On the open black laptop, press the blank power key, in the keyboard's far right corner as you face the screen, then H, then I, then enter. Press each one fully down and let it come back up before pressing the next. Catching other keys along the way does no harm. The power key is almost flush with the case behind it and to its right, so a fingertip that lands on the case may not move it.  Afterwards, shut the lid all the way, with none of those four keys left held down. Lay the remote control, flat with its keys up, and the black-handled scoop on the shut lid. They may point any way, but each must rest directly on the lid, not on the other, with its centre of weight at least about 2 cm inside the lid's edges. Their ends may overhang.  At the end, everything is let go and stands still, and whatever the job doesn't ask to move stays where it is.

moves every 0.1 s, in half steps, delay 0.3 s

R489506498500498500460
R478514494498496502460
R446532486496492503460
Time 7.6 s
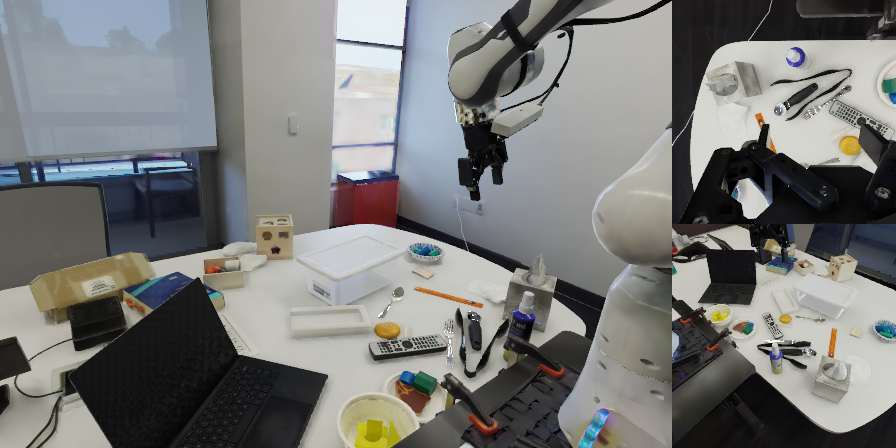C520 R586556462530595505426527438088e603447354

R417548480495490505460
R384566472493486507460
R365578467494484509460
R357584467494484509460
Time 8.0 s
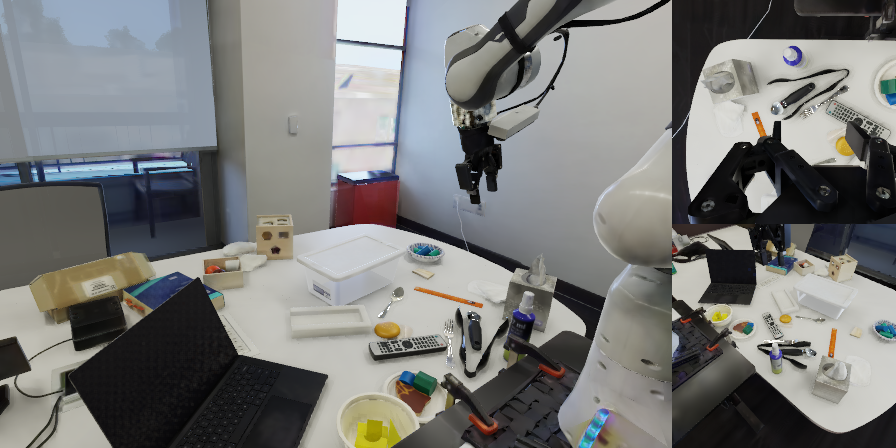C520 R583559461530595505428526435062e602447355

R355586465492486510462
R357586467492486510471
R357586469492486510480
R354584473492486510490
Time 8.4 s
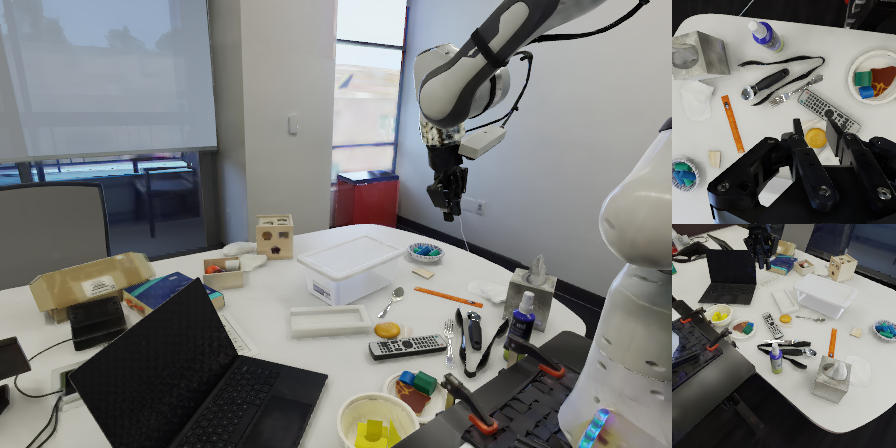C520 R563569456526597505435521427025e597448361

R353584476492486510500
R349584477491486508500
R347586477491484508500
R345586477491484508500
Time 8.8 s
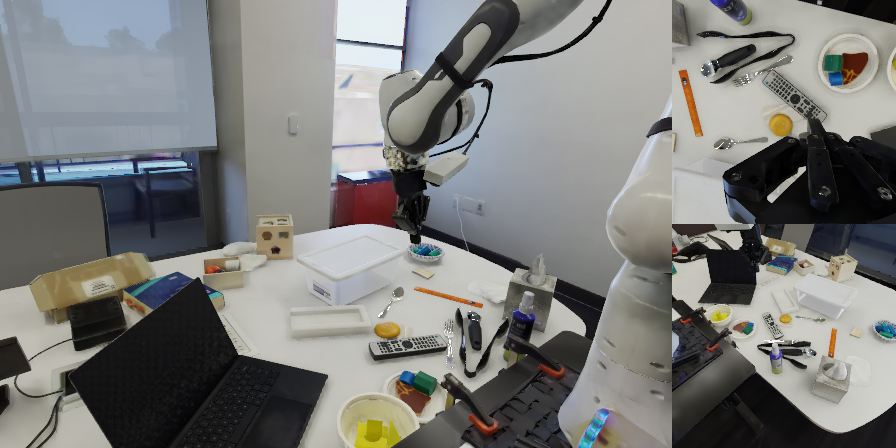C520 R542582449521598503441515420000e589450369

R345588477490486510500
R345588479490486510500
R345590479490486510500
R343590480489484508500
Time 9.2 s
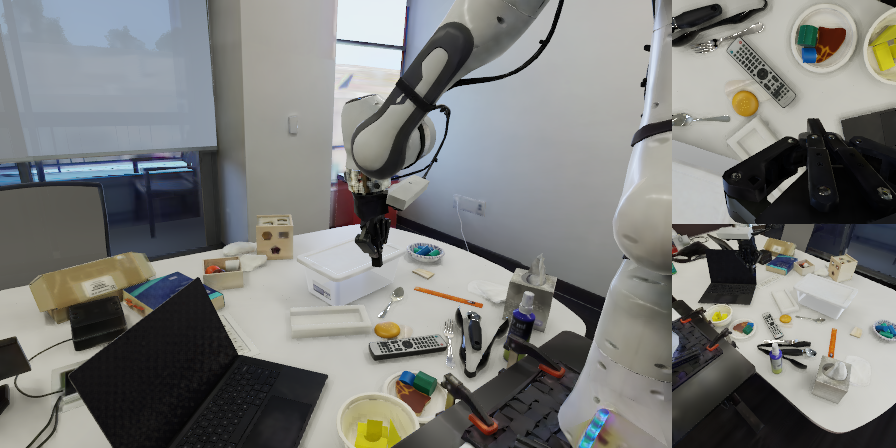C520 R521594443517599501450509414001e577455378

R341590478489484508500
R339592476490484510500
R339592476490484510500
R341596478488480512500
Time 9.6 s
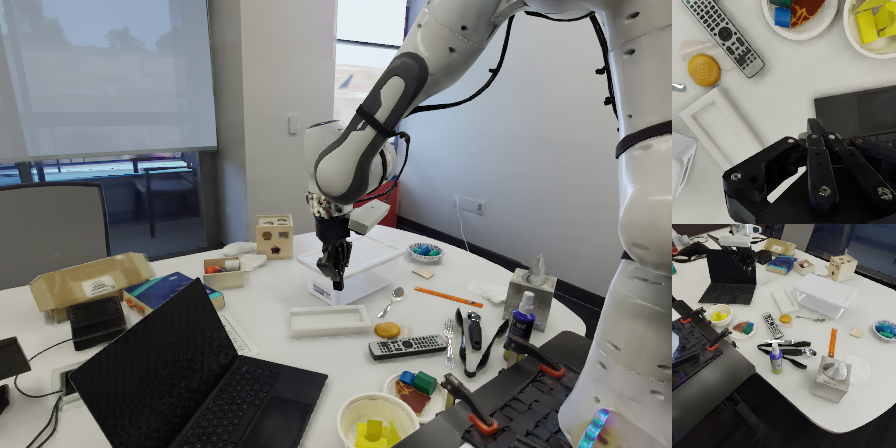C520 R500607438513599498458504409001e565464387

R341600480486476513500
R353610488490480510500
R362620494493488507500
R389618503495494505500
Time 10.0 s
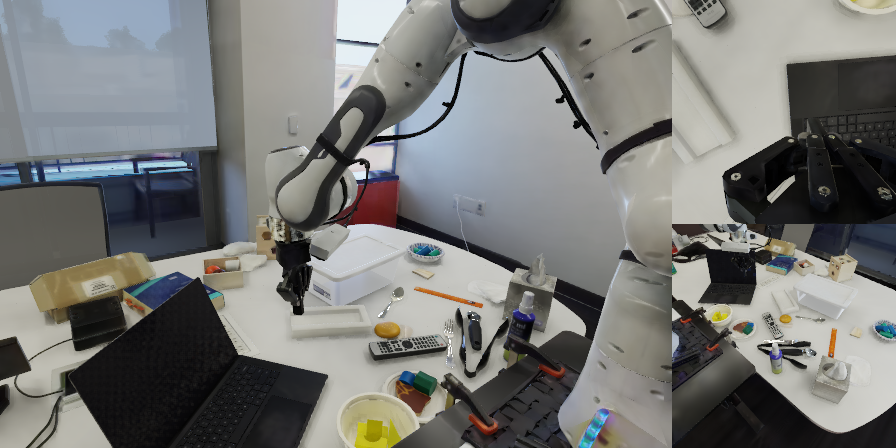C520 R479619432508600495467498405001e553477393

R410612509
R438588518
R458564523
R472534522
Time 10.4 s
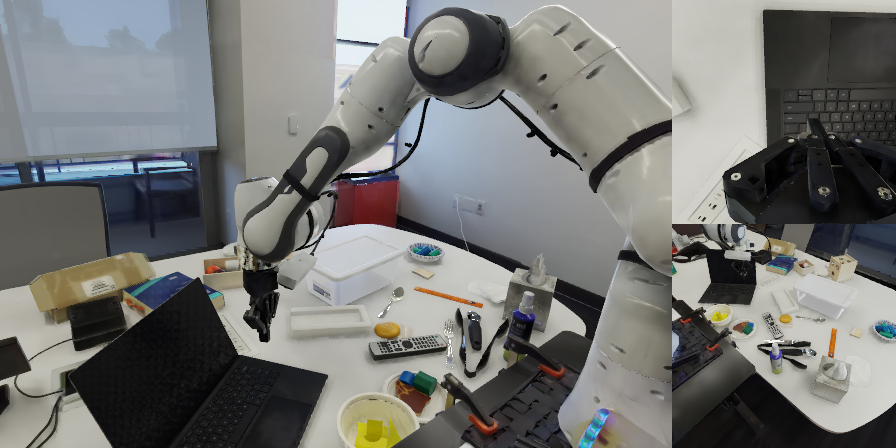C520 R462635428505599491474493404001e542493398

R480514520
R485502515
R490498512
R494500509
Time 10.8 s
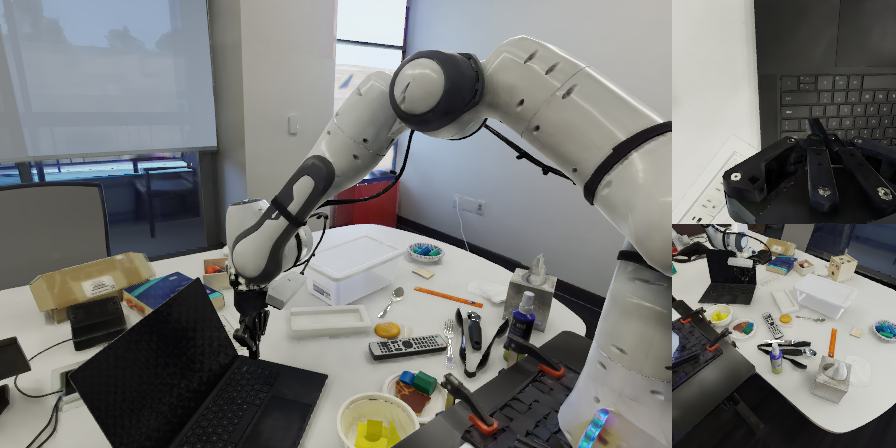C520 R457645429504599490473492404001e538504399

R496500509
R498502509
R499502506
hold
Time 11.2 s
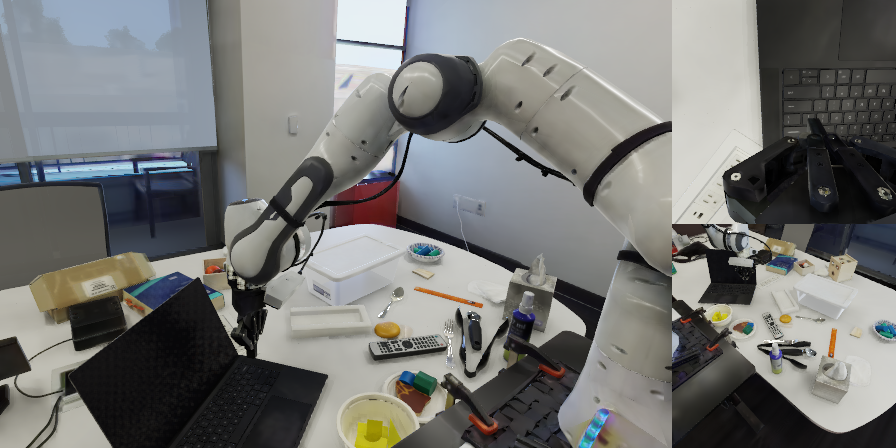C520 R456645430504599491473492404001e538505399

hold
hold
hold
hold
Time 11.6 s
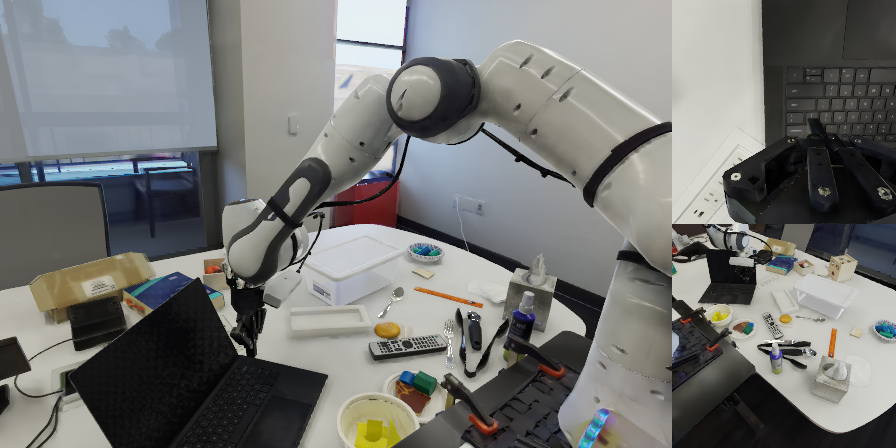C520 R455645431505600491474493404001e537505399

hold
R493510503
R485522509500502500500
R471532518
R460540524
R458544525
R460546524
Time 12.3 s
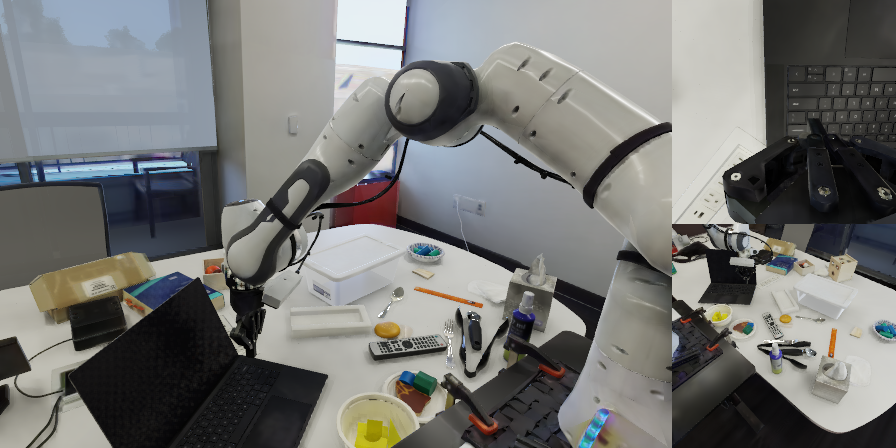C520 R455646432505599491474493404001e537507399

R469536518
R478530512
R485524507
R491516506
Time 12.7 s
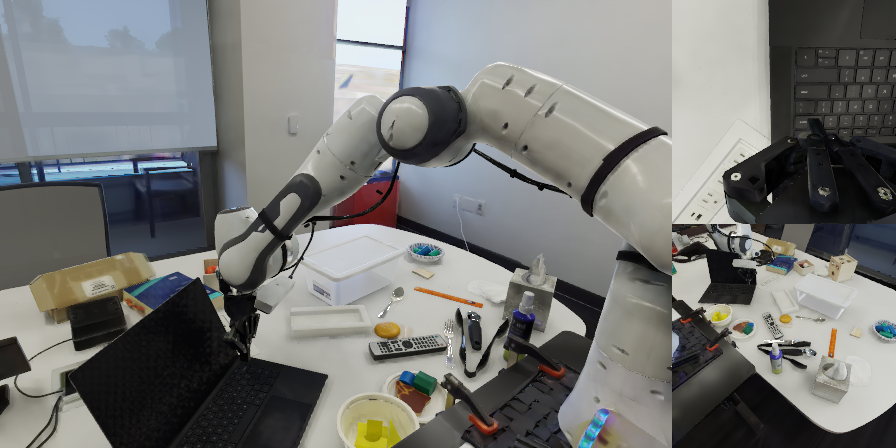C520 R450651434505599491474493404001e534515399

R493508503
R494504503
R496500503
R496506503
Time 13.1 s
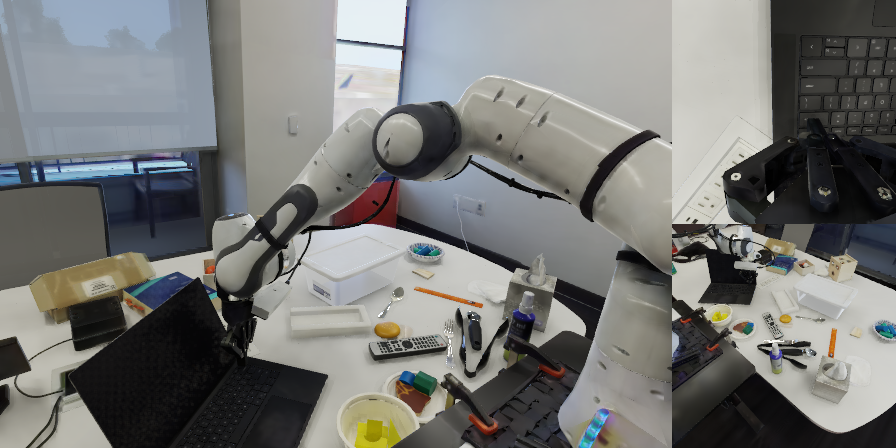C520 R449655435505599491474493404001e534520399

R498510502
R498514500
R498516500
R498516500
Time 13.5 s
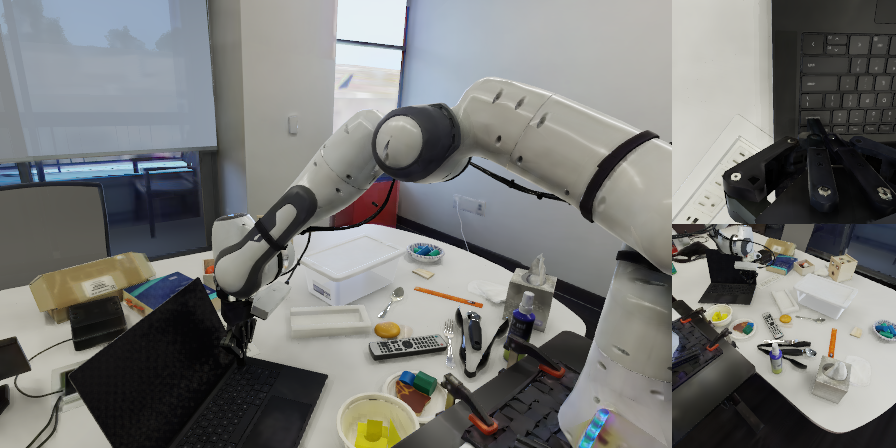C520 R448655436505600491474493404001e533521399

R498516500
R498516500
R498518500
R500522498
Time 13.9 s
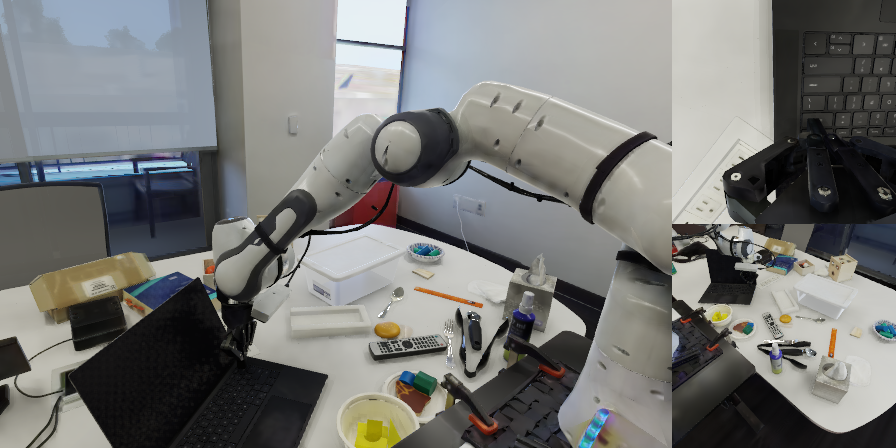C520 R448657436505599491474493404001e533523399

R500526498
R500526498
R502526498
R502526498
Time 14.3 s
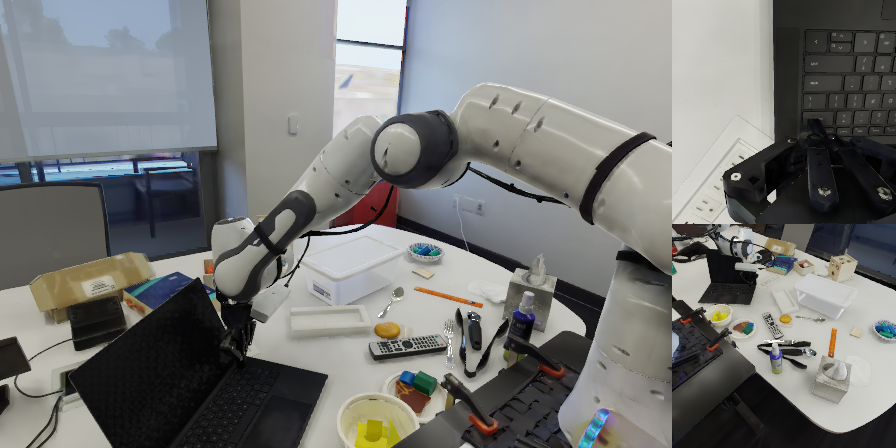C520 R448657436505599491474493404001e533523399

R502526498
R502526498
R502526498
R502526498
R504526497
R504502497
R504478497
R505468483
R506458466
R512462437
R517468411
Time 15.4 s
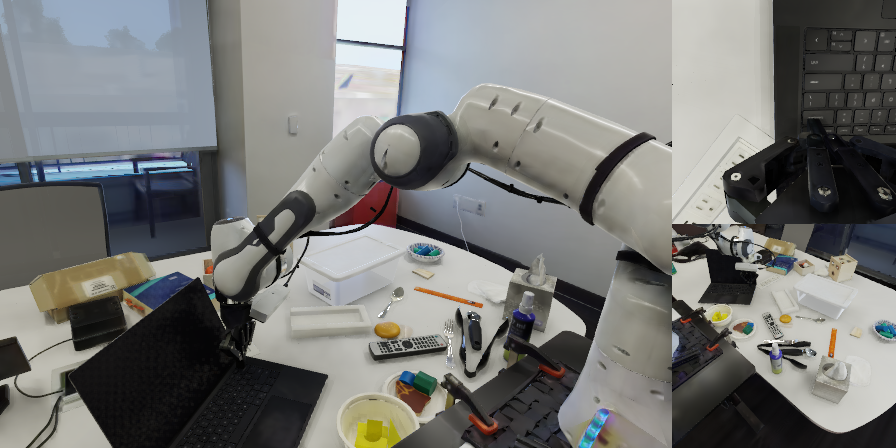C520 R448657436505599492474493404001e533523399

R519476411
R524480404500506500500
R526482401500508500500
R528482401500508502500
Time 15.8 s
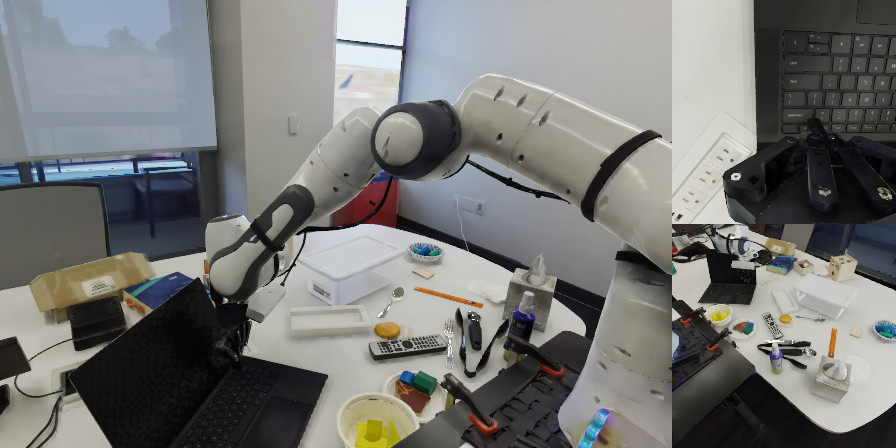C520 R447654429506599492476493403001e532519397

R529480397500506502500
R529478399500506502500
R529478411500506502500
R528484423500506502500
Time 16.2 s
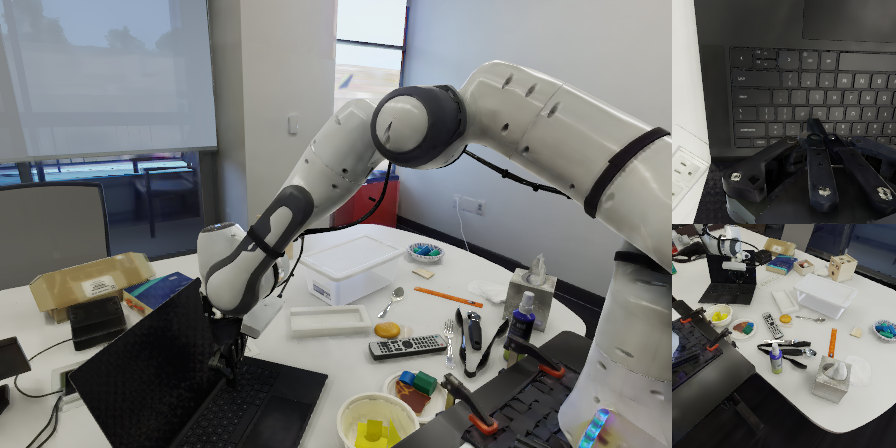C520 R447654416506599491476493403001e531514393

R527492438502506502500
R524494457502506502500
R521496473502506502500
R518498486502506502500
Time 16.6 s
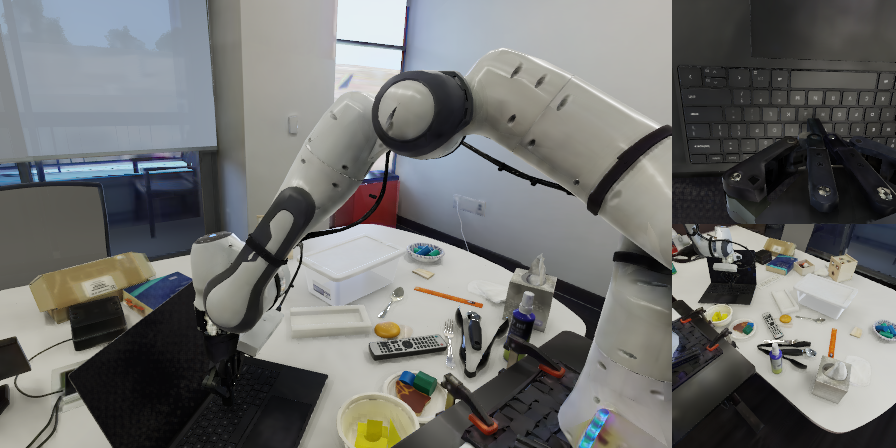C520 R449654404506599491476493403001e529510389

R515500495502506502500
R514504497502506502500
R511506496503506504500
R509510494503506504500
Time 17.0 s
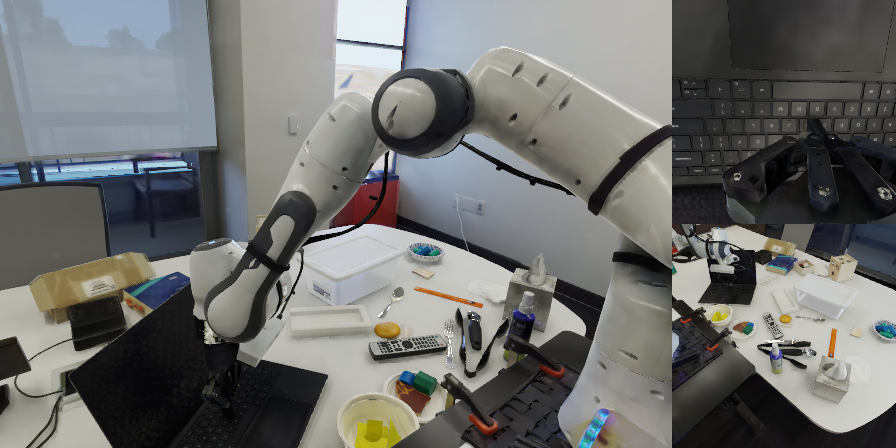C520 R450656400506599491476492403001e529509388

R509512492503506504500
R509512492503506504500
R507514493502506502500
R507514493
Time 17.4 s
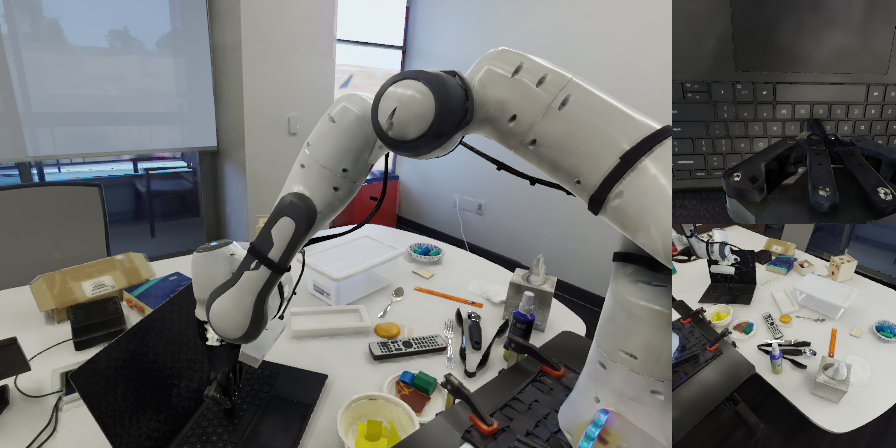C520 R450657400507599491476493403001e529510388

R507520493
R507524493
R507524493
R507524493
R507524493
R507524493
R507524493
R507524493
R507524493
R507524493
R507498493
R507474493
R502464510
R499454527
R500466541
R501480547
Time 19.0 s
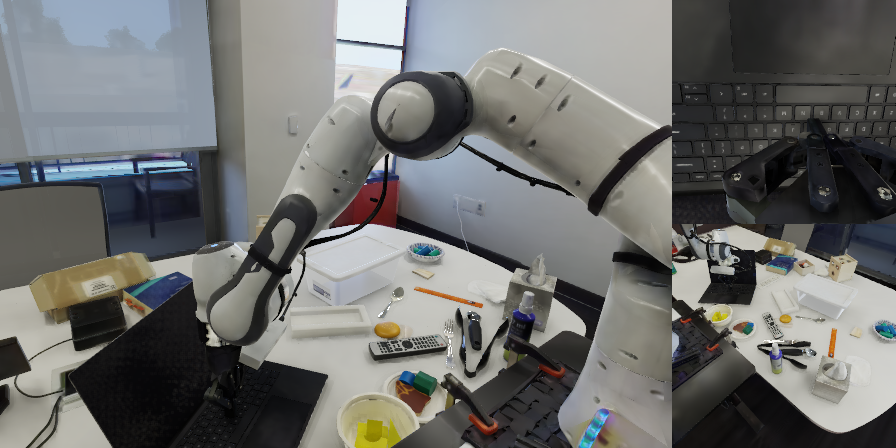C520 R450657401506599491475493403001e529510388

R505494538
R506504521
R503514507
R502520498
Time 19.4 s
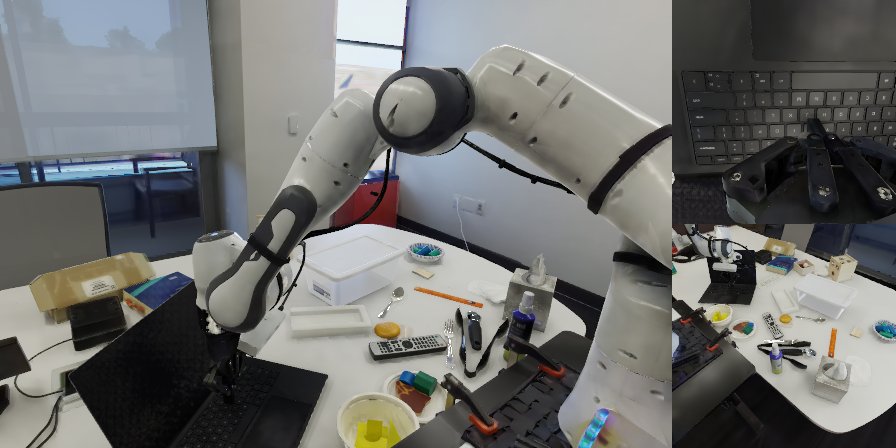C520 R449653406505600492473494404001e530509389

R501520496
R501518496
R500516498
R498514498
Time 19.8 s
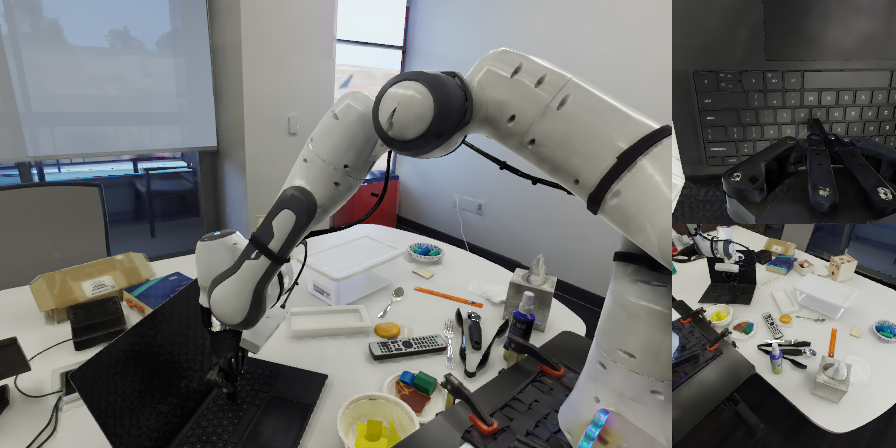C520 R450655408506599492473494404001e530510390

R498514498
R498514498
R500516498
R500520498
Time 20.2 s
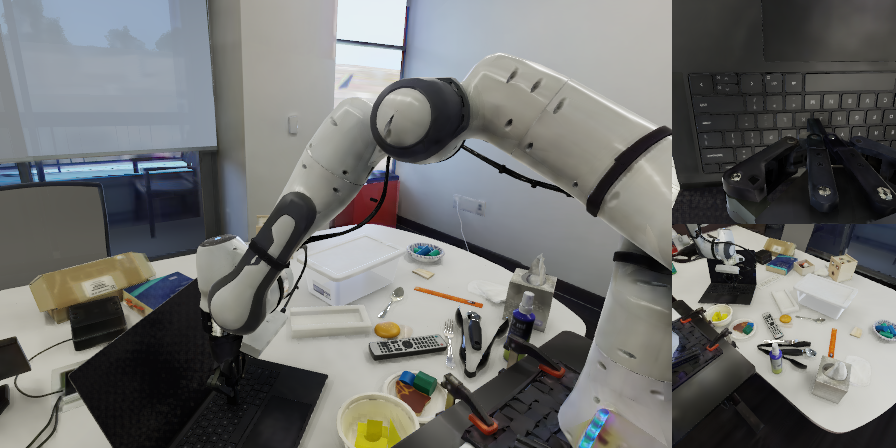C520 R450657408506599491473493404001e529512390

R501524496
R501524496
R503524495
R503524495
R503524495
R503524495
R503524495
R503524495
R503524495
R503500495
R503476495
R514464518
R524454540
R541458563
R554468579
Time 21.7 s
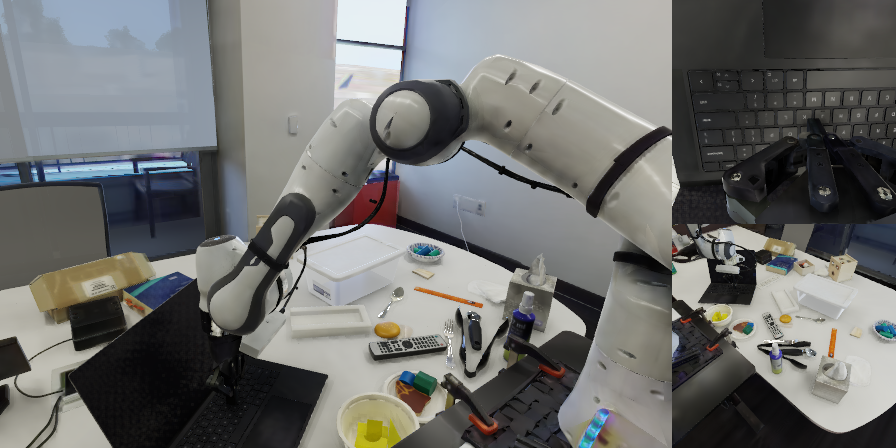C520 R449657409506599492473494404001e530512391

R560478580
R553484553
R546492540
R540496529
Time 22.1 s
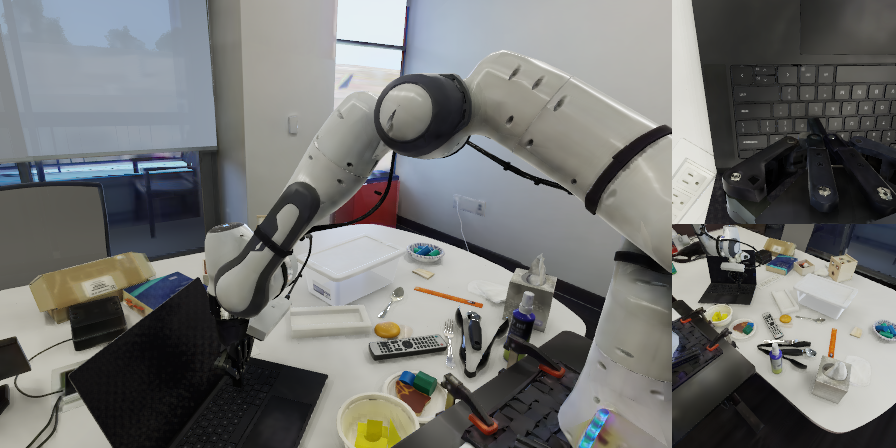C520 R451653419505600492472494404001e532510394

R536500526
R529504515
R523510504
R517514495
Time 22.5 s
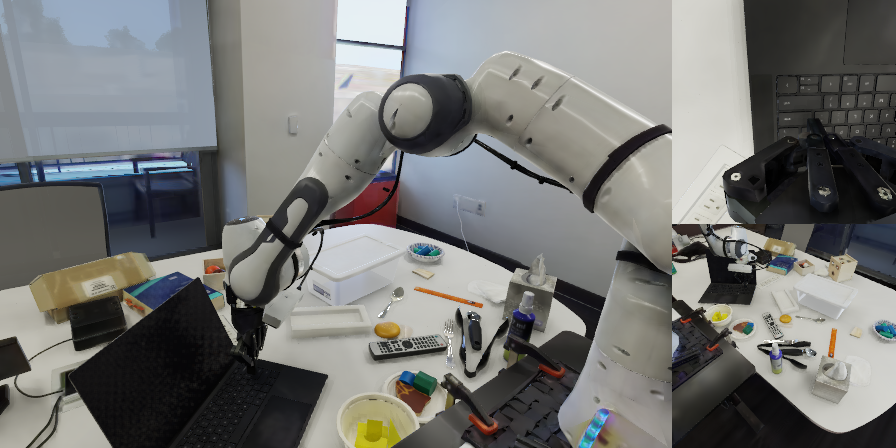C520 R456654428505600492472494404001e535510398

R513516491
R509516494
R506514497
R504514497
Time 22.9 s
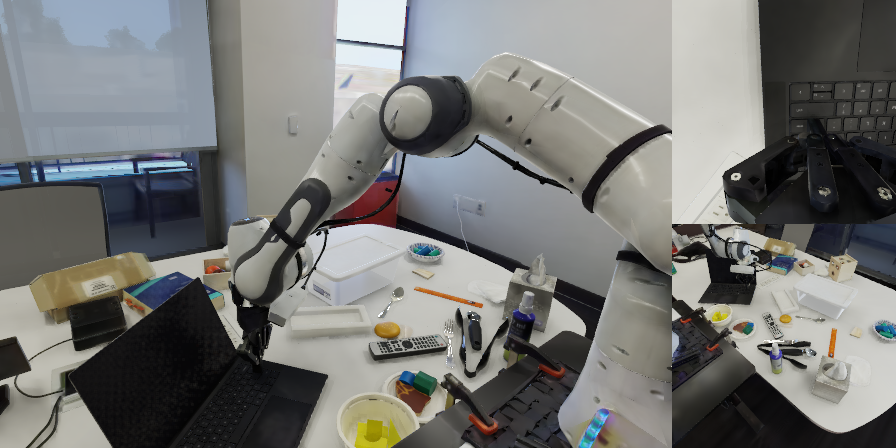C520 R459655430506599492472494404001e535511399

R500514500
R498514502
R498516502
R500522502
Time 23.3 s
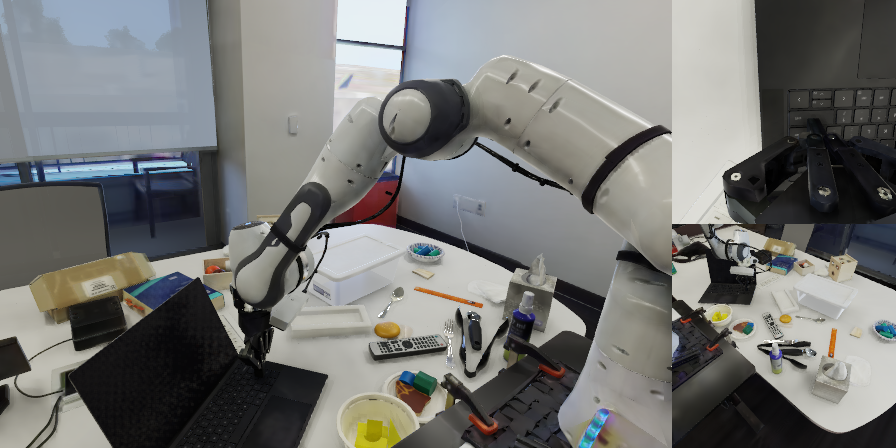C520 R460657429507599491472493404001e535512399

R500526500
R500526500
R500526500
R500526500
R500526500
R502526500
R502526500
R502526500
R502526500
R502512500
R502498500
R494458499
R485418497
R456376492505498513500
R434346484509498523500
R422334476511500526500
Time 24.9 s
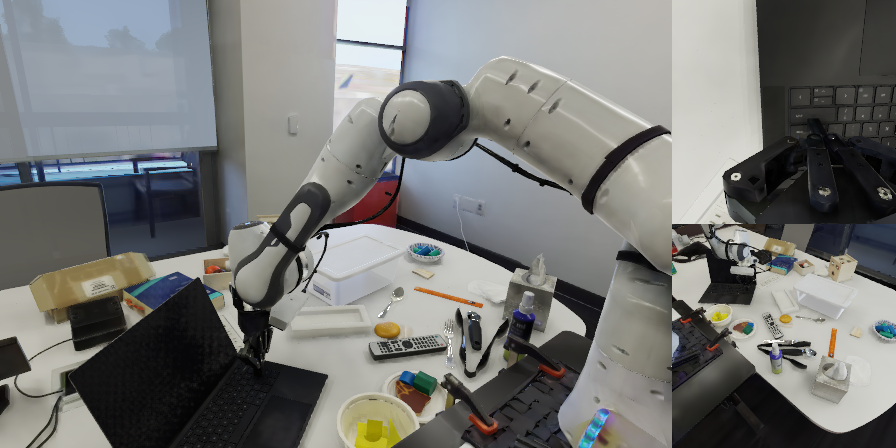C520 R459656430506599491472493404001e535511399

R421334471514502528500
R422340468514504528500
R422346466514506528500
R422350468512506530500
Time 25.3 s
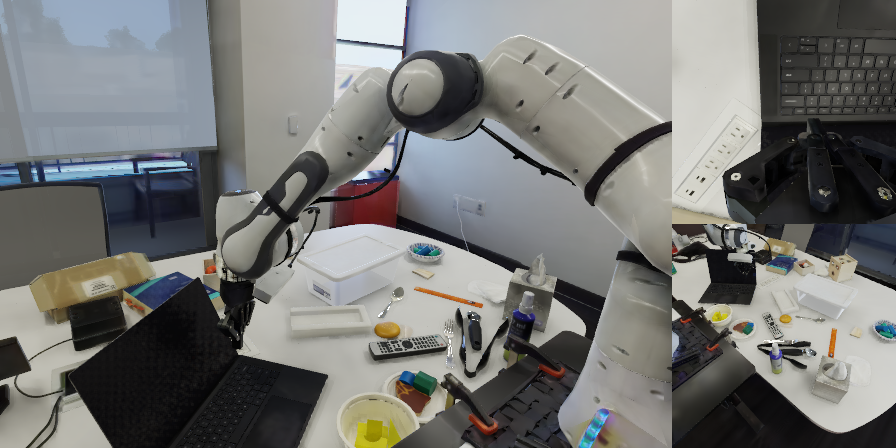C520 R445637431495600496475495403001e537502397

R423354472512506530500
R414378478511506524500
R407400482508506521500
R386438490505504513500
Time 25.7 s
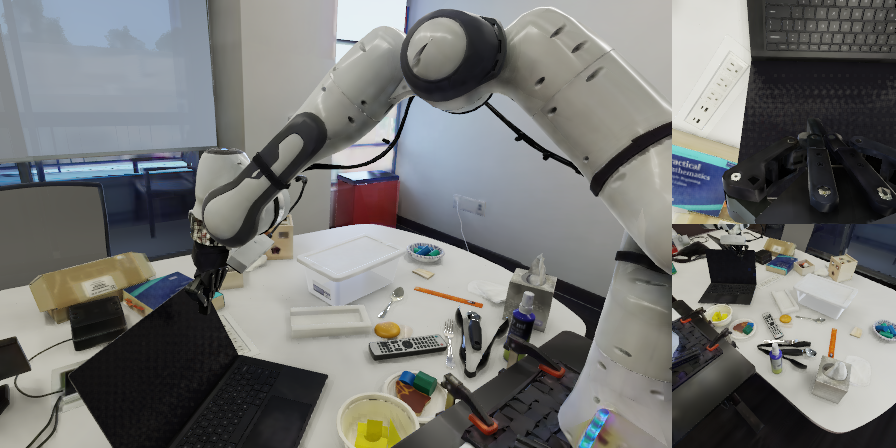C520 R429614429481598503475498403001e538492391

R371470499503504507500
R381512507501506504500
R392546513500506502500
R426584517500506502500
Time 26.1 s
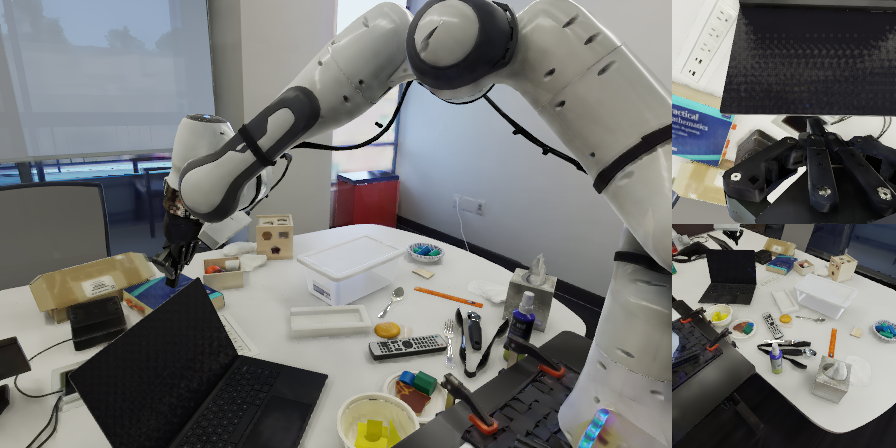C520 R415598426471596507476500403001e537491387

R450604518502506502500
R481594516503506504500
R502574512503506504500
R522534506503506506500
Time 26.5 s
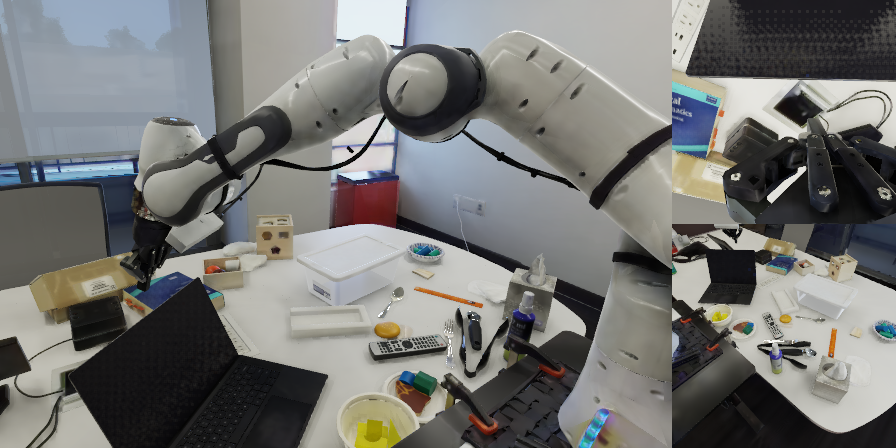C520 R402603425471596506476499403001e530504386

R539502501503506504500
R558484493
R575476487502504498500
R604468478500504492500
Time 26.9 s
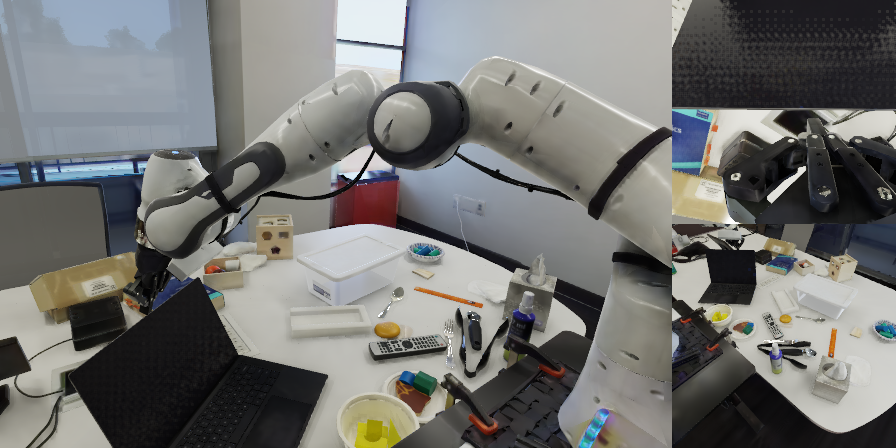C520 R402615425471596506475499403001e527512387

R627464471499504486500
R648464463499504482500
R670472455495504474500
R686484451495504474500
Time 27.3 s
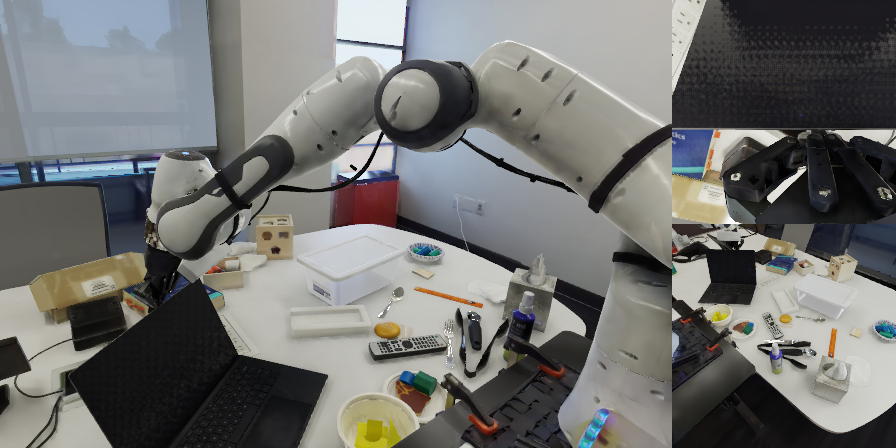C520 R408614424472596506475499403001e530505387

R694496448495504473500
R700514447495504473500
R697528445495504473500
R689542445495504473500
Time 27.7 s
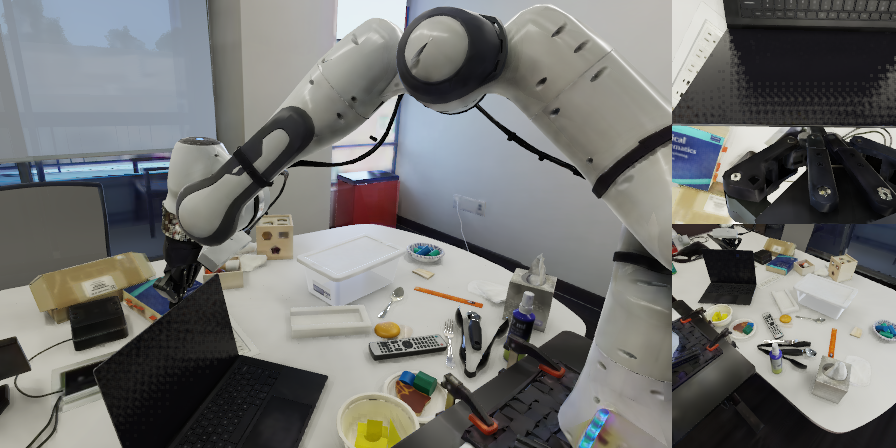C520 R422609420479598505475499403001e536492386

R679550447495504474500
R672566452495504474500
R662574454495504476500
R647584459496502480500
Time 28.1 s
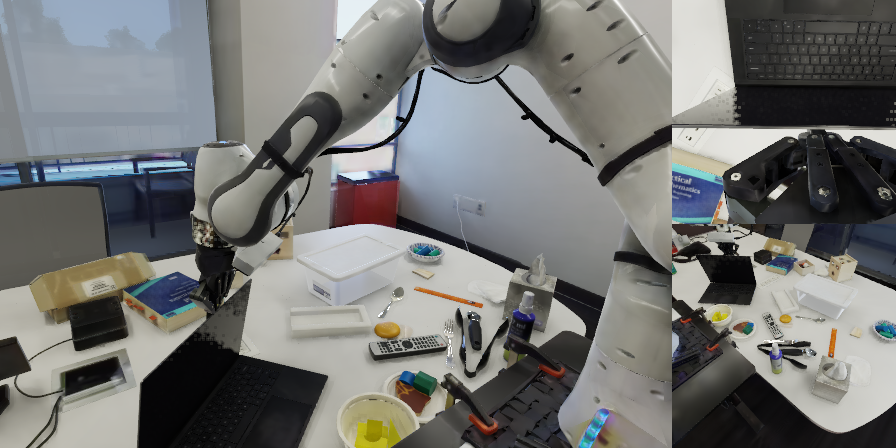C520 R442613415490599502475499403001e542482385

R633590462499502484500
R612590468500502488500
R592592472500504490500
R571586476501504494500
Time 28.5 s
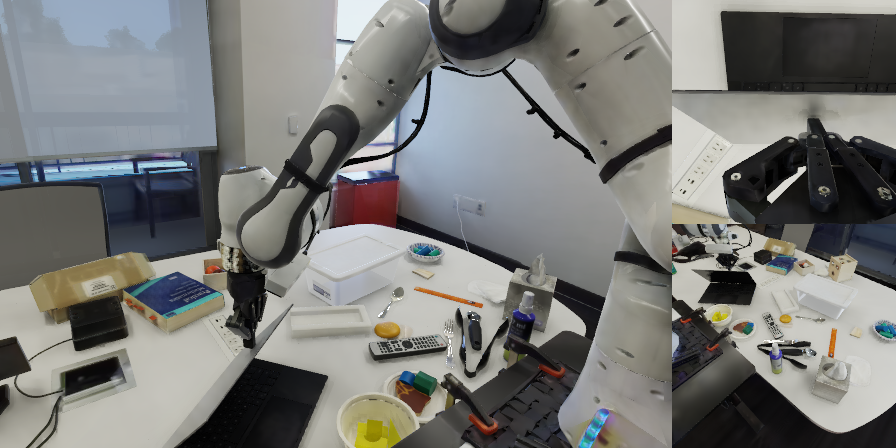C520 R461624410502600498474499403001e543480385

R555580479
R543576481
R539574482
R534566485
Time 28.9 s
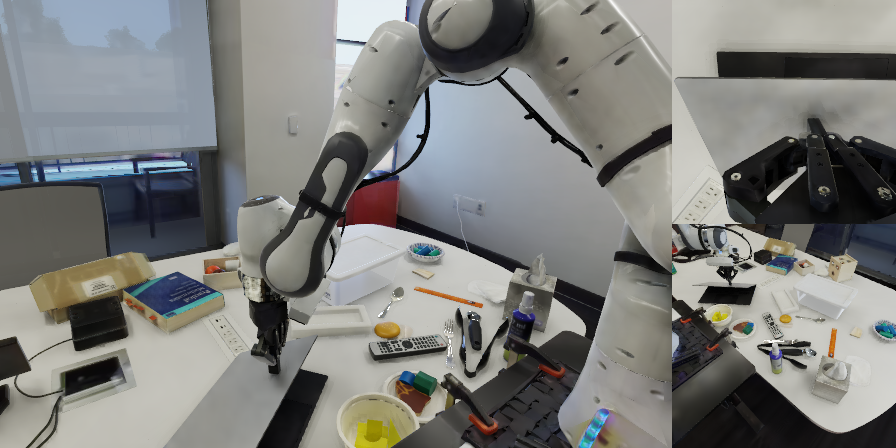C520 R473637407507600497474499403001e541484387

R530558486
R522544488
R516534487
R510526488
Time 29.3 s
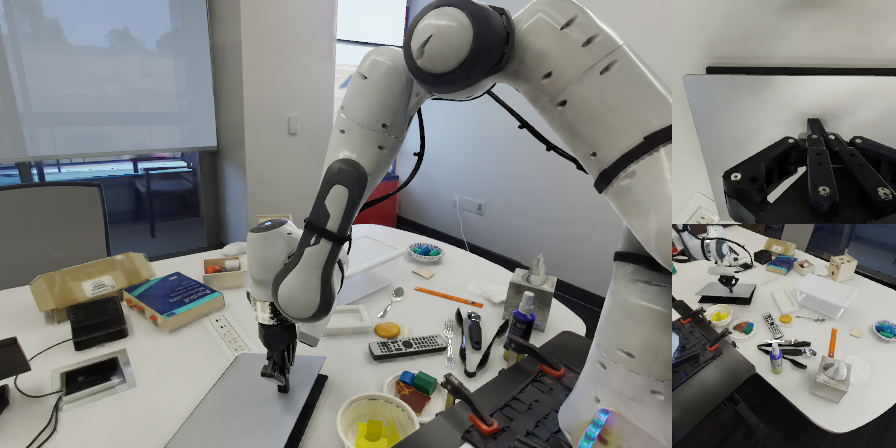C520 R477647406508600497474500403001e538489388

R506522491
R504522491
R504524491
R504526491
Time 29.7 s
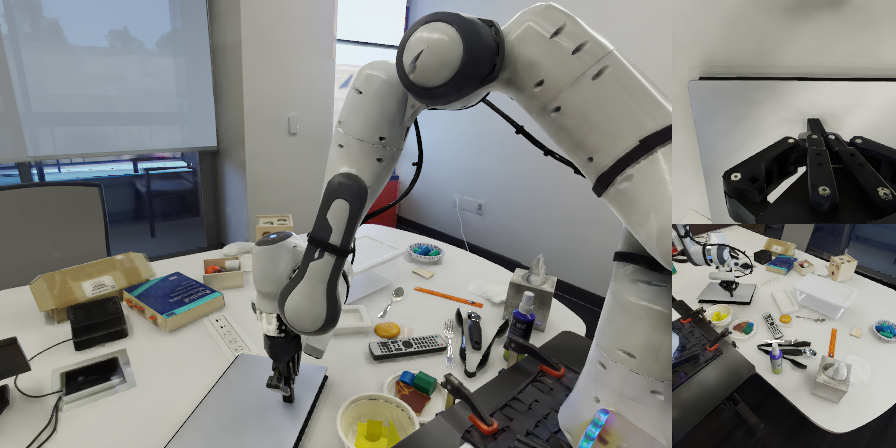C520 R479652406509600497474500403001e536493389

R504528491
R502528491
R502526491
R502520491
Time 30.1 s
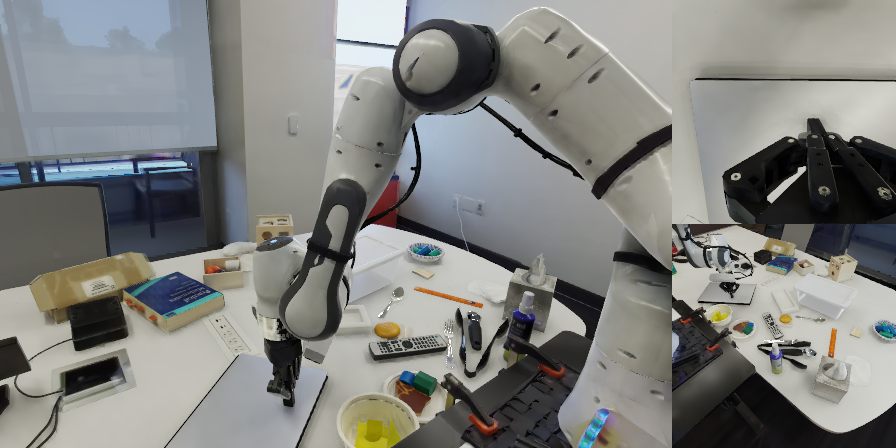C520 R479655406509600497474500403001e535494389

R500500500500500500500
R500500500
R500490500
R504490497
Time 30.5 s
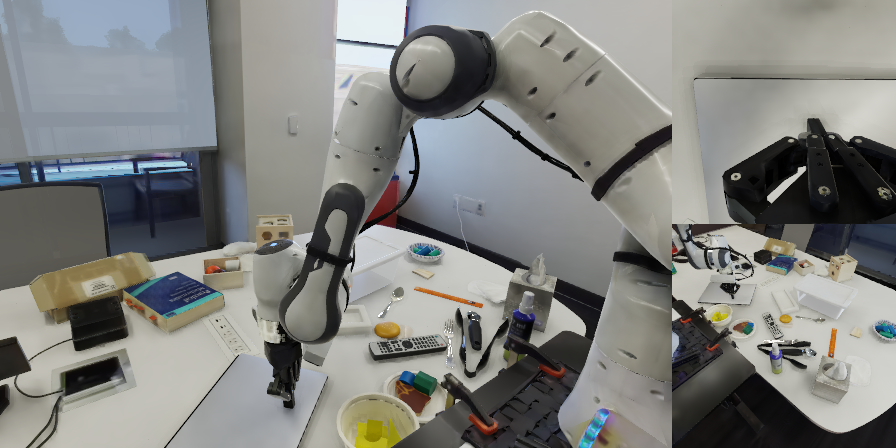C520 R479656406509600498474500403001e535496389

R505492493
R509492492
R508492490
R508494490
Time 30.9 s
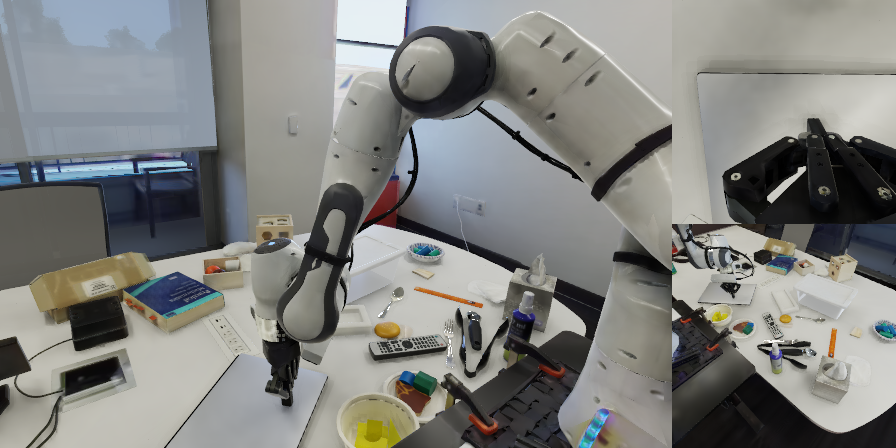C520 R478656407509600499474501403001e535496389

R508478490498500500540
R508464490498500500540
R513426493498500500540
R519392494498500500536
R537382501498500500527
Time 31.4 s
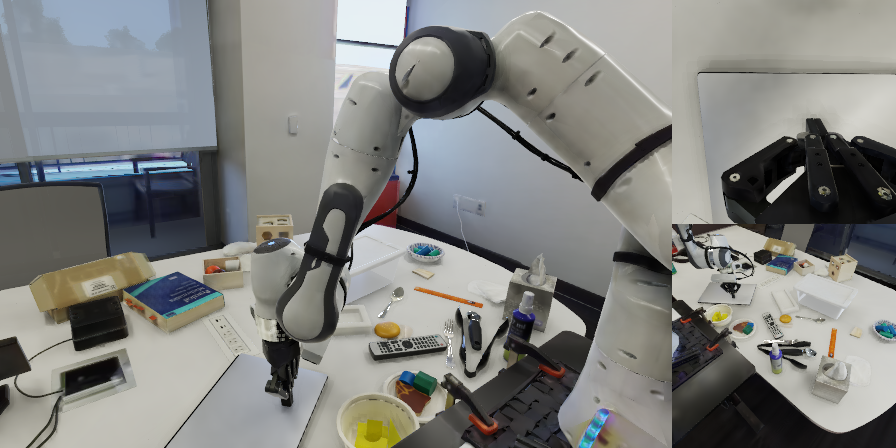C520 R478655408509600499474501403008e535495389

R556386507498500498519
R569414507496490499510
R571442507496480499500
R584466514496468499500
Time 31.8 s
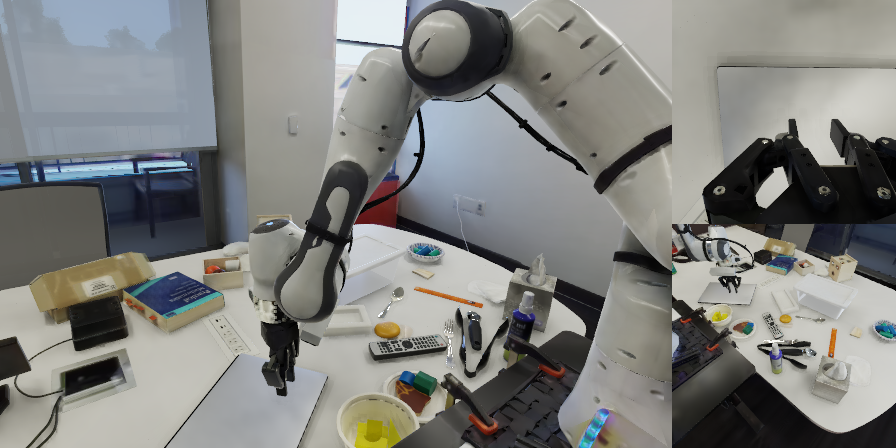C520 R478645410509600500474502403043e539488388

R596480524498460498500
R623484543500452500500
R640484560500444502500
R657482571500440502500
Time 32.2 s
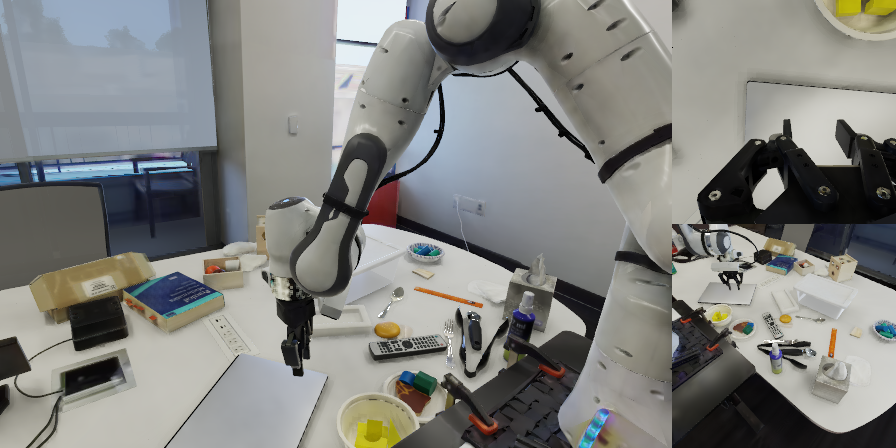C520 R487637414510599499484501401049e546480389

R664482576501438504500
R663480572501438504500
R658480569501438504500
R653480566501436504500
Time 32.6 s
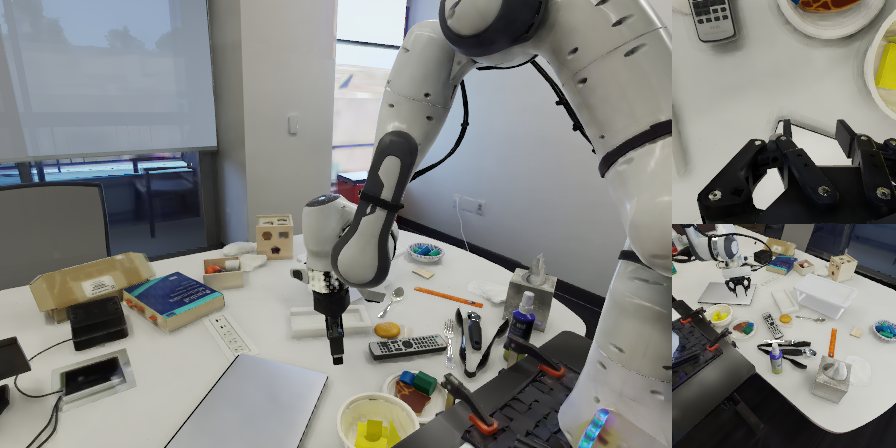C520 R506638425513599502511500401049e554477395

R649480565501436504500
R647480563499436504500
R645480563499436504500
R643482564499436506500
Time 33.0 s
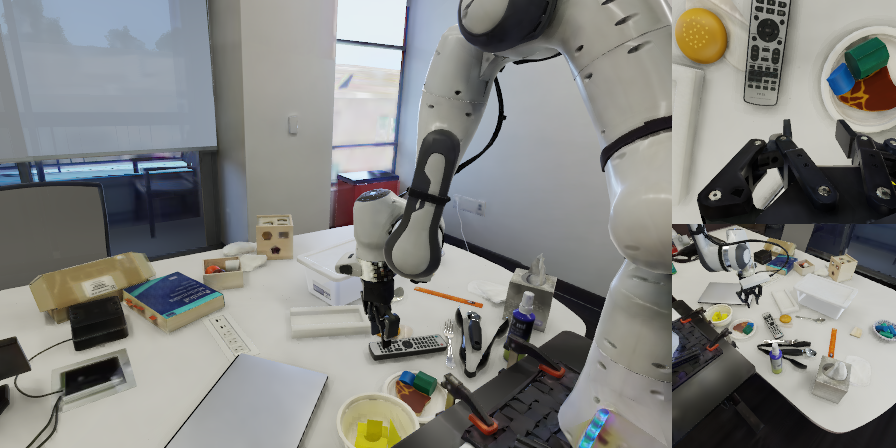C520 R532637440513599506541500409049e565474402

R641482566499436506500
R639484565499436506500
R635486567501436506500
R617486565502440508500
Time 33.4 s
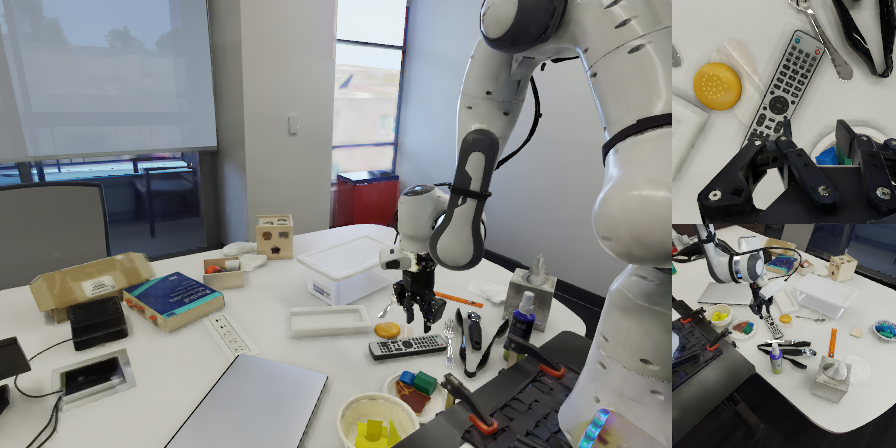C520 R556637454513599508568498426049e578473408

R597488560502444508500
R564494547502448508500
R539500535502450508500
R528508531502462508500
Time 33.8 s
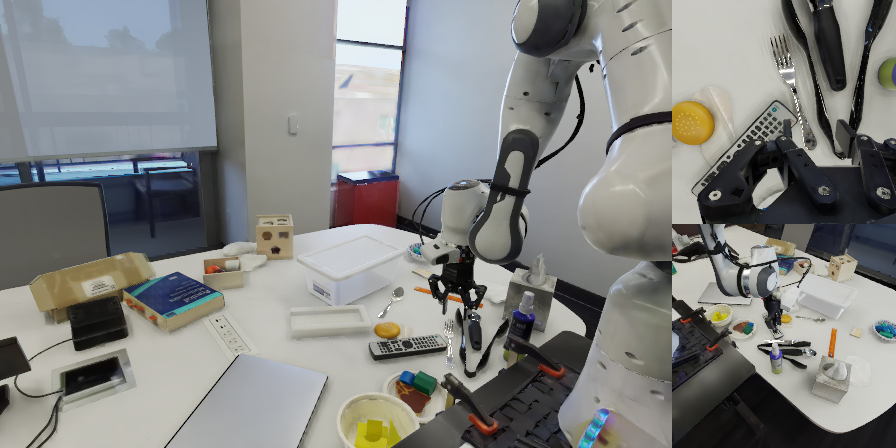C520 R581635465511599511586496450049e593474412

R527512532502474508500
R540522539502484508500
R552530547502490508500
R542534539502494508500
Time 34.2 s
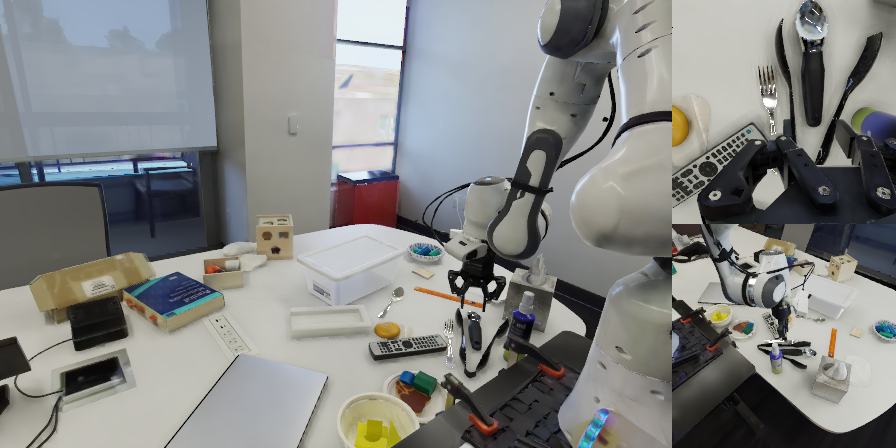C520 R592635472508599512595496469049e604475413

R527532532502496508500
R501524518502498508500
R483516509502498508500
R474508503502498508500
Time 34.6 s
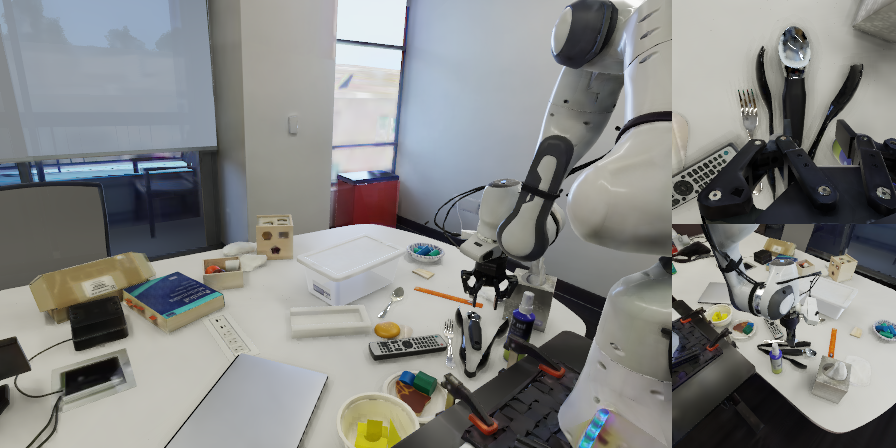C520 R603637478508599513596496473049e611478415

R474502501501498506500
R477502498501498506500
R479500498501498506500
R483502497
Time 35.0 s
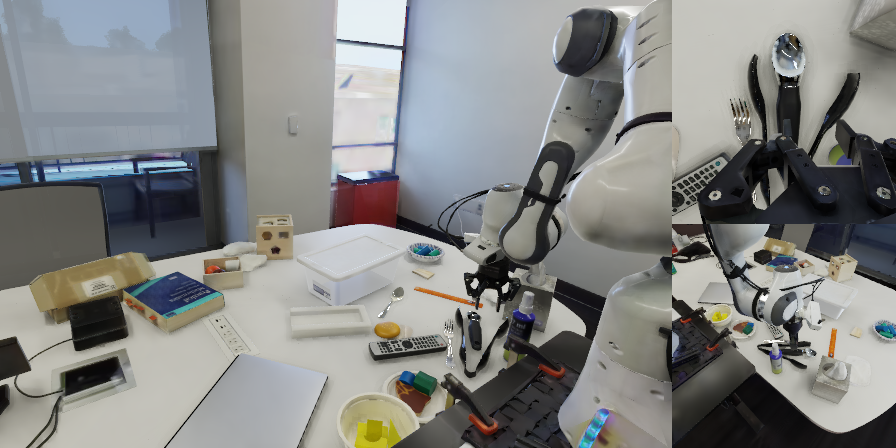C520 R605640479507599513596496474049e613481417

R489502498
R493502497
hold
hold
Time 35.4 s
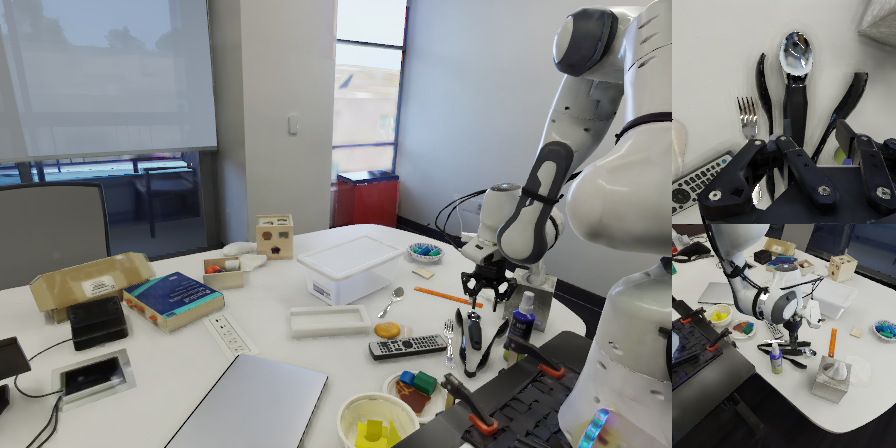C520 R602640480506599513597498474049e614481417

hold
hold
hold
hold
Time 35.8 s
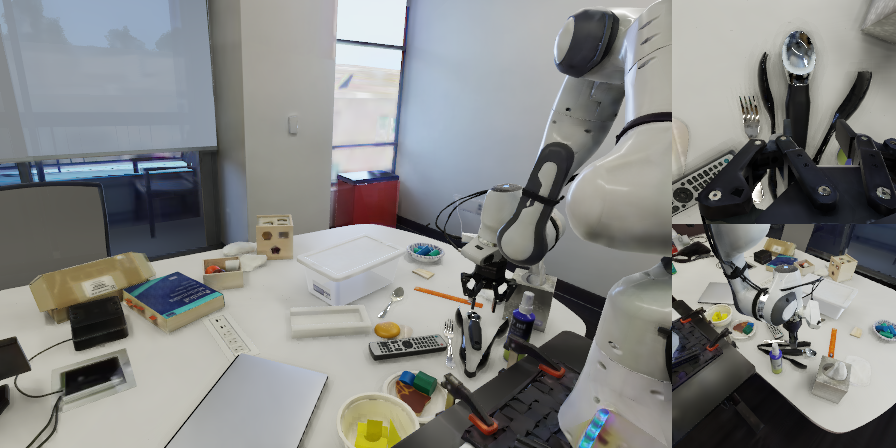C520 R602640480504599513597499474049e614481417

hold
R500508502
R499518504
R498538511500504500500
R498554521
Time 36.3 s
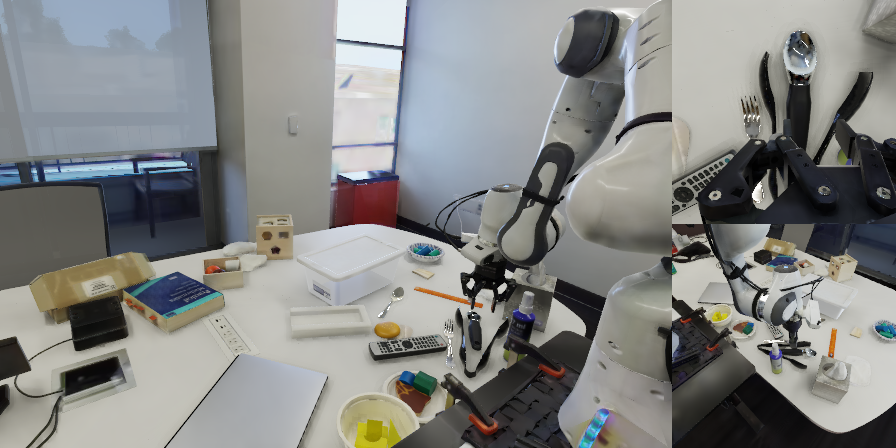C520 R602640480504599514597499475049e614482417

R501560524
R501558526
R501552526502506498500
R503546526502506498500
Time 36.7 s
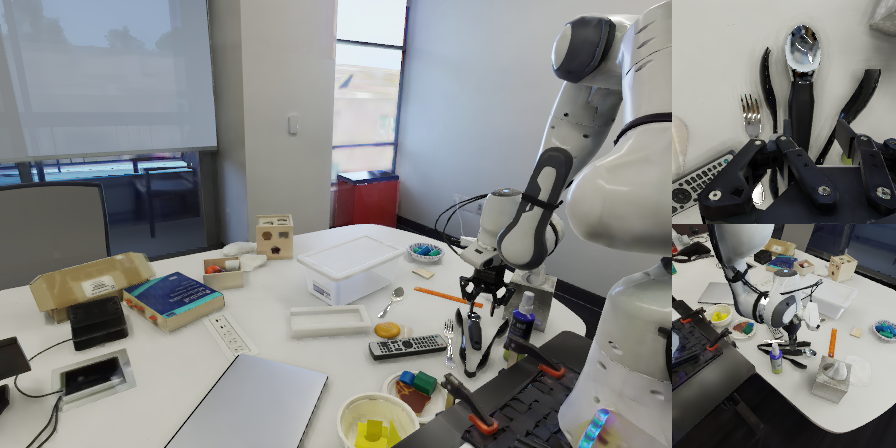C520 R601644479503599513597500475049e614484419

R505540524504506497500
R507538523503504495500
R506528519503504495500
R504526520503504495500
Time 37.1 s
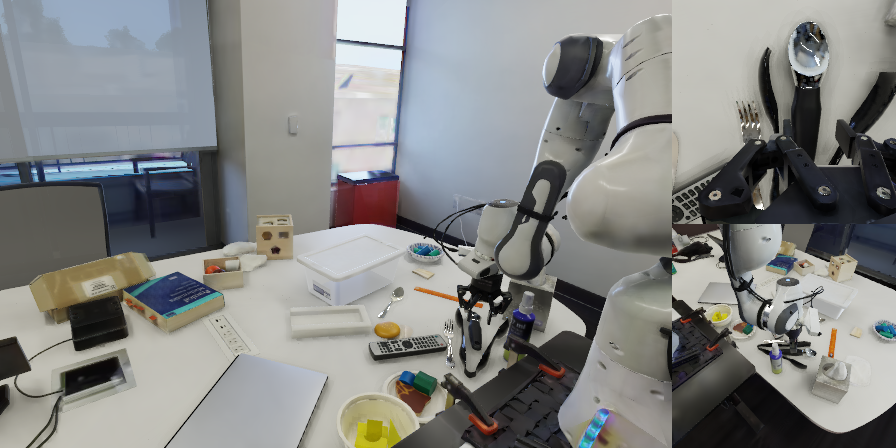C520 R601651480502599512597501475049e614490423

R504524520503504495500
R503524518501504496500
R505520517502504498500
R505520517502506498500
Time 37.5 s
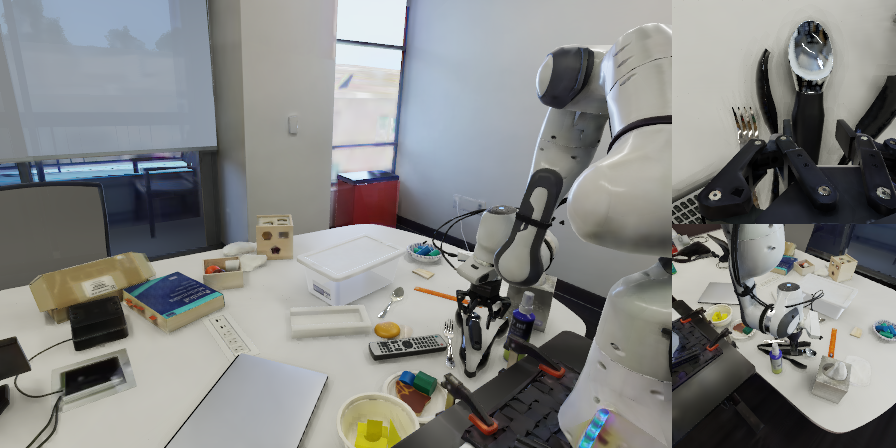C520 R601655481503599512597500475049e613494425

R505520517502506498500
R505518515504506497500
R505514515504506497500
R505512513503504495500
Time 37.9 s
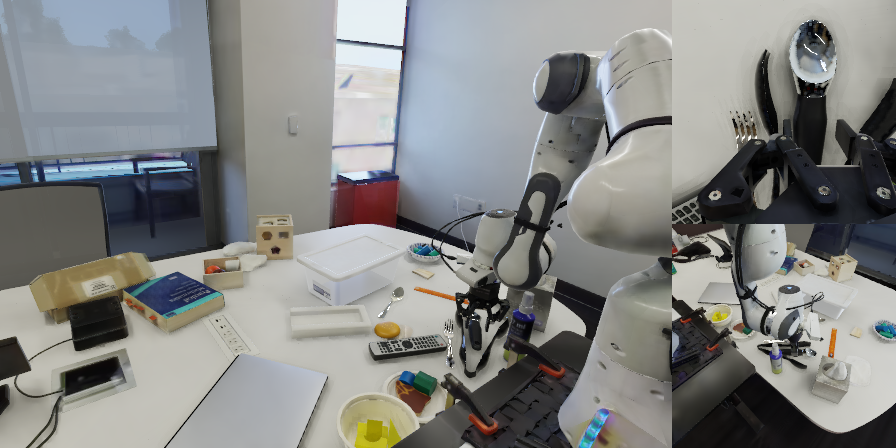C520 R601657482503599512597500475049e613496426

R505508513501504496500
R503506514501504496500
R505504513501504496460
R505504513501504496460
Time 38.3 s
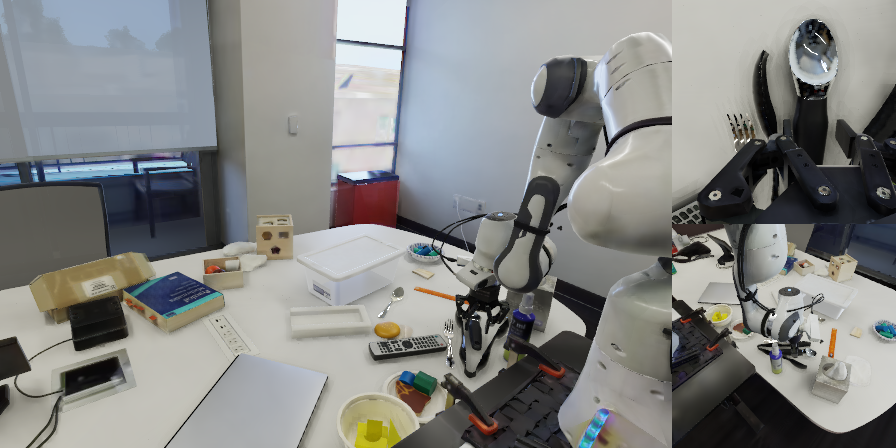C520 R601658482503599513597501475049e612498427

R504504511501504496460
R505502507501502496464
R505502503500502498465
R504502501500502498465
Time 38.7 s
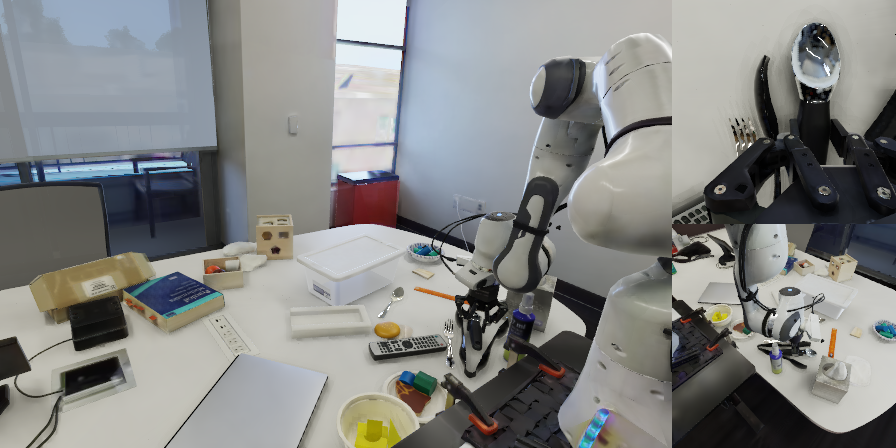C520 R601659483503599513597501474036e612498427

R504502499500500498465
R504502499
R504502499
R504502499
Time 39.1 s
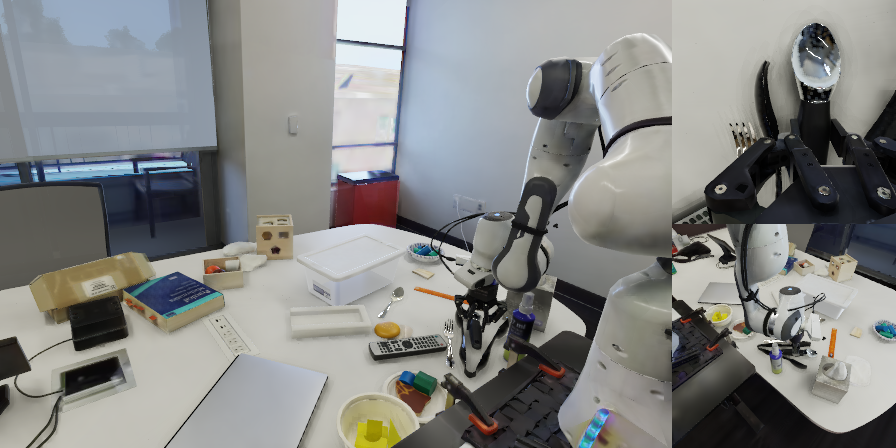C520 R601659484504599514596500473035e611498427

R504502499
R504502497
R504502497
R504488497
R504474497
R498442492
R493410487
R481370475
R470340459
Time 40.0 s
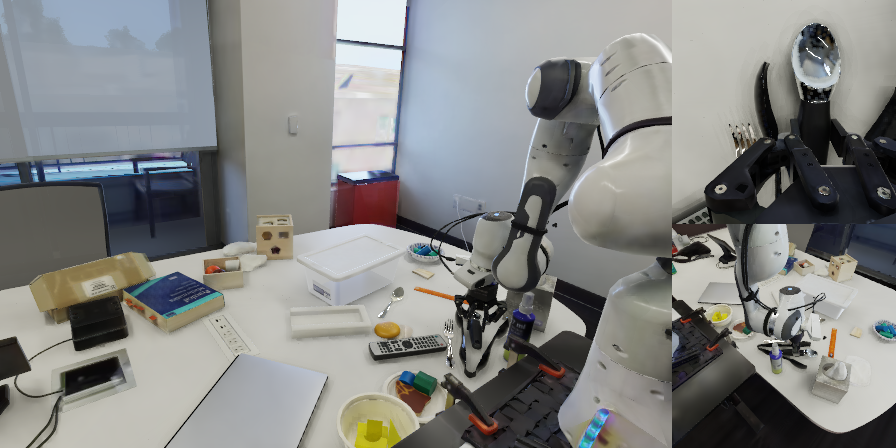C520 R601658484505599514596499473035e610497427

R451348434498502502490
R434364413
R405404388496508503490
R379436373496514501490
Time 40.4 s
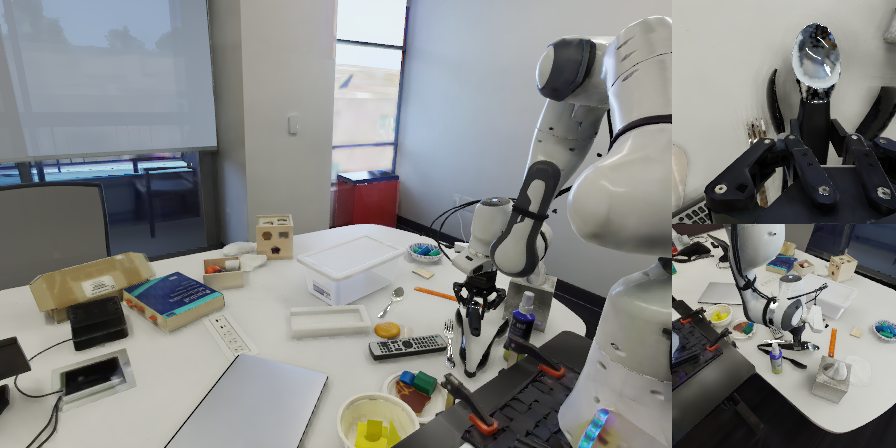C520 R599647485505599515596499472035e611489423

R360456366496518501490
R354464367498516500490
R355466373500516502490
R362464378502518502490
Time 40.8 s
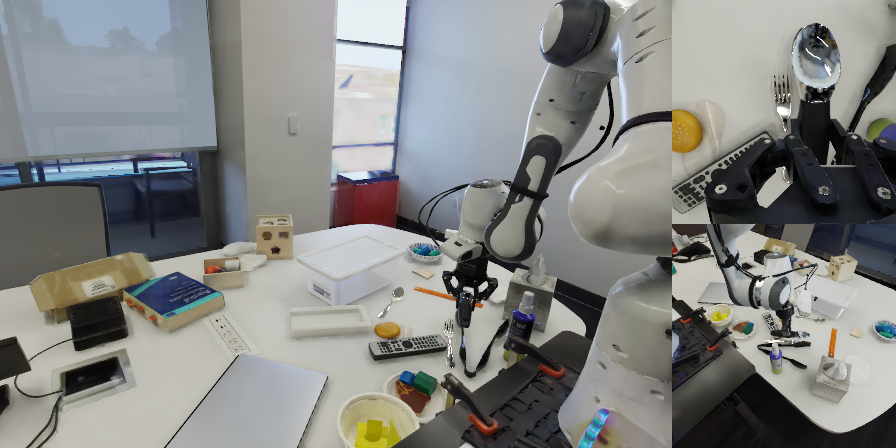C520 R585637473505599513595499468035e604477415

R367464381503518504490
R367464383503518504490
R370466385503518504490
R373468384502516502490
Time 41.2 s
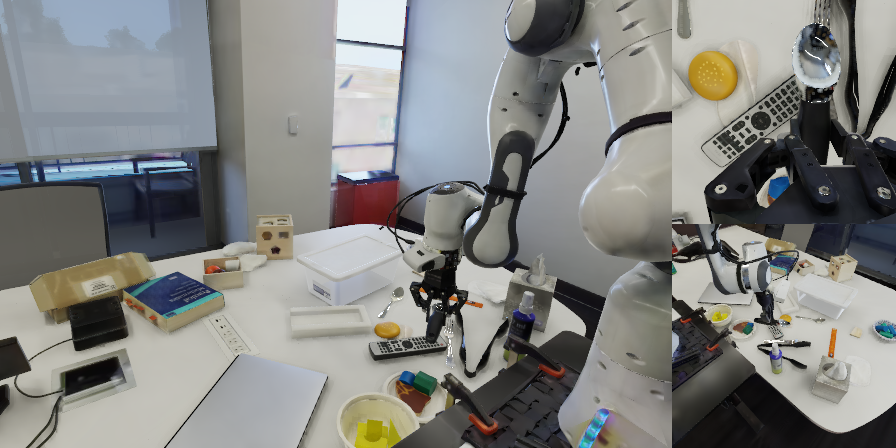C520 R562637456508599511592497461035e587474411

R373468384502516500490
R372468384502518500490
R370470385502520500490
R370470389502520500490
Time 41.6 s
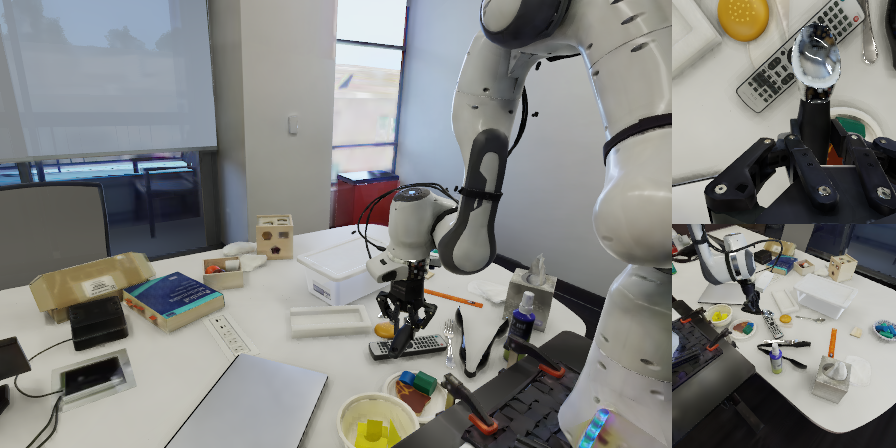C520 R540636440507599512589499454035e573472405

R367472393500518500490
R366476396500518500490
R366480396500518500490
R365488394498518498490
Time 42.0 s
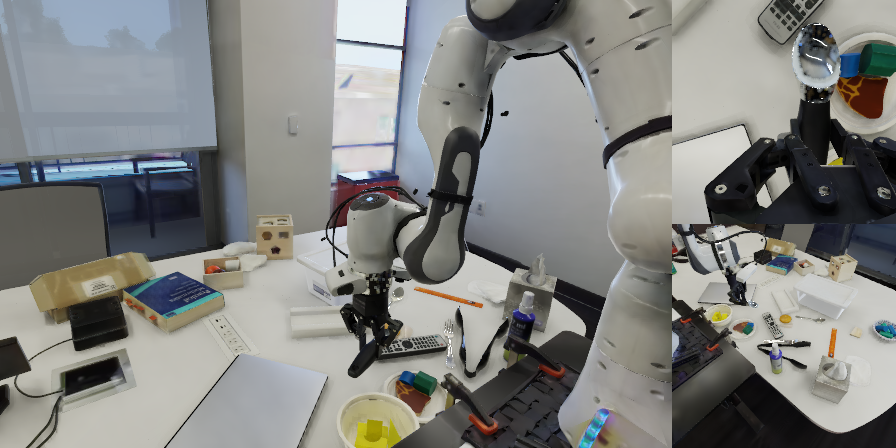C520 R519635423508599512584499446035e563472398

R363494392498518498490
R361496393498518498490
R364498396496518499490
R366498398496518499490
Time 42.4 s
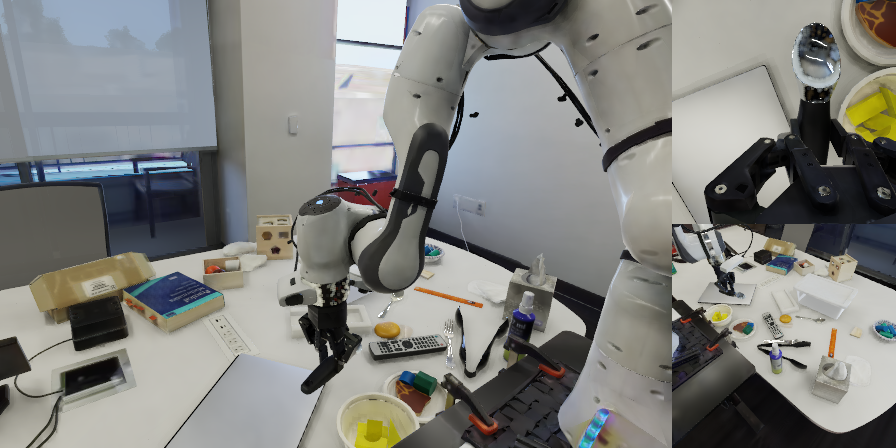C520 R497633408509599512580500439035e555473391

R385502412496518499490
R402508423496518499490
R425522439496512499490
R439534451495508497490
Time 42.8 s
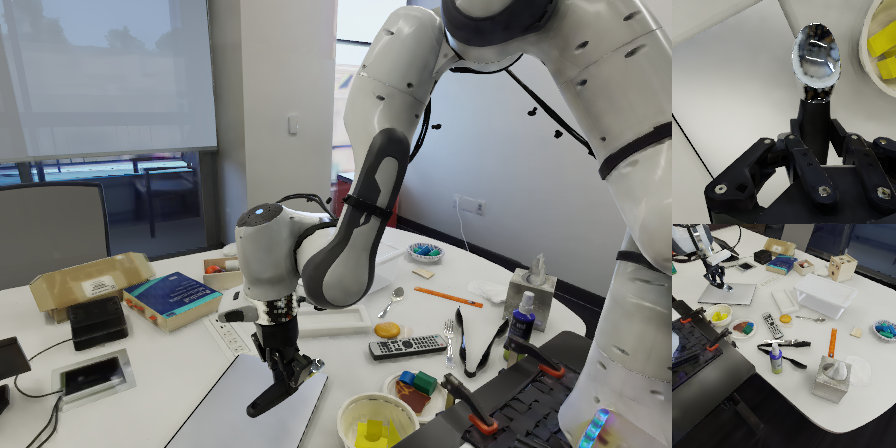C520 R477632393509599512574501433035e545479387

R458550463495504497490
R468562472495504497490
R478568480
R483570485
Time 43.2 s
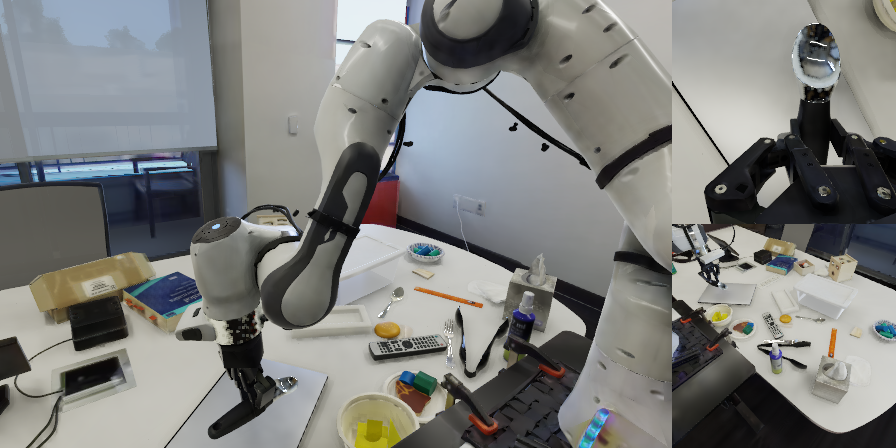C520 R465636384510599512571501429035e538486384

R484556489
R484542489
R484528491
R484518493
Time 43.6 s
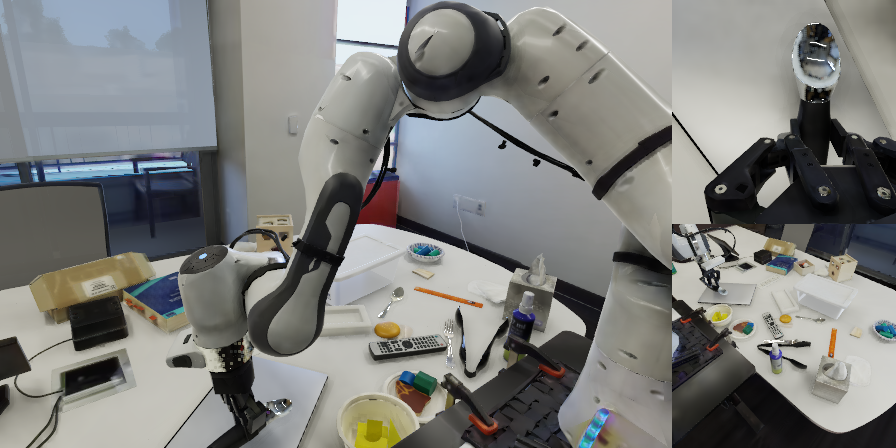C520 R463647382512599510569499428035e533495384

R487512494
R489510494
R491508494
R493508493
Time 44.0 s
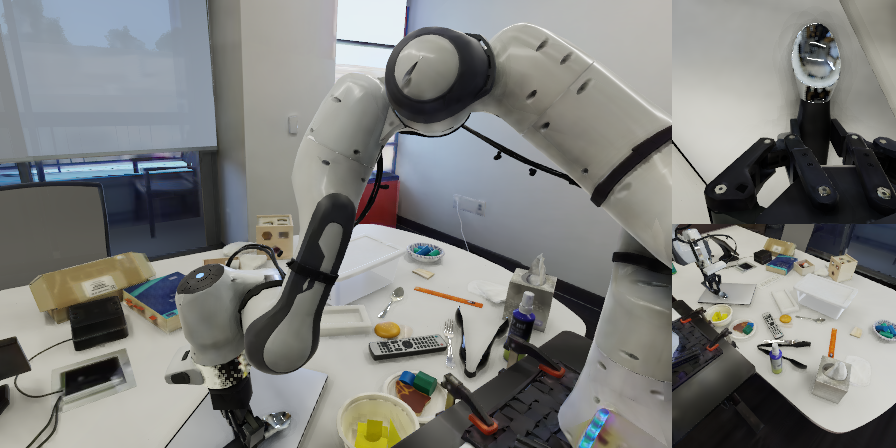C520 R462653381513599510569498428035e530500383

R493508493
R493508493
R493508493
R493508493
R493508493
R493508493
R493504493497498505520
R493502493497498505520
R493502493497498505520
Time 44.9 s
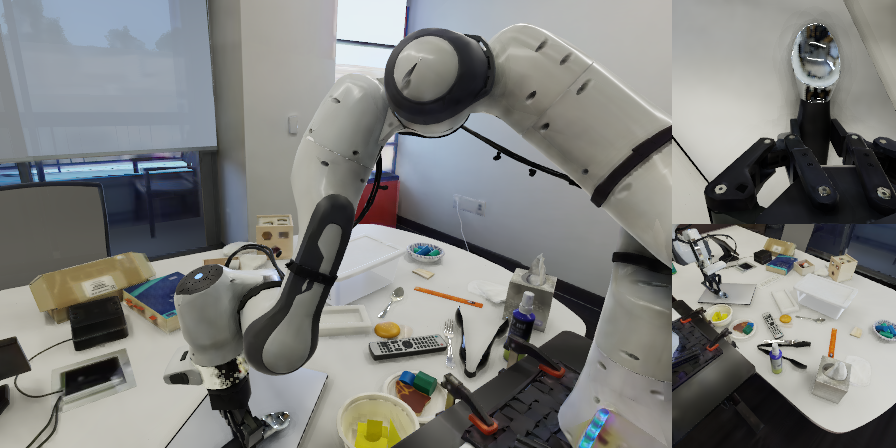C520 R462653381513599511569499428035e530500383

R495500493496498503513
R494484491496498503505
R494468489
R498430492
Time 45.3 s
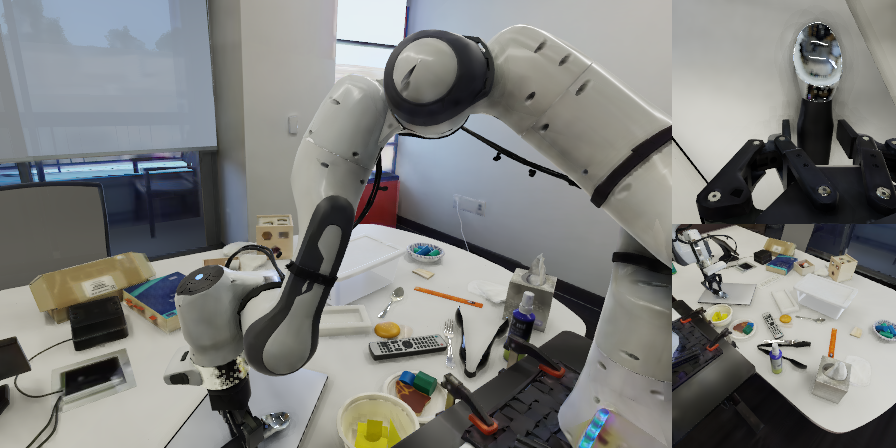C520 R462654381512599510569499428053e530501383

R503396493
R526382507496498501517
R557382521496500499517
R601410548493508497515
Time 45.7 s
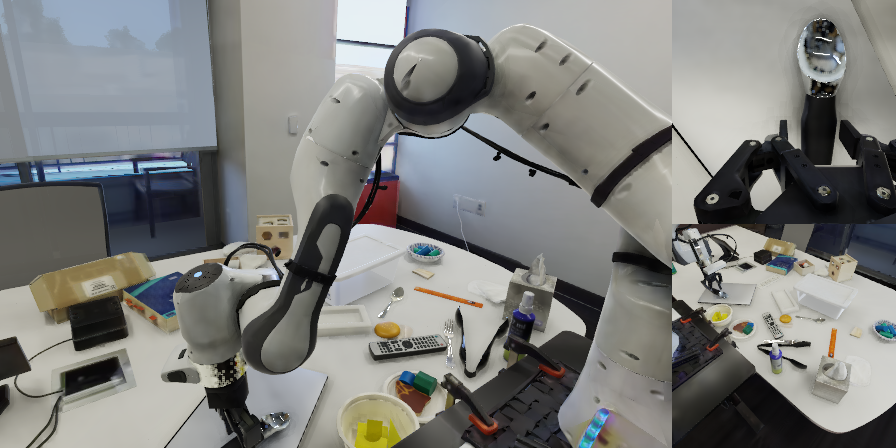C520 R459652382510599511569500428055e530499383

R633436568491516498506
R653458584490520500500
R662470591489520504500
R663476595491520506500
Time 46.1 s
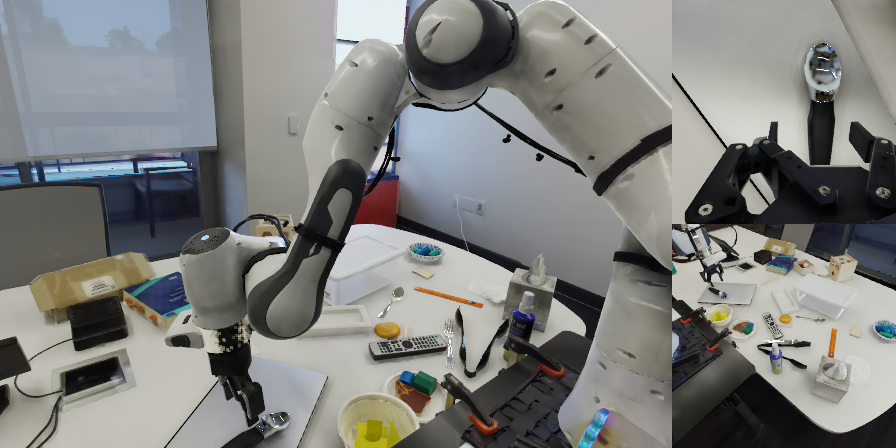C520 R462639388509599512566503425073e536490385

R663474595491520506500
R656472592493518505500
R652470591493518507500
R650470591495518507500
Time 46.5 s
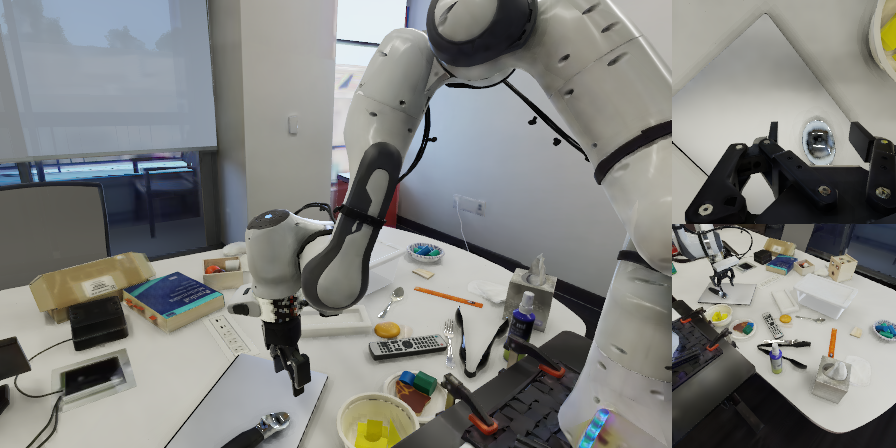C520 R482639405509599507556501417073e547482393

R648472591495518507500
R648472591495518507500
R644474592494516509500
R642474592494518509500
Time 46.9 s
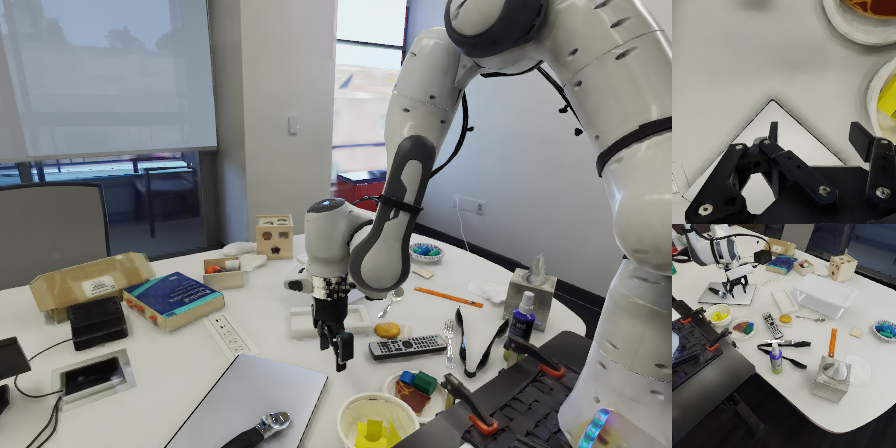C520 R504639422507600504545500411073e558478400

R640476591494518509500
R635482588494520509500
R628486583494520509500
R605498567496512509500
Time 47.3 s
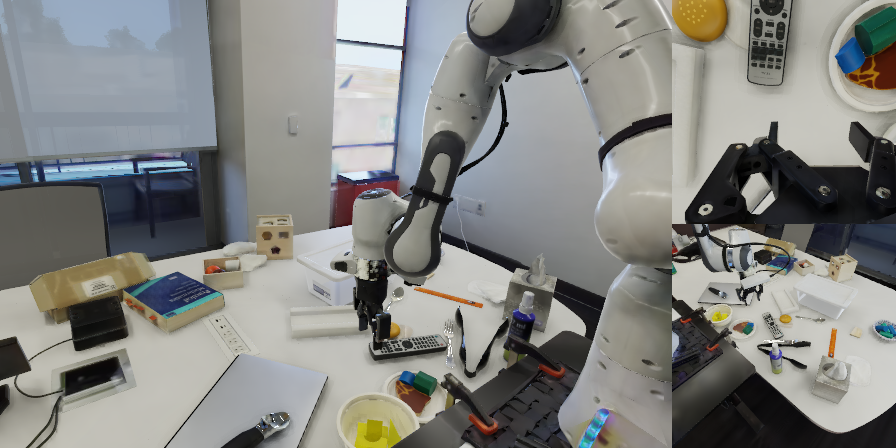C520 R525638440505600502534500406073e570477408

R584508557498504509500
R550514537497500507500
R525518524497498507500
R506512511497496505500
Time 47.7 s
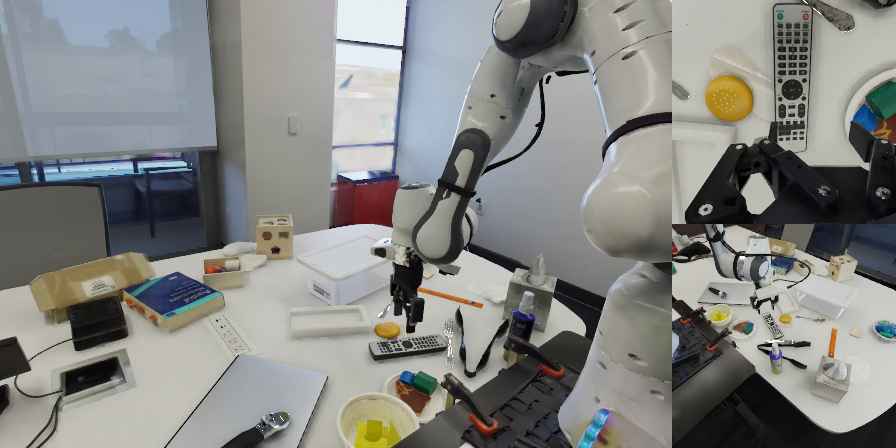C520 R546638456503600501524500403073e583477413

R496506503497496505500
R493500497497496505500
R495496495499496504500
R495494495499496504500
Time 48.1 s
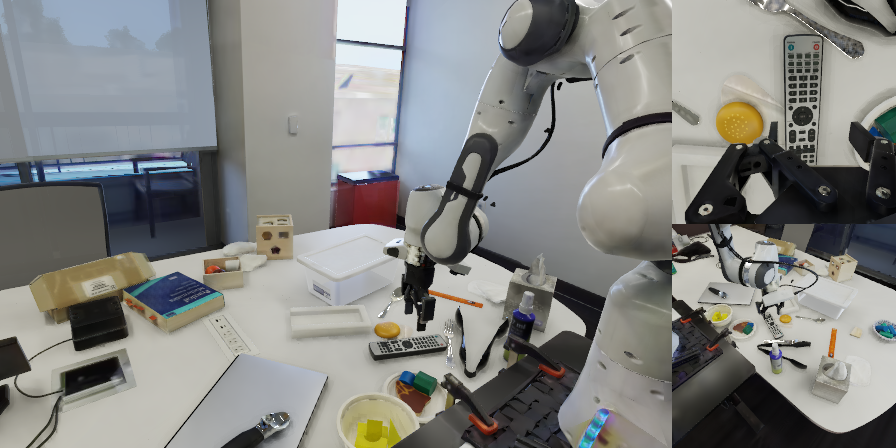C520 R552641460503600500523500403073e588479416

R497494494499496504500
R497494494
R497494493
R498496492
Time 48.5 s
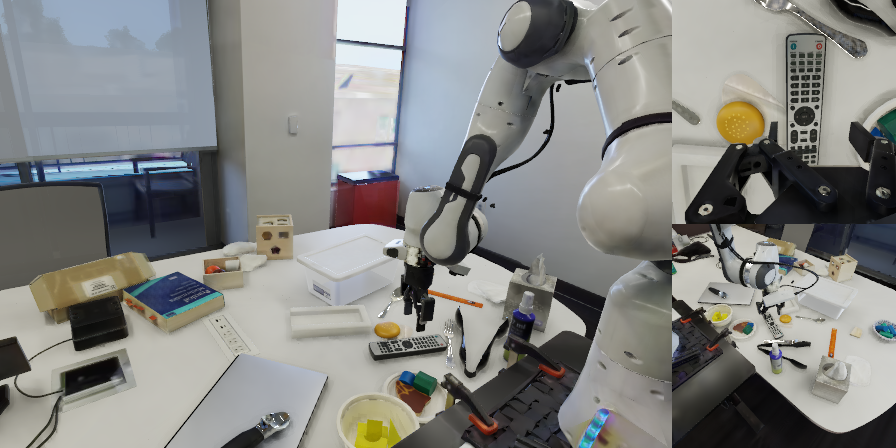C520 R552641461502600500524500403073e588480416

R500496492
R503496493
R503496495
R504496497
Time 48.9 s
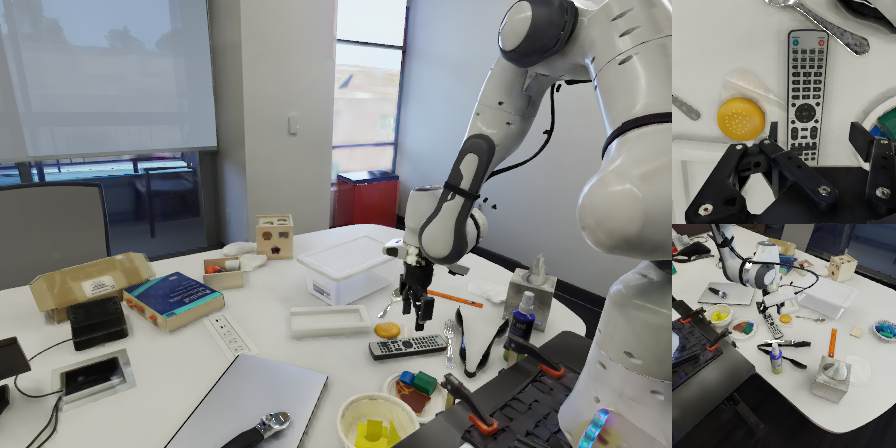C520 R551641461501600500525500403073e588480416

R502494500
R502494500
R500494500
R502496500
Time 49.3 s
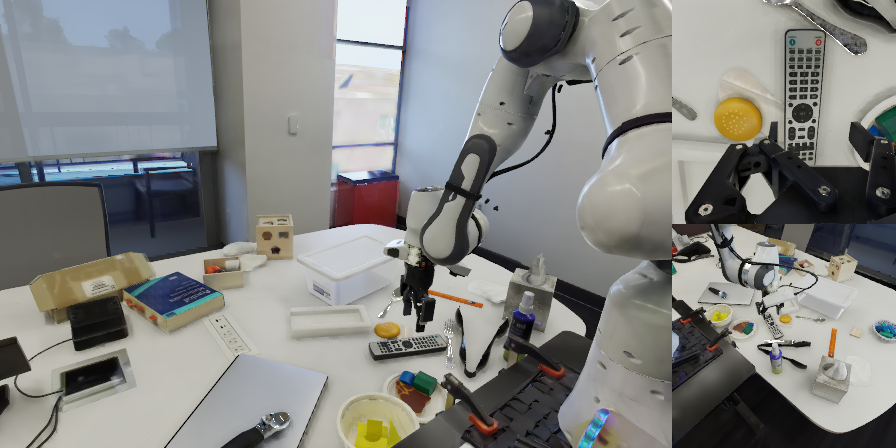C520 R551641460500600499525499403073e588480416

hold
hold
hold
hold
hold
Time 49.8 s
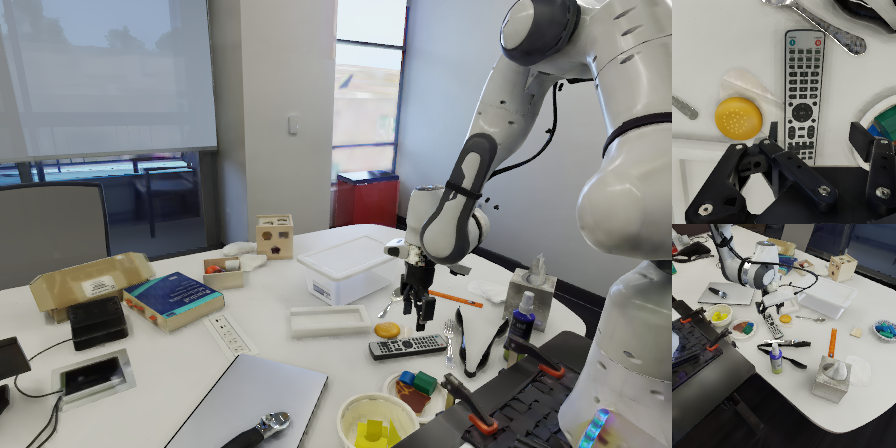C520 R551640460500600500525500403073e588479416

R505514503
R509528504
R514548508
R516566509
R511572512
R503572514
R497568517
R495562517
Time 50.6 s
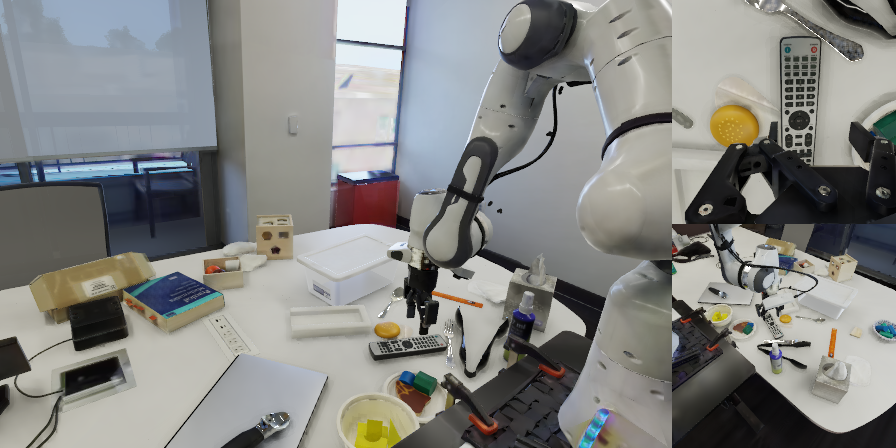C520 R554643459501600499524499403073e588481417

R496550519
R495546517
R495544517
R497544517
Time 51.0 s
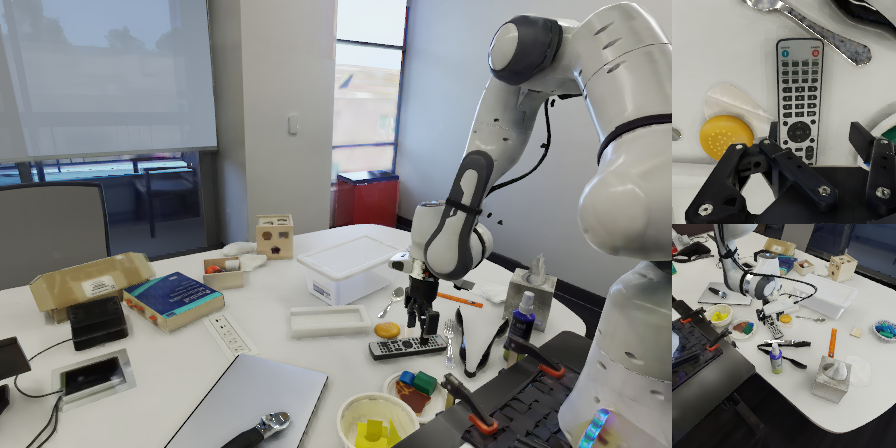C520 R554650459500600498523498403073e587486421

R497540515
R497540515
R497540515
R497540515
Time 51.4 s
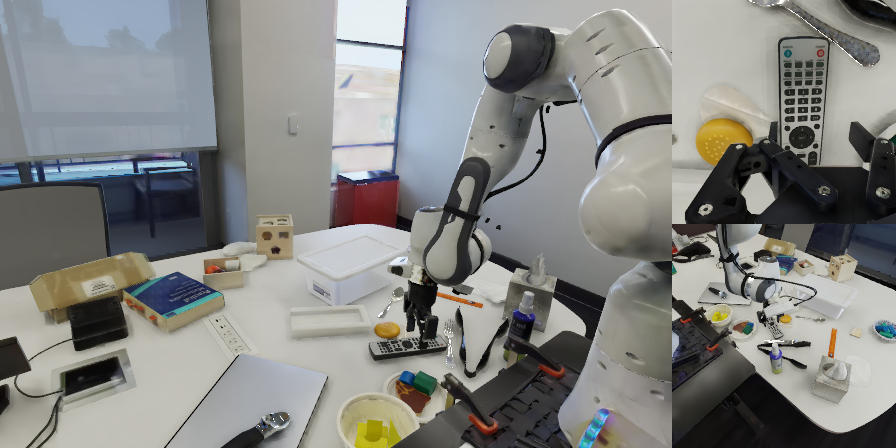C520 R554653459500600498524498403073e585489422

R497536515
R496532513
R496528513
R498524513
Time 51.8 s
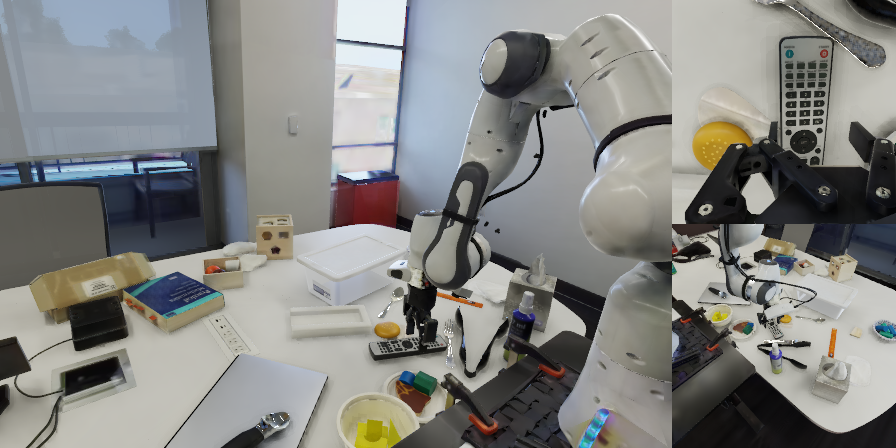C520 R554655459500600498524498403073e585491423

R498522513502498500460
R498522513502498500460
R498520511502500500460
R497516507502502500460
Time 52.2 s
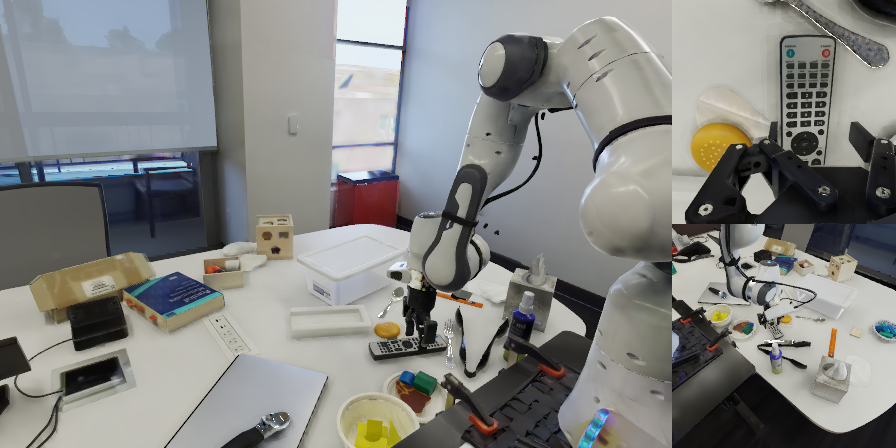C520 R554656459500600498525498403071e584492424

R498510502500502500460
R498508502500502500460
R498508502500502500460
R498508502500502500460
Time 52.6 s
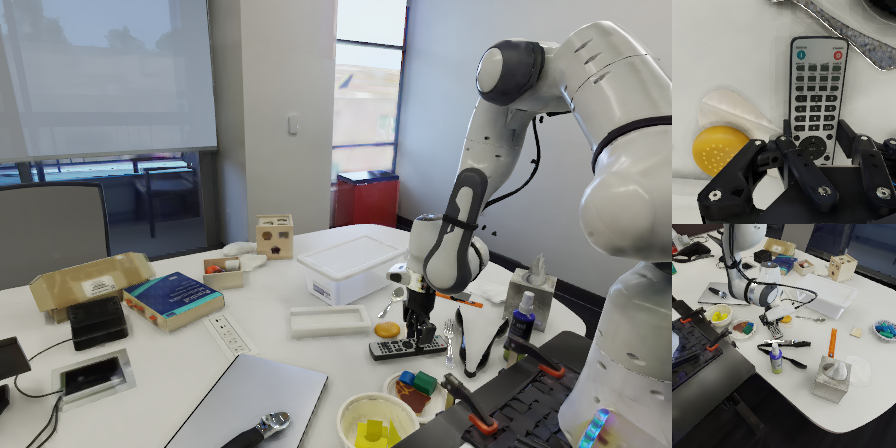C520 R554658461500600499525499403049e584494424

R498508500
R498508500
R498508500
R498508500
R498494500
R498480500
R496448499
R491414498
R484376489
R481346477
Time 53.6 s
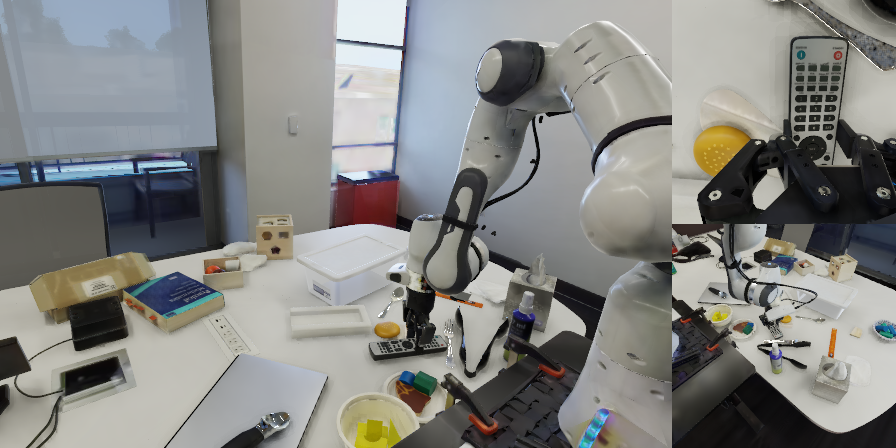C520 R554658461500600500525499403048e584493424

R467352457
R454368442495502495490
R421406420495502495490
R394440405495502495490
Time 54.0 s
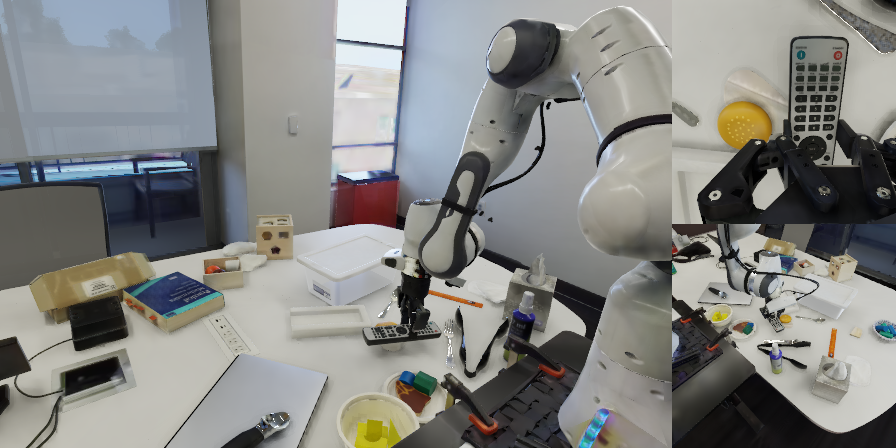C520 R549647463498600501525502403048e586486420

R374464396495502495490
R362476397495502495490
R361478403495502495490
R359478413497504494490
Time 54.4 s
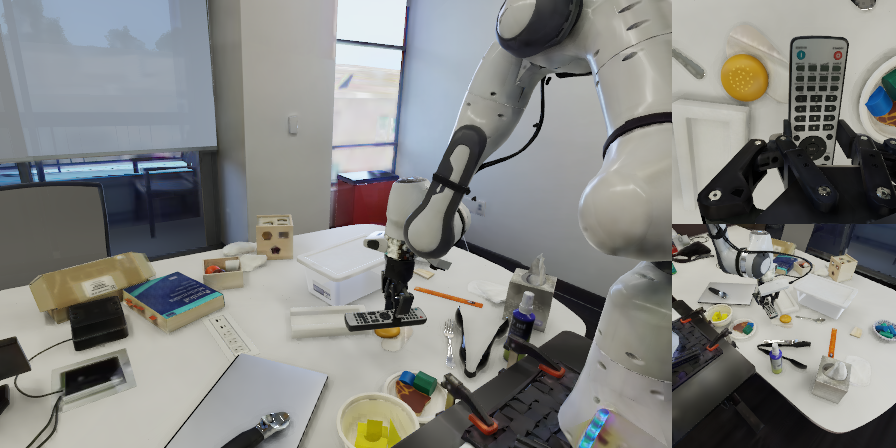C520 R535635456498600502526502403048e583477413

R358480422497504494490
R355486424497504494490
R355492426495504495490
R353496427495504495490
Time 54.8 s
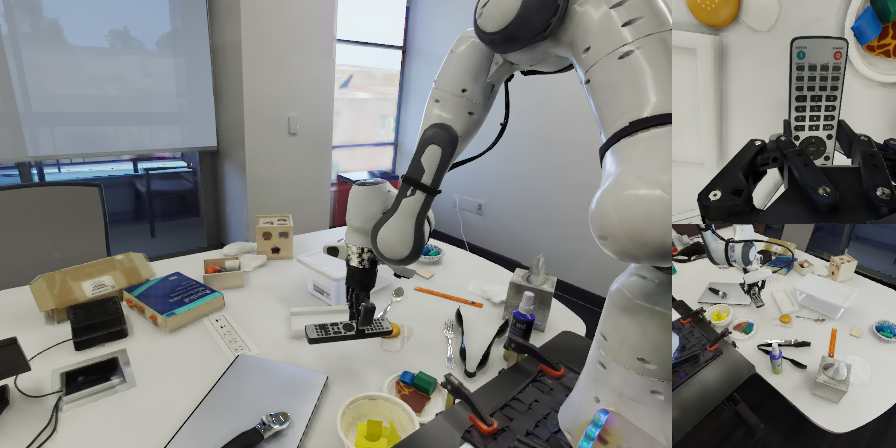C520 R511634441498600501526501404048e570477408

R371502435495504497490
R385506443495504497490
R414520456495504497490
R434532466495504495490
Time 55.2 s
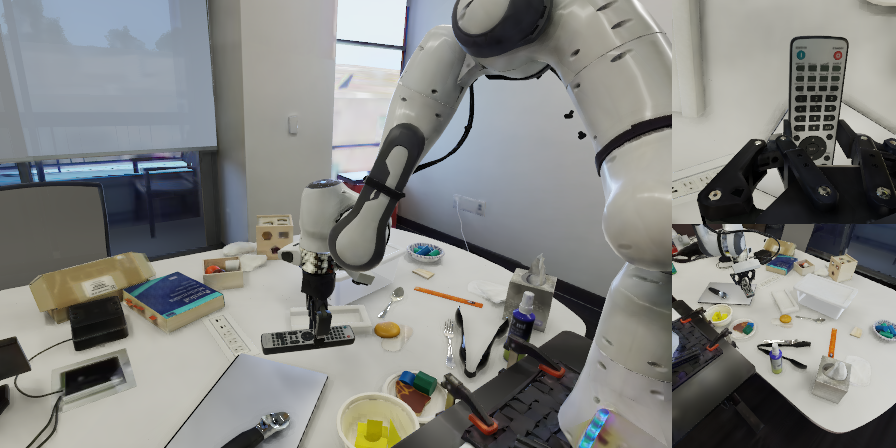C520 R489633430499600501526501404048e559480403

R455548478495504495490
R471560485495504495490
R480568494497504494490
R485572495
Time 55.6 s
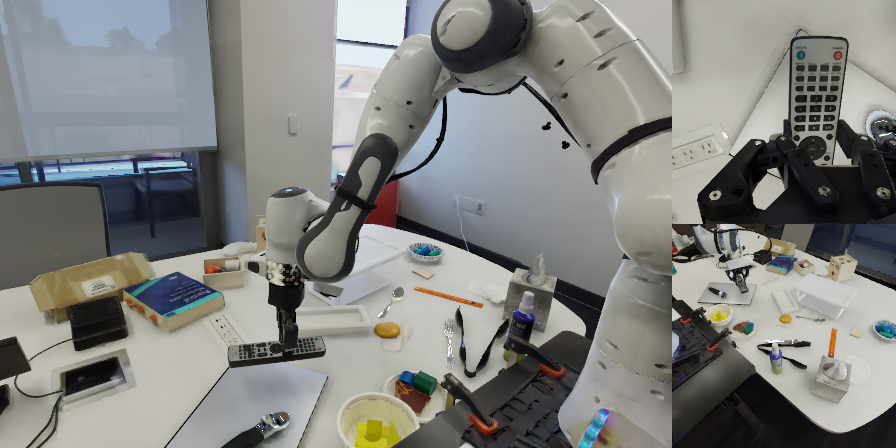C520 R474636423499600501526501404048e551486402

R485558499
R485544499
R488528500
R490518502
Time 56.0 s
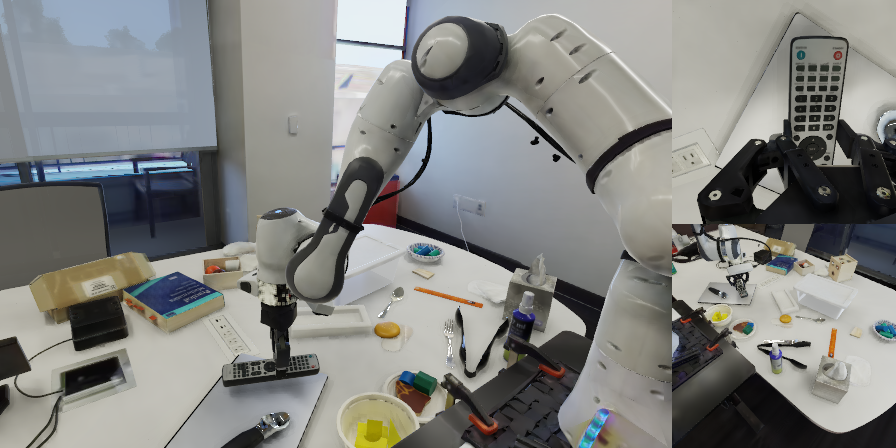C520 R472647421501600500525499403048e546494403

R493512503
R494510503
R496508501
R498508500
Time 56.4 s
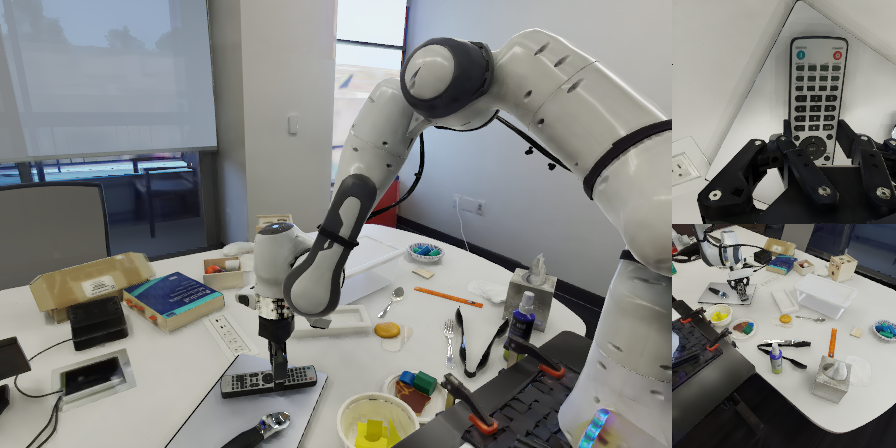C520 R471653421501600499525499403048e543500403

R500508500
R500508500
R500508500
R500508500
R500508500
R500508500
R500504500500500500521
R500502500500500500521
R500500500500500500521
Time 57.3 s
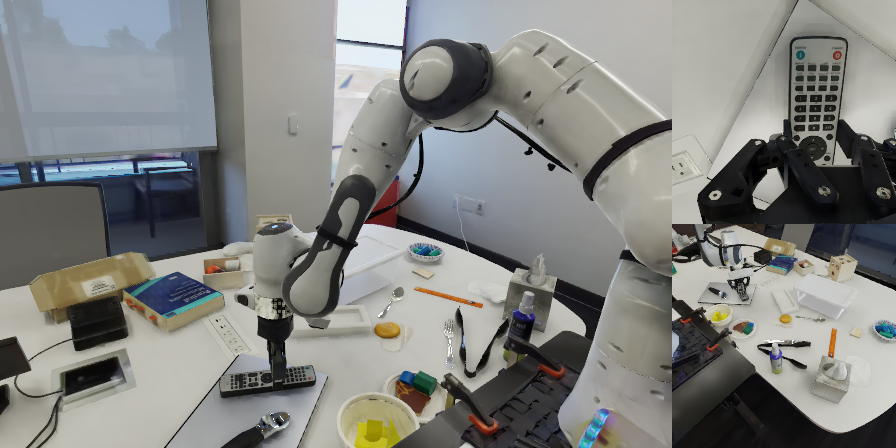C520 R470653421501600500525499403048e543500403

R500500498500500500514
R500486498500500500505
R500472498
R500438498
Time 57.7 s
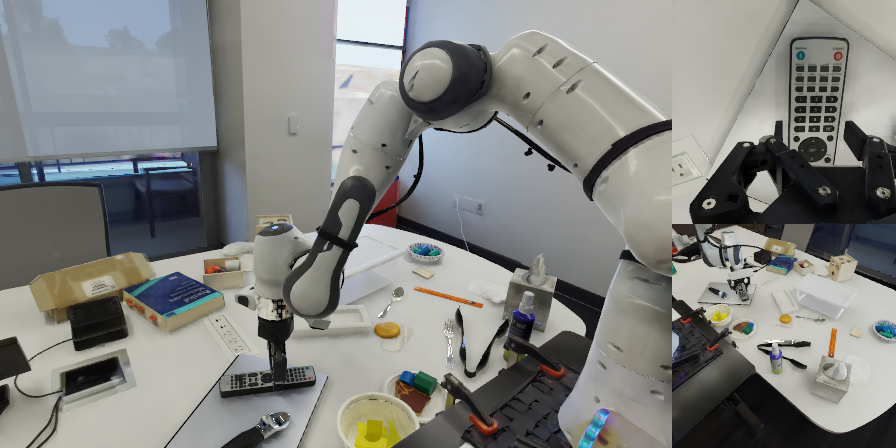C520 R471653421500600499525499403067e542500403

R502404498
R505366495500500498519
R516340489497500494519
R528342484495500493517
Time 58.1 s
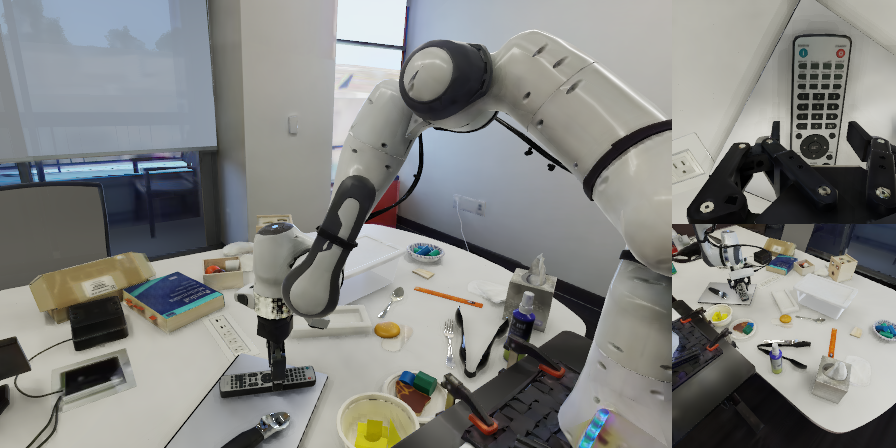C520 R469652422499600500525500403069e543499403

R535356481495500493508
R541392478495498493500
R542424475493496493500
R540454474493496493500
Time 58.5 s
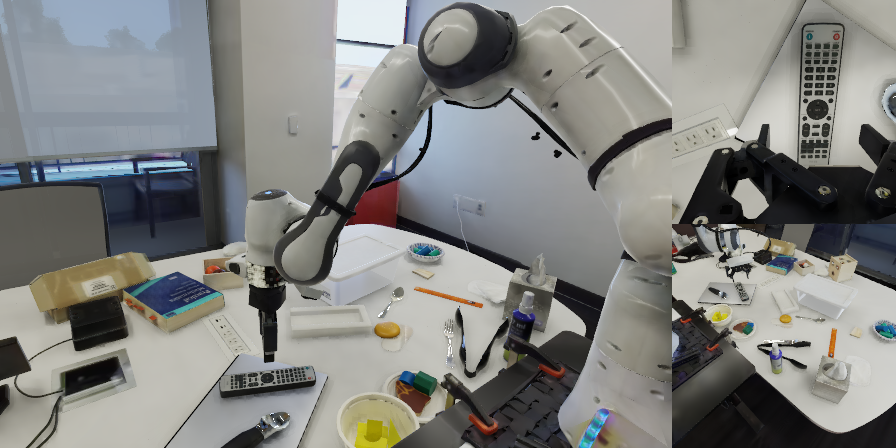C520 R465634424498600502524502403088e548489401

R536470475493496493500
R532478475493496495500
R530480476493496495500
R526478479493496495500
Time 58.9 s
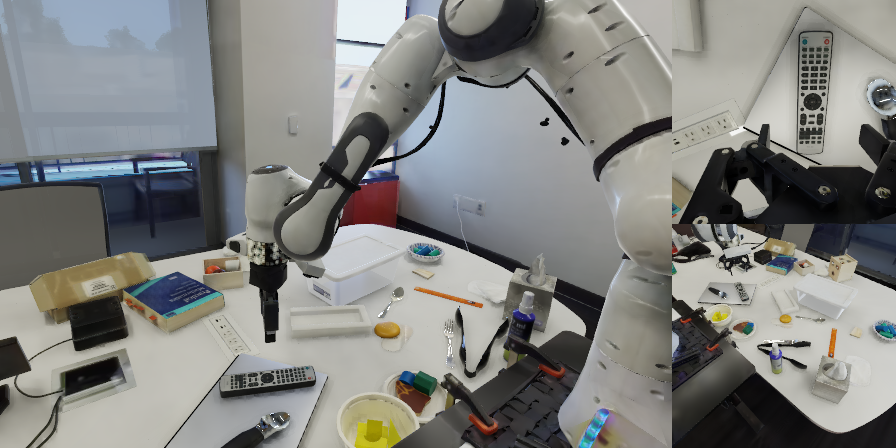C520 R467624424498600503523503403088e552482399

R525478481493496495500
R524478485495496495500
R518482490
R511490494
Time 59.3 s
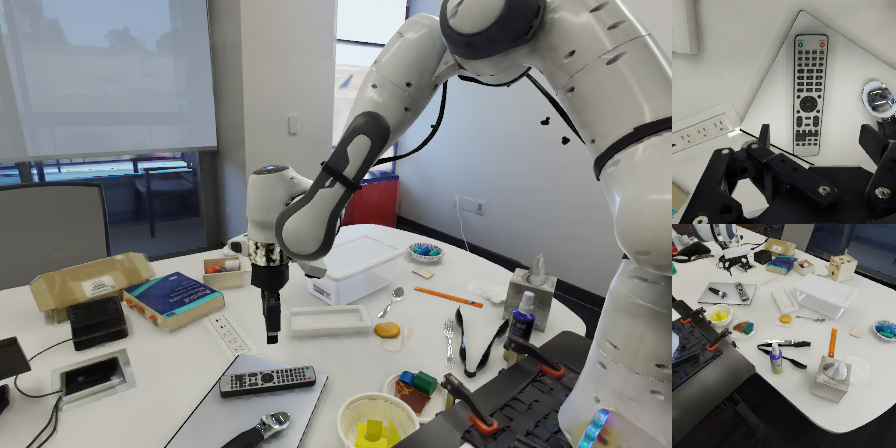C520 R468624423499600501524501403088e552481398

R504498497
hold
R496506501
R496506501
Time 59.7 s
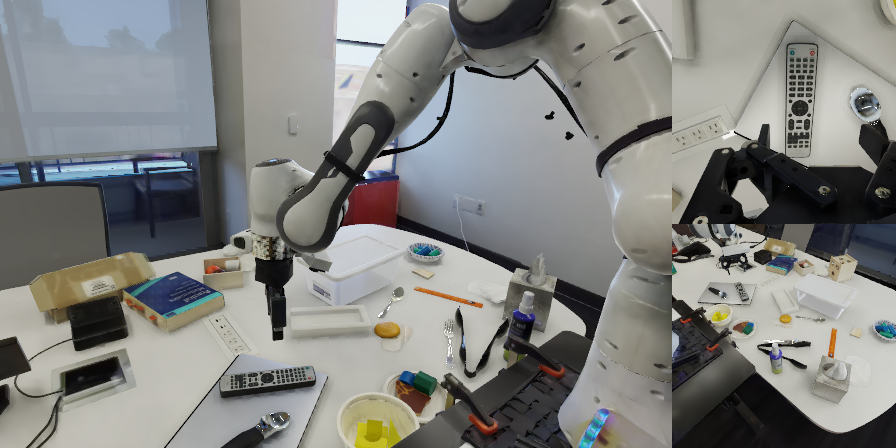C520 R471621421501600500525499403088e554478397

R494506501
R494504501
R494504501
R494504501
R494504501
R494504501
R494504503
R494504503
R494502503
R494502503
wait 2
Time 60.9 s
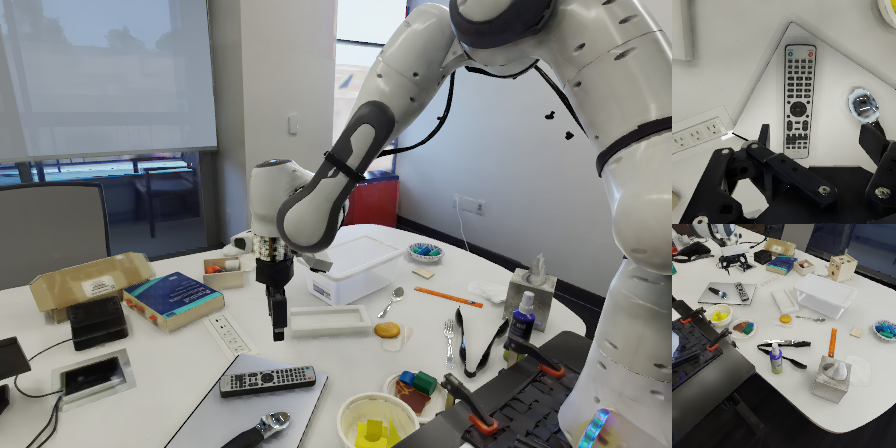C520 R471622421501600499525499403088e554478397

hold
hold
hold
hold
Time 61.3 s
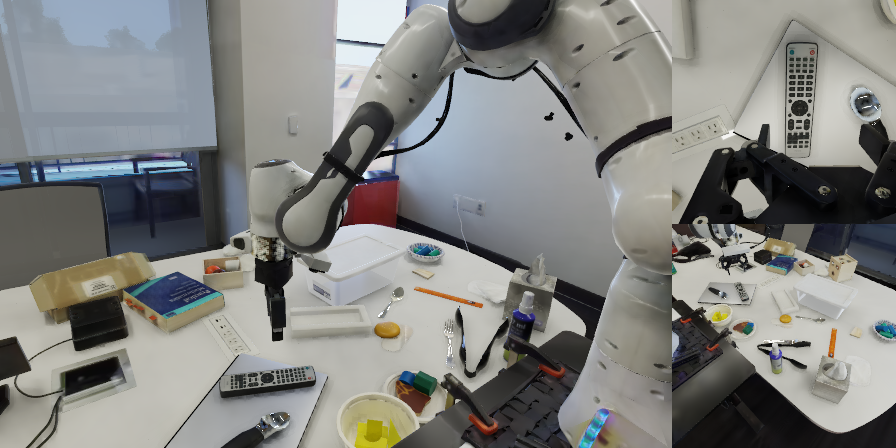C520 R470622421501600499525499403088e554479398

hold
hold
hold
hold
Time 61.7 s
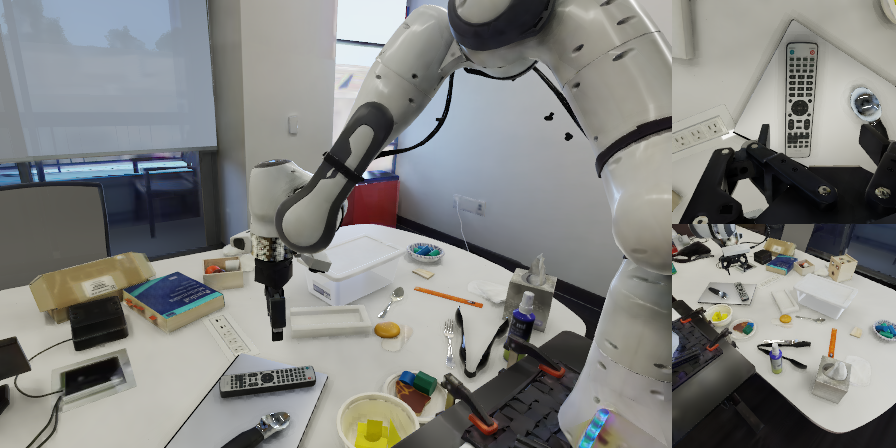C520 R470622421501600499525499403088e554479398

hold
hold
hold
hold
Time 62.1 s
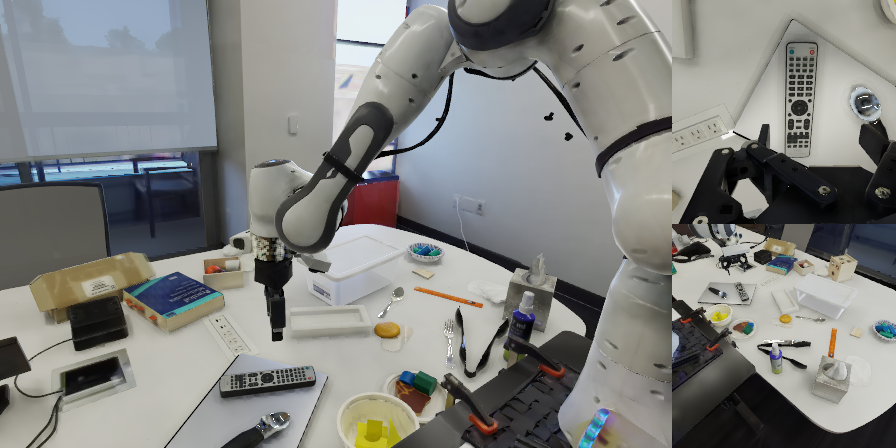C520 R470622421501600499525499403088e554479398

hold
hold
hold
hold
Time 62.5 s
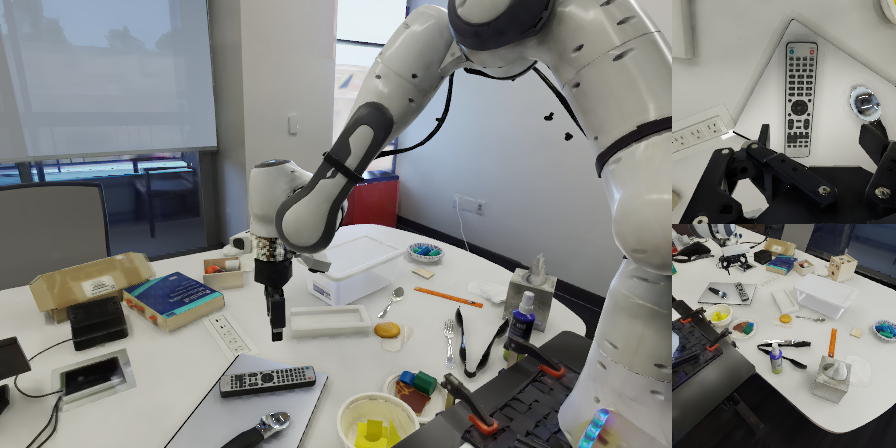C520 R470622421501600499525499403088e554479398

done
